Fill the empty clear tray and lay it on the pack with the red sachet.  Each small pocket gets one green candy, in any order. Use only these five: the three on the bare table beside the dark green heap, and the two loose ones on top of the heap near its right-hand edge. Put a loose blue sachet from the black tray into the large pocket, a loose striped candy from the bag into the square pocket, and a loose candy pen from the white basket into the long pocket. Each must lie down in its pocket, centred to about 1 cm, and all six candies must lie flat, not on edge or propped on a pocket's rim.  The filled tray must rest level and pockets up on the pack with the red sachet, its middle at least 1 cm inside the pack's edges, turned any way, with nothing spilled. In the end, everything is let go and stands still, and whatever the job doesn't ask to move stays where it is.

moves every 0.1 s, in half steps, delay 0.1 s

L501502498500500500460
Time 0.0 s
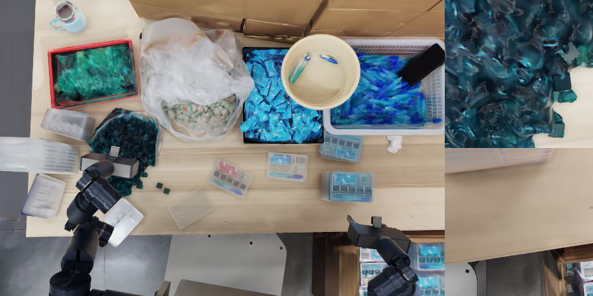C585 R619814215502594533599503486092e644795157 L414817269503596527599501483091e385796215

L498500499500500500460
L498500499500500500460
L501500498501500503474e469486505
L501500498501500503487e464482507
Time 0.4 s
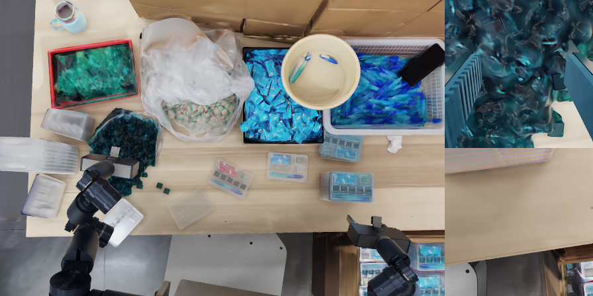C585 R619814215502594533599503486092e644795157 L415818269504596527599501483038e384796215

L497500498499500502495
L498500499
L498500499e475488504
Le473488503
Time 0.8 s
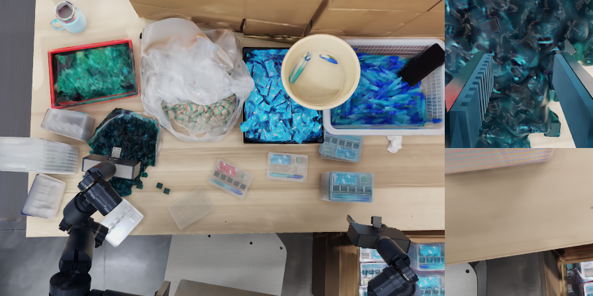C585 R619814215502594533599503486092e644795157 L416818268504596526599501484030e380794216

L495498501
L496498502
L496500500
L497500501
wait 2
L503500499502504501500e498500499
L510504499501514503500e497498501
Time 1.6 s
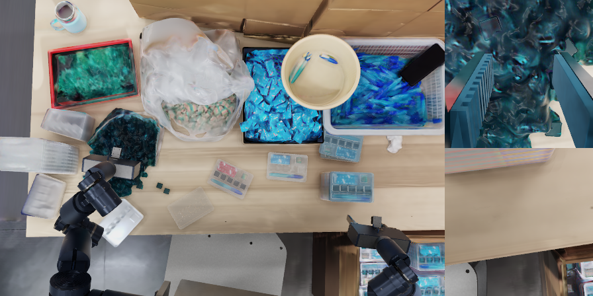C585 R619814215502594533599503486092e644795157 L415818268503596527599501483030e378793216

L523510497498526503500e495496504
L533514496500538504500e494494506
L541518494499548506500e492492507
L546524488498554508500e492490509
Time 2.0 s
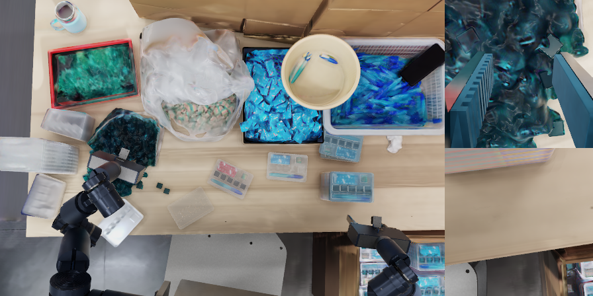C585 R619814215502594533599503486092e644795157 L421820268507596526592504460030e377792217

L552530482498562508500e492490509
L555534474496566507500e491490508
L551536467494568506500e490488510
L548540461494570506500e490488510
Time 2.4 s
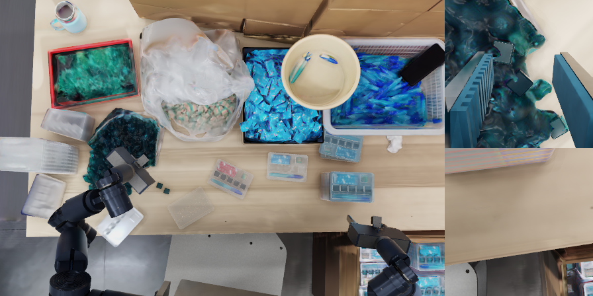C585 R619814215502594533599503486092e644795157 L434828262513598518557507418030e375790219

L547542455495570504500e491488508
L543542451494568503500e491488508
L536540447495564501500e491488508
L528538447495558501500e490490506
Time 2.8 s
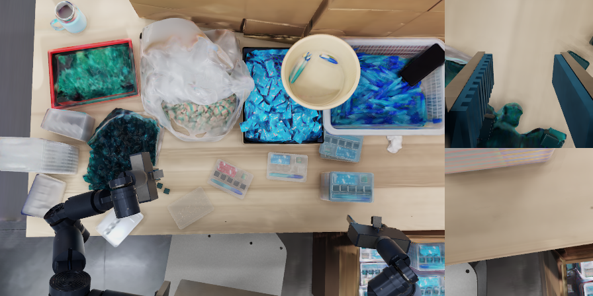C585 R619814215502594533599503486092e644795157 L443836251517598507508505400030e373788221

L522536450493552500500e493492505
L517530454494544499500e493492505
L513526461497534498500e494494503
L507520472497526498500e495496501
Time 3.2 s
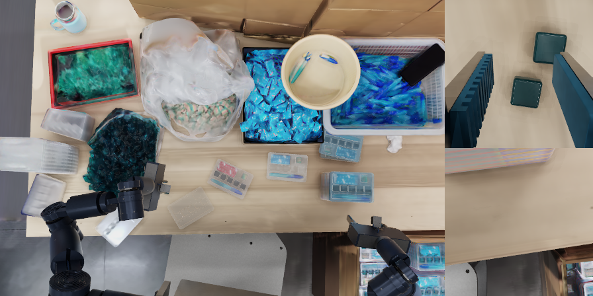C585 R619814215502594533599503486092e644795157 L447842242518598498477502403030e372786222

L503510483498514499500e498496503
L501504494e501498503
hold
hold
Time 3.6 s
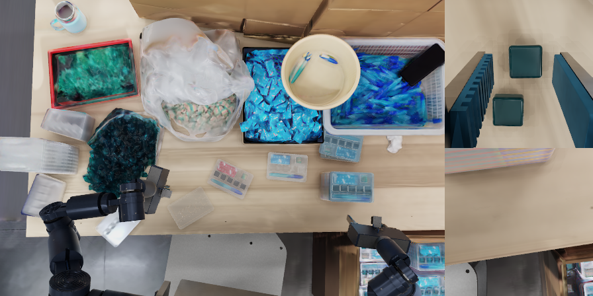C585 R619814215502594533599503486092e644795157 L448844239518598495468501405030e371786222

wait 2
L500512500499498502500e500504496
L498536496499494502500e497512485
L496540495e494514478
L498520496e495508488
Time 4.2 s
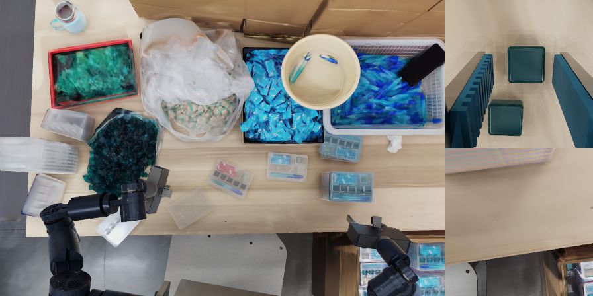C585 R619814215502594533599503486092e644795157 L448849239517598495470500405030e371787221

L501504498
hold
hold
hold
L499500502500498500484
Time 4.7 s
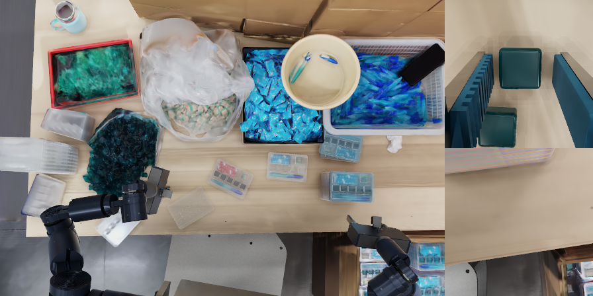C585 R619814215502594533599503486092e644795157 L447850238517598495470500405030e371788219

L500500500500500500484
L500500500500500500494
L500500500500500500495
L500500500500500500495
L500502500500500500505
L500488500
L500476500
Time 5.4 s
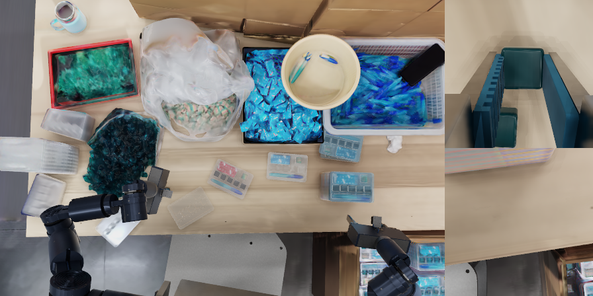C585 R619814215502594533599503486092e644795157 L447850238517598495470500404019e371788219

L500472500e515518490
L500472500e520524486
L501474498
L502472501
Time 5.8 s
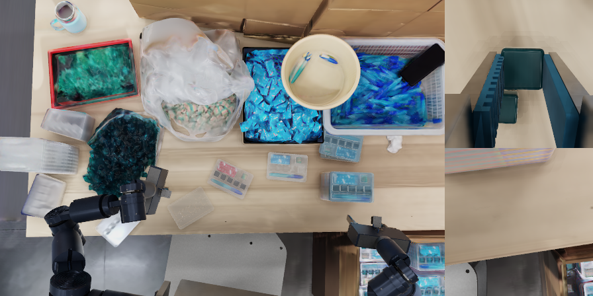C585 R619814215502594533599503486092e644795157 L447845238516599495470500404019e373790219

L502484501
L500496500e509514489
Le508514486
hold
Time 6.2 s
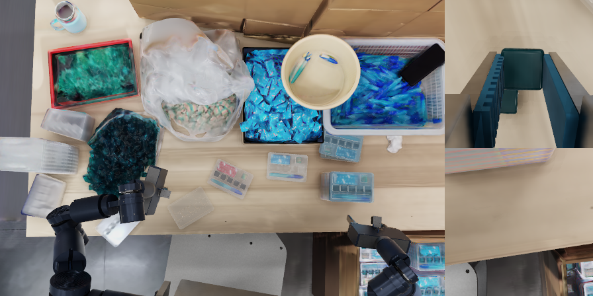C585 R619814215502594533599503486092e644795157 L447842238516598495470500404019e374790219

hold
hold
L503502495500504500500e505506496
L509508480500518500500e518518489
L519514460499534502500e535532479
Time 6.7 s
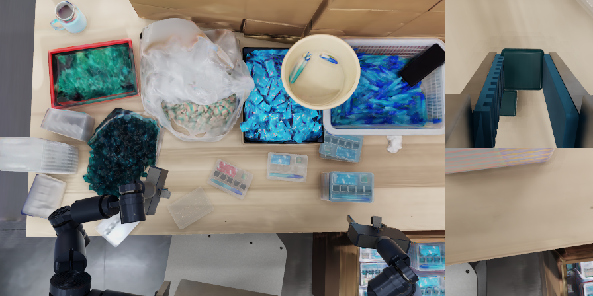C585 R619814215502594533599503486092e644795157 L447842237516598494467500406019e376792218

L528518444499546502500e551542472
L533516436500554500500e561546463
L532510433498554499500e565544459
L533506436498552499500e565538459
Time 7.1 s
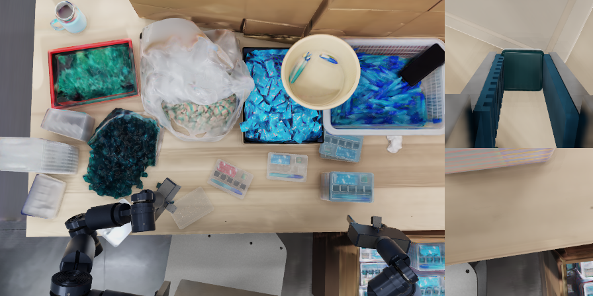C585 R619814215502594533599503486092e644795157 L453845226513599489435500424019e386800212

L529502445498546499500e560532461
L522500457498536499500e547522467
L513498473498520499500e528514479
L504498489500506500500e510506490
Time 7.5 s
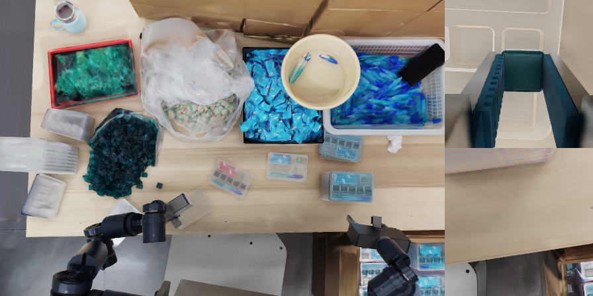C585 R619814215502594533599503486092e644795157 L458845215510598485415500448019e397806205

hold
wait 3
L503504499e499500497
L506510497500502500500e499502497
L507510495e499502497
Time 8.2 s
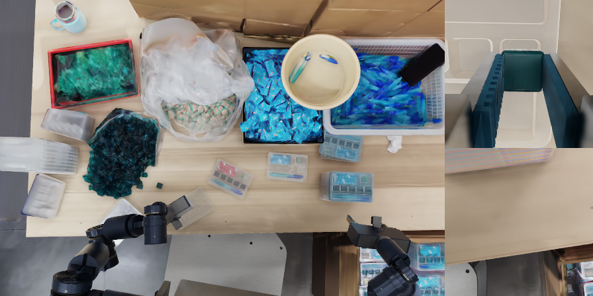C585 R619814215502594533599503486092e644795157 L459846215509598485414500448019e398806204

L504504498e499500497
hold
hold
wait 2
L500500500500500500514
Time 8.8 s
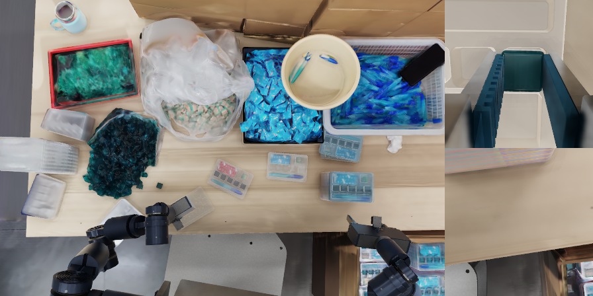C585 R619814215502594533599503486092e644795157 L459847214509598485414500449019e399806204

L500500500500500500511
hold
hold
hold
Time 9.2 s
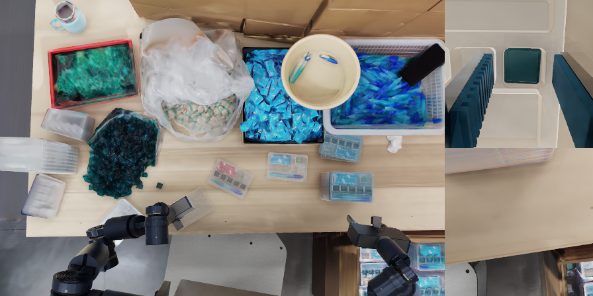C585 R619814215502594533599503486092e644795157 L459847214509598485414500449030e399806204

hold
L500488500
L500476500
L500472500
L500472500
L502472501
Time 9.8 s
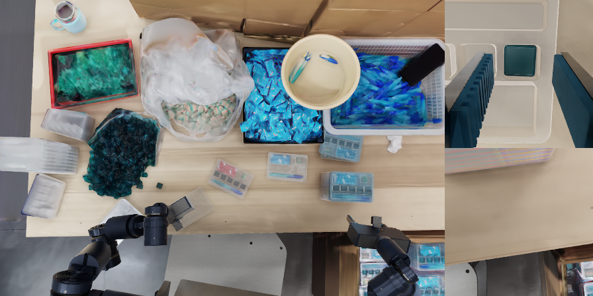C585 R619814215502594533599503486092e644795157 L459842214509598485414500449030e401806205

L502484501
L500496500
hold
hold
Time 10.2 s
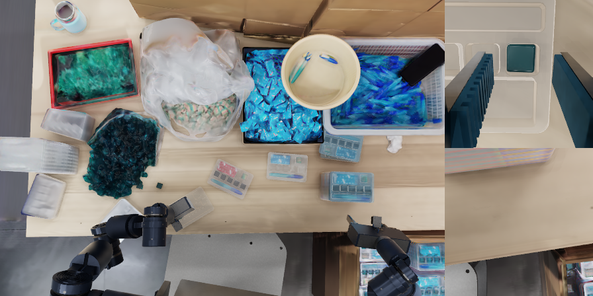C585 R619814215502594533599503486092e644795157 L459840214509598485414500449030e401805206

L491506516500488500500e484496504
L465522552496460502500e444488513
L435534596495430504500e405474521
L417528627501416503500e388462521
L414512628505422499500e398458517
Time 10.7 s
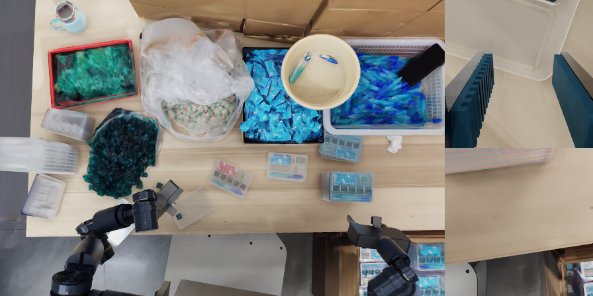C585 R619814215502594533599503486092e644795157 L448845232514598488446498416030e388801209

L437502593505448499500e430468508
L472500539503478499500e473486503
L496498507
hold
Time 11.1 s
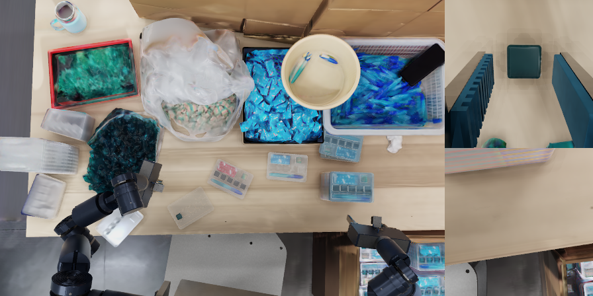C585 R619814215502594533599503486092e644795157 L441845244517598494467500406030e377797210

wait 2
L500512500e498502496
L499532497e496506486
L500536496500502500500e497508485
L499518497e500504493
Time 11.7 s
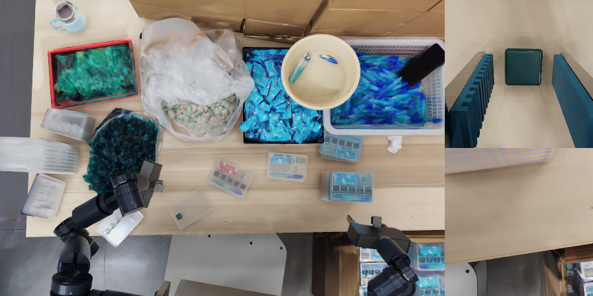C585 R619814215502594533599503486092e644795157 L441849244518598494467501406030e377798209

L498504499
hold
hold
hold
L500500500500500500484
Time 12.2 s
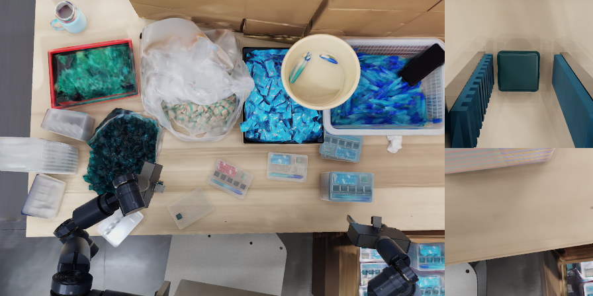C585 R619814215502594533599503486092e644795157 L441850243517598494466500406030e377798208

L500500500500500500484
L500500500500500500494
L500500500500500500495
L502500501500500500495
L500500500500500500505
L500488500
L500476500
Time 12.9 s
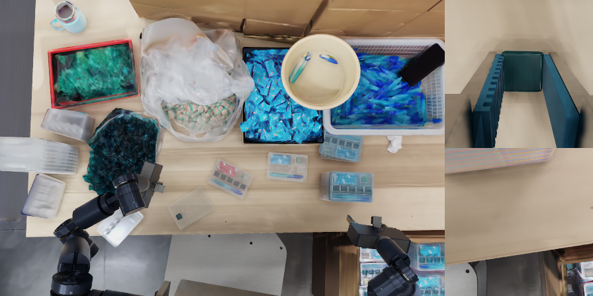C585 R619814215502594533599503486092e644795157 L440850243517598494466500406019e377798208

L502472501
L502472501
L500470500
L500472500
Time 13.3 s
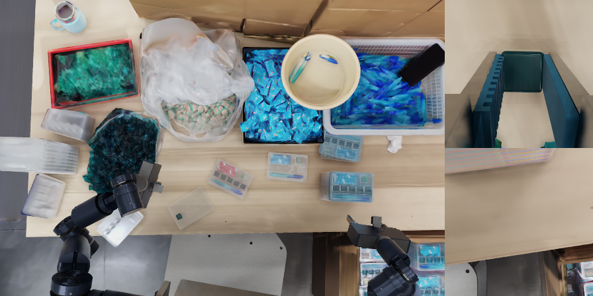C585 R619814215502594533599503486092e644795157 L440845243517598494466500406019e377797211

L500472500
L500472500
L502484501
L502494501
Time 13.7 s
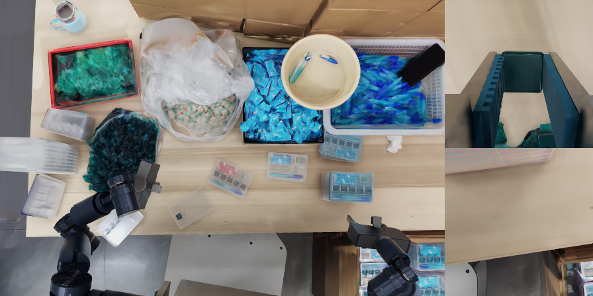C585 R619814215502594533599503486092e644795157 L440839243517598494466500406019e378796213

hold
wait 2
L515508490499508502500e515506502
L549522464496530502500e548518500
L588532436496556500500e585530496
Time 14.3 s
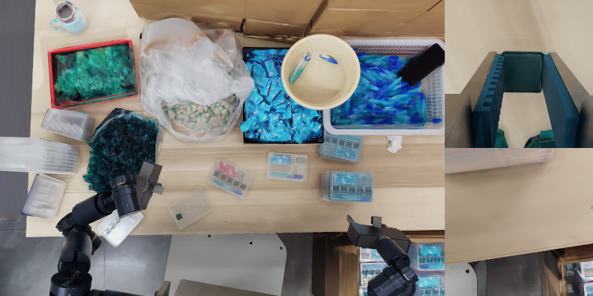C585 R619814215502594533599503486092e644795157 L443840241516598492460500408019e382797213

L614530418497570498500e611532493
L621520415499572497500e617526489
L604506429504564498500e604516489
L567500456504542498500e568506491
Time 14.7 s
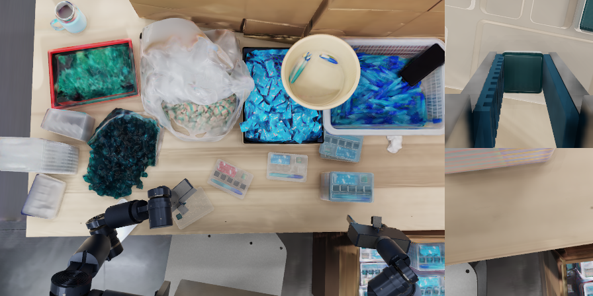C585 R619814215502594533599503486092e644795157 L465845225511598485421500439019e401802212

L526498483501516498500e527502497
L504500498
hold
hold
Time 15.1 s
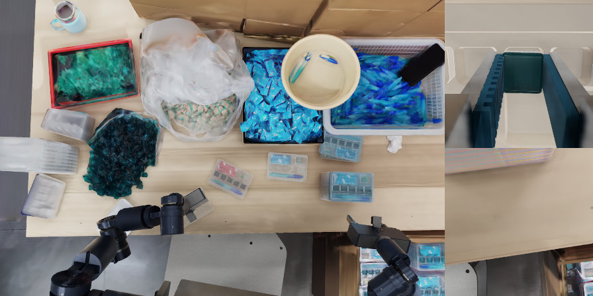C585 R619814215502594533599503486092e644795157 L471845221510598484414501450019e409803211

hold
L500504500e501502498
L500510500e500504493
L500512500e498504492
L500506500e498502496
hold
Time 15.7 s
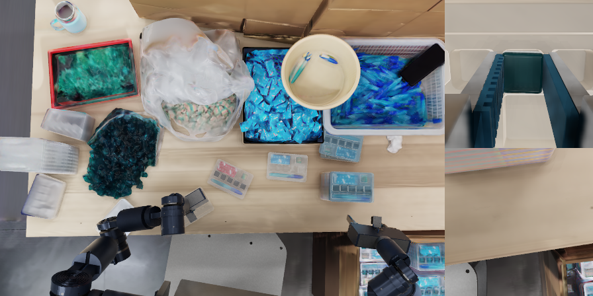C585 R619814215502594533599503486092e644795157 L471846221510598484413501450019e408804210

hold
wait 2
L500500500500498500514
L500500500500498500511
hold
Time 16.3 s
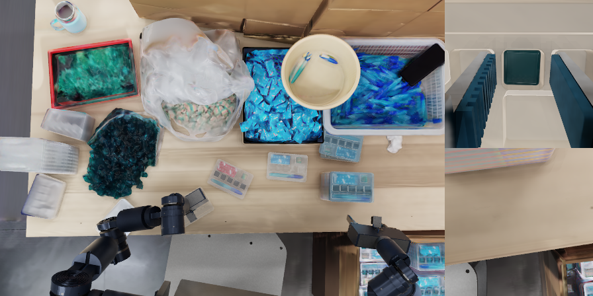C585 R619814215502594533599503486092e644795157 L471847221510598484414501450029e408804210

hold
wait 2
L500488500
L500476500
L500472500
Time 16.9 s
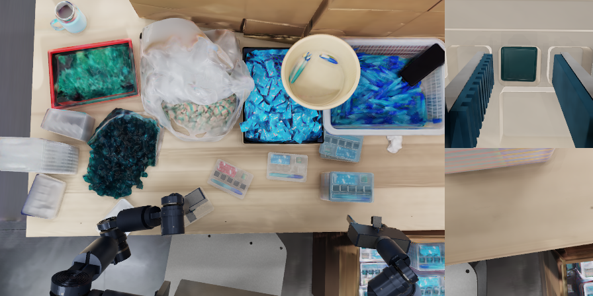C585 R619814215502594533599503486092e644795157 L471845221509598485414500449030e409803210

L500472500
L500472500
L500484500
L502496501
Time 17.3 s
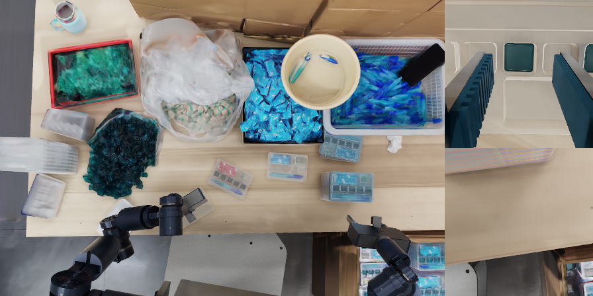C585 R619814215502594533599503486092e644795157 L471840221509598485414500449030e411802212

hold
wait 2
L488506505497494501500e485502498
L457522514495474501500e449506491
L416536530490452501500e402508482
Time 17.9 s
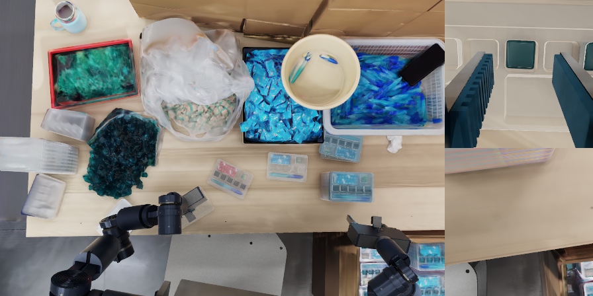C585 R619814215502594533599503486092e644795157 L469841222511598484417500444030e408802211

L382540545490438501500e367500474
L359532559496430502500e352486467
L351516566502430504500e354470464
L358500565507440504500e373460468
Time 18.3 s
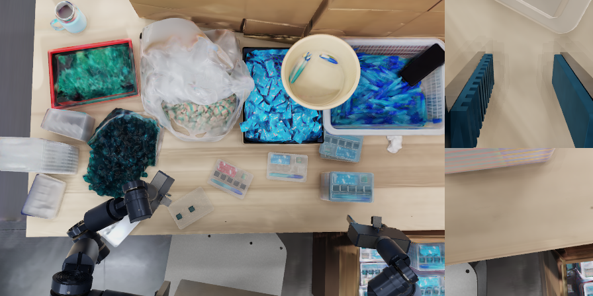C585 R619814215502594533599503486092e644795157 L440848235518598488458496410030e380800206

L386488556509454505500e401458475
L432488534507472504500e441470486
L472494512503492502500e476488493
L495500501
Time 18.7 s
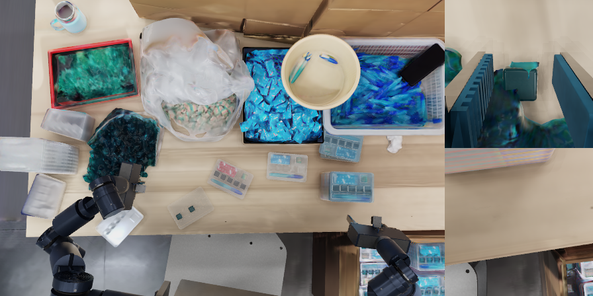C585 R619814215502594533599503486092e644795157 L424846243517598496479500402030e365794202

hold
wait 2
L497510501e499502495
L499528502e497504489
L497534501e499504490
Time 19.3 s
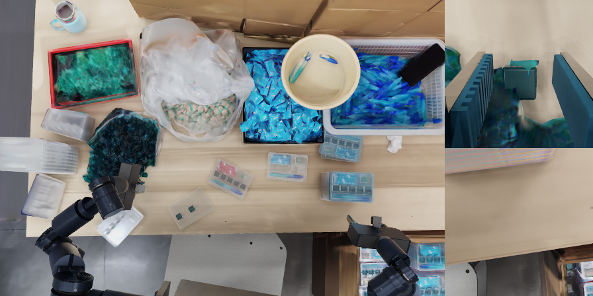C585 R619814215502594533599503486092e644795157 L424847243518598496478500402030e364794201

L497518501e499502495
hold
hold
hold
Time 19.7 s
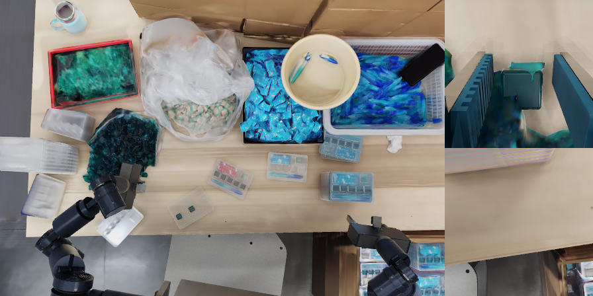C585 R619814215502594533599503486092e644795157 L424850243518598496478500402030e364795200

hold
L500500500500502500484
L500500500500502500484
L500498500500500500494
L500500500500500500495
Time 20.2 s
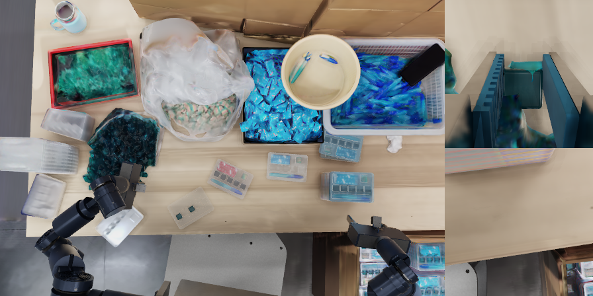C585 R619814215502594533599503486092e644795157 L424850243518598496478500403019e364795200

L500500500500500500495
L500500500500500500505
L500488500
L500476500
L500472500
L500472500
L500472500
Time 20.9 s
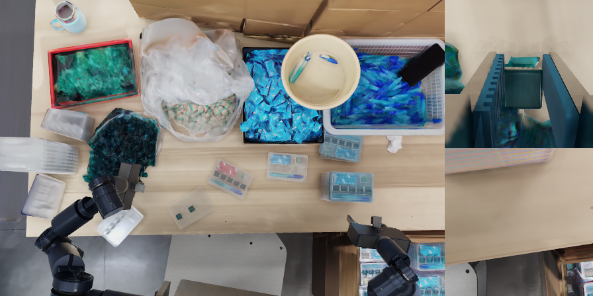C585 R619814215502594533599503486092e644795157 L424846243517598496478500403019e364794202

L501470503
L499470502
L500472500
L500484500
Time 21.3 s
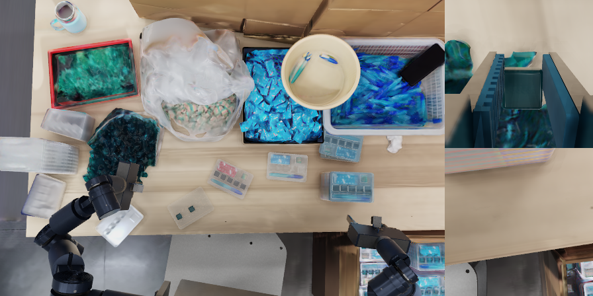C585 R619814215502594533599503486092e644795157 L424840243517598496478500403019e364793205

L499496502
hold
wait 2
L514506496498504499500e511506504
L549520487495516497500e541520512
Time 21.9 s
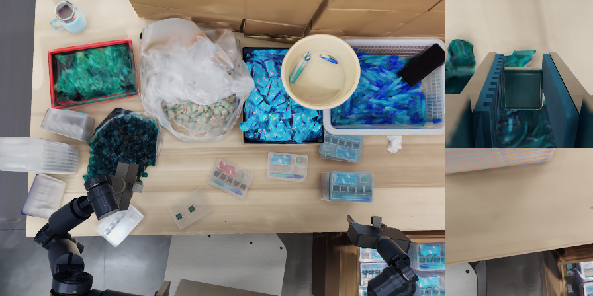C585 R619814215502594533599503486092e644795157 L424839243517598496477500403019e366793206

L597532473490530497500e583536525
L637534464490544494500e620540533
L664524457494556494500e644534535
L673506453500562496500e659518537
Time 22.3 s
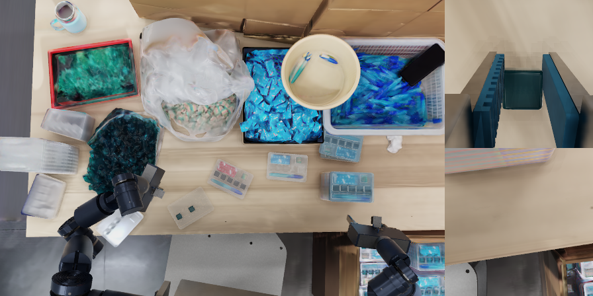C585 R619814215502594533599503486092e644795157 L446845236518597485452495412019e384798211

L670486455506566497500e659500532
L647474463510560499500e646486527
L613470473512546500500e614480518
L569478485509528501500e569484508
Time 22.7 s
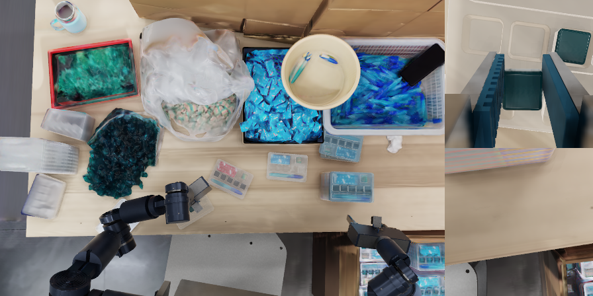C585 R619814215502594533599503486092e644795157 L478843227511598483419499442019e413799216

L526490494503510499500e529492503
L504498500
hold
hold
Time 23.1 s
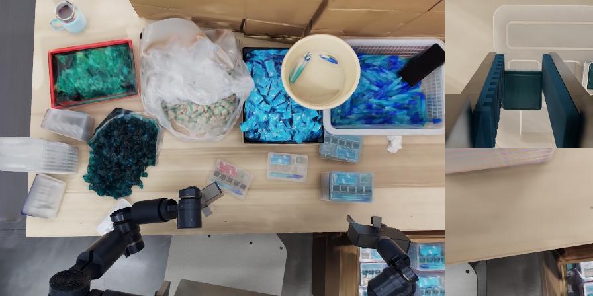C585 R619814215502594533599503486092e644795157 L485841226510598484414501449019e421798217

hold
L498514499e495504497
L495538501e484510491
L493542500e483510490
L496522500e491504495
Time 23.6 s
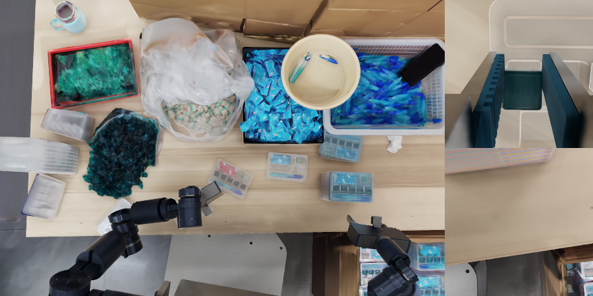C585 R619814215502594533599503486092e644795157 L484845226510598484414501449019e419798217

L500504500
L500500500
hold
hold
L500500500502500501514
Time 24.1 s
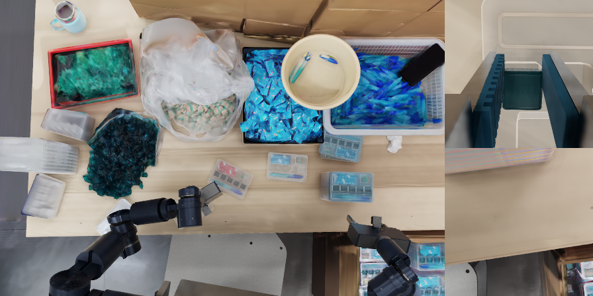C585 R619814215502594533599503486092e644795157 L484847226510598484414501449019e418799216

L500500500500500500511
hold
hold
hold
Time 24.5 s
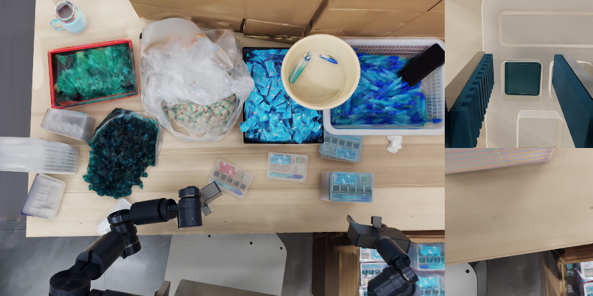C585 R619814215502594533599503486092e644795157 L484847226510598485414501449030e418799216

hold
L500488500
L500476500
L500472500e522502490
L500472500e526502487
L501472498
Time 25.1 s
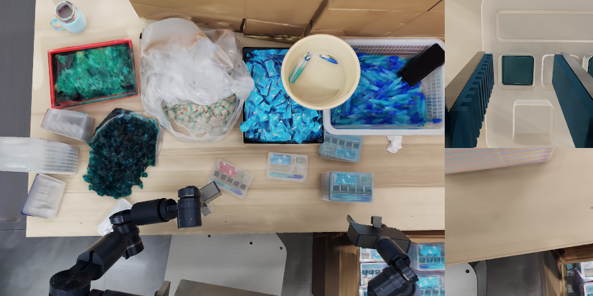C585 R619814215502594533599503486092e644795157 L483843226509598484414500449030e420799216

L502484501
L502496501
hold
hold
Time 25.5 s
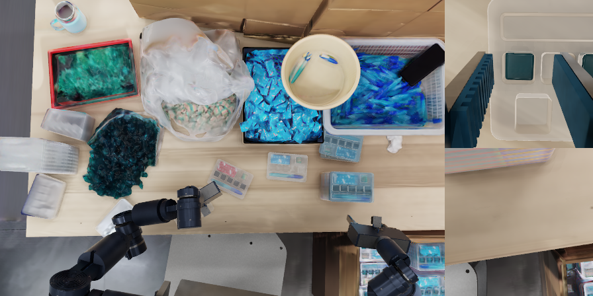C585 R619814215502594533599503486092e644795157 L483840226510598485414500449030e422799215

L494502503500502500500e496500502
L477510512501508503500e484498507
L455516525500514504500e466496515
L434522538498518503500e449494519
L419524548498522503500e436492523
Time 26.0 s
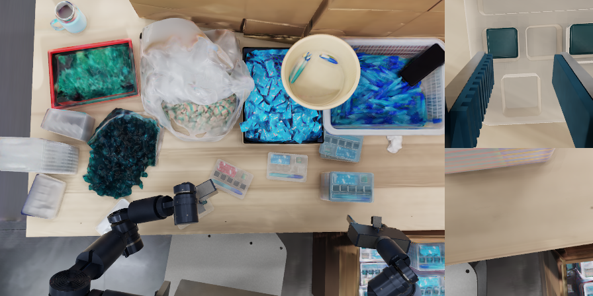C585 R619814215502594533599503486092e644795157 L475843231506598483409499458030e415798218

L405522556498524503500e427486527
L393516560496524502500e418480526
L388508562497524501500e414476524
L389500563500524500500e416470521
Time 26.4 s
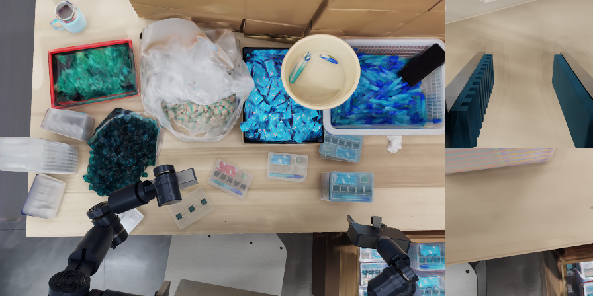C585 R619814215502594533599503486092e644795157 L453846243501598481403497477030e399794223

L392494562501524498500e420466518
L398486556502522497500e425464514
L409482549502518497500e434466510
L425482542502514497500e447470508
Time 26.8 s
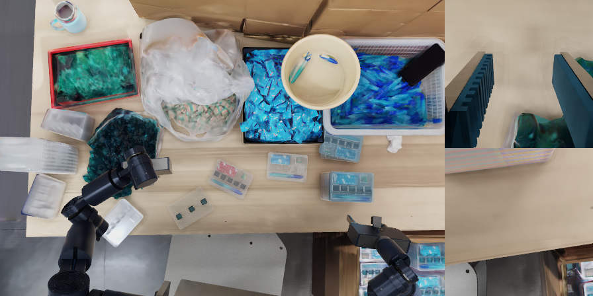C585 R619814215502594533599503486092e644795157 L434845254500598481400499493030e385788226

L445484531501510498500e462476506
L468490519e479484504
L489496507e490494501
hold
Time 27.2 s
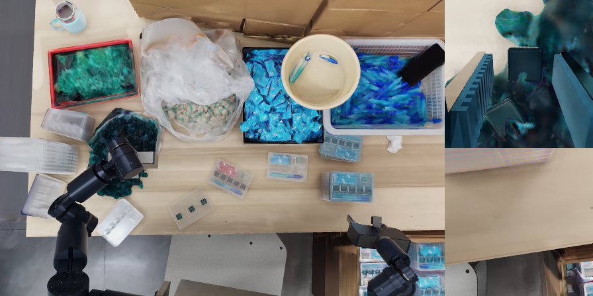C585 R619814215502594533599503486092e644795157 L424842260500598482400500500030e378784227

hold
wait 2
L498510499500502500500e498504496
L497532501500506500500e498508492
L498536499e499510490
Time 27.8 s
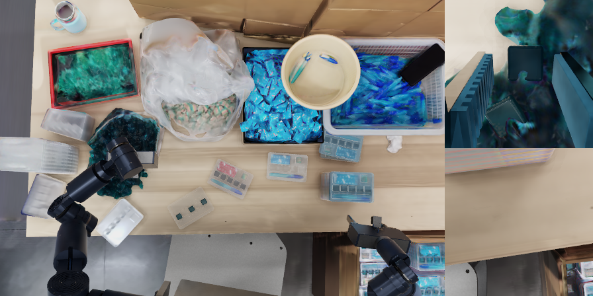C585 R619814215502594533599503486092e644795157 L424845260500598482400501502030e378784227

L498518499e499506495
hold
L493514500
L491514499
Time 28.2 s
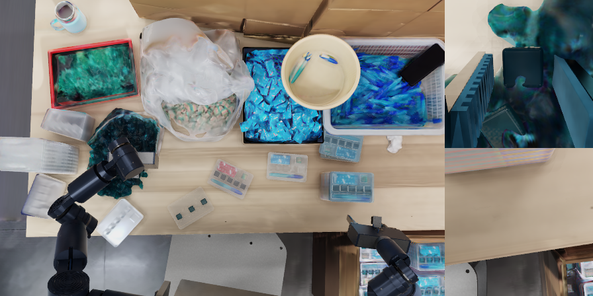C585 R619814215502594533599503486092e644795157 L424846260500598482400501502030e378785226

L497504501
L490514501
hold
L491510499
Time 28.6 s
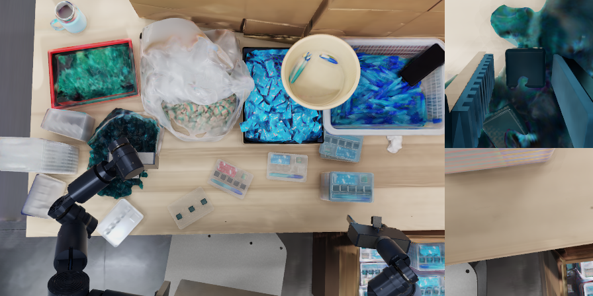C585 R619814215502594533599503486092e644795157 L424845260500598482400501502029e378785226

L490510501
L497504501
hold
hold
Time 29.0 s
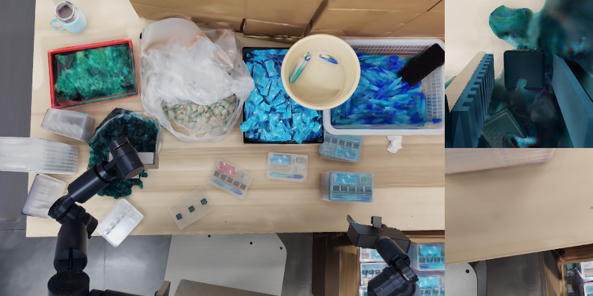C585 R619814215502594533599503486092e644795157 L424846260500598482400501502029e378785226

hold
L500496500
L500492500
L500496500502500501484
L498500499502500501484
L499500502500500500495
L499500502500500500495
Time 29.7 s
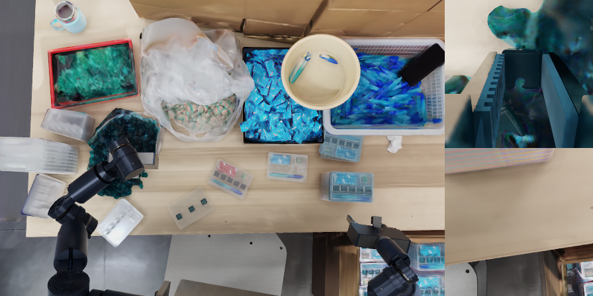C585 R619814215502594533599503486092e644795157 L424845260500598482400500502019e378785226

L500500500500500500495
L500500500500500500505
L500488500
L500476500
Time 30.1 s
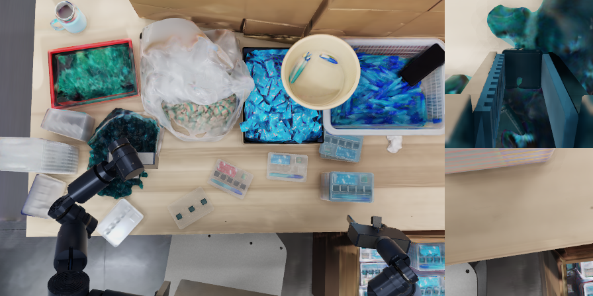C585 R619814215502594533599503486092e644795157 L424845260499598482400500502019e378785226

L500472500
L500472500
L500472500
L499470502
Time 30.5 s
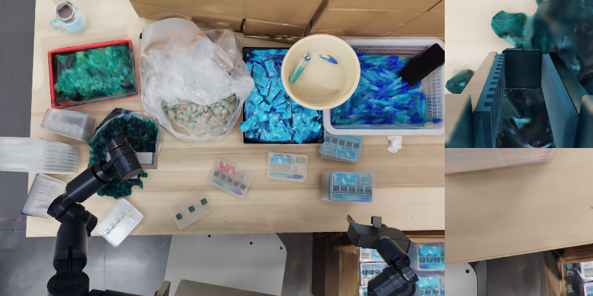C585 R619814215502594533599503486092e644795157 L424840259499598482400500502019e378783228

L499470502
L500478500
L500492500
hold
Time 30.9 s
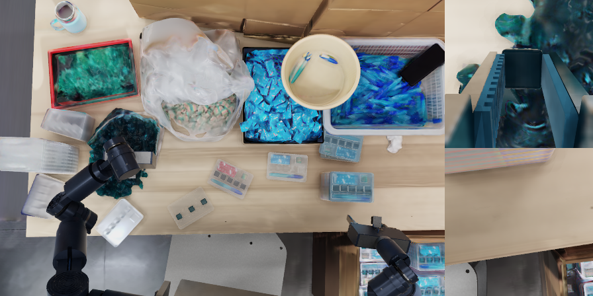C585 R619814215502594533599503486092e644795157 L424835259499598482400500502019e378782229

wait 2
L505504496e505504499
L519516479498496503500e516518493
L538530459499490506500e532534484
L556538440500484507500e547550472
L572540424501480505500e557558461
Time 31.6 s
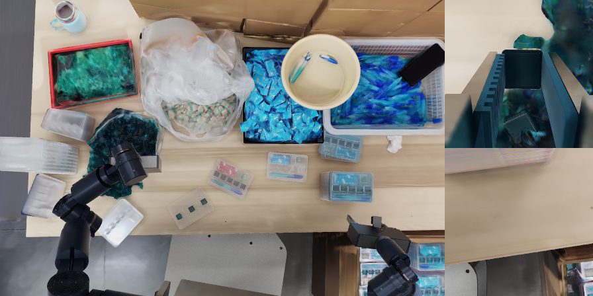C585 R619814215502594533599503486092e644795157 L429839254497598482400496495019e383787226

L583536414502476504500e565562452
L588528408502472501500e570560443
L592516405502470497500e571556437
L589504411501468494500e570548435
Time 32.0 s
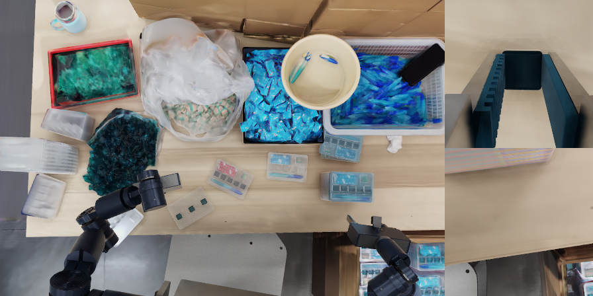C585 R619814215502594533599503486092e644795157 L449845233500599484404495472019e398800214

L581496420500468493500e564538438
L569490434500470493500e554528446
L550488450500476493500e540520456
L529492470499486495500e523510472
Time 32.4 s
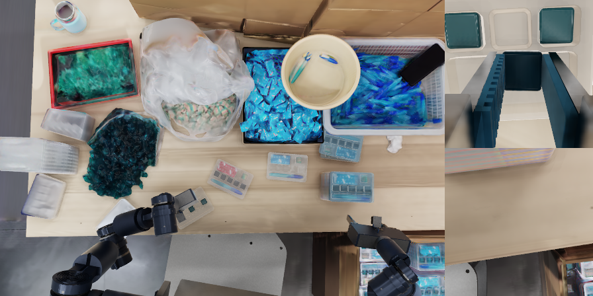C585 R619814215502594533599503486092e644795157 L463844220507599485412499453019e408806204

L511496488e509504489
hold
hold
hold
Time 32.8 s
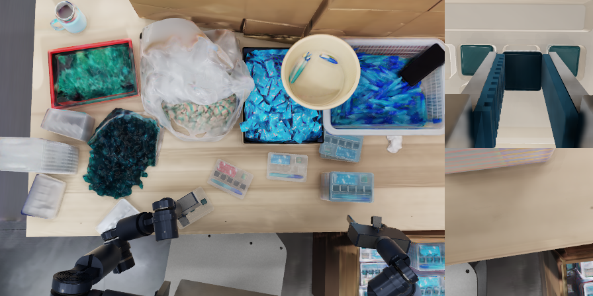C585 R619814215502594533599503486092e644795157 L465843218509598484414500449019e410807201

hold
L500506500e498500499
L500518500e493502496
L498520499e491502495
L498510499e497500498
hold
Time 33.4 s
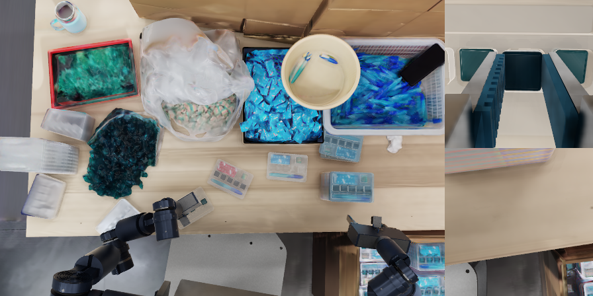C585 R619814215502594533599503486092e644795157 L466845217510598484414501449019e409808200

hold
hold
hold
L500500500501500503514
L500500500501500503511
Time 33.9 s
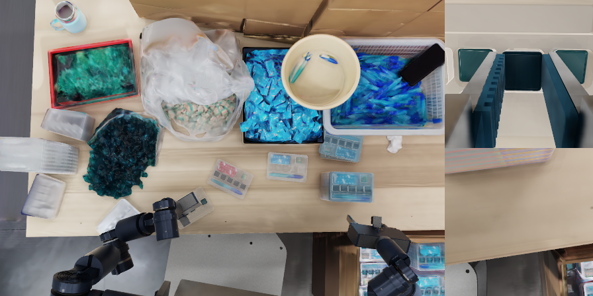C585 R619814215502594533599503486092e644795157 L465846217510598484414501449023e409808200

hold
hold
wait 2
L500488500
L500476500
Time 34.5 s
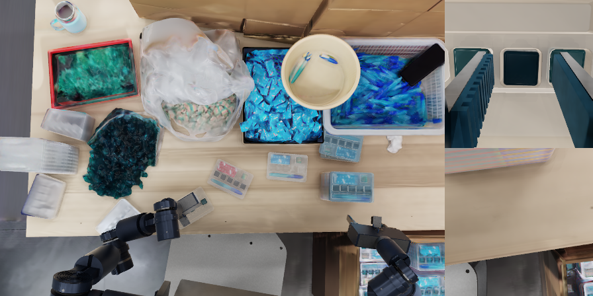C585 R619814215502594533599503486092e644795157 L465845217509598485414500449030e410808201

L502472501
L502472501
L500470500e501490526
L501482498e489490526
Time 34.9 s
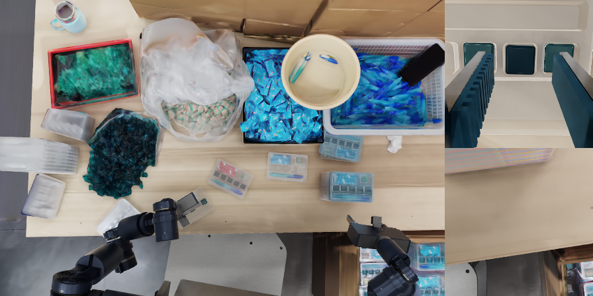C585 R619814215502594533599503486092e644795157 L466839217509598485414500448030e412807203

hold
hold
hold
hold
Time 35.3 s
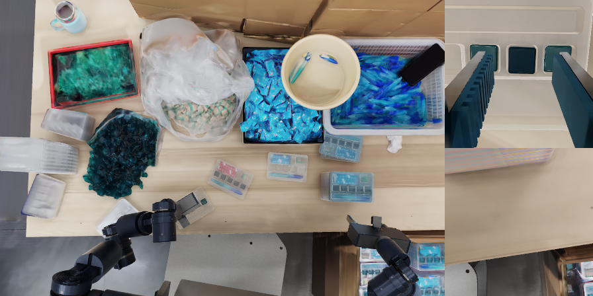C585 R619814215502594533599503486092e644795157 L465838217509598485414500449030e411805206

L491508511500504500500e487496511
L469526542499512506500e457484538
L435542580497516512500e426462568
L407542617497514510500e398440584
L386526644497506505500e383416587
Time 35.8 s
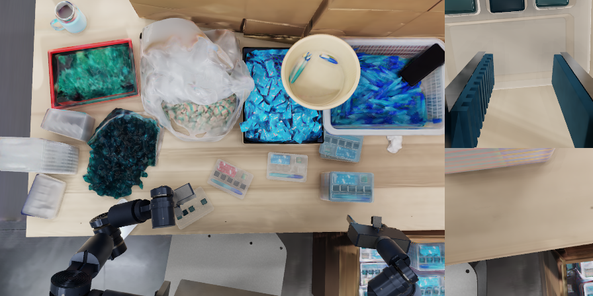C585 R619814215502594533599503486092e644795157 L456845229503598483409495458030e400799215

L377502660498496499500e383400578
L382476658502488492500e396398560
L404462634507484488500e416412537
L438468587505488491500e448442518
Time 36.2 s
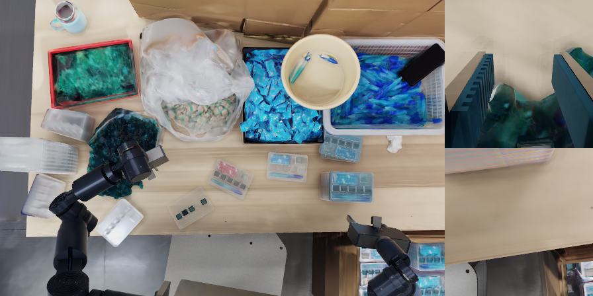C585 R619814215502594533599503486092e644795157 L430843264507598483411499455030e378781230

L475484534502494497500e482476508
L497496505
hold
hold
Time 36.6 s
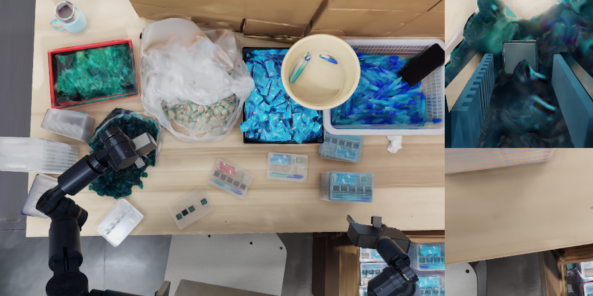C585 R619814215502594533599503486092e644795157 L427841268509598484412500452030e373776231

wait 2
L500510500500496500500e499504497
L501530498500488500500e499512490
L502534497500486500500e500514488
L501518498499494502500e501508494
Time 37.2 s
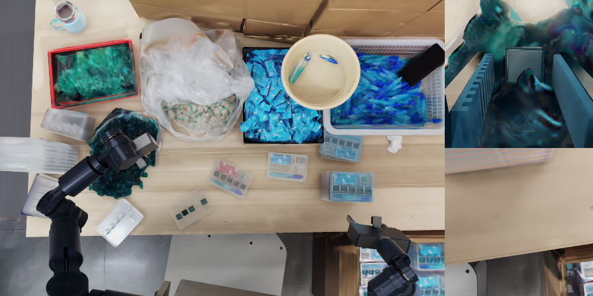C585 R619814215502594533599503486092e644795157 L427846268510598485415501447030e373777230

L500504500
hold
hold
hold
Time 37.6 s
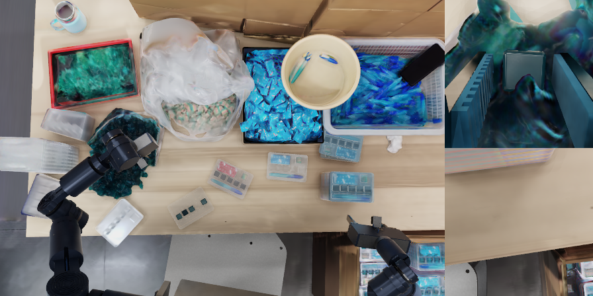C585 R619814215502594533599503486092e644795157 L427846268510598485416500446030e373778230

L500502500502500501484
L500502500502500501484
L498498499501500498493
L498496499500500500495
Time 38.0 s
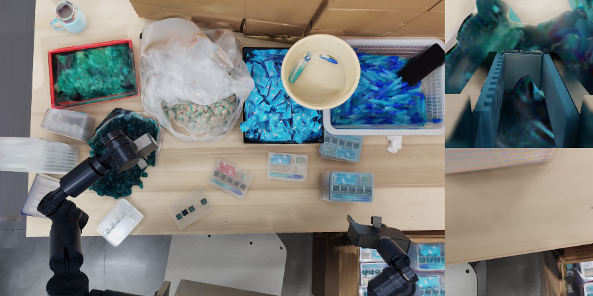C585 R619814215502594533599503486092e644795157 L427846268510598486416500446019e373778230

L498498499500500500495
L500500500500500500495
L500488500500500500505
L500476500
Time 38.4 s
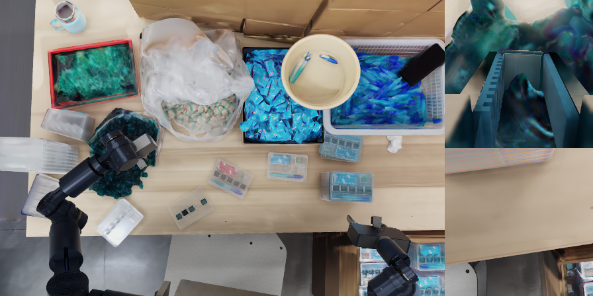C585 R619814215502594533599503486092e644795157 L427846267509598485416500446019e372777230

L500472500
L500472500
L500482500
L500494500
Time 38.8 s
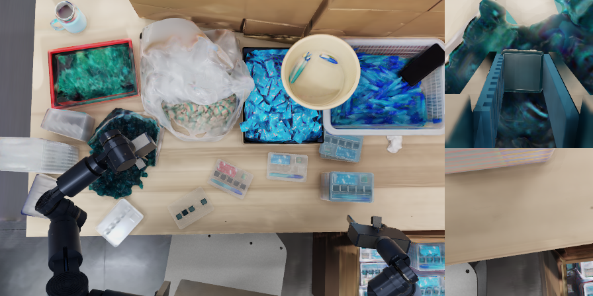C585 R619814215502594533599503486092e644795157 L427840267509598485416500446019e372776231

hold
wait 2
L514506487499502502500e512510500
L550524453495506504500e542536495
L598540411493510508500e580566486
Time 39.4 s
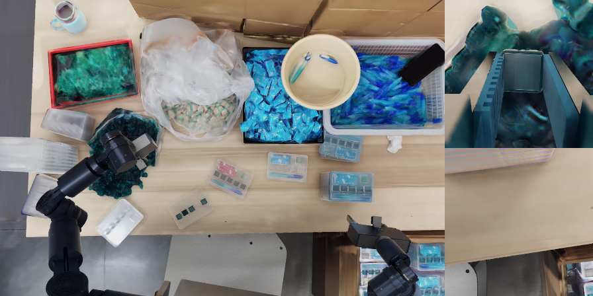C585 R619814215502594533599503486092e644795157 L429841265508598484416499446019e375778230

L634538381496512507500e611582472
L654520367499510502500e630584455
L655496368502506497500e635574442
L642474383504500493500e628556438
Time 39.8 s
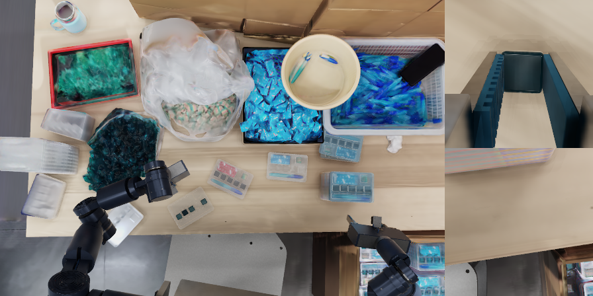C585 R619814215502594533599503486092e644795157 L457846240504598482413494451019e397793224

L612466410503496490500e604536445
L568472447502496492500e562520464
L525488480e522506485
L505498496
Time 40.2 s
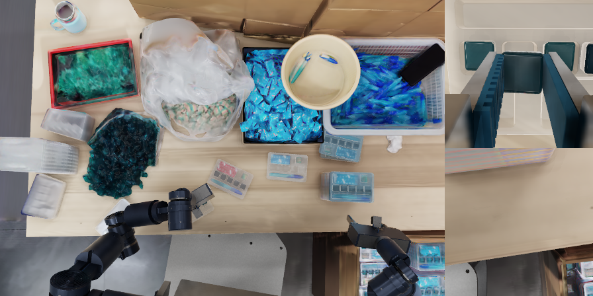C585 R619814215502594533599503486092e644795157 L477841225509598485414500449019e416800214

hold
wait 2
L502514501e495502497
L500538500e486508492
L498542499e485508489
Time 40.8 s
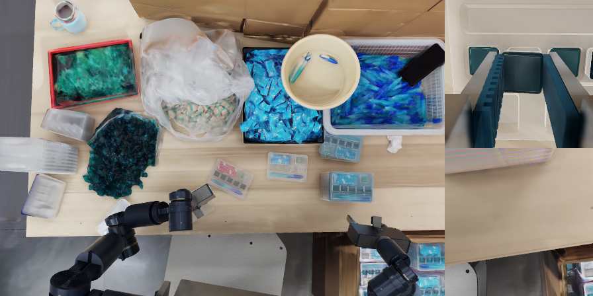C585 R619814215502594533599503486092e644795157 L478844224510598485414501449019e415801214

L497522501e491504495
L500504500
hold
hold
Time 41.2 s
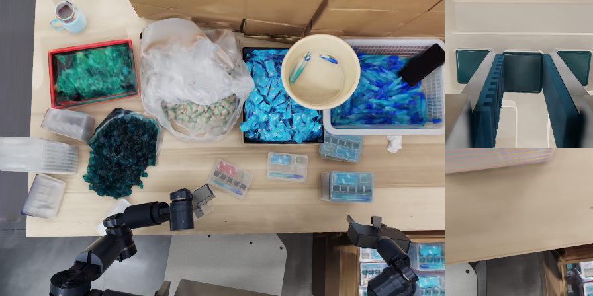C585 R619814215502594533599503486092e644795157 L477847224510598485414500449019e414802213

hold
L500500500500500500514
L500500500500500500511
hold
hold
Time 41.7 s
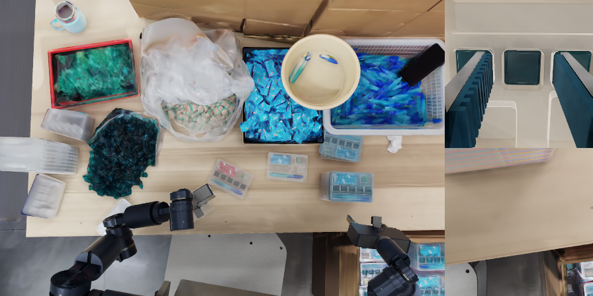C585 R619814215502594533599503486092e644795157 L477847224510598485414500449031e414802213

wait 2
L500488500
L500476500
L500472500
L500476500
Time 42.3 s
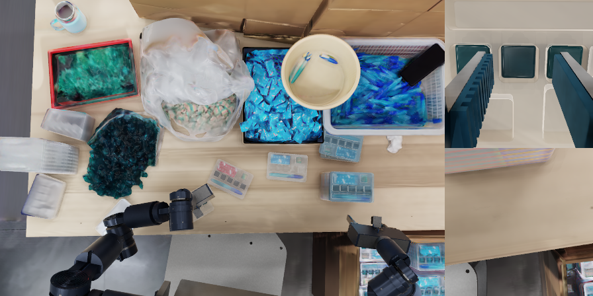C585 R619814215502594533599503486092e644795157 L477844224509598485414500449030e415801213

L500476500500500500540e520498498
L502472501500500500540e522498499
L502470501500500500537
L500474500500500500516
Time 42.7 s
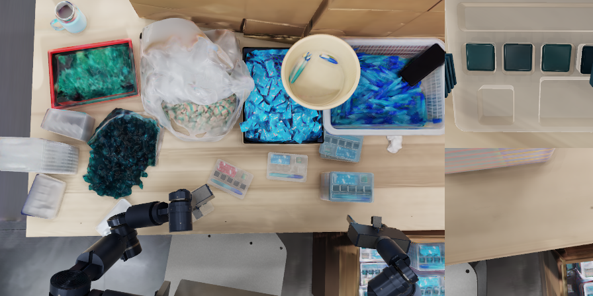C585 R619814215502594533599503486092e644795157 L477839224509598485414500449075e418801214

L500488500
hold
hold
hold
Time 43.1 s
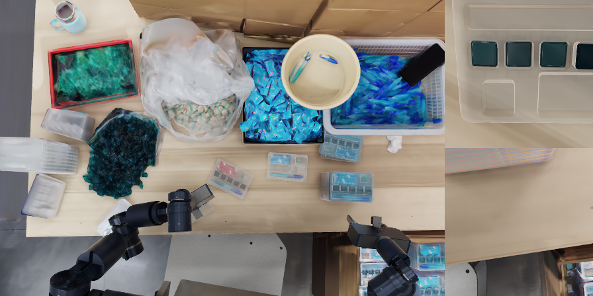C585 R619814215502594533599503486092e644795157 L477836225509598485414500449085e419800215

L501500503500498500500e502498501
L505498512502490501500e503498502
L510498527502480501500e506496506
L515498539503470499500e508494507
L516498551504460500500e509492508
L519498562506452501500e515490511
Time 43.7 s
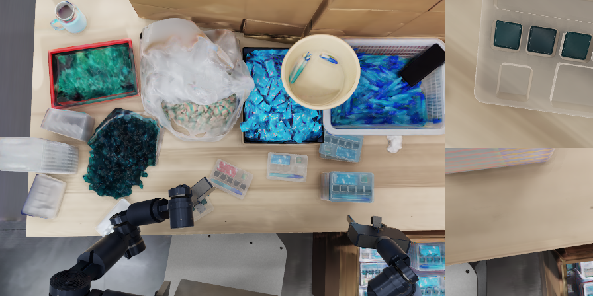C585 R619814215502594533599503486092e644795157 L479836231511599488424500435085e421799216

L522496570507446500500e516488512
L519494578505440499500e516486512
L517492586506436497500e520484514
L515490590506432497500e520484514
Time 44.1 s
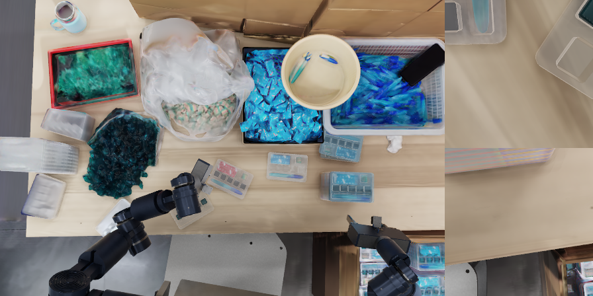C585 R619814215502594533599503486092e644795157 L483835246514599498459504409085e424796218

L511490592506430497500e521482515
L507488595507428495500e522480513
L504488593507428492500e522480513
L501488591505428491500e522480513
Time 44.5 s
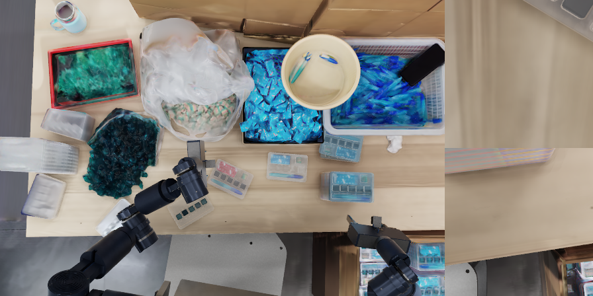C585 R619814215502594533599503486092e644795157 L485833266515598510513509401085e428792221

L497488589505428491500e525478512
L496488583505432491500e523478511
L492488577505436491500e522478510
L489488570505438491500e520480509
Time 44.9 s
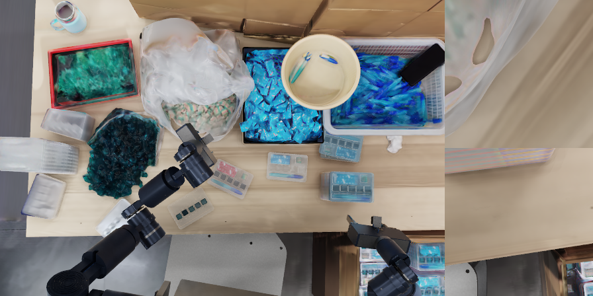C585 R619814215502594533599503486092e644795157 L484831285513597521562509422085e433788223

L491490564506442490500e521480508
L490490557506446490500e519482507
L490492550505452491500e518482506
L491494543504458493500e518482506
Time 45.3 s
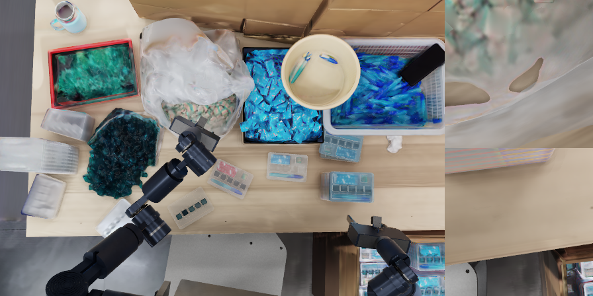C585 R619814215502594533599503486092e644795157 L482829298508595530590506456085e437784225

L493496535502462492500e515484506
L495496529502470492500e511488504
L494496522503476495500e509492501
L496498514502482497500e506494501
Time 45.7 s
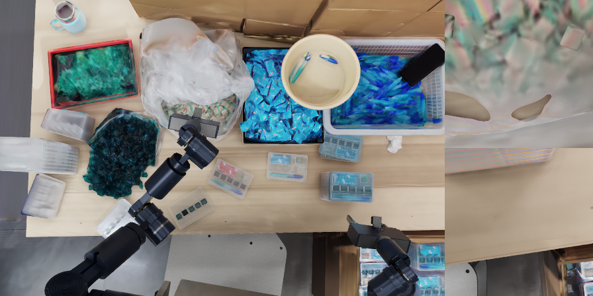C585 R619814215502594533599503486092e644795157 L480828306505594534599501483085e440781226

L499498509501492498500e504496500
L500498504e502498501
hold
hold
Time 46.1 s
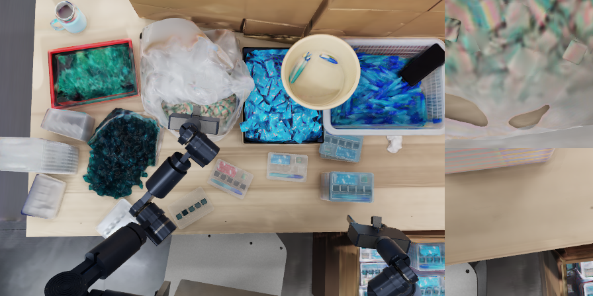C585 R619814215502594533599503486092e644795157 L480828307504594534599500487085e441780226

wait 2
L502502501500500500460
L503504499500500500460
L503504499500498500466
L502504501500500500485e484500512
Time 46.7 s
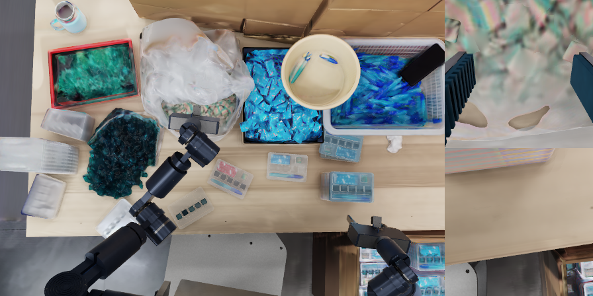C585 R619814215502594533599503486092e644795157 L480828307504594534599500487044e441780226

L503504502500500500494e479500513
L502504501
hold
hold
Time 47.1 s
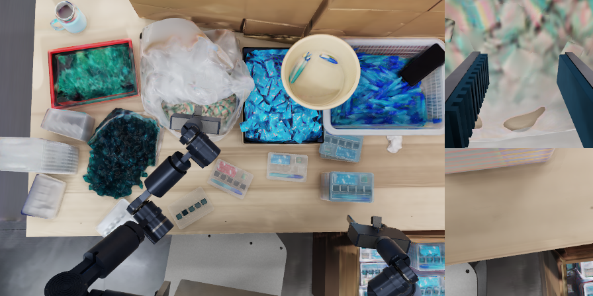C585 R619814215502594533599503486092e644795157 L481829307504594534599500488035e439779228

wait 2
L508504502500506500500e499498502
L529516503499518502500e497488512
L547530502496532502500e496476523
L555538502494540503500e496464530
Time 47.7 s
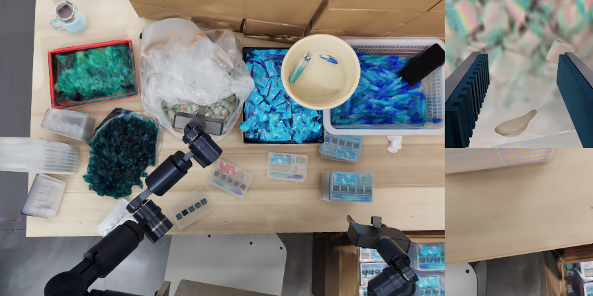C585 R619814215502594533599503486092e644795157 L487833307508594532597501474035e439777230

L547544502492540502500e497456533
L530544504492536502500e495456532
L514538508495526501500e496458528
L501528510497516501500e497466521
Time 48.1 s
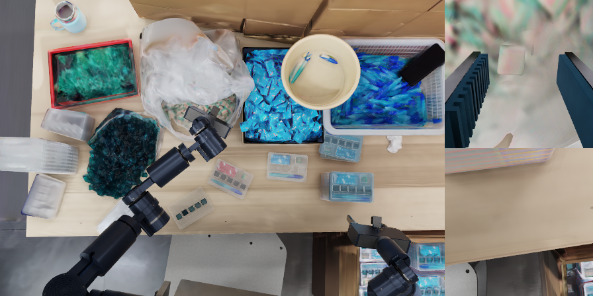C585 R619814215502594533599503486092e644795157 L494842307514596524586500449035e438769236

L495516509497510501500e497478512
L497506505e501488505
hold
hold
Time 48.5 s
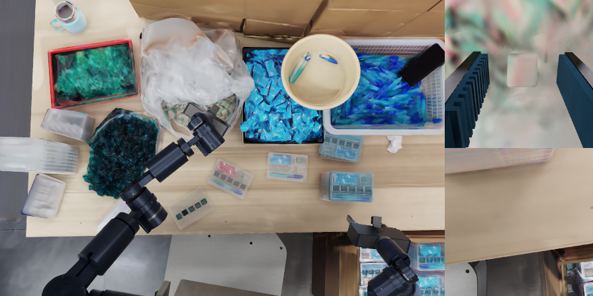C585 R619814215502594533599503486092e644795157 L493845309514597522584501446035e437765238

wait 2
L500508500e499504497
L500524496500504500500e499508497
L500528496e498508496
L499516497e499506497
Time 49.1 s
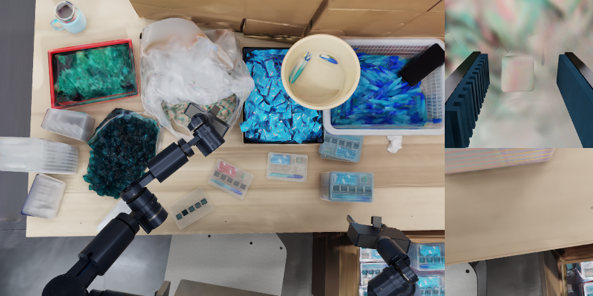C585 R619814215502594533599503486092e644795157 L494847308515596522583500445035e438766238

hold
L492516498
L492514498
L498504499
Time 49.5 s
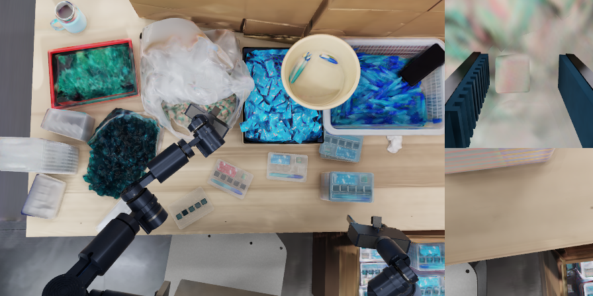C585 R619814215502594533599503486092e644795157 L494848308515596522583500444034e438766238

hold
hold
L497502501500502500490
L496502502500502500490
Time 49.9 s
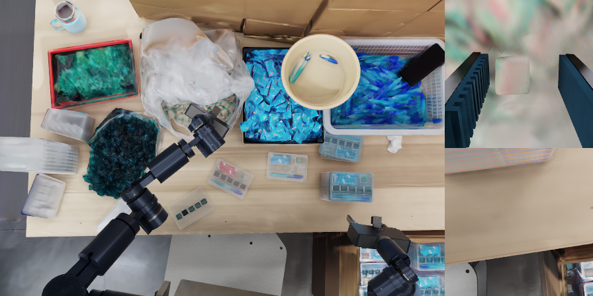C585 R619814215502594533599503486092e644795157 L494848308515596522583500444032e438766238

L497502501
hold
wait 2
L498502499500500500507
hold
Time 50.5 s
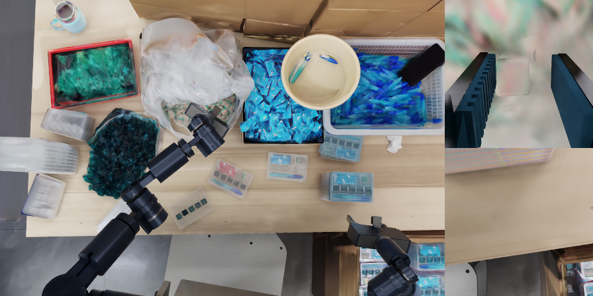C585 R619814215502594533599503486092e644795157 L494848308516596522582500443027e438766238

hold
hold
hold
L501502505500500500514
L504502509500500500507
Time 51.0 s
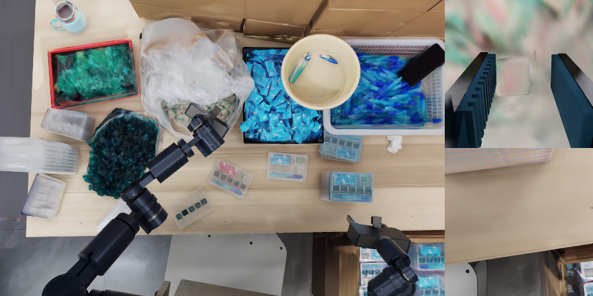C585 R619814215502594533599503486092e644795157 L494848309515596523582500443032e438766238

L506500510
L506502510
L500500500500500500500
L500500500
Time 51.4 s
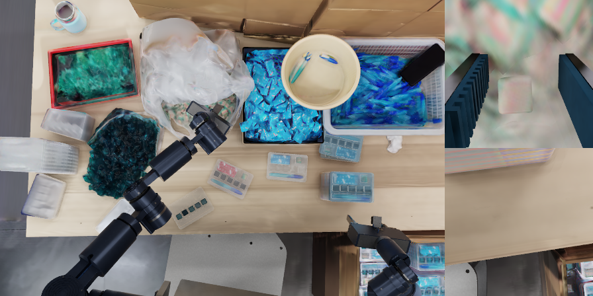C585 R619814215502594533599503486092e644795157 L497847309516596523581500442034e441762239

L486510496
L492502493
L488506484
L486504480
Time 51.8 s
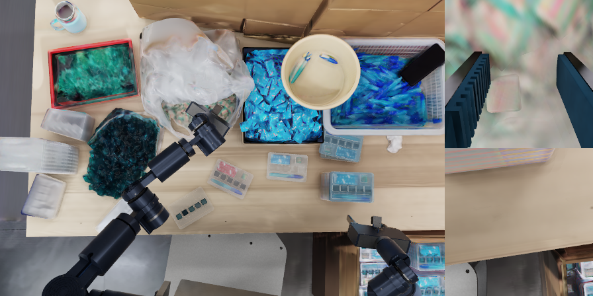C585 R619814215502594533599503486092e644795157 L495847309516596524581500442034e438765238

L483506478
L488506484e485520494
L494504494
L498504496
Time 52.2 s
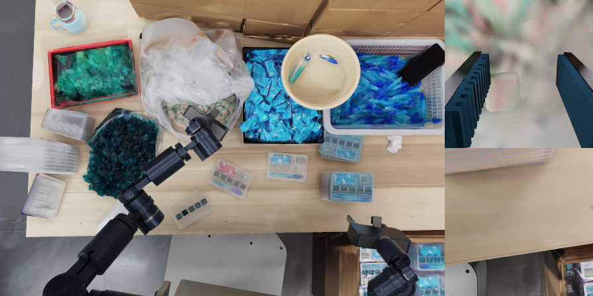C585 R619814215502594533599503486092e644795157 L493847307516596524582500442034e434771237

L498504496
L497494498
L498484499
L497490498498496499495
L496496500500496500495
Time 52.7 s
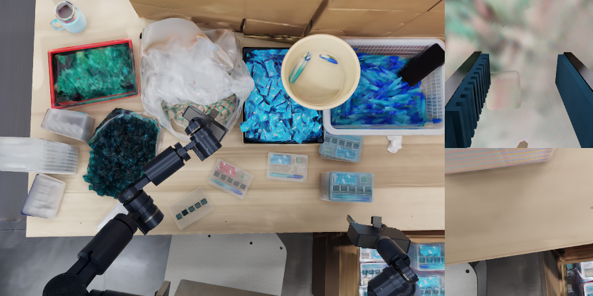C585 R619814215502594533599503486092e644795157 L492847306515596522582500443032e434772237

L496498500502496501500
L494500499501496498500
L494500499501496498500
L494502499500494500500
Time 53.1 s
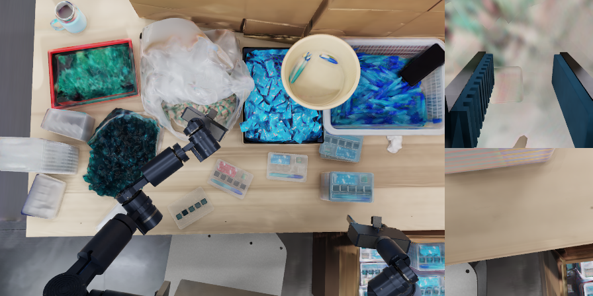C585 R619814215502594533599503486092e644795157 L491846305515596523584500446030e432773236

L496500500
L495500501501496498500
L496500500503494499500
L494500499
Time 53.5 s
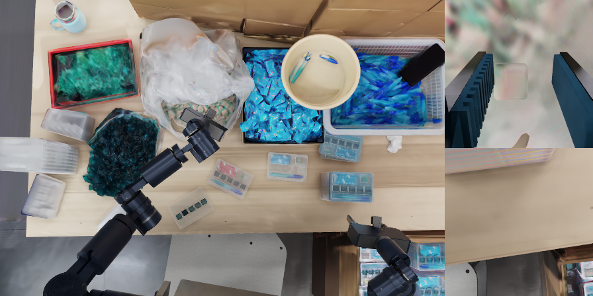C585 R619814215502594533599503486092e644795157 L490846305515596524586499449030e432774236

L496500500
hold
hold
hold
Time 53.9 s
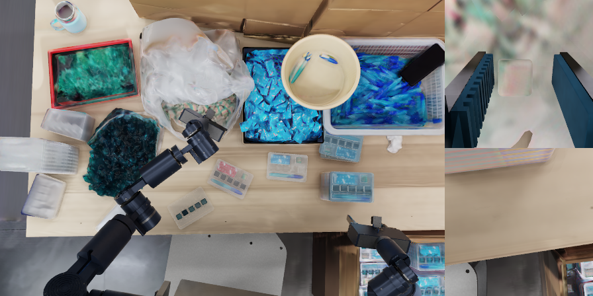C585 R619814215502594533599503486092e644795157 L490846305515596525586500450030e431776235

L496506500e498502499
L490520497497498501500e498504499
L489524496e498502499
L494512499e498502499
hold
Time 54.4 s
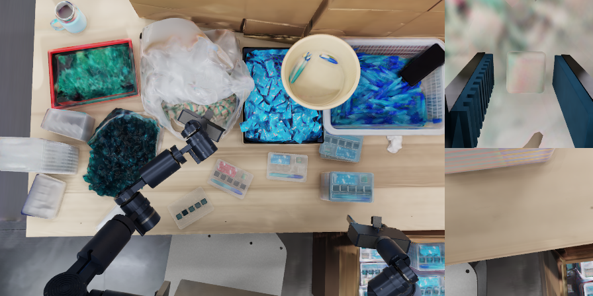C585 R619814215502594533599503486092e644795157 L488849305514596524587500450030e430776235

hold
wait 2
L500500500499500502482
L500500500499500502482
L500500500500500500493
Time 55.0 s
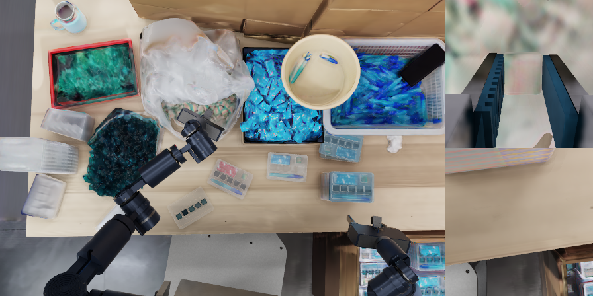C585 R619814215502594533599503486092e644795157 L487849306513596524587501450017e430776235

L503500499500500500495
L500500500500500500495
L500498500500500500495
L500488500500500500505
L500476500
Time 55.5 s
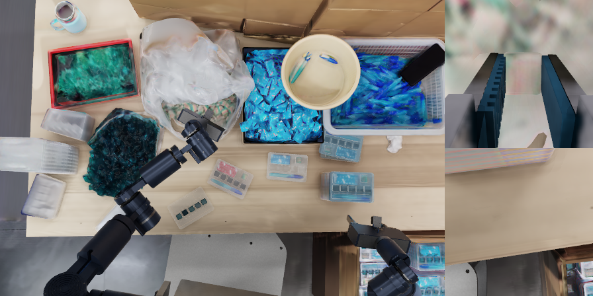C585 R619814215502594533599503486092e644795157 L488849305513596524587500450017e431776235

L500472500
L500472500
L500472500
L499484502
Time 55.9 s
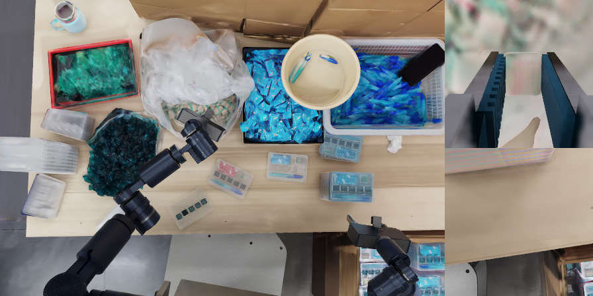C585 R619814215502594533599503486092e644795157 L488843305513596524587500450017e430775236

L499494502
hold
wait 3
L501500498500502500500e500502500
L501500494500508500500e496504500
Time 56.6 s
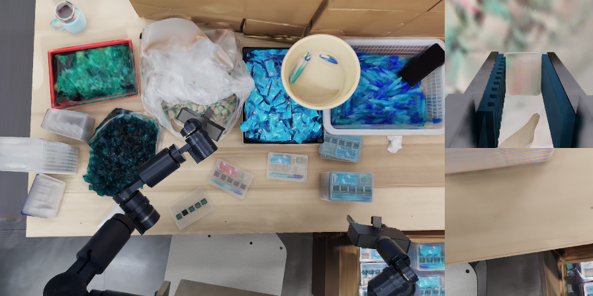C585 R619814215502594533599503486092e644795157 L488842305514596524587500450017e430775236

L501500487501516503500e491506499
L500502479500524504500e488508500
L500504472500532504500e485510498
L501504466500540504500e480514498
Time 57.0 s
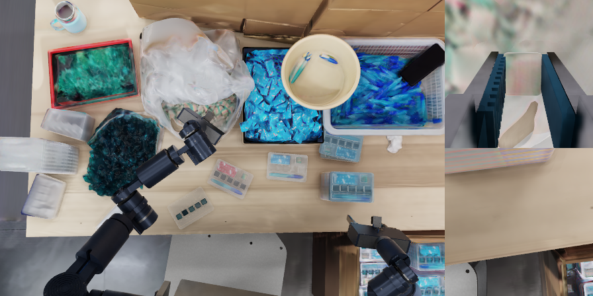C585 R619814215502594533599503486092e644795157 L488842302515596522579502438017e428776236

L499506458499546506500e479514497
L500506449497550505500e476514498
L499508442497556505500e472516496
L498508436500560504500e471518495
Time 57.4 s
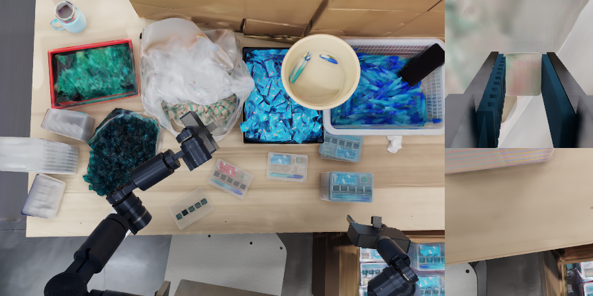C585 R619814215502594533599503486092e644795157 L488843292518597515551504414017e423779235

L496508428498564503500e467518493
L492510422497566505500e469516494
L489510415496566502500e467516493
L487508411496568500500e466518492
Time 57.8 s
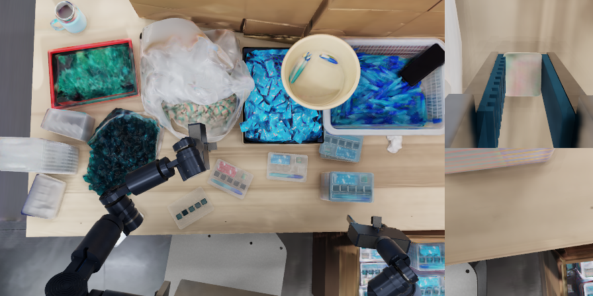C585 R619814215502594533599503486092e644795157 L488844276520598505503504400017e417783234

L483508409496568500500e468516491
L481508410496566500500e471514490
L480506412496564500500e473512491
L478504415495560497500e475512492
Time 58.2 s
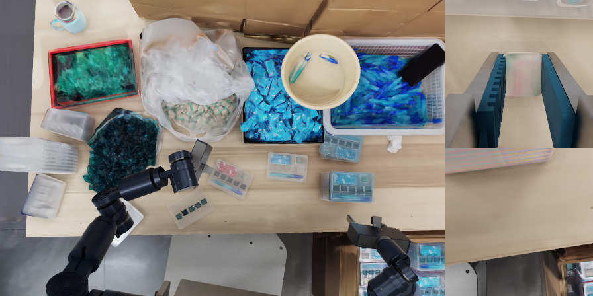C585 R619814215502594533599503486092e644795157 L484845255519598490448501414017e409786232

L475502420495554497500e475510492
L475502428495548497500e479508492
L478502439495542497500e483508493
L483500451495534497500e487506495
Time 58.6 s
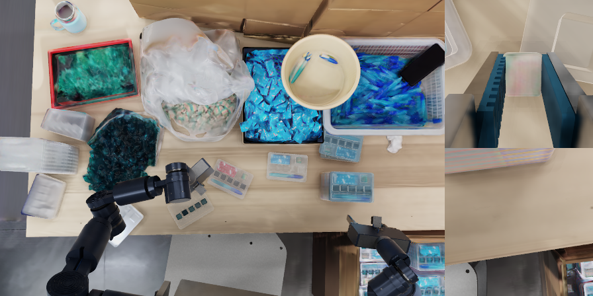C585 R619814215502594533599503486092e644795157 L479845239516597480421501439017e405788231

L486500464497524498500e490504497
L491500479498514499500e492502498
L497500494e497500498
hold
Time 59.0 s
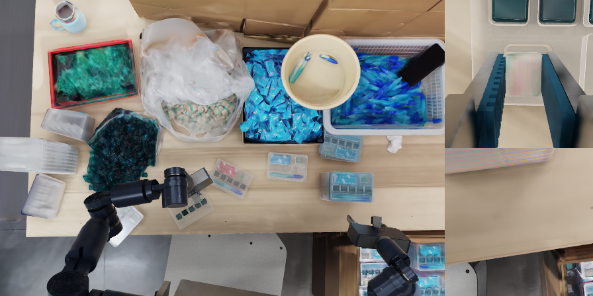C585 R619814215502594533599503486092e644795157 L477845235514596477414500449017e403789230

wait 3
L498502499e497502498
L496508500e492502498
L496510500e491500499
L498504499e494500499
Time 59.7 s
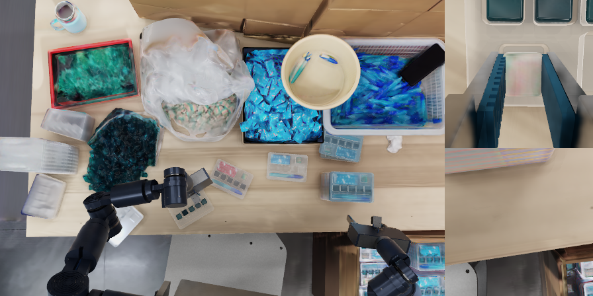C585 R619814215502594533599503486092e644795157 L476846234514596476414501449017e403789230

hold
hold
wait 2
L499500502500500500514
L500500500500500500513
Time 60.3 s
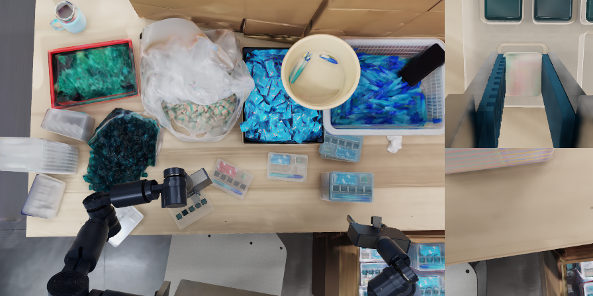C585 R619814215502594533599503486092e644795157 L476847234515596476414501449026e402789230

hold
hold
hold
hold
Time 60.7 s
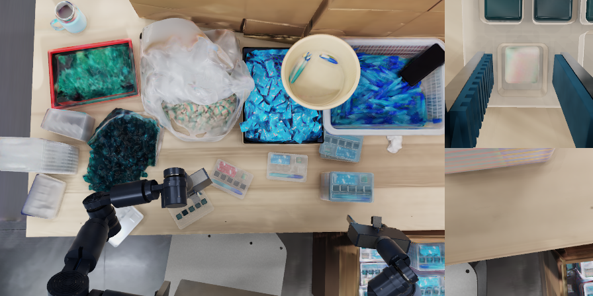C585 R619814215502594533599503486092e644795157 L476847234515596476414501449030e403789230

L500488500
L500478500
L499472502e517514487
L499480502e522522478
L502480497498500499540
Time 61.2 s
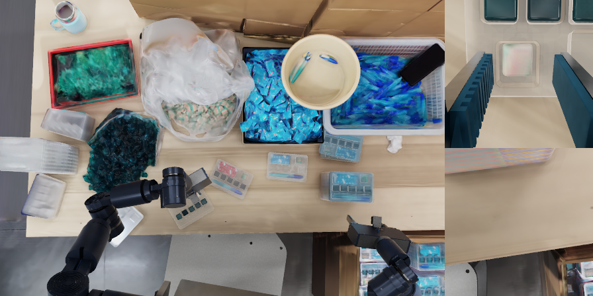C585 R619814215502594533599503486092e644795157 L475843234514596476414500449030e404789229

L501474498500500500540
L500472500500500500530
L500480500500500500509e518510489
L500492500e515514486
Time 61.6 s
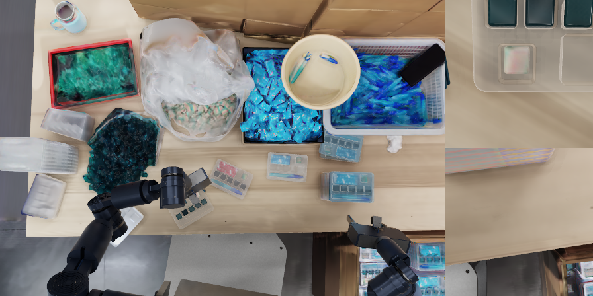C585 R619814215502594533599503486092e644795157 L475838234514596476414500449076e406790229

hold
hold
hold
L502502501500498500500e501502498
L503508499502490504500e506510490
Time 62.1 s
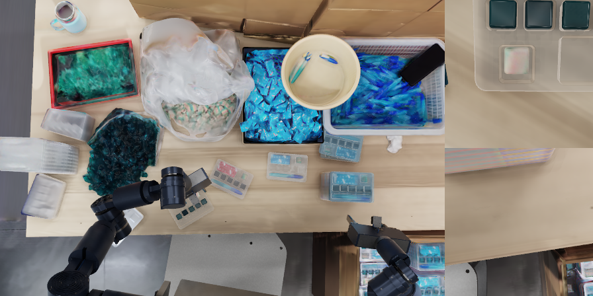C585 R619814215502594533599503486092e644795157 L475837234514596476414500449077e408792227

L504516493503482506500e514520476
L506522490505472507500e521530464
L508526486506462510500e527534453
L510526483506456510500e532536445
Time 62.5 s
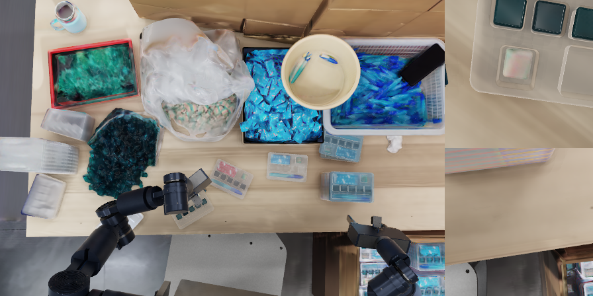C585 R619814215502594533599503486092e644795157 L477841233512598482427497432077e412797219

L509524480507450511500e537538436
L506520478507442511500e539536428
L505516475506436510500e540532424
L500510472504434509500e541528422
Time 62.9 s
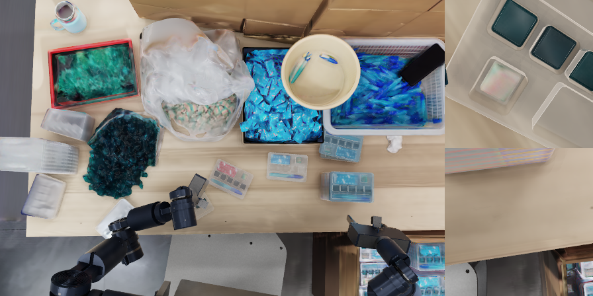C585 R619814215502594533599503486092e644795157 L478845229510599491458496410077e419803207

L494506471504432509500e539522421
L489502471504430509500e536518422
L486500469502432508500e534512425
L483498469501438505500e530506432
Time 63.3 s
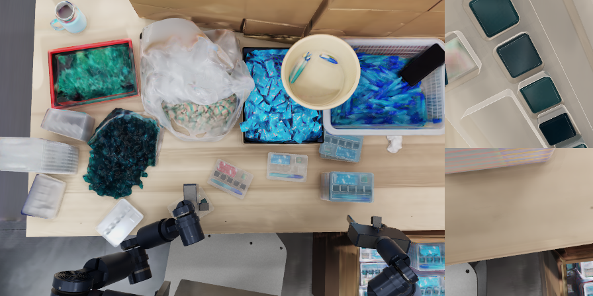C585 R619814215502594533599503486092e644795157 L476846224505600499509498400077e427808192

L482496471501446505500e525502441
L483496474499454506500e523500453
L486496480498466503500e517498466
L493498489499480502500e509498480
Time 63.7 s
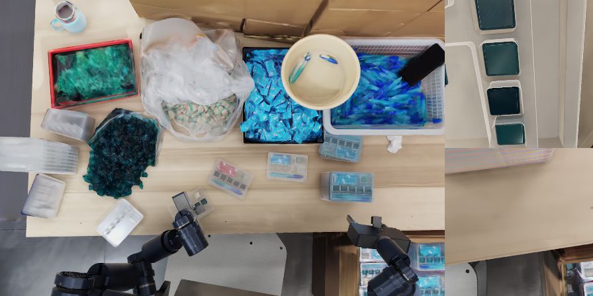C585 R619814215502594533599503486092e644795157 L473845219501600500545500411077e432808180

L496500495499492502500e504500493
hold
hold
hold
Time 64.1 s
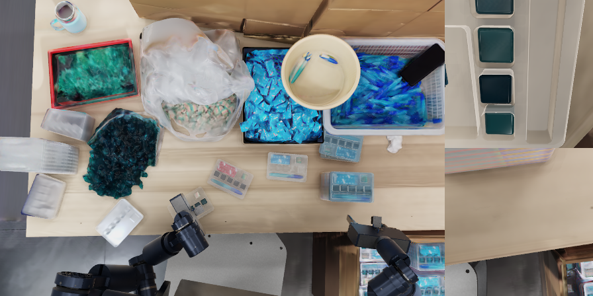C585 R619814215502594533599503486092e644795157 L472845218501600500551500414077e433808178

hold
L500510500e495502497
L498530499e485506489
L496536500501500503500e482506487
L496520500e490504494
L498504499
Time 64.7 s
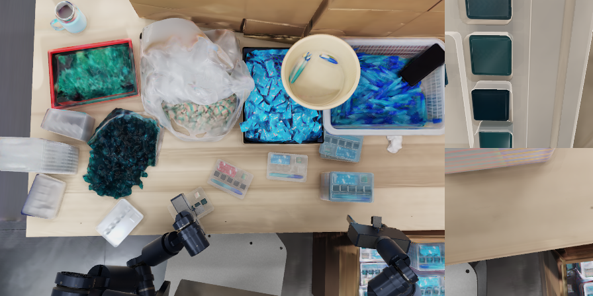C585 R619814215502594533599503486092e644795157 L472850217500600500551500414077e431809177

hold
hold
hold
L500500500500500500477
L500500500500500500477
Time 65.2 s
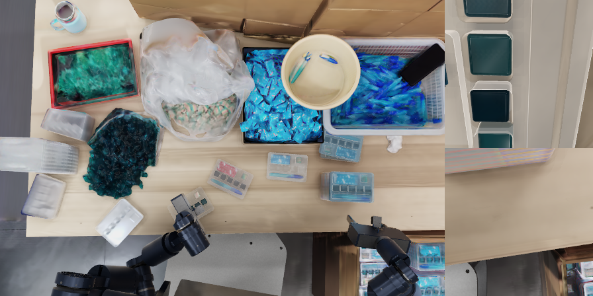C585 R619814215502594533599503486092e644795157 L472850217500600500551500414070e431809177

L500500500500500500492
L500500500500500500495
L500500500500500500495
L500500500500500500495
L503494499500508500505
L506490497500518500500
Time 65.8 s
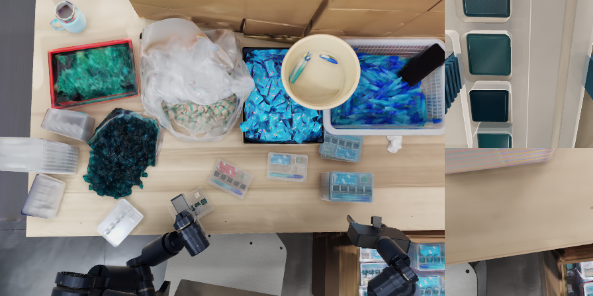C585 R619814215502594533599503486092e644795157 L472850217500600500550500413060e431809177

L510492499500524500500
L510494499500526500500
L510494499500524500500
L510498499500522500500e507498500
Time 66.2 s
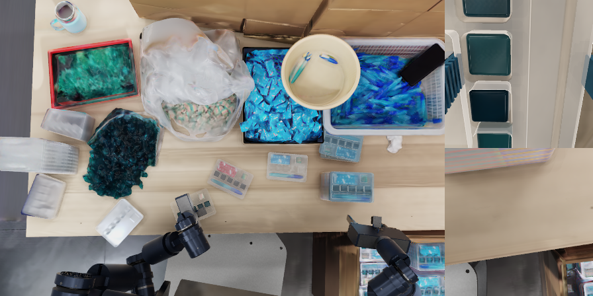C585 R619814215502594533599503486092e644795157 L474848217500600500535500406060e431809179

L510500499500522500500e507498495
L508500498500520500500
L505500499500514500500
L507500500500514500500
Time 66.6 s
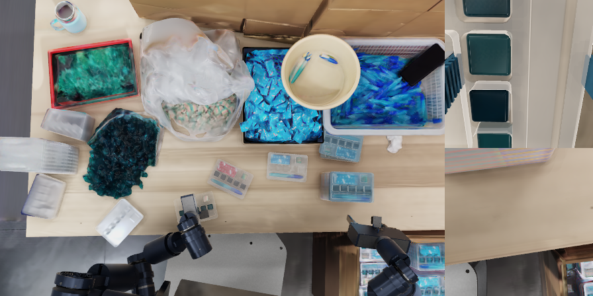C585 R619814215502594533599503486092e644795157 L475848216500600500519500402060e432809180

L507500500500516500500
L506502501500514500500
L504502500500512500500e508498491
L504500500500510500500e510498487
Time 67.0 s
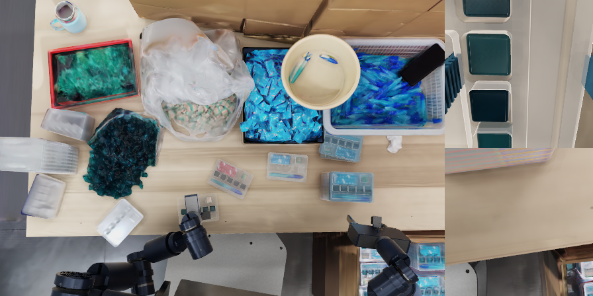C585 R619814215502594533599503486092e644795157 L476848216500600500507500400060e432808181

L505500499500508500500
L505502499500510500500
L504502500500510500500
L504502500500510500500
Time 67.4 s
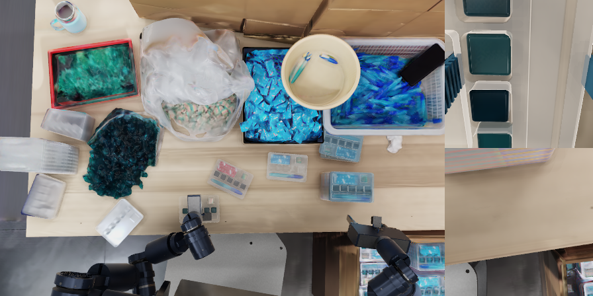C585 R619814215502594533599503486092e644795157 L478849216500600500501500400060e432808181

L504502500500510500500
L504502500501510498500e506500490
L504502500501510498500e508498486
L505502499500508500500
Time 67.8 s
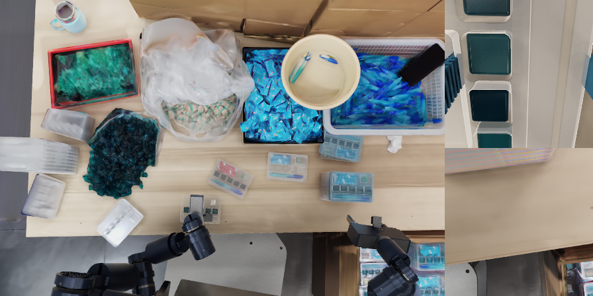C585 R619814215502594533599503486092e644795157 L478849216500600501494501400060e432808181

L504502500500508500500
hold
hold
hold
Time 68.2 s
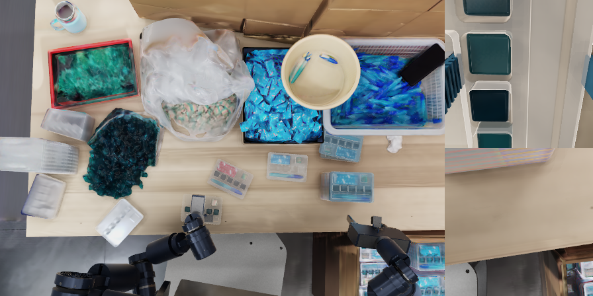C585 R619814215502594533599503486092e644795157 L479849216500600501490501400060e433808180

hold
L500500500500500500518
L500500500500500500518
L500500500500500500506
hold
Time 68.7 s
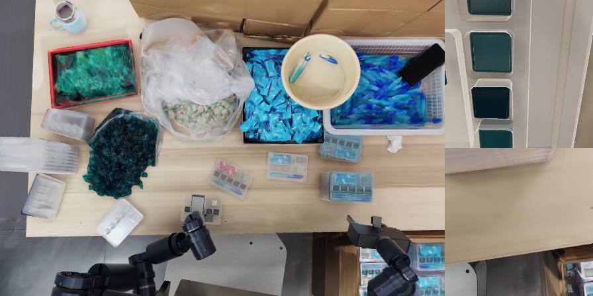C585 R619814215502594533599503486092e644795157 L479849216500600501490501400078e433808180

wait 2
L500488500
L500476500
L500472500
L500472500
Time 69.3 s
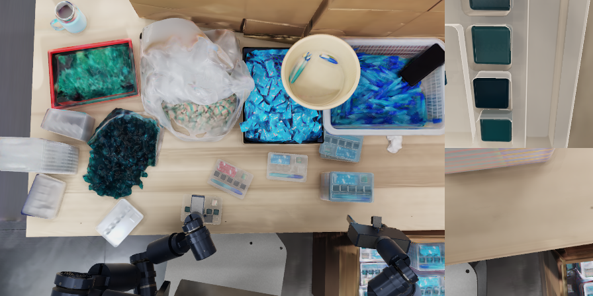C585 R619814215502594533599503486092e644795157 L478847216500600501490500401078e434808181

L500472500
L500472500
L502472501
L502478501e522492499
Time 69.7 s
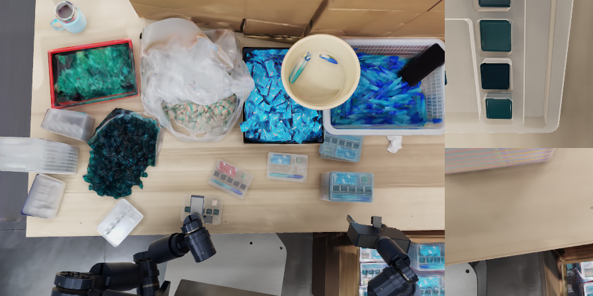C585 R619814215502594533599503486092e644795157 L479840216500600500490500401078e437806182

L500488500e515494495
hold
hold
hold
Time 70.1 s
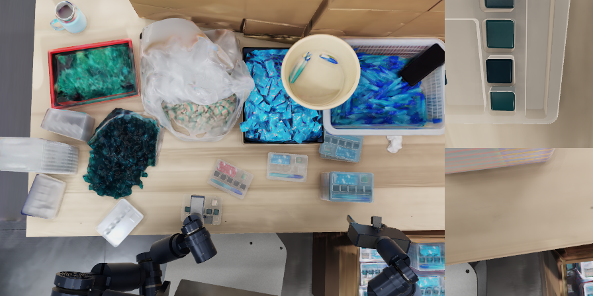C585 R619814215502594533599503486092e644795157 L479838216500600501489501401078e439805182

L496504502497502501500e497500505
L483512513e484504516
L467520529496504502500e467508534
L451524545494504503500e452508551
L437522561492504502500e440506563
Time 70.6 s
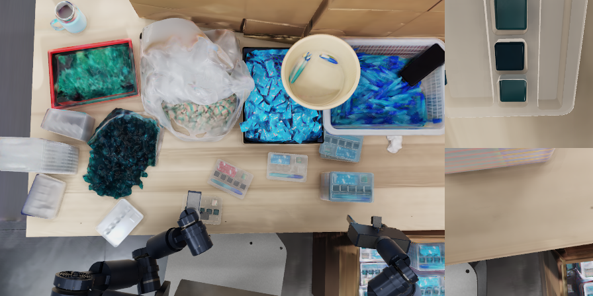C585 R619814215502594533599503486092e644795157 L472842221498600497487497401078e432806189

L427516573493502500500e428500572
L420502585495500497500e420492578
L418486593497498494500e416482581
L419468599499496490500e414472580
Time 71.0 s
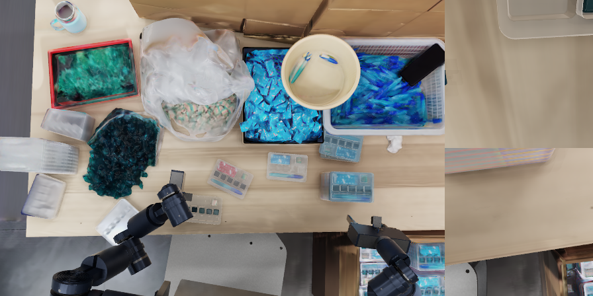C585 R619814215502594533599503486092e644795157 L458844236500600492486492401078e419805202

L423452596502494485500e417466575
L431442592505494484500e422462563
L441436581506494485500e433458556
L453438565508496486500e443462543
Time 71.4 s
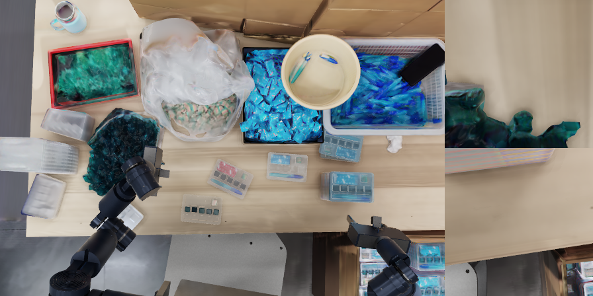C585 R619814215502594533599503486092e644795157 L443834255511599494489495401078e403799216

L466448547507498488500e457470530
L481468528504498493500e476482518
L493488512e492492507
hold
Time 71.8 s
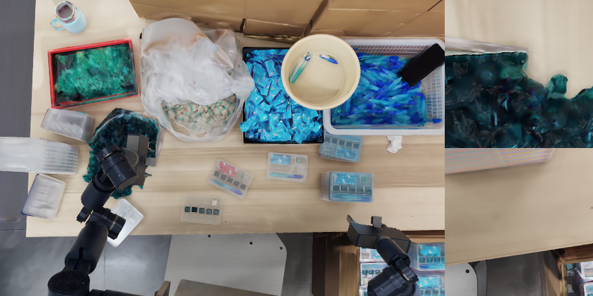C585 R619814215502594533599503486092e644795157 L437825264518598498491500400078e395793223

hold
hold
hold
R500490500500500500460
R500480500500500500460
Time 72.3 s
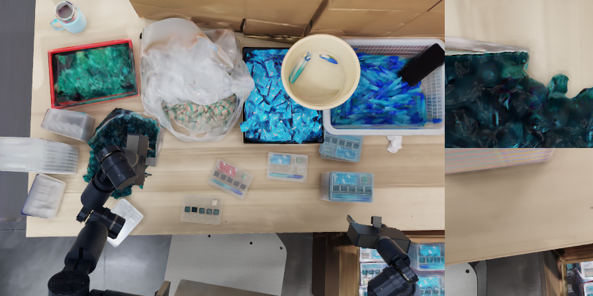C585 R619814215502594533599503485083e644795158 L437825264518598498490500400078e395793223

R499486502500500500474e519482511
R499496502500500500492e522486499
hold
hold
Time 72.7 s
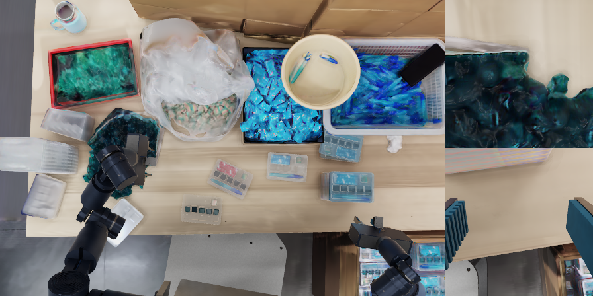C585 R619812215502595532599503485049e647793159 L437825264518598498490500400078e395793223

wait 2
R503500499500502500500e503500495
R509504496501508503500e512498484
R518508492501516505500e523496465
R529512489502526508500e532490449
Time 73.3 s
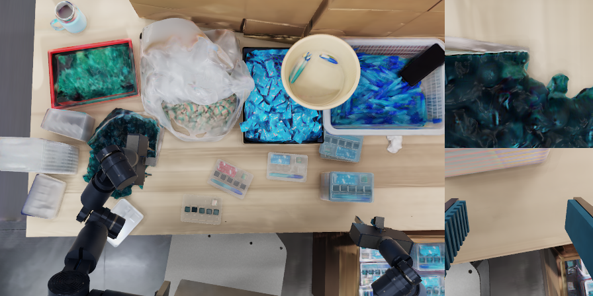C585 R621813214502594533598505479049e649792155 L437825264518598498490500400078e395793223

R540514486503532511500e541484434
R549514483503536511500e548474421
R555510481505542512500e552462415
R562504481507546511500e553448408
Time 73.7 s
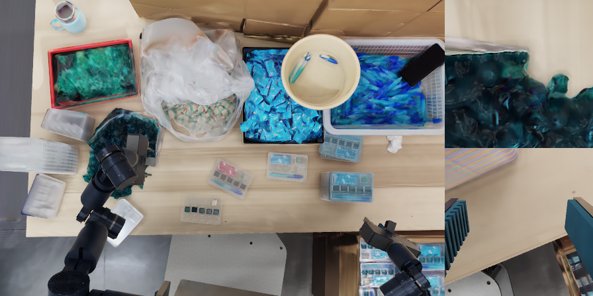C585 R629815212503594535589514457049e657788143 L437825264518598498490500400078e395793223

R568496479508546509500e555434405
R569486480510544510500e554416407
R566478485511542509500e551400412
R562470490512540507500e546386425
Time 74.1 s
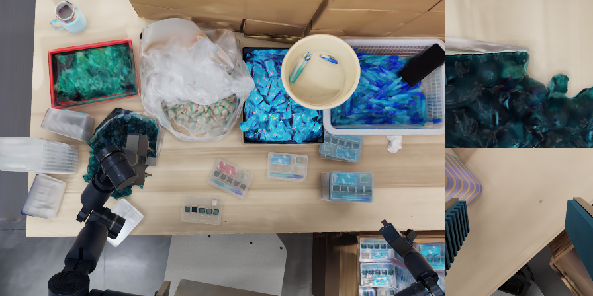C585 R643813208507591540568525431049e668773124 L437825264518598498490500400078e395793223

R553460496514536508500e537374436
R539452504516532509500e531366451
R522450510513526510500e524358470
R503450518512518511500e515356490
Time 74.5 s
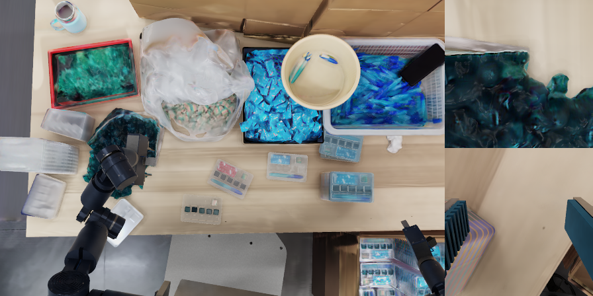C585 R652804209512587548544538419049e676746112 L437825264518598498490500400078e395793223

R484452523511514513500e506360506
R464460526507508516500e499366525
R447468527504504516500e493374540
R431482523501500519500e486386552
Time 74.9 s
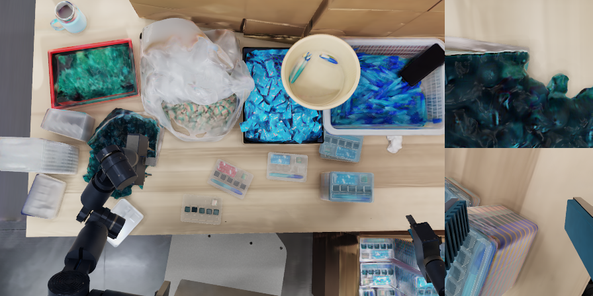C585 R647794214507584553530549418048e677718114 L437825264518598498490500400078e395793223

R426482520498498520500e480400553
R422488515495498520500e480416558
R422496508493496519500e478432557
R429500503494494518500e480446551
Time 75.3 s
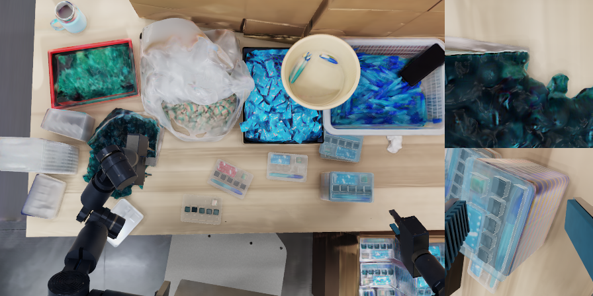C585 R629791219492585552522552418048e673697126 L437825264518598498490500400078e395793223

R440502500495496513500e481458545
R454504499495498509500e488472537
R473504498497498505500e493486524
R491502499e496494507
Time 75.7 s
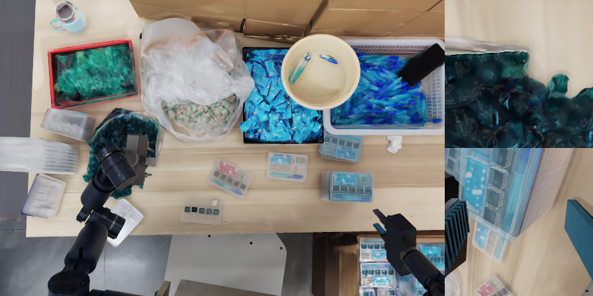C585 R620791219485586549520551417048e671690133 L437825264518598498490500400078e395793223

hold
hold
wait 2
R502500504e497494505
R516502516500502496500e491486516
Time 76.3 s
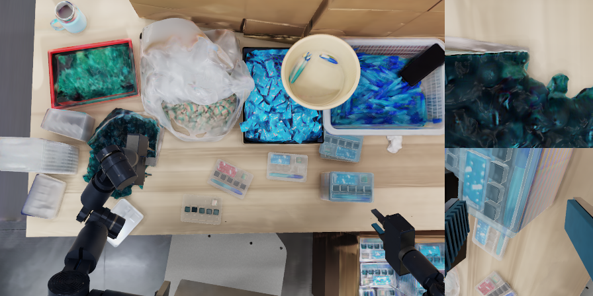C585 R619791219484586549520551416048e670688135 L437825264518598498490500400078e395793223

R534502533501504491500e485476530
R544504551503502488500e476466546
R551504564505500484500e465460561
R553502577507498481500e457458574
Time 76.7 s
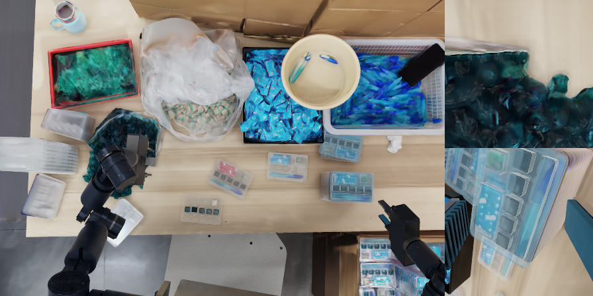C585 R628791229493586551522551417048e664682144 L437825264518598498490500400078e395793223

R548500588506494478500e444458588
R535502595504488477500e433462600
R517506598501484478500e422470607
R496512599498476476500e411482613
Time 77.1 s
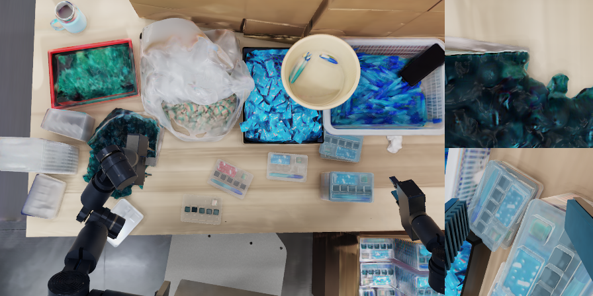C585 R636791247502584554533551420048e653675161 L437825264518598498490500400078e395793223

R473518598493472475500e399494615
R453528593491470476500e389506611
R432538585488468477500e383522606
R416546574485466475500e377534595
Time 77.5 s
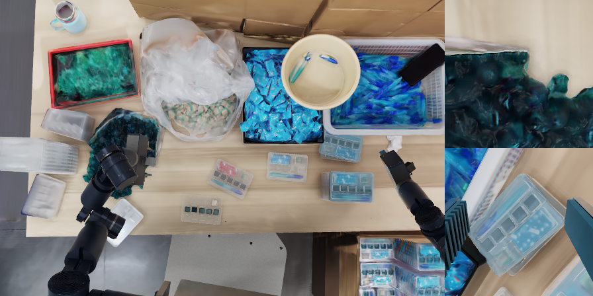C585 R630795268507586551555540427048e632675184 L437825264518598498490500400078e395793223

R402552561485468475500e376544583
R392554551486468473500e377552568
R386554540487470474500e379556552
R382550531489472475500e385560539
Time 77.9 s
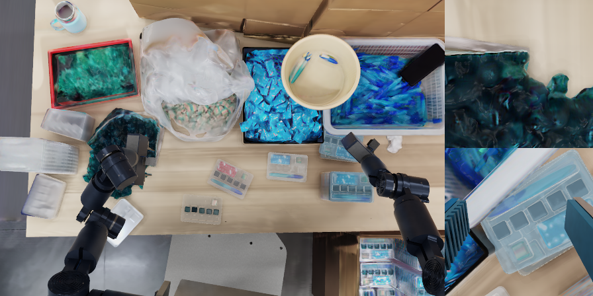C585 R606807282513589544578518440048e603685201 L437825264518598498490500400078e395793223

R382544524492478477500e391558524
R383536518496480479500e400556513
R389528512498482483500e414550505
R403520508501486487500e428542497
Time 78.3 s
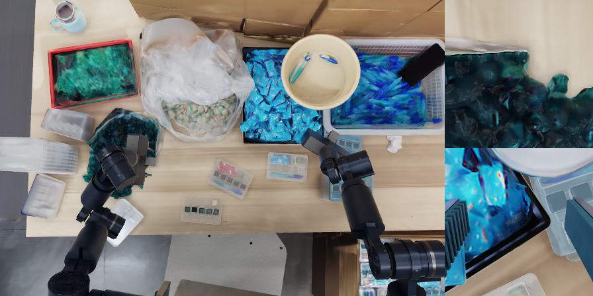C585 R582814287520588543587504450048e582696206 L437825264518598498490500400078e395793223

R419514504502488489500e443534495
R440510500502492492500e459524495
R466506499502496497500e477514496
R487502499e491506499
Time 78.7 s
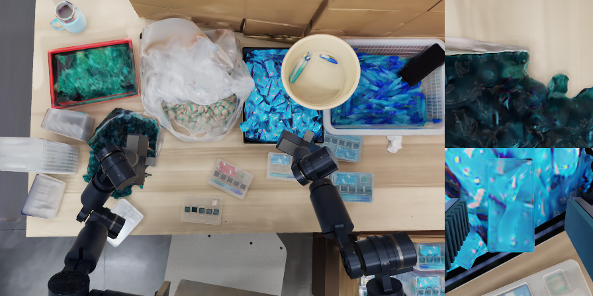C585 R570816287523586545589500455048e573701205 L437825264518598498490500400078e395793223

hold
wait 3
R508522514e506524513
R526564536500502500500e517568531
R531576534e520578533
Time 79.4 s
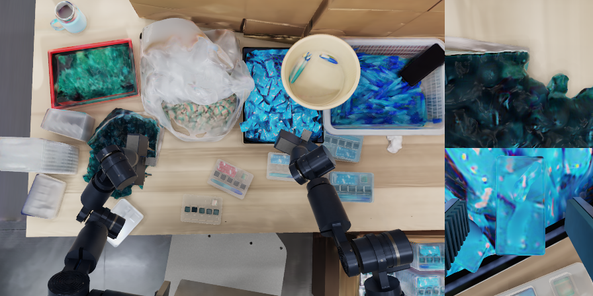C585 R571820290523586546590500456048e573705206 L437825264518598498490500400078e395793223

R516542512e510542515
R504510500
hold
hold
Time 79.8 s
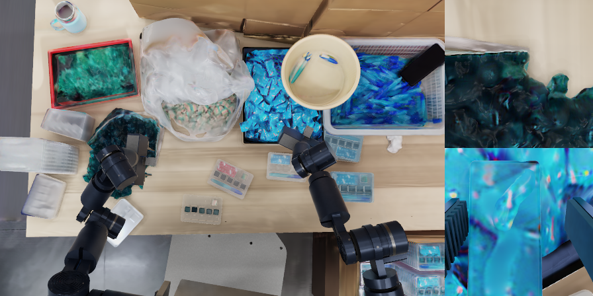C585 R574828293523586545589500455048e575713210 L437825264518598498490500400078e395793223

hold
R500500500499500497480
R500500500498500499480
R500500500500500500493
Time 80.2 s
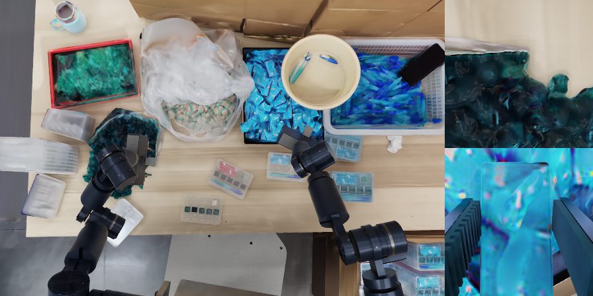C585 R573827293523586545589500455034e575713210 L437825264518598498490500400078e395793223

R500500500500500500495
R498500499500500500495
R500500500500500500495
R500488500500500500505
R501476498
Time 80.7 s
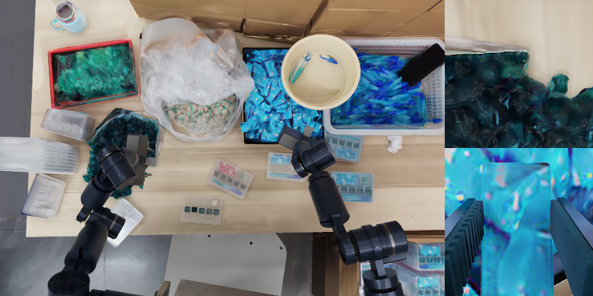C585 R574827293523586545589499455033e575713209 L437825264518598498490500400078e395793223

R498470499
R498470499
R501472498
R501470498
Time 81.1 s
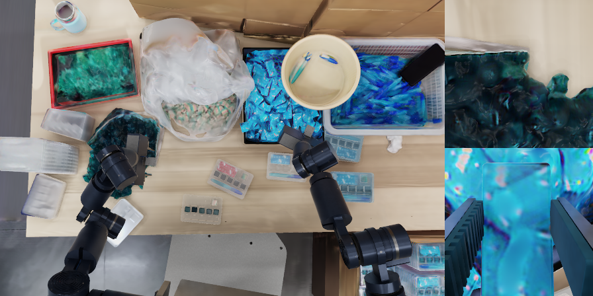C585 R573821292523586545589499455033e575708208 L437825264518598498490500400078e395793223

R501474498
R501474498
R501472498
R498472499
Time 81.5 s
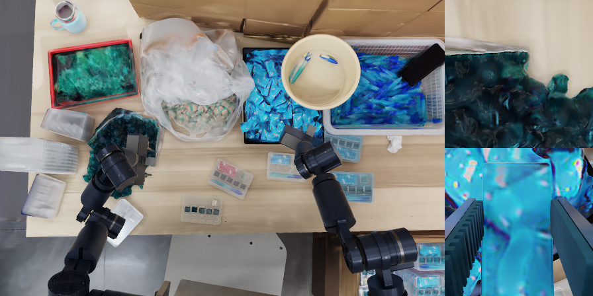C585 R574816292523586545589499455033e575704207 L437825264518598498490500400078e395793223

R498472499
R499472497
R501470498
R501474498e513482498
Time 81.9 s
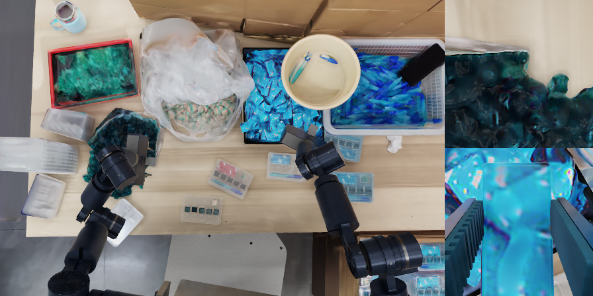C585 R573810291523586545589499455033e576700205 L437825264518598498490500400078e395793223

R499474497e513484498
R501474498
R500472500
R501470498
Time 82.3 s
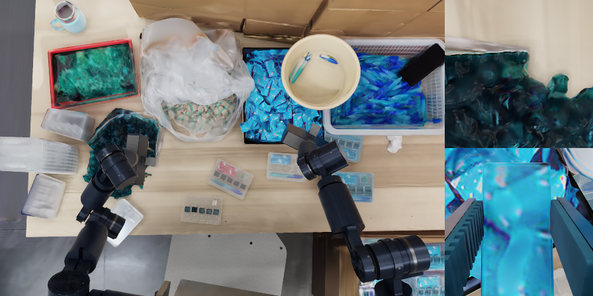C585 R573804291523586545589500455033e577696204 L437825264518598498490500400078e395793223

R499470497
R499472497
R499476497
R500486500
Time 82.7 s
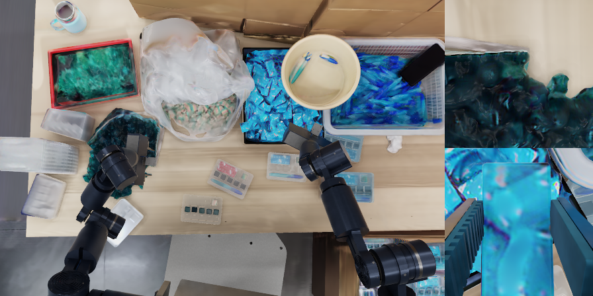C585 R573798290523586545589499455033e578692203 L437825264518598498490500400078e395793223

R499496502
hold
hold
R495506497498496499500e499502502
R478522490495488497500e499510506
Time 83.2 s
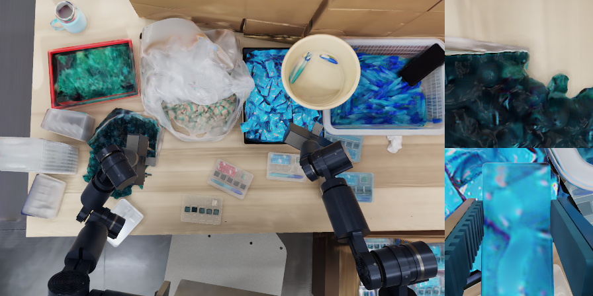C585 R573797290523586545590499456033e578692203 L437825264518598498490500400078e395793223

R456542479489476496500e497520512
R434562466483462493500e497530517
R415578455481452493500e497540521
R399586443480444495500e498548524
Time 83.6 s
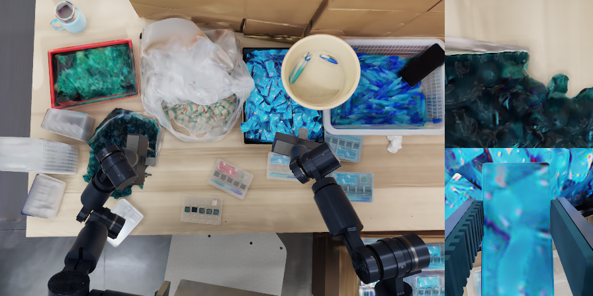C585 R563808285518589541597492477033e578697205 L437825264518598498490500400078e395793223

R384590433479438497500e497556526
R374590422479432500500e495564525
R366584415482428503500e496568523
R362576411485426505500e495574520
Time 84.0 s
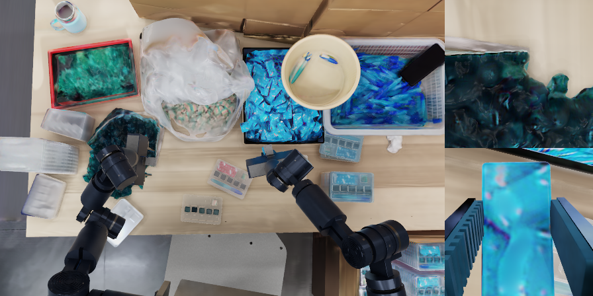C585 R534828268499595530593490534033e577711211 L437825264518598498490500400078e395793223

R362566408488426509500e494578518
R365554410492428514500e495580513
R372542414495434516500e495580509
R378532420500440516500e494582503
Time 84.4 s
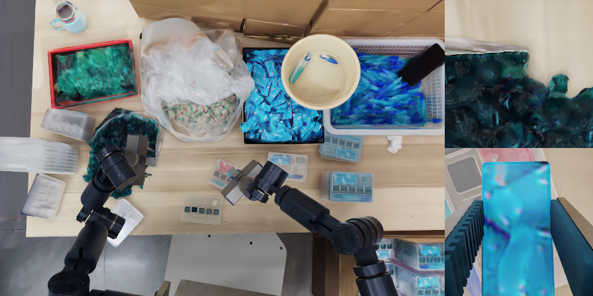C585 R509839252480596520567499575033e576725213 L437825264518598498490500400078e395793223

R388524426503446518500e494580499
R401518436505450519500e496574495
R416512446506458517500e495568493
R428508456504466516500e494560490
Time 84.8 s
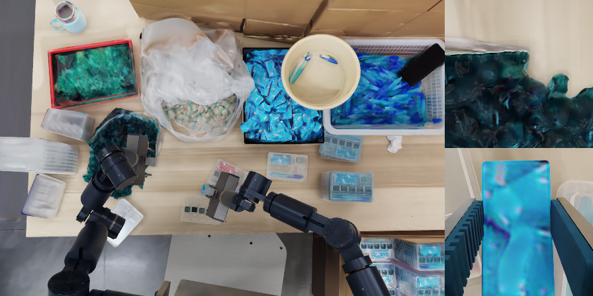C585 R486844238462592511531502595033e575741213 L437825264518598498490500400078e395793223

R442506464505472515500e497552489
R456504472505480512500e497542489
R470504480505484507500e496530491
R481502489502492504500e497516494
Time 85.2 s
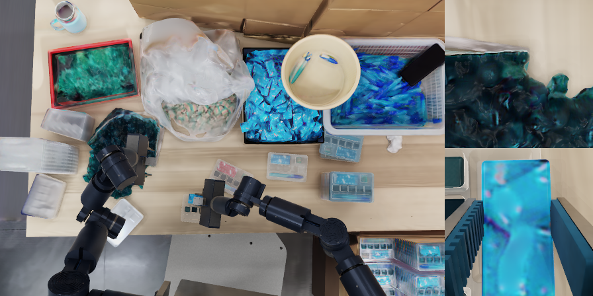C585 R474845230451587506511500599033e575751211 L437825264518598498490500400078e395793223

R491500495e499506497
hold
hold
hold
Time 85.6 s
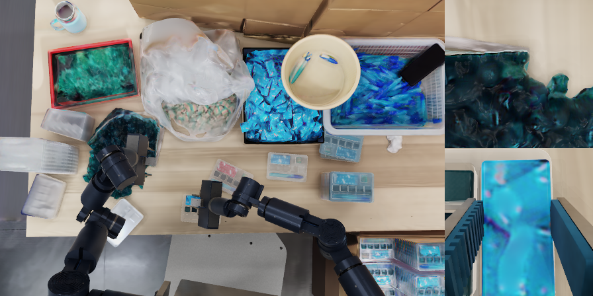C585 R473845230450587505510499600033e574753211 L437825264518598498490500400078e395793223

hold
R501504498e500502500
R500512496e499506497
R499514495500502500500e498506496
R499506497e498502499
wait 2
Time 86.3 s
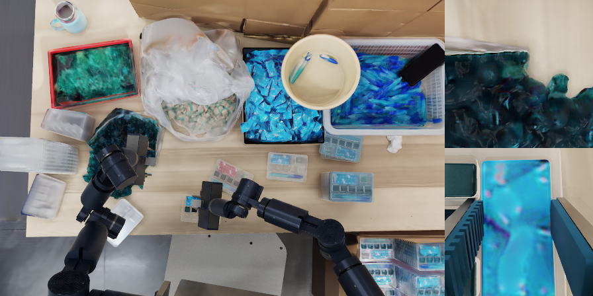C585 R473847229451587506510500599033e574753210 L437825264518598498490500400078e395793223

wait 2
Re500500500
R497500501e500500500
R497498501500498500500e500500500
Re502500501
hold
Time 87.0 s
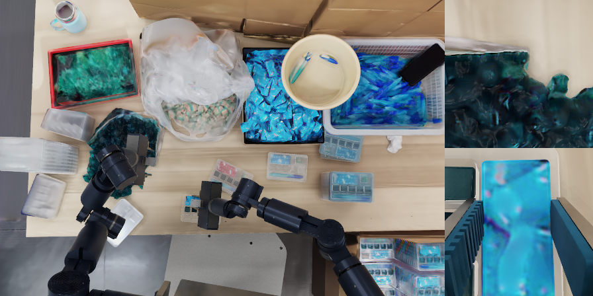C585 R473847229450587506510499600033e574753210 L437825264518598498490500400078e395793223

hold
hold
hold
R500502500500500500517
R500502500500500500517
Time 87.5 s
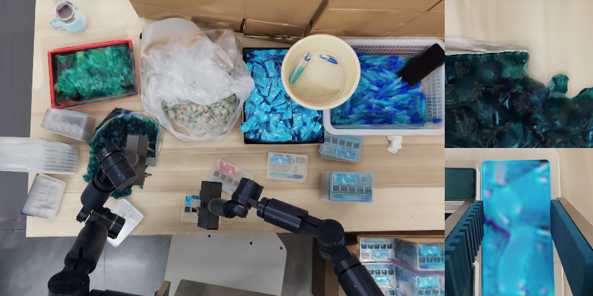C585 R473847229450587505510499600038e574753210 L437825264518598498490500400078e395793223

R500500500500500500506
hold
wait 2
R500488500
R500476500
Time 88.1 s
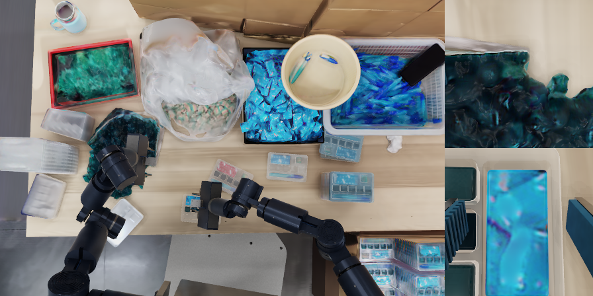C585 R473846229450587505510500600050e574752211 L437825264518598498490500400078e395793223

R501472503
R501472503e499460509
R501482503e496462507
R501480503502500501540
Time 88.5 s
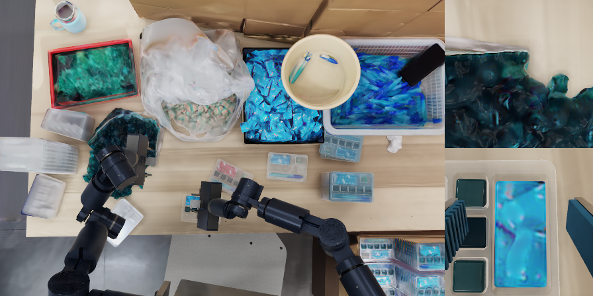C585 R473841229450587505510500600050e574748212 L437825264518598498490500400078e395793223

R500474500502500501540
R501472503500500500524
R500472500
R500472500e498462503
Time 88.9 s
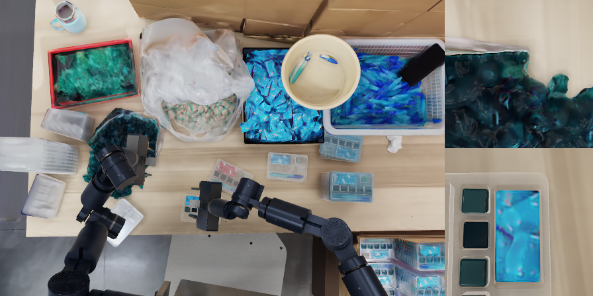C585 R473836229450586505510499600091e574743213 L437825264518598498490500400078e395793223

R502470501e496458502
R501470503
R499472502
R502474501
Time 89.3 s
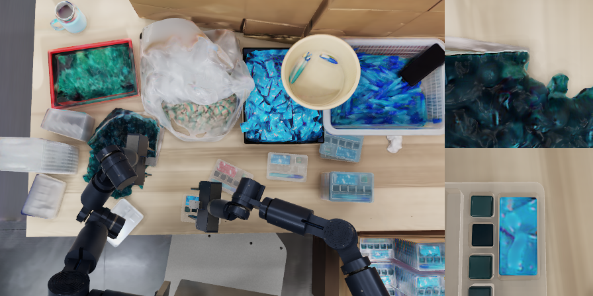C585 R473830229450586505509499600091e574736213 L437825264518598498490500400078e395793223

R500472500
R499472502
R502472501e498466499
R502472501e498462499
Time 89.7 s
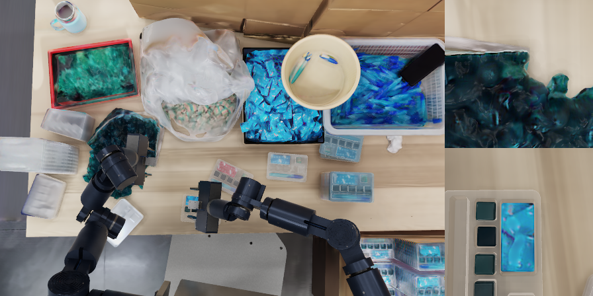C585 R473824229450586505509500600091e575732214 L437825264518598498490500400078e395793223

R501470503
R499470502
R500472500
R500486500
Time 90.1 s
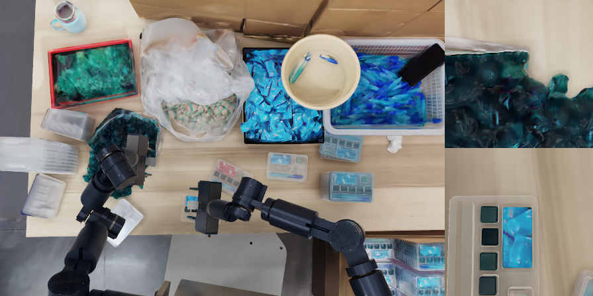C585 R473818229450586505509499600091e575726214 L437825264518598498490500400078e395793223

hold
hold
hold
R513502514500504500500e508498502
R548510553500516496500e527494509
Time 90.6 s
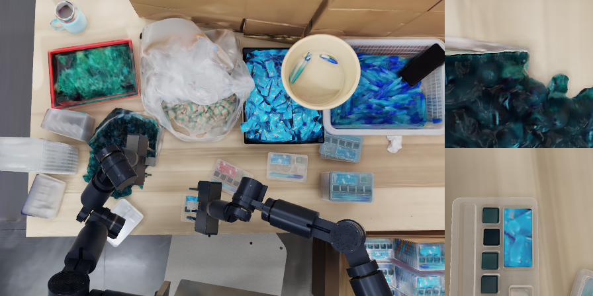C585 R473817230450586505510500599091e577724214 L437825264518598498490500400078e395793223

R596520605501532494500e552488514
R646524647502548492500e578482517
R693518673502560492500e599474516
R734506682504568493500e615466509
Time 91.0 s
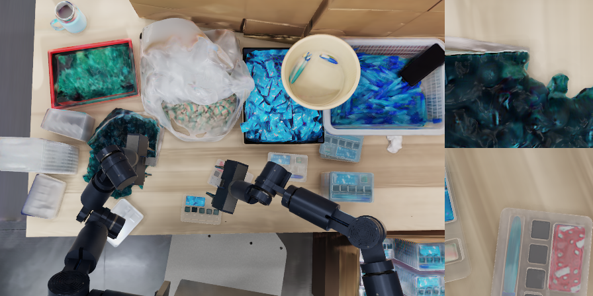C585 R503821258459589522543498590091e592720216 L437825264518598498490500400078e395793223

R769492677507576495500e627460500
R794478659508578498500e634458485
R804464633509578501500e634456472
R803454600510578506500e627456461
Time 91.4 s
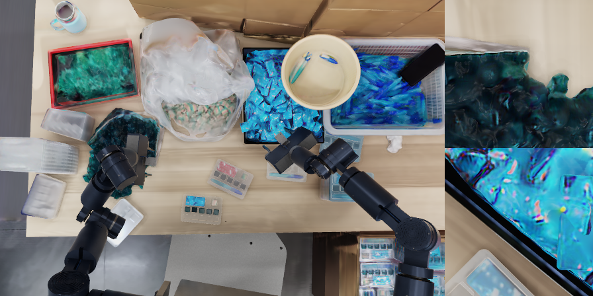C585 R555818289477588542581494558091e614713215 L437825264518598498490500400078e395793223

R785450566512570507500e617458450
R753450538511564509500e602466448
R709456515509552508500e582474451
R657468501508538507500e559480458
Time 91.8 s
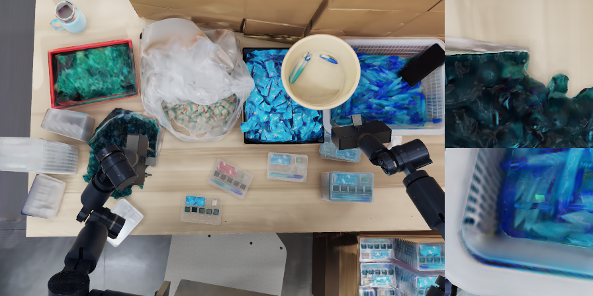C585 R612808301497583555599497510091e637706206 L437825264518598498490500400078e395793223

R590482497506522506500e534488473
R532492500503508502500e512496491
R506498501
hold
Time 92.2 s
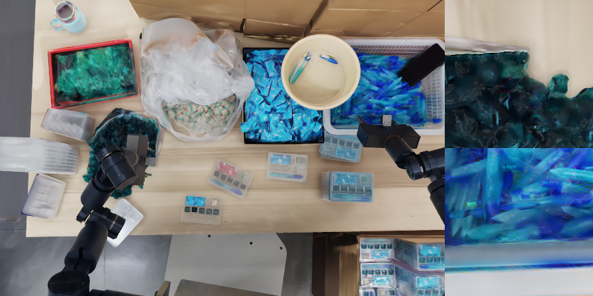C585 R628805301503581558600499496091e644703201 L437825264518598498490500400078e395793223

hold
hold
R501504503e498504503
R502514508496500500500e494514510
R504526516494500499500e487528518
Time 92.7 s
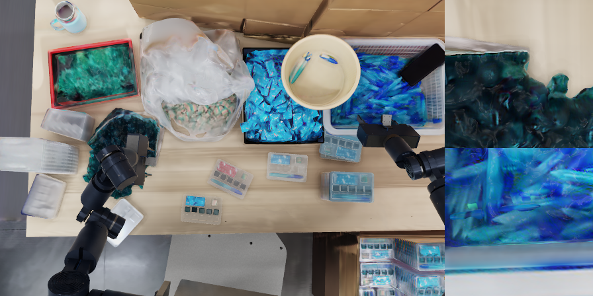C585 R628806302503582558600499497091e643705202 L437825264518598498490500400078e395793223

R501540522491502499500e482540527
R498550524490500501500e477552531
R493560524488498505500e475560532
R488568521489498507500e470568531
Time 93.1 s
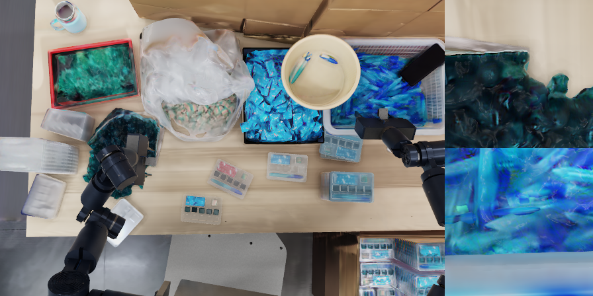C585 R629814307503585553600498497091e640713207 L437825264518598498490500400078e395793223

R481570517490498510500e468574528
R478570515490498510500e467576525
R475568511492496514500e466576519
R474564506495496513500e467570513
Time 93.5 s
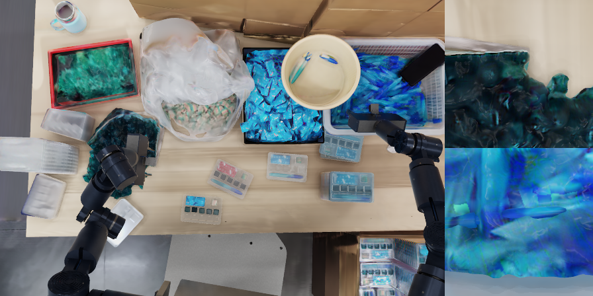C585 R625829311494589546600506501091e633730212 L437825264518598498490500400078e395793223

R477556503497498512500e472564509
R478546501497496512500e475556504
R486532501498498511500e480542502
R489520498e488522500
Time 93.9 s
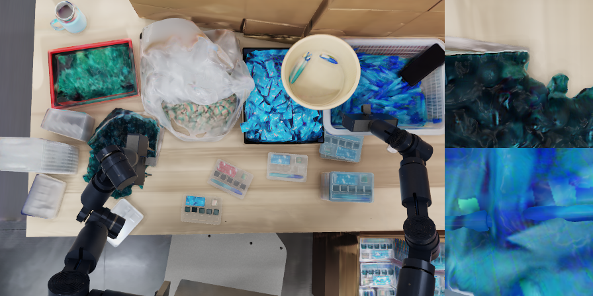C585 R622838312487589544599513503091e628740214 L437825264518598498490500400078e395793223

R495508497e496506500
R498502499
hold
hold
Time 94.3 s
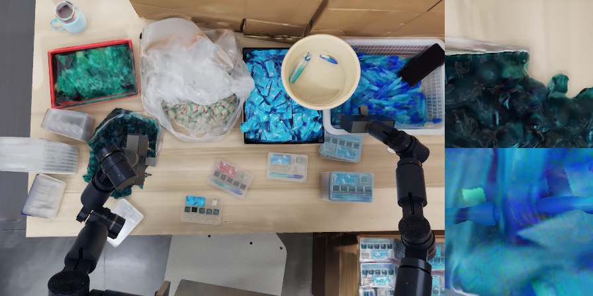C585 R620840311485589544599515503091e627743214 L437825264518598498490500400078e395793223

hold
hold
R500504500
R502508501
R502508501
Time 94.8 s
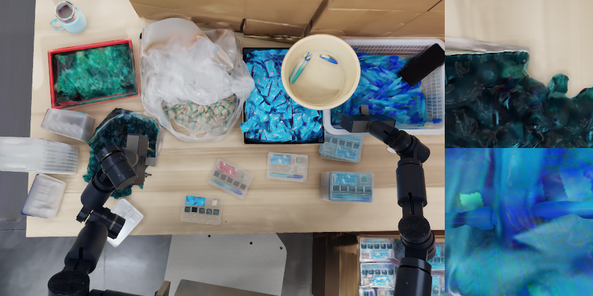C585 R621840312485588544599515503091e626743214 L437825264518598498490500400078e395793223

R498508499502500501500
R499506502
R503502506503500499500
R500502504
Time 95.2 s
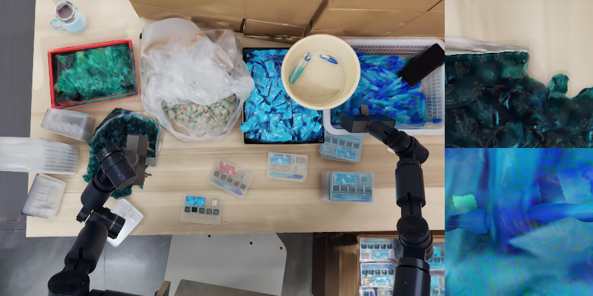C585 R621841312485588545599515503091e626744214 L437825264518598498490500400078e395793223

R500500504503500499500
R500500504
R500500504503500499500
R500502504
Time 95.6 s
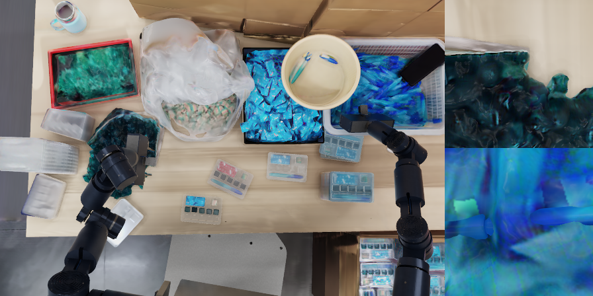C585 R621842313485587547599515504091e626745214 L437825264518598498490500400078e395793223

R501502505503500499500
R501500505
R500500504502500501500
R500502504504500500500
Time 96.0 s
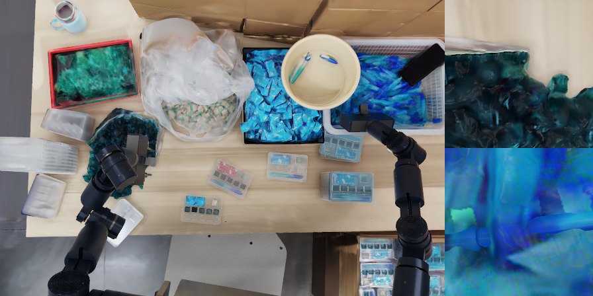C585 R621842314486586548599514504091e626745214 L437825264518598498490500400078e395793223

R500502504
R502500504
hold
hold
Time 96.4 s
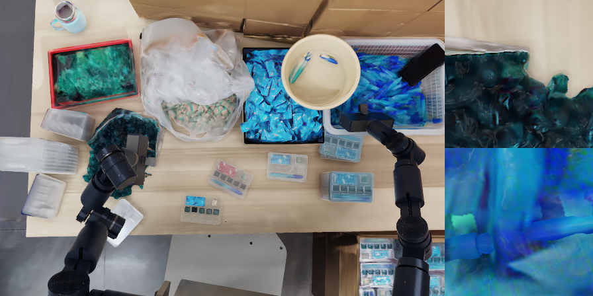C585 R621842315486586550599514504091e626746214 L437825264518598498490500400078e395793223

hold
hold
R501500503
R500498504503500499500
R498500503e505498499
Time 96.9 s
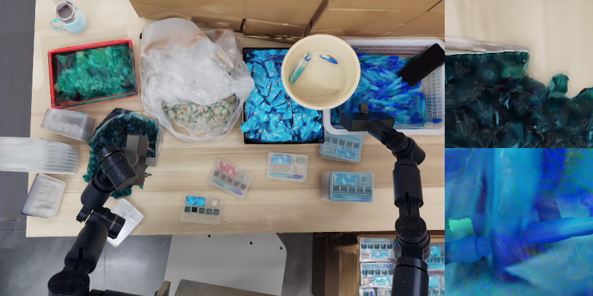C585 R620842315486585550599514505091e626746214 L437825264518598498490500400078e395793223

R504498505
R501498505502500501500
R499498506
R500498504503500499500
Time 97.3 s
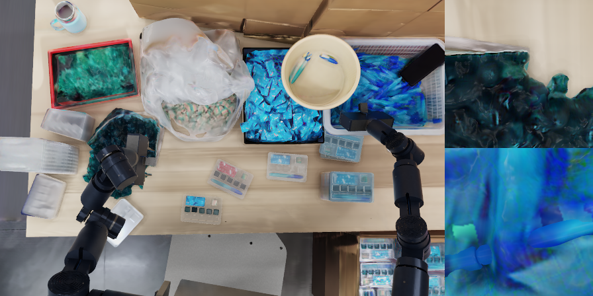C585 R621841317486585552599514504091e626746214 L437825264518598498490500400078e395793223

R500500504e503496499
R503498506503500499500
R499498506
R500498504502500501500
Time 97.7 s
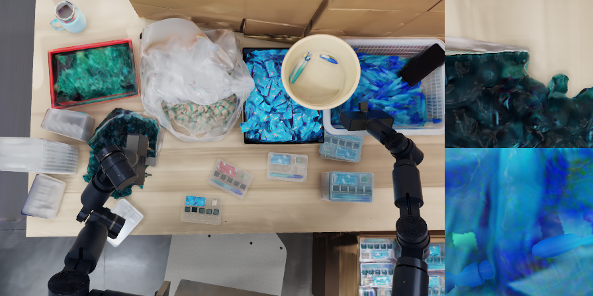C585 R621841317486584553599514505091e626747214 L437825264518598498490500400078e395793223

R502498504
hold
hold
hold
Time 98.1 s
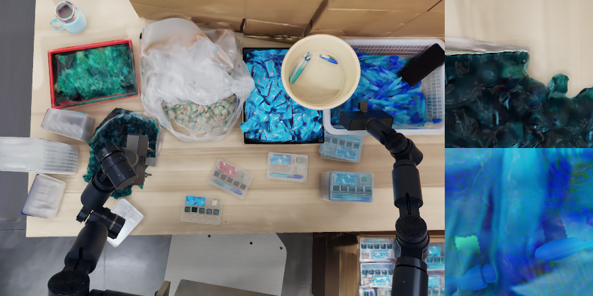C585 R620841318485583553599514505091e626747214 L437825264518598498490500400078e395793223

hold
hold
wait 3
R500496500498502496500
R498492499495504493500
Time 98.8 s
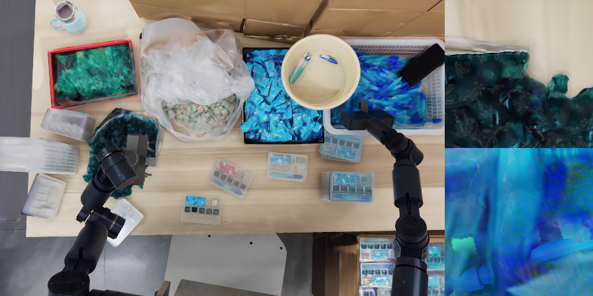C585 R621841318487584553599513504091e625746214 L437825264518598498490500400078e395793223

R498494496496504491500
R499498495496504491500
R500500496496504491500
R502502497497504494500
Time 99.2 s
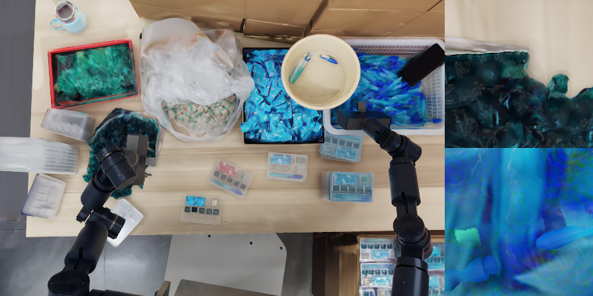C585 R620841316494586550600507500091e623744215 L437825264518598498490500400078e395793223

R499502495497502494500
R499500495497502494500
hold
R499500497498502496500
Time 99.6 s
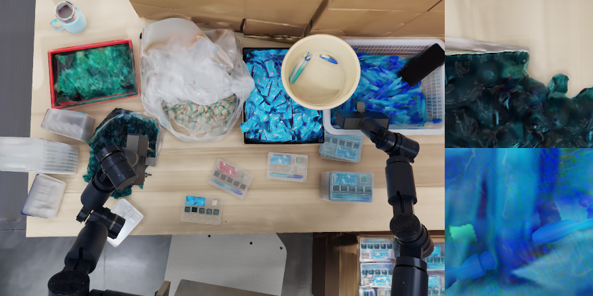C585 R621841316498587549600504498091e621743215 L437825264518598498490500400078e395793223

R500502496499504495500
R499502497499502495500
R499500497497502494500
R498502496497502494500
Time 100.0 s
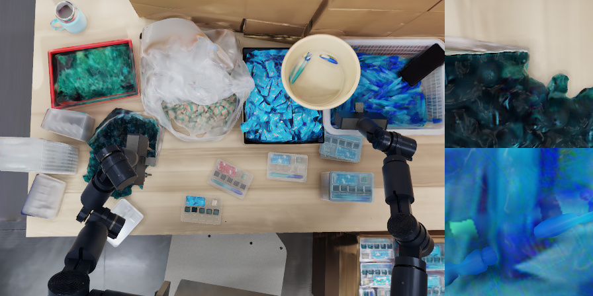C585 R621841315503588547600499495091e619742216 L437825264518598498490500400078e395793223

R498502496499502495500
R500502496499502495500
R500500496499502495500
hold
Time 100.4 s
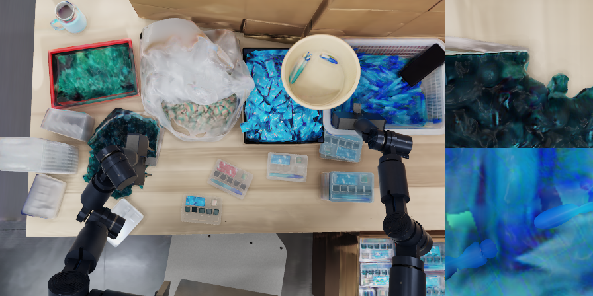C585 R620842314507589546600496493091e617742216 L437825264518598498490500400078e395793223

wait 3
R500502500
R500504500
R500506500
R502506501
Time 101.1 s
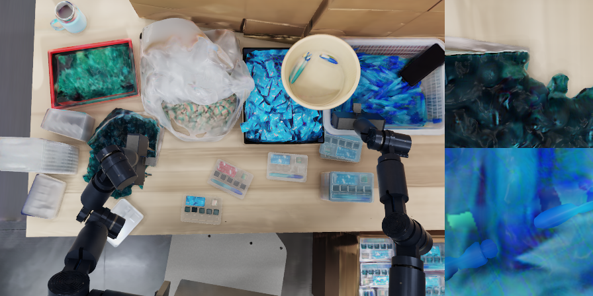C585 R620842314508588546600495493091e616742216 L437825264518598498490500400078e395793223

R502506501502500501500
R499504502
R502504501
R502506501502498501500
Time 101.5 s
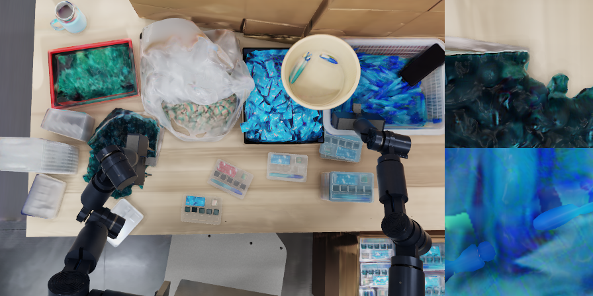C585 R620843314507588546600495493091e616743216 L437825264518598498490500400078e395793223

R500506500
R503504499
R500504500
R500502500500500500495
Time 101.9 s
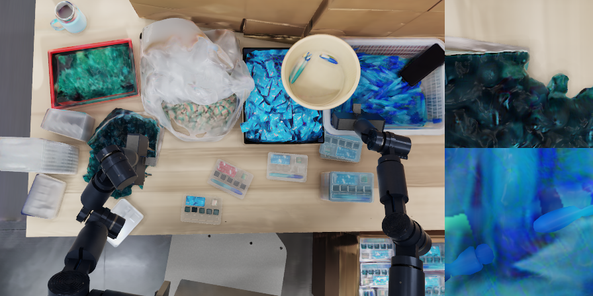C585 R621844314506588547600496494091e617743216 L437825264518598498490500400078e395793223

R500500500500500500495
R500500500500500500489
R500502500500500500489
R500500500500500500489
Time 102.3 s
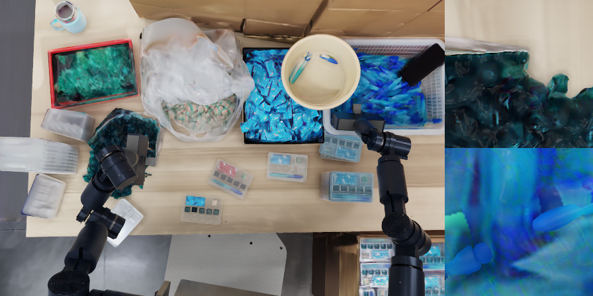C585 R621844314506588547600496494080e617743216 L437825264518598498490500400078e395793223

R500500500500500500489
R500500500500500500489
R500500500500500500489
R500500500500500500489
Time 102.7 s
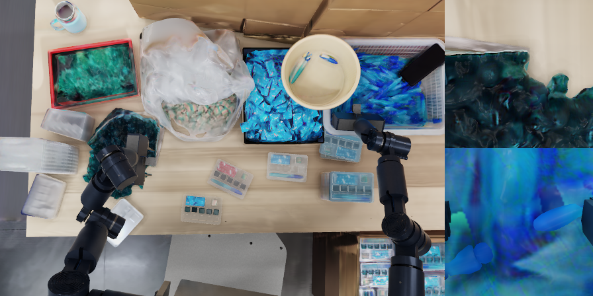C585 R621844314506588547600496494060e617744216 L437825264518598498490500400078e395793223

R500500500500500500489
R500500500500500500491
R500500500500500500495
hold
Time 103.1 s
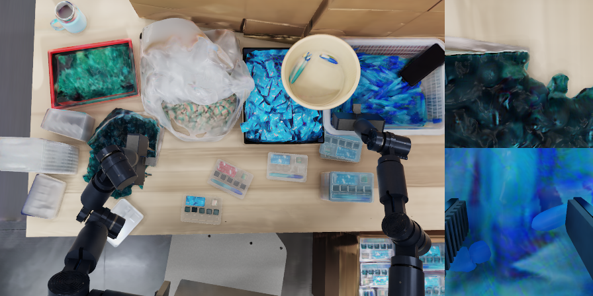C585 R621844314506588547600496494048e617744216 L437825264518598498490500400078e395793223

hold
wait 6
R500500500500500500495
R500500500500500500495
R500500500500500500494
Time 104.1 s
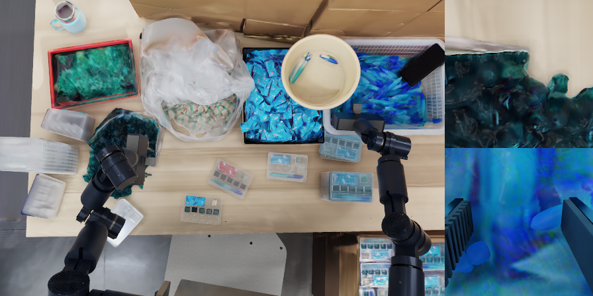C585 R621844315506588547600496494043e617744216 L437825264518598498490500400078e395793223

R500500500500500500494
R500500500500500500494
R500500500500500500494
R500500500500500500494
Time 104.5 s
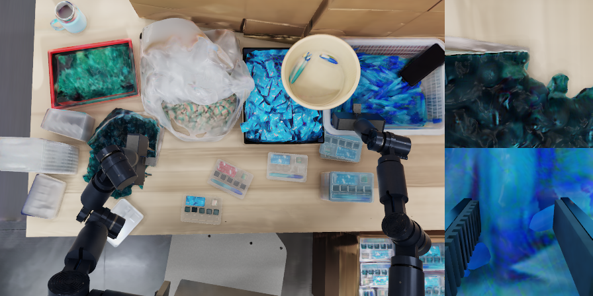C585 R621844315507588548600496494036e617744216 L437825264518598498490500400078e395793223

R500500500500500500494
R500500500500500500494
R500500500500500500494
R500500500500500500494
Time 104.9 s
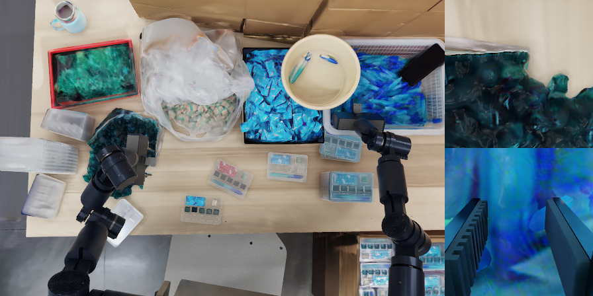C585 R621844315507588548600496494026e617743216 L437825264518598498490500400078e395793223

hold
hold
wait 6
R513500498
R524500498501502498500
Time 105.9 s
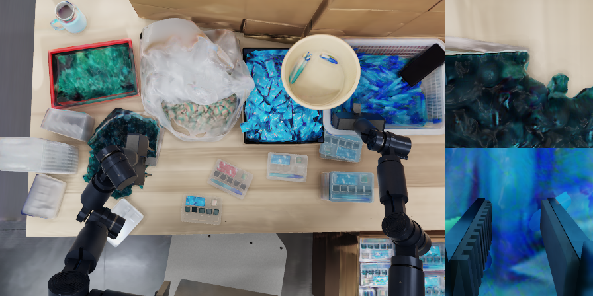C585 R621844315506588548600496494023e617743216 L437825264518598498490500400078e395793223

R522500499
R520500498
R524500498499500497500
R524502498
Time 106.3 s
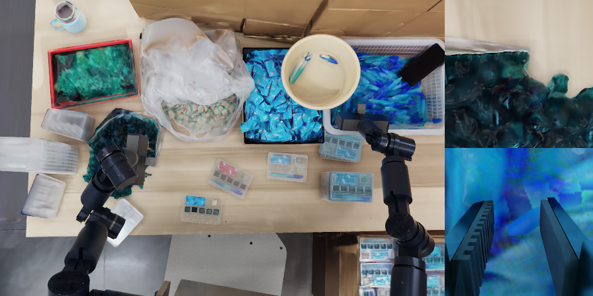C585 R625844314508587548600495493023e619743216 L437825264518598498490500400078e395793223

R518502497
R520502498501502498500
R519500499
R514500499
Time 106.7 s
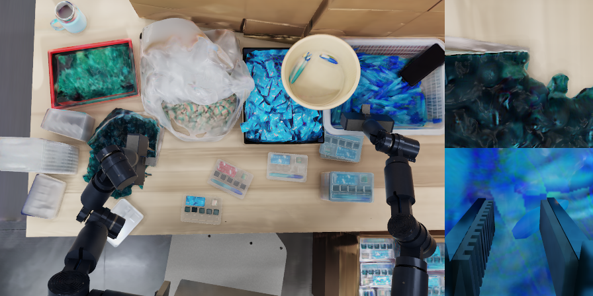C585 R629844314509587548600494492023e621743215 L437825264518598498490500400078e395793223

R514500499501502498500
R514502499
R513500498499500497500
R510500499
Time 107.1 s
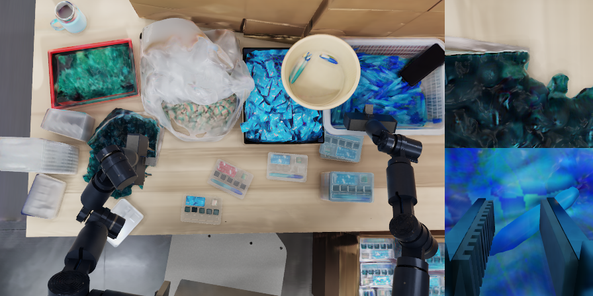C585 R633843314511587549599493491023e622743215 L437825264518598498490500400078e395793223

R510500499501500498500
R510502499501502498500
R509500501
R505502499
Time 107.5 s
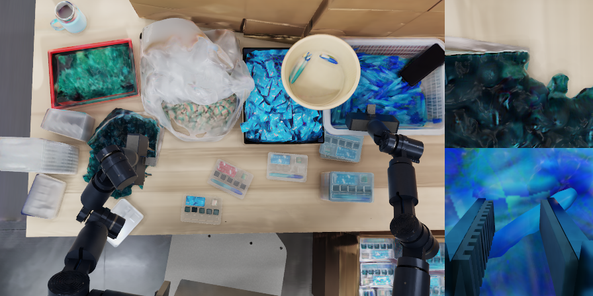C585 R634843314512586549599492490023e622743215 L437825264518598498490500400078e395793223

R505502499501500498500
R505502499
R507500500
R507500500
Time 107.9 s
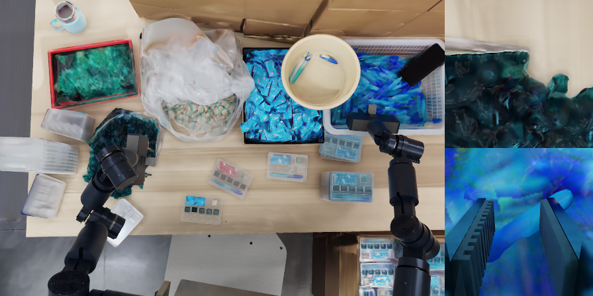C585 R635843314513586549599491490023e622743215 L437825264518598498490500400078e395793223

R505502499499500497500
R505502499
R503500499
R505500499
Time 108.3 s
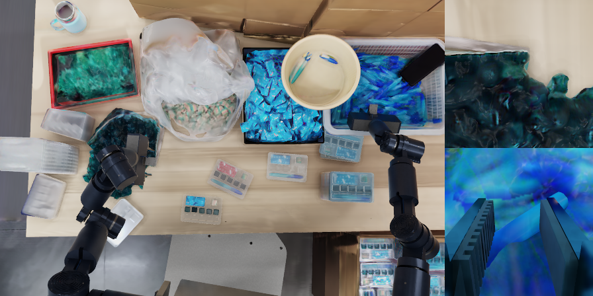C585 R637843314514586549599490490023e622744215 L437825264518598498490500400078e395793223

R505502499
R505502499501502498500
R505502499
R505500499
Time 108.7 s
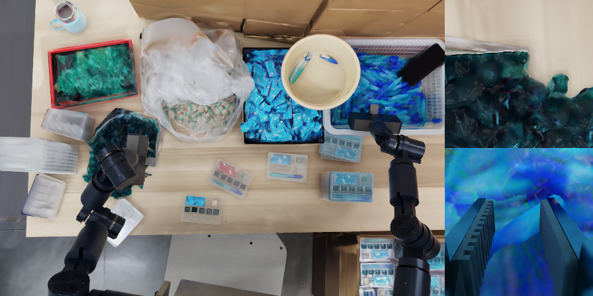C585 R638843315514586550599490489023e623744215 L437825264518598498490500400078e395793223

R504500500
hold
hold
hold
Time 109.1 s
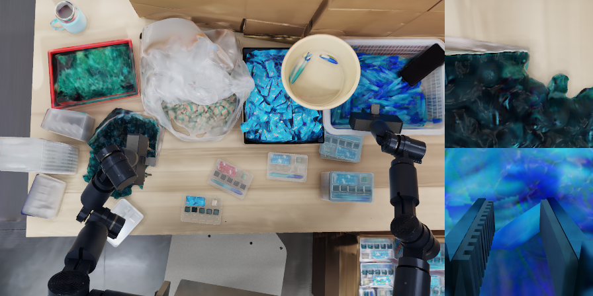C585 R638843315515585550599489489023e623744215 L437825264518598498490500400078e395793223

hold
R499502497500500500524
R499502497500500500524
R502498501500500500508
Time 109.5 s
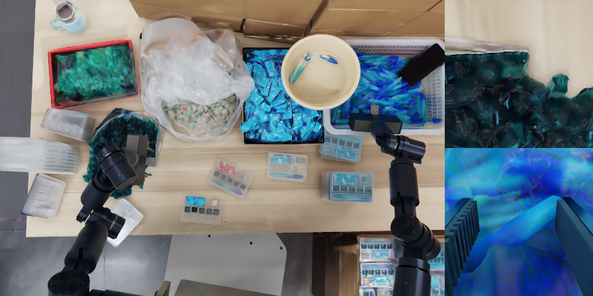C585 R638844314515586549599489490043e623744215 L437825264518598498490500400078e395793223

hold
hold
hold
R493500500
R487500499498498503500
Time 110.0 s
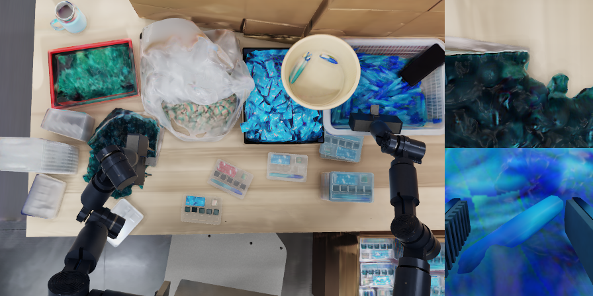C585 R638844314515586549599489490047e623744215 L437825264518598498490500400078e395793223

R487500499
R487502499500500504500
R487502499
R489500498499498502500
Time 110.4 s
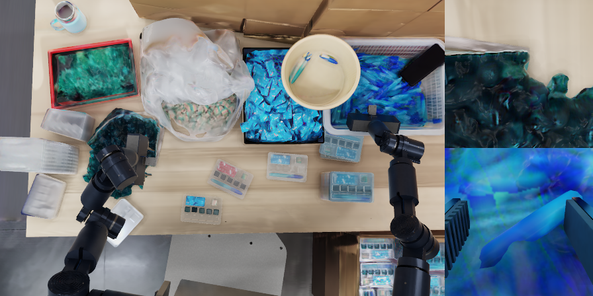C585 R635844314512586549599491491047e622744215 L437825264518598498490500400078e395793223

R491500499
R493500500499498502500
R491500499
R494500499499500502500
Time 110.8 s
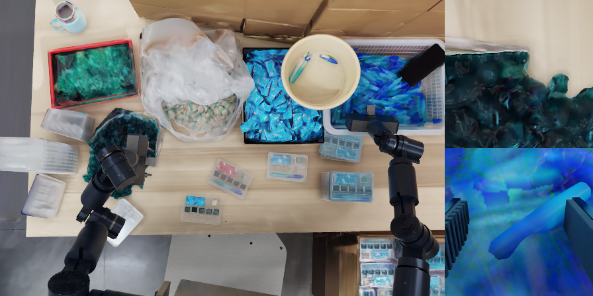C585 R634844314511587548599492492047e622743215 L437825264518598498490500400078e395793223

R494500499499500502500
R493500500499498502500
R495500501
R494500499
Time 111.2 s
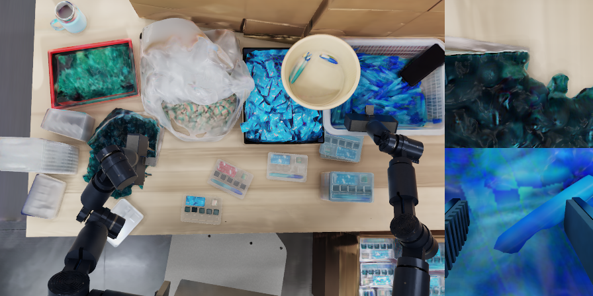C585 R632844313509587548600493493047e622743215 L437825264518598498490500400078e395793223

R494500499499500502500
R496500500
R496500500499498502500
R496500500
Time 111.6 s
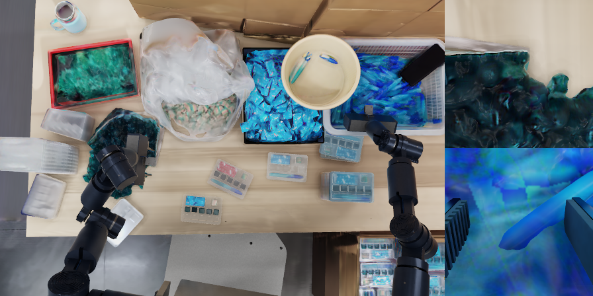C585 R631844313508588547600494493047e622744215 L437825264518598498490500400078e395793223

R496502500
R496500500501500503500
R496500500
R496500500
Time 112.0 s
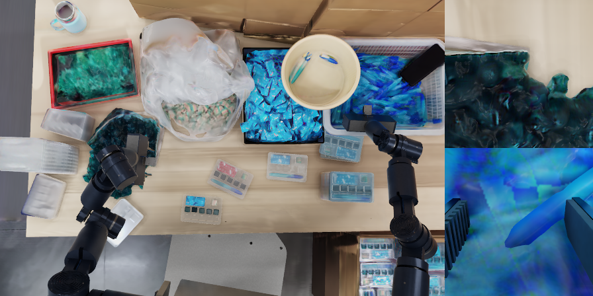C585 R630844313507588548600496494047e622744215 L437825264518598498490500400078e395793223

hold
hold
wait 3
R500500500500498500495
R500500500500498500495
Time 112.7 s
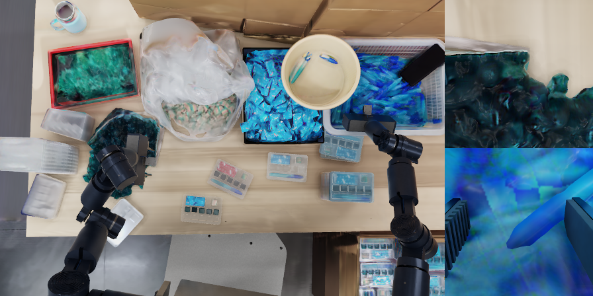C585 R630844313507588548600496494044e622743215 L437825264518598498490500400078e395793223

R500500500500500500494
R500500500500500500494
R500500500500500500494
R500500500500500500494
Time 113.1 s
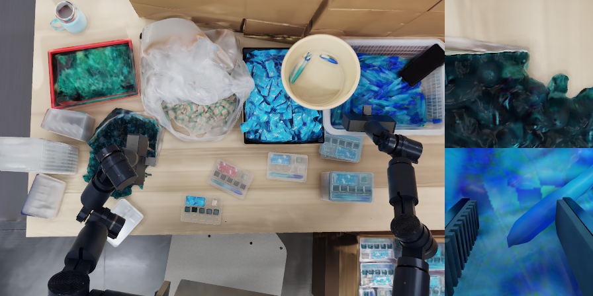C585 R630844313507588548600496494037e622743215 L437825264518598498490500400078e395793223

R500500500500500500494
R500500500500500500494
R500500500500500500494
R500500500500500500494
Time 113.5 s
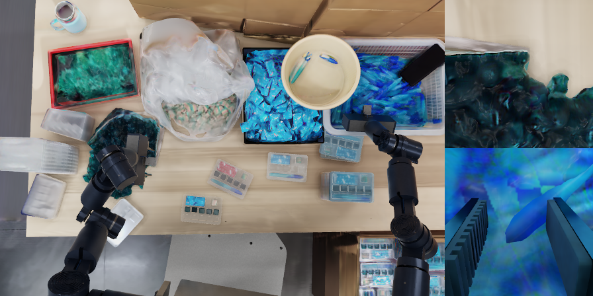C585 R630844313507588548600496494028e622743215 L437825264518598498490500400078e395793223

R500500500500500500495
hold
hold
hold
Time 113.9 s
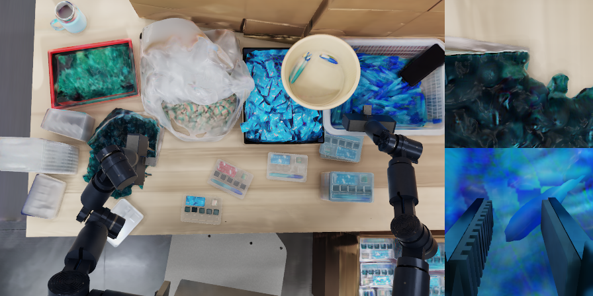C585 R630844313507588548600496493024e622743215 L437825264518598498490500400078e395793223

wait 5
R507500500
R513500501500502496500
R513500501
R513500501500500496500
R512500500
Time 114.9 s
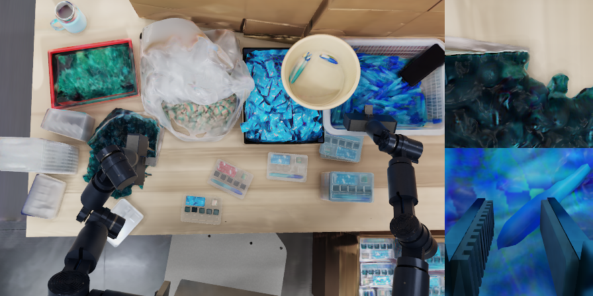C585 R632844314508587548600494493023e622744215 L437825264518598498490500400078e395793223

R512500500501502498500
R510502499
R509500501501500498500
R509500501500500496500
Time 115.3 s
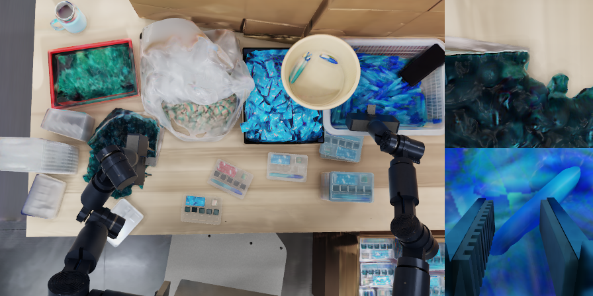C585 R634844314510587549599493491023e623744215 L437825264518598498490500400078e395793223

R507500500
R505500499
R505500499501502498500
R507500500
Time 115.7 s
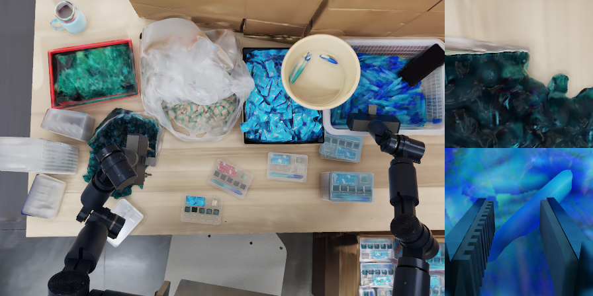C585 R636843314512586549599491491023e623744215 L437825264518598498490500400078e395793223

R506500501
R504500500
R505502499
R505500499
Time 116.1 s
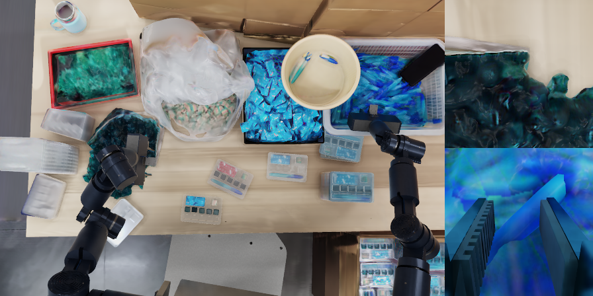C585 R637843314513586549599491491023e623744215 L437825264518598498490500400078e395793223

R504500500501502498500
R504502500
R504500500
R505500499
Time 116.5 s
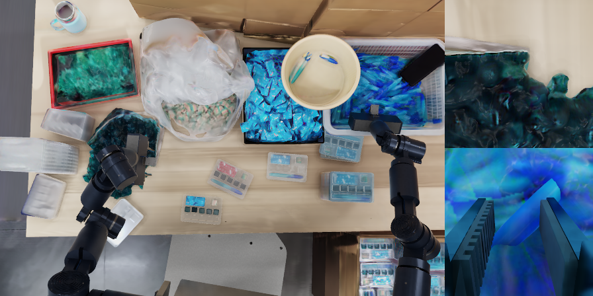C585 R638843314514586549599490490023e623744215 L437825264518598498490500400078e395793223

R505502499501500498500
R504502500
hold
hold
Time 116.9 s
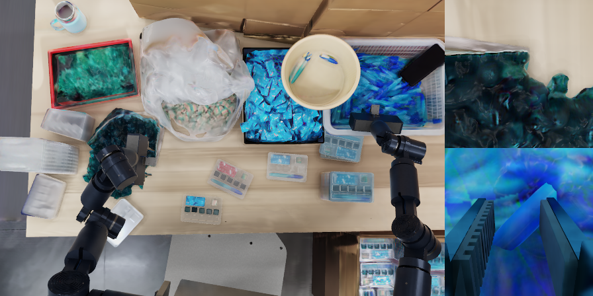C585 R639843314515585550599489490023e623743215 L437825264518598498490500400078e395793223

hold
hold
R501500503
R503500506503498499500
R500500507504496500500
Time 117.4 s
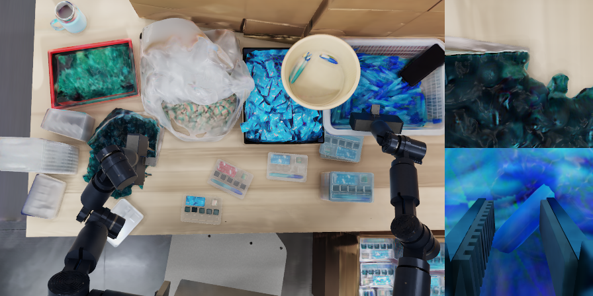C585 R639843315515585550599489490023e623744215 L437825264518598498490500400078e395793223

R503500506
R504500505503498499500
R500500504503496499500
R499500506502494501500
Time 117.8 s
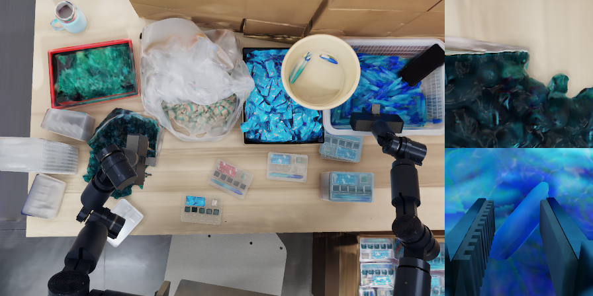C585 R639844316514584552599489492023e624745214 L437825264518598498490500400078e395793223

R499500506503494502500
R498502503503494502500
R500500504502494501500
R500500504502494501500
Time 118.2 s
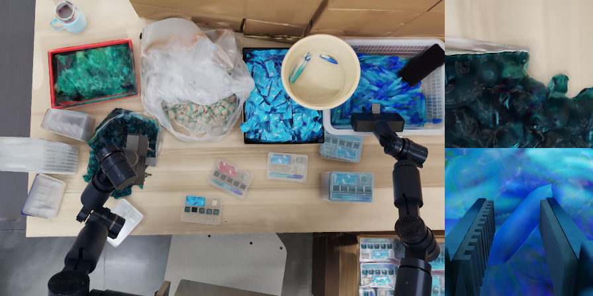C585 R639843317510583555599489498023e626745214 L437825264518598498490500400078e395793223

R498500503502494501500
R500500504502494501500
R500500504503494502500
R498502503503494502500
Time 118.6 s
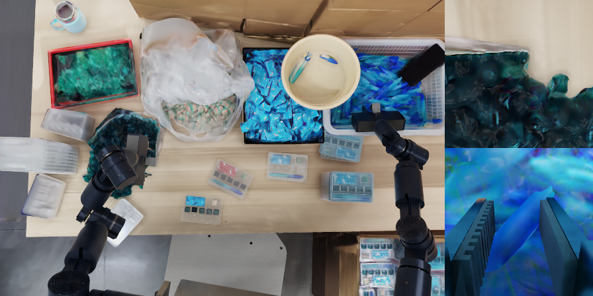C585 R639843318507582556599490502023e627746213 L437825264518598498490500400078e395793223

R500500504502494501500
R500500504502494501500
hold
hold
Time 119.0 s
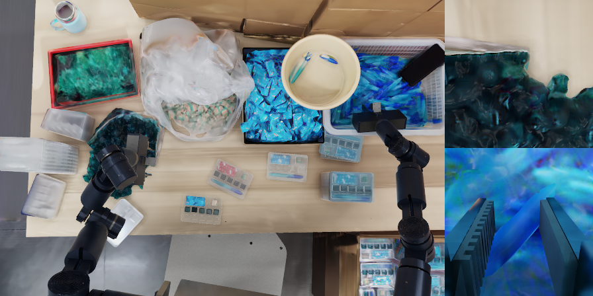C585 R639843319504581558599491506023e628747213 L437825264518598498490500400078e395793223

hold
hold
hold
R500502500500500500511
R500502500500500500511
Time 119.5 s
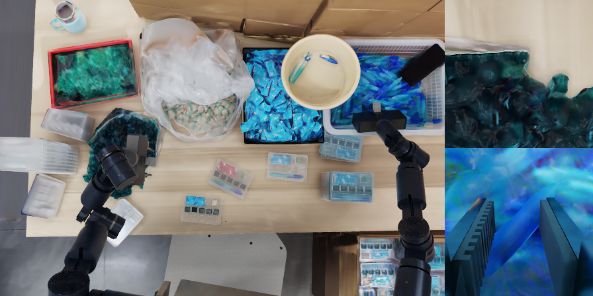C585 R639843319504581558599491506031e628748213 L437825264518598498490500400078e395793223

hold
hold
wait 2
R498498499500502500500
R497498498498506499500
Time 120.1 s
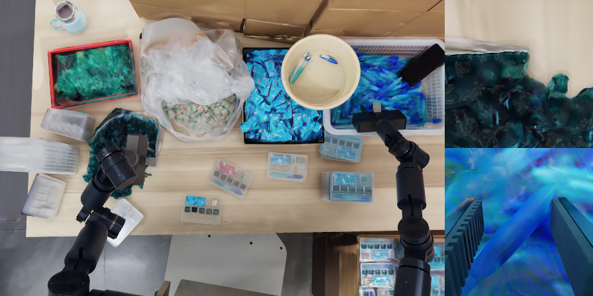C585 R639843319504581558599491505034e628747213 L437825264518598498490500400078e395793223

R497498498498506499500
R494500499497504501500
R497500498497506501500
R496498500
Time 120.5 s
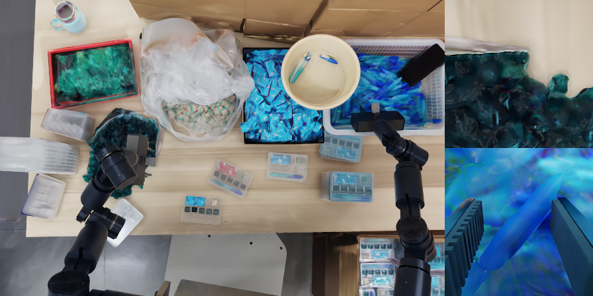C585 R638844318506583556600491502034e627747213 L437825264518598498490500400078e395793223

R498498499500504500500
R497498498499506502500
R497496498497506501500
R497498498497506501500
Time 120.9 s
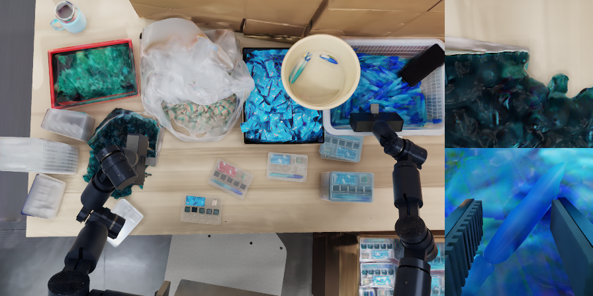C585 R637844317508583555600491498034e626746214 L437825264518598498490500400078e395793223

R496498500499506502500
R496498500
R498498499501510503500
R503500499501516503500
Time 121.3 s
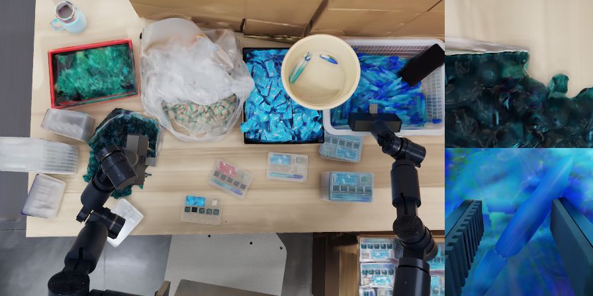C585 R637844316510584553599493492034e624745214 L437825264518598498490500400078e395793223

R503500502502516501500
R499500502502516504500
R499500502502510504493
R500498500502502501493
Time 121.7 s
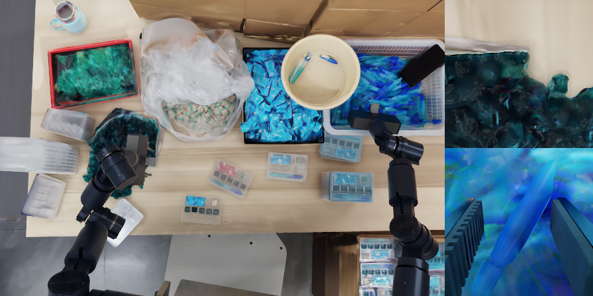C585 R637843317514583554598494483031e623745215 L437825264518598498490500400078e395793223

R500498500500500500486
R500500500499502502486
R500500500499502502488
R500500500500500500490
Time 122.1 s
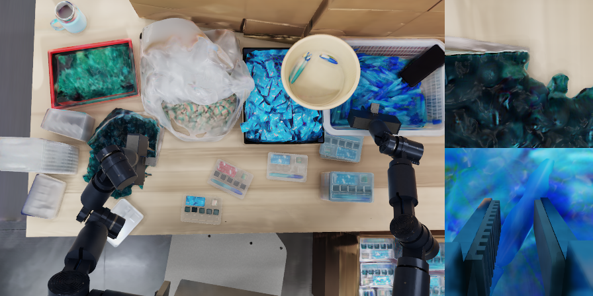C585 R637843317514583553598495482016e623745215 L437825264518598498490500400078e395793223

R499500502500500500491
R500500500500500500492
R498500499500500500495
R498500499500500500495
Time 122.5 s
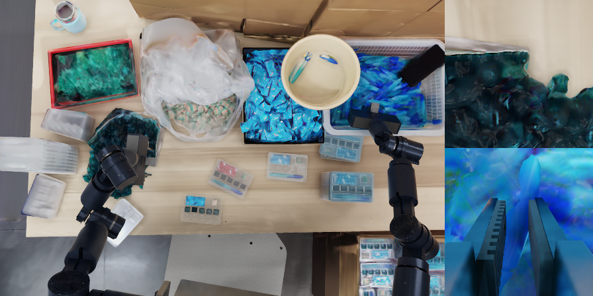C585 R637843317514583554598495482011e623745215 L437825264518598498490500400078e395793223

hold
hold
hold
hold
R500494500499500502489
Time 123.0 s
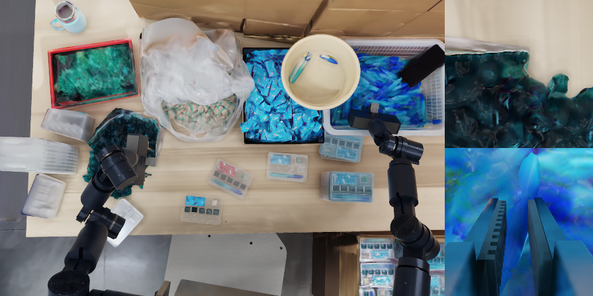C585 R637843317514583554598495482011e623744215 L437825264518598498490500400078e395793223

R499486502
R501480503
R501480503
R502480504
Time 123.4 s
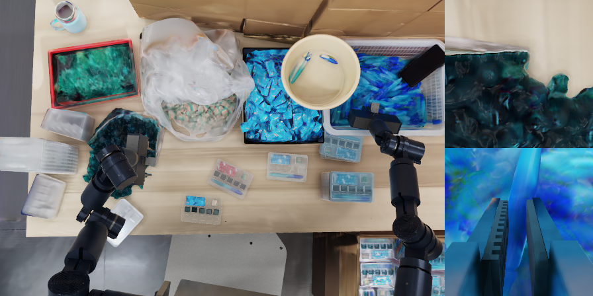C585 R637841317513584553598495483009e624742215 L437825264518598498490500400078e395793223

R500480504
R501486503
R501494503
hold
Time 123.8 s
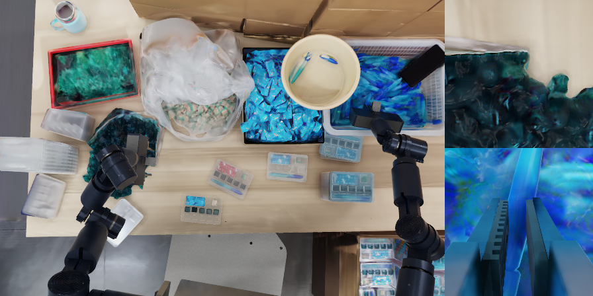C585 R637838317513584553598495483009e624740215 L437825264518598498490500400078e395793223

hold
hold
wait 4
R502504501500496500491
R503508502500492500491
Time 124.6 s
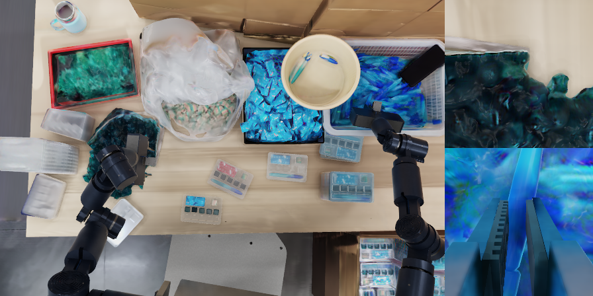C585 R637838318513584553599495484009e624740215 L437825264518598498490500400078e395793223

R504512500500492500492
R504510500498492499492
R502506501
R498506499501496503492
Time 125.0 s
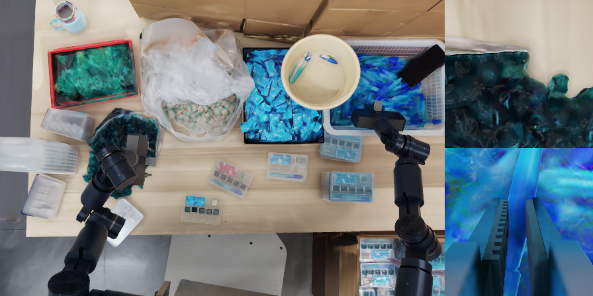C585 R638839318511584554599494490009e625743214 L437825264518598498490500400078e395793223

R500506500
R504506500502496501492
R502506501501494498492
R503506499
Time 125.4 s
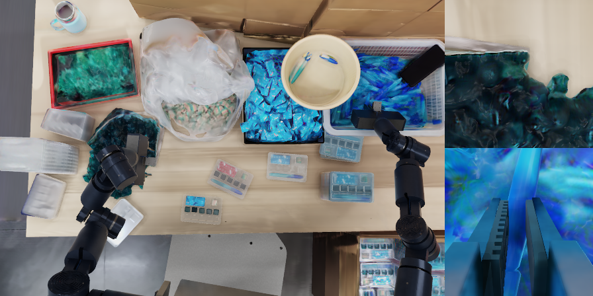C585 R638841318508584554600495493009e626744214 L437825264518598498490500400078e395793223

R503506499502496501492
R502504501
R502504501502498501492
R500504500
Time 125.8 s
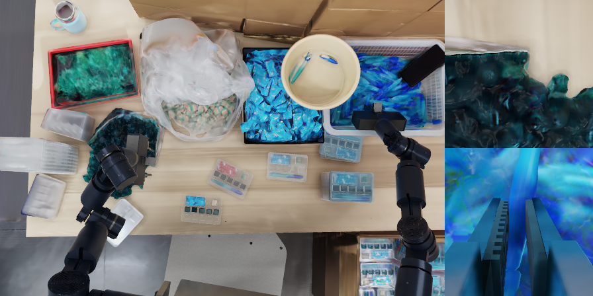C585 R638841318506583555600495496009e627745213 L437825264518598498490500400078e395793223

R500504500500498500514
R500502500500498500512
hold
hold
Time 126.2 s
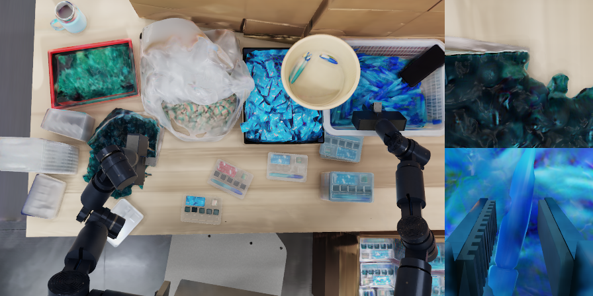C585 R638842318506583556600495497021e627746213 L437825264518598498490500400078e395793223

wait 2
R501502498500506500500
R503504499500514500500
R502504501501512498500
R499502502501510498500
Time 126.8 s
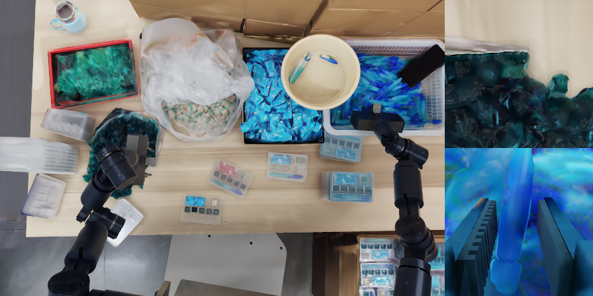C585 R639843318509583555599496491021e626746214 L437825264518598498490500400078e395793223

R500504500503510499500
R500506500503510499500
R503502499501508498500
hold
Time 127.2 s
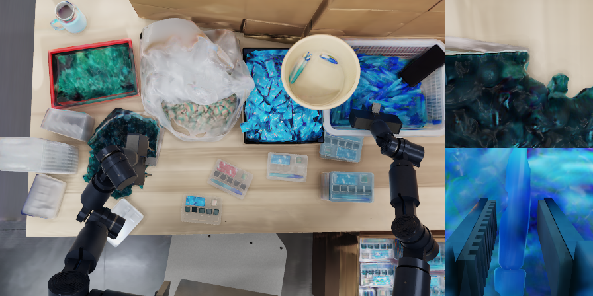C585 R639844318515582556598495482021e624746214 L437825264518598498490500400078e395793223

hold
hold
hold
R500500500500500500479
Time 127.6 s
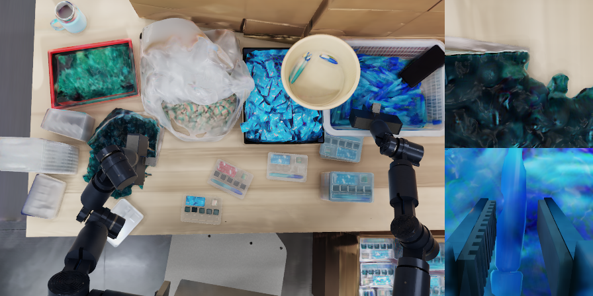C585 R639844318515582556598494482021e624746214 L437825264518598498490500400078e395793223

R500500500500500500479
R500500500500500500488
R500500500500500500488
R500500500500500500488
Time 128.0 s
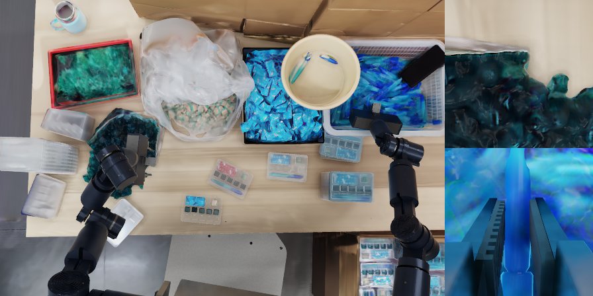C585 R639843318515582556598495482012e624745214 L437825264518598498490500400078e395793223

R499492502
R499484502
R501480503
R502480504
R501480503
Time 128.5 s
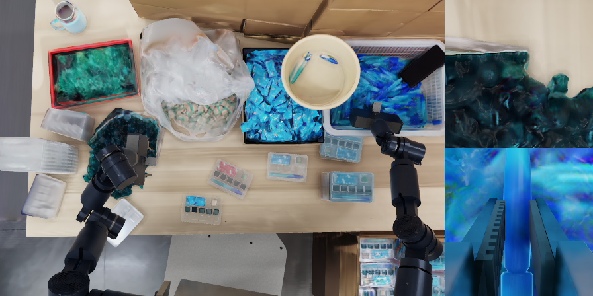C585 R638840318515582556598495482012e624742214 L437825264518598498490500400078e395793223

R501480503
R501488503
R502496501
hold
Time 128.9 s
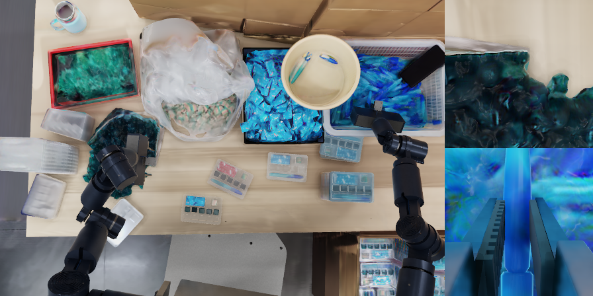C585 R638838319515582556598495482012e625740215 L437825264518598498490500400078e395793223

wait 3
R497490501498496499490e504492500
R488460500497488498490e512464500
R473420498495478497490e523428497
R462380494492468493490e532398489
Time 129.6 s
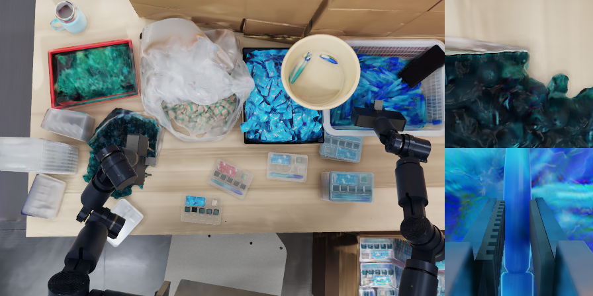C585 R635830318511583554599493491012e628731213 L437825264518598498490500400078e395793223

R451348485494458490490e536376477
R442324473496452486490e538362462
R439310458499450481490e537362445
R441308447504446477490e535370432
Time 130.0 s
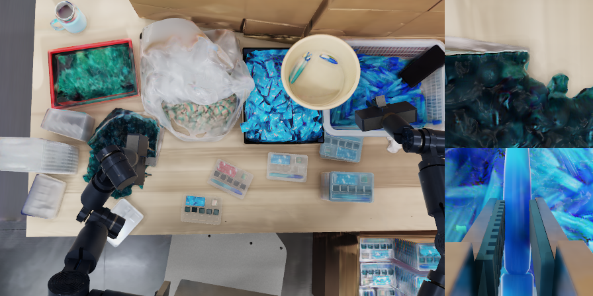C585 R624800313502585553596485521012e634709208 L437825264518598498490500400078e395793223

R446320441507450476490e529386427
R458346441509458477490e522408430
R471384451509468480490e518434441
R483432469504482489490e509462464
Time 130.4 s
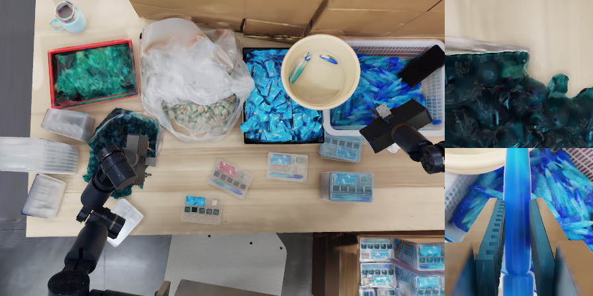C585 R613766301497583556579468551012e639687195 L437825264518598498490500400078e395793223

R493474489502492497490e503486488
R499496497
hold
hold
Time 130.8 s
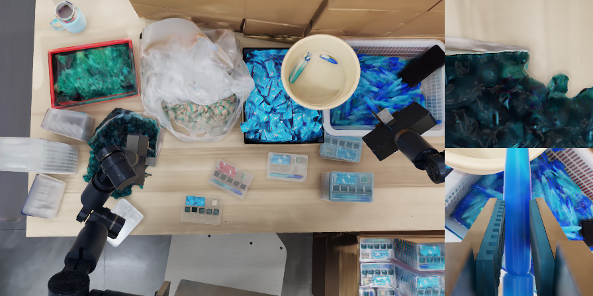C585 R612760298496582557575465555012e640683191 L437825264518598498490500400078e395793223

hold
R487510502498498499490e491502508
R451544504497492498490e472512528
R400590502493484496490e450526550
R350632491489474496490e427544571
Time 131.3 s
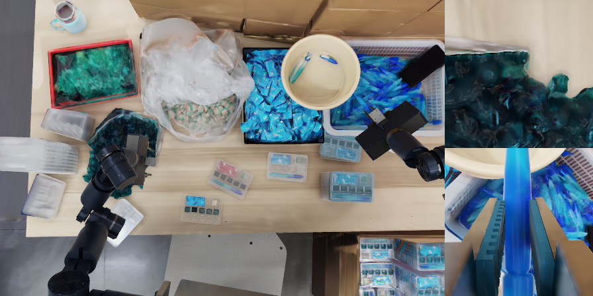C585 R602769299494583555571465560012e633687197 L437825264518598498490500400078e395793223

R309664470486466496490e406560577
R277686438486462501490e389574576
R252694397483458506490e374586566
R240686358482454511490e366596552
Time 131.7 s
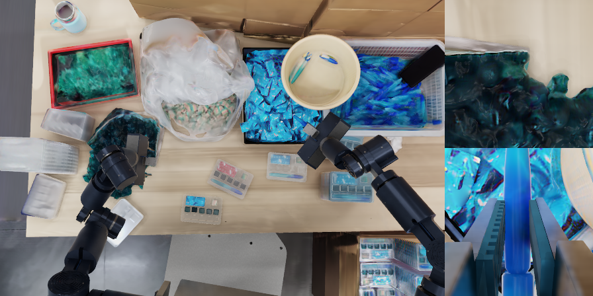C585 R563801290483588545555471578012e616698209 L437825264518598498490500400078e395793223

R346604406489474507490e421558524
R350590385490474510490e419556513
R291614323486464515490e388578506
R359574369490474510490e423554501
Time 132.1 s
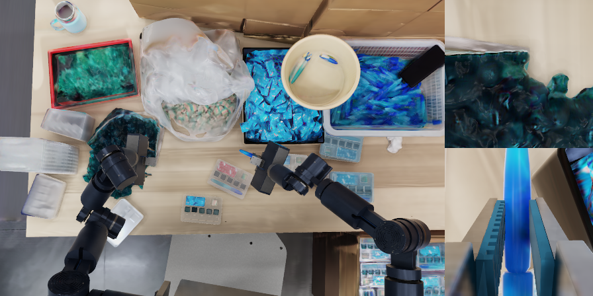C585 R515832257464589527532485593012e593714215 L437825264518598498490500400078e395793223

R376550370490476513490e431544492
R341554324486472520490e411556483
R340540305484472519490e409554477
R386518350489480515490e434538478
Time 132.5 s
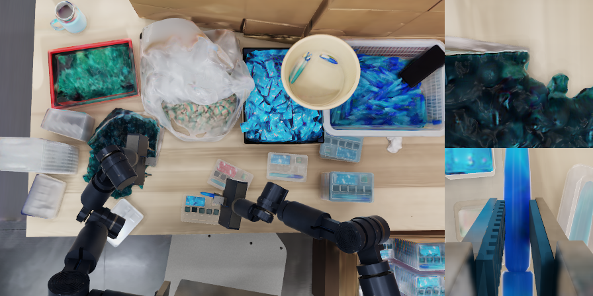C585 R490841230452587514518494598012e578724214 L437825264518598498490500400078e395793223

R432506410494486510490e462520485
R476502465498494503490e485508494
R497502494
hold
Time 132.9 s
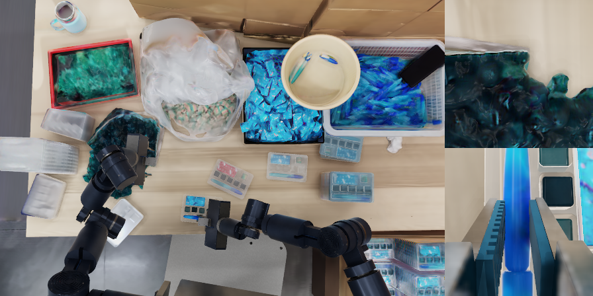C585 R478843214447584507511499599012e570729211 L437825264518598498490500400078e395793223

hold
hold
R500506500e505512503
R499522502500496500490e507530504
R501526503e506532501
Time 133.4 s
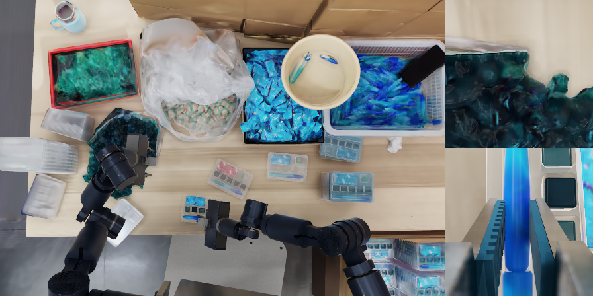C585 R478844214446584506509498600012e570730211 L437825264518598498490500400078e395793223

R500514500e503516502
hold
hold
hold
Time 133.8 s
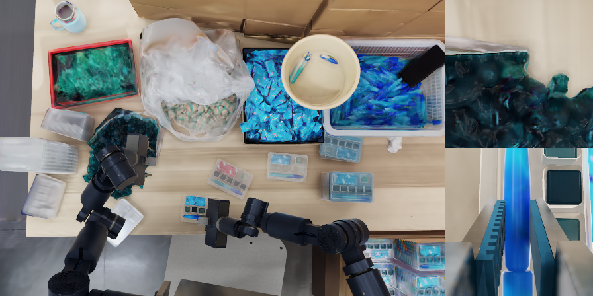C585 R478846214446584506508498600012e571734212 L437825264518598498490500400078e395793223

hold
R502500501500500500517
R500500500500500500517
R500500500500500500508
hold
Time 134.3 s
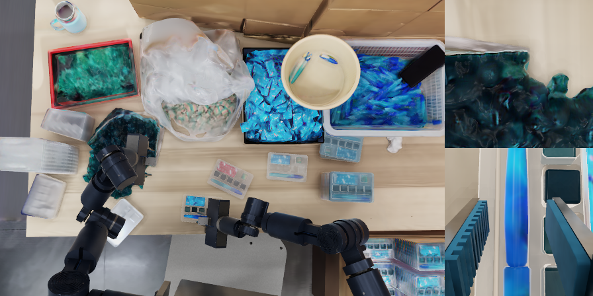C585 R478846214446584506508498600029e571734212 L437825264518598498490500400078e395793223

hold
hold
R500488500
R500476500
R499472502
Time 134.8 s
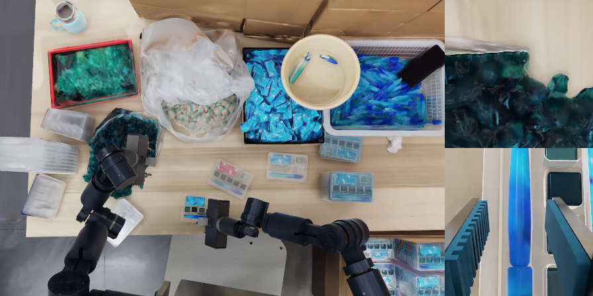C585 R478844214446584506508499600029e571732212 L437825264518598498490500400078e395793223

R501472503
R502480501
R502480501
R499476502
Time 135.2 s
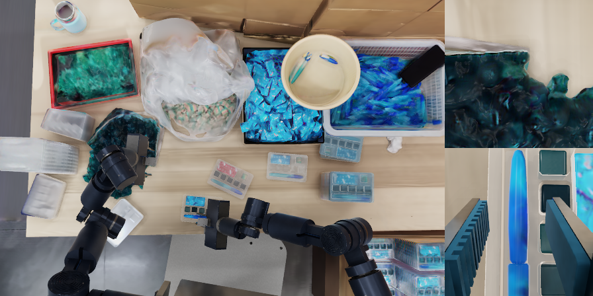C585 R478840214446584506508499600029e571728212 L437825264518598498490500400078e395793223

R499472502
R500472500
R502482501
R501494503
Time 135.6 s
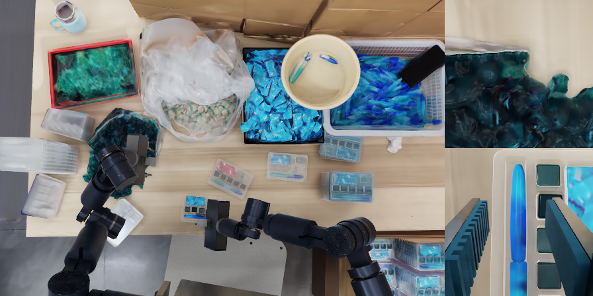C585 R478835214446584506508499600029e572724212 L437825264518598498490500400078e395793223

hold
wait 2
R518500508499504497500e506490501
R564504533497516494500e523468504
R627506564494534487500e544440505
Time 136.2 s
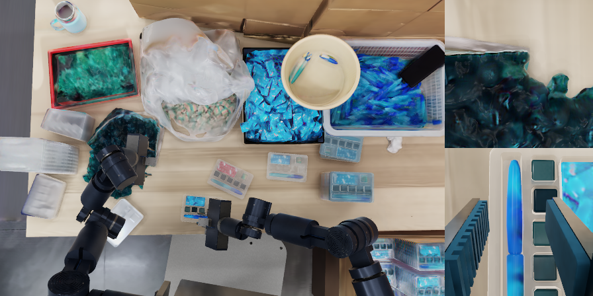C585 R481834216448585506511500599029e574720212 L437825264518598498490500400078e395793223

R679494595494552483500e561414498
R712474609494568483500e573396489
R730450610498578487500e579388476
R724432600501582494500e578388462
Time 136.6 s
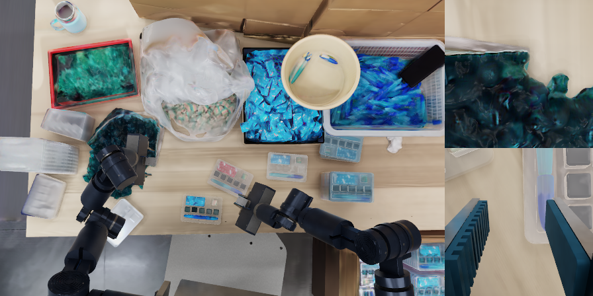C585 R521832234464591520552501586029e586703210 L437825264518598498490500400078e395793223

R698424581504576498500e568402454
R655432555504562500500e553424457
R593454531505538503500e531454470
R535482511503516502500e513482486
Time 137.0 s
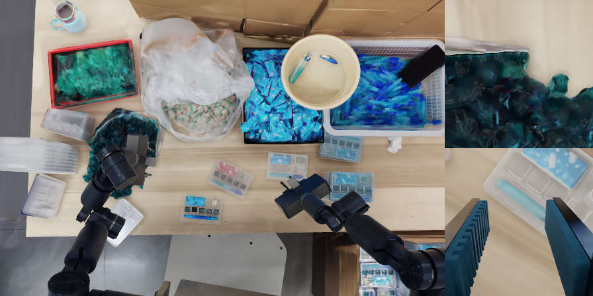C585 R560817249480590538588499547029e599685203 L437825264518598498490500400078e395793223

R506496501
hold
hold
hold
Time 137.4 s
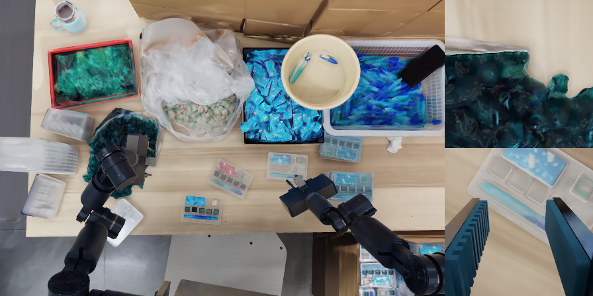C585 R560817249480590538589499546029e600683201 L437825264518598498490500400078e396794222

L504508493499500502500e505506496
L521532473496500507500e521518484
L541560445492500514500e539532469
L559576419492502518500e557542454
L575578398493504519500e570546439
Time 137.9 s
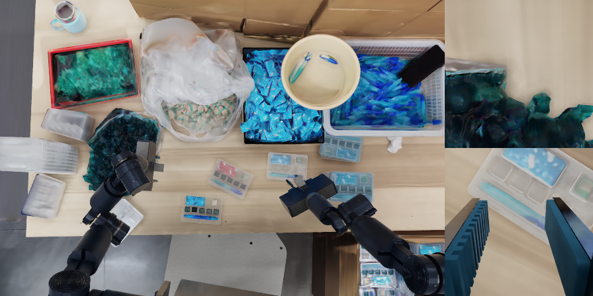C585 R560817249480590538589499546029e600683201 L445835254509599494491495401078e403799216

L589570387497504517500e580544426
L596552382500504512500e582538418
L599530386505504507500e580528417
L595512396508502502500e575518419
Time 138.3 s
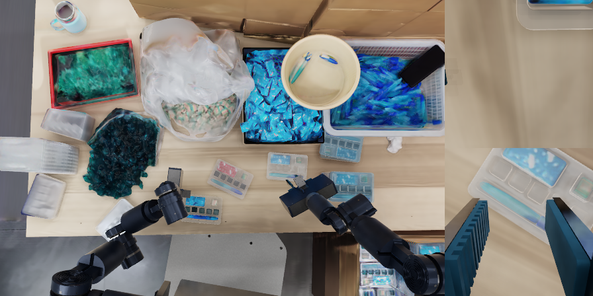C585 R560817249480590538589499546029e600683201 L462846233500600494489494401078e417806203

L585496413508500498500e565510429
L567488437507498495500e550502446
L540490463505498496500e528500468
L515496486e511500488
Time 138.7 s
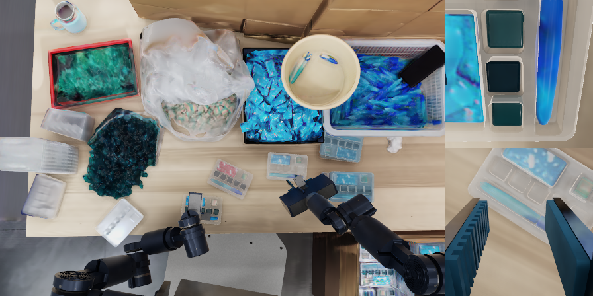C585 R560817249480590538589499546029e600683201 L478845216501600500490500401078e429808190

L502500497
hold
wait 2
L502510501e497502498
L501530503e486504496
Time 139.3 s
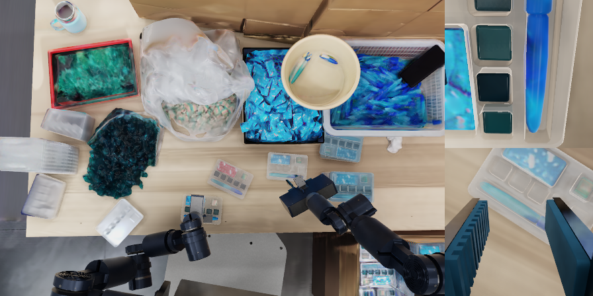C585 R560817249480590538589499546029e600683201 L479845216501600500490500400078e430808188

L501532503e484506495
L499516502e492502498
hold
hold
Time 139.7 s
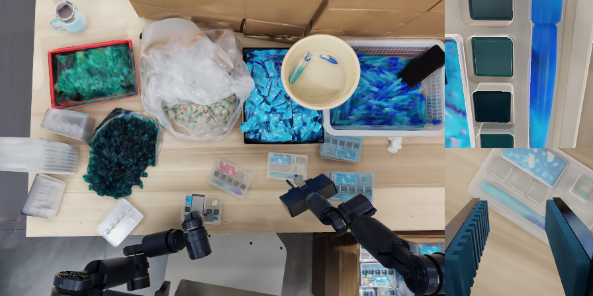C585 R560817249480590538589499546029e600683201 L479849216502600500490500401078e428809188

hold
hold
L500500500500498500477
L500500500500498500477
L500500500500500500491
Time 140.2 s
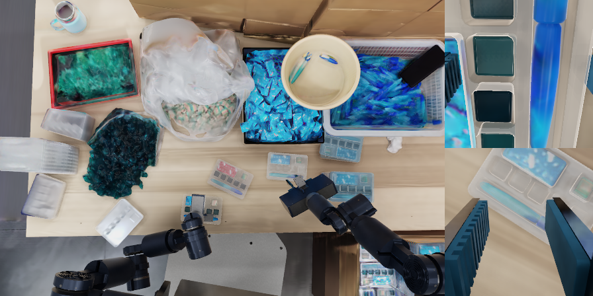C585 R560817249480590538589499546029e600683201 L479849216502600500490500400062e428809188

L500500500500500500495
L500500500500500500495
L500500500500500500495
L500488500500500500505
L500476500
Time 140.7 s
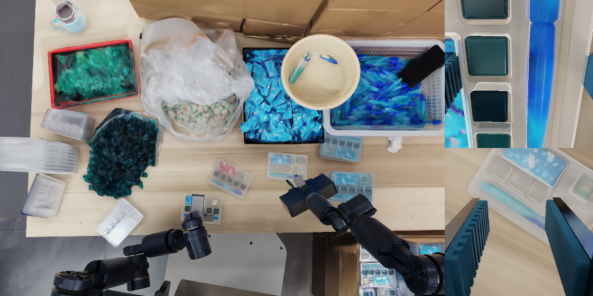C585 R560817249480590538589499546029e600683201 L478849216501600500490500400060e429808188

L500472500
L500472500e525494489
L500472500e528494488
L501472498
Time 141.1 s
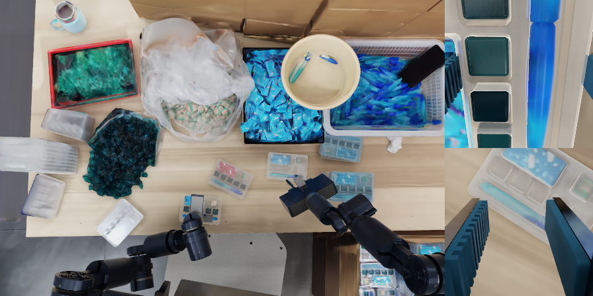C585 R560817249480590538589499546029e600683201 L479844216501600500490500401060e432807187

L500472500
L502484501
L502496501
hold
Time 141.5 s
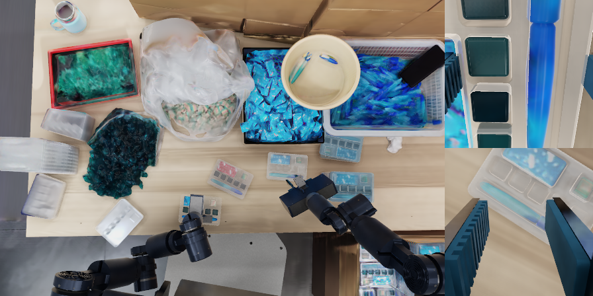C585 R560817249480590538589499546029e600683201 L479840216501600500491500400060e435806188

hold
L506500506502502501500e501498505
L523504520502510501500e505492524
L543506537504518500500e509484544
L558508552505524499500e512476563
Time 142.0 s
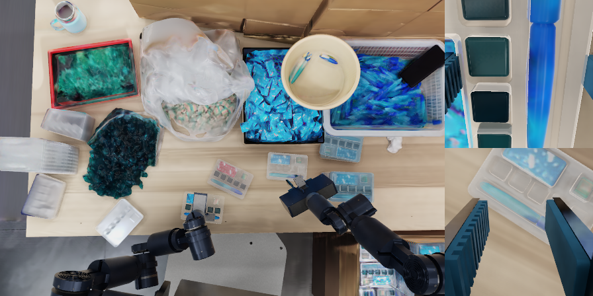C585 R560817249480590538589499546029e600683201 L482840219500600501485501401060e436805192

L563510562504528500500e514466575
L563510567503526502500e516456583
L560508567500522500500e516448583
L551506567497518501500e515444578
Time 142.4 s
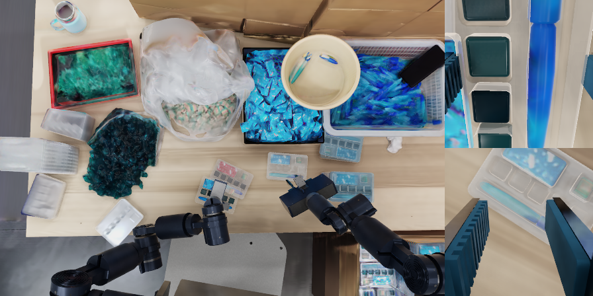C585 R560817249480590538589499546029e600683201 L495843232500600503466503406060e439797207

L540502563497514501500e515444569
L532498553497510498500e511448557
L523498541497504498500e508458542
L513496526e507472525
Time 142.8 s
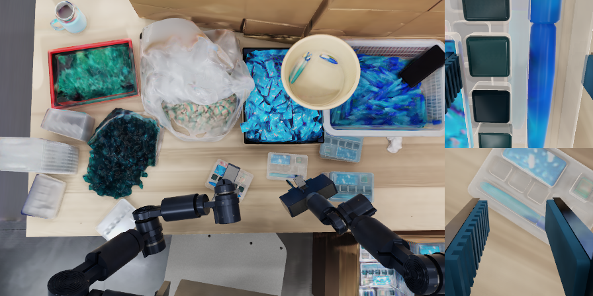C585 R560817249480590538589499546029e600683201 L504844244501600500457501410060e441787220

L506498510e504488509
hold
hold
hold
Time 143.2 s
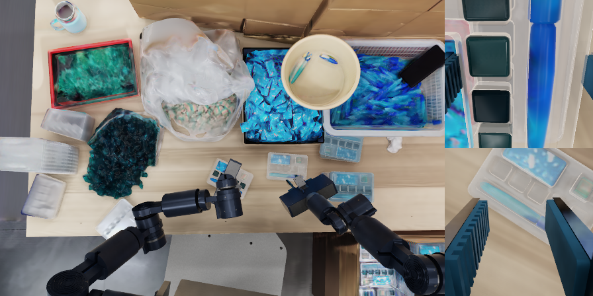C585 R560817249480590538589499546029e600683201 L504844246501600500458501409060e441785223

hold
L499504502e499498502
L496514502e496500502
L495518501e496502502
L497510501e500500500
hold
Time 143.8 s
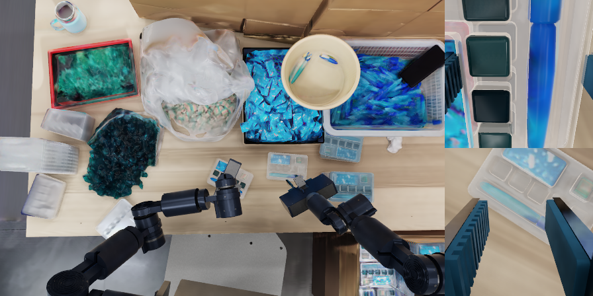C585 R560817249480590538589499546029e600683201 L504846246501600500458501409060e441785223

hold
hold
hold
L500500500499502502514
L500500500499502502509
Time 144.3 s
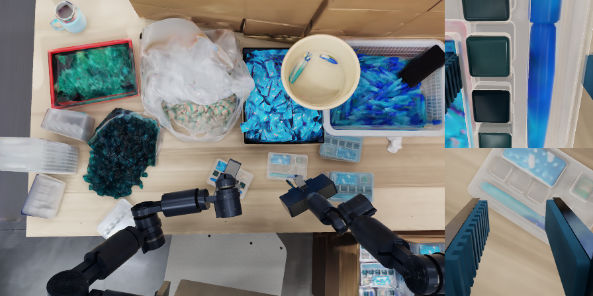C585 R560817249480590538589499546029e600683201 L504846246500600500457500410069e441785223

hold
hold
hold
hold
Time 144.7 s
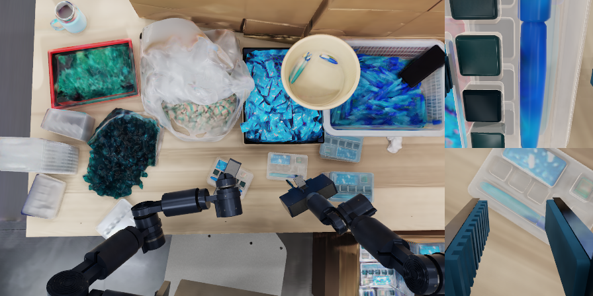C585 R560817249480590538589499546029e600683201 L504846246500600500457500410070e441784223

hold
L500488500
L500476500
L500472500
L500472500e514502487
L500472500e516502484
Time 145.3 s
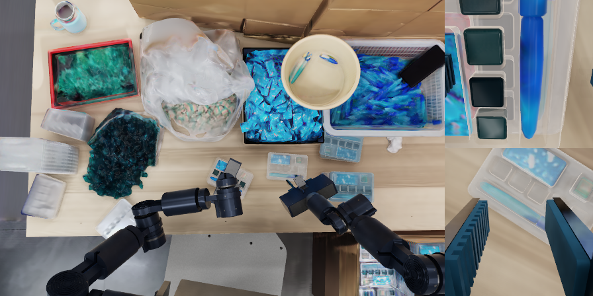C585 R560817249480590538589499546029e600683201 L503842246500600500457500410070e442783223

L502484497
L501484498
L500476500
L502470501
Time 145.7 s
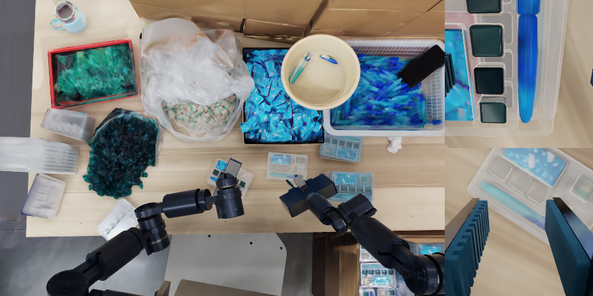C585 R560817249480590538589499546029e600683201 L503837246500600500457500410070e444783222

L502470501
L500472500
L500484500
L500496500
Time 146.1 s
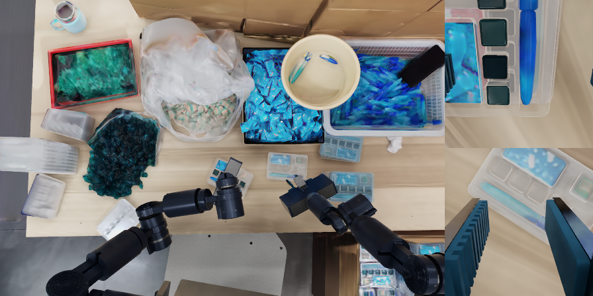C585 R560817249480590538589499546029e600683201 L503831246500600500457500410070e445781223

hold
hold
hold
hold
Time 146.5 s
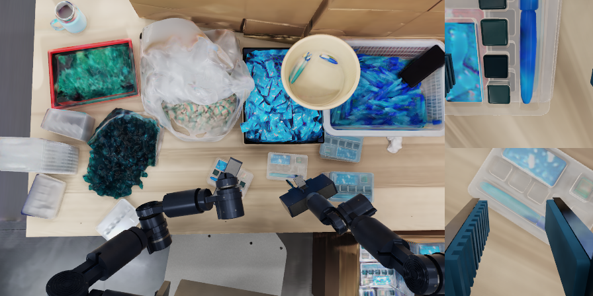C585 R560817249480590538589499546029e600683201 L504831246500600500457500410070e445781223

hold
hold
hold
hold
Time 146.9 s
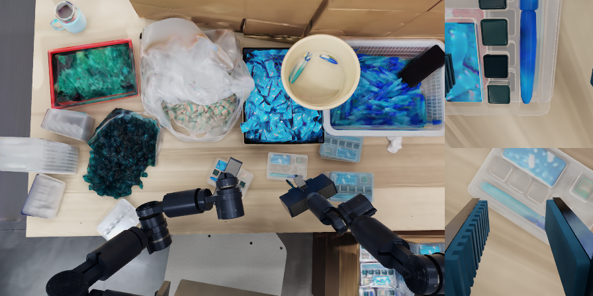C585 R560817249480590538589499546029e600683201 L503831246500600500457500410070e445781223

hold
hold
hold
hold
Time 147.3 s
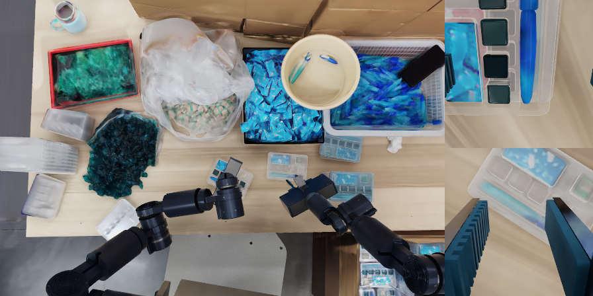C585 R560817249480590538589499546029e600683201 L503831246500600500457500410070e445781223

done
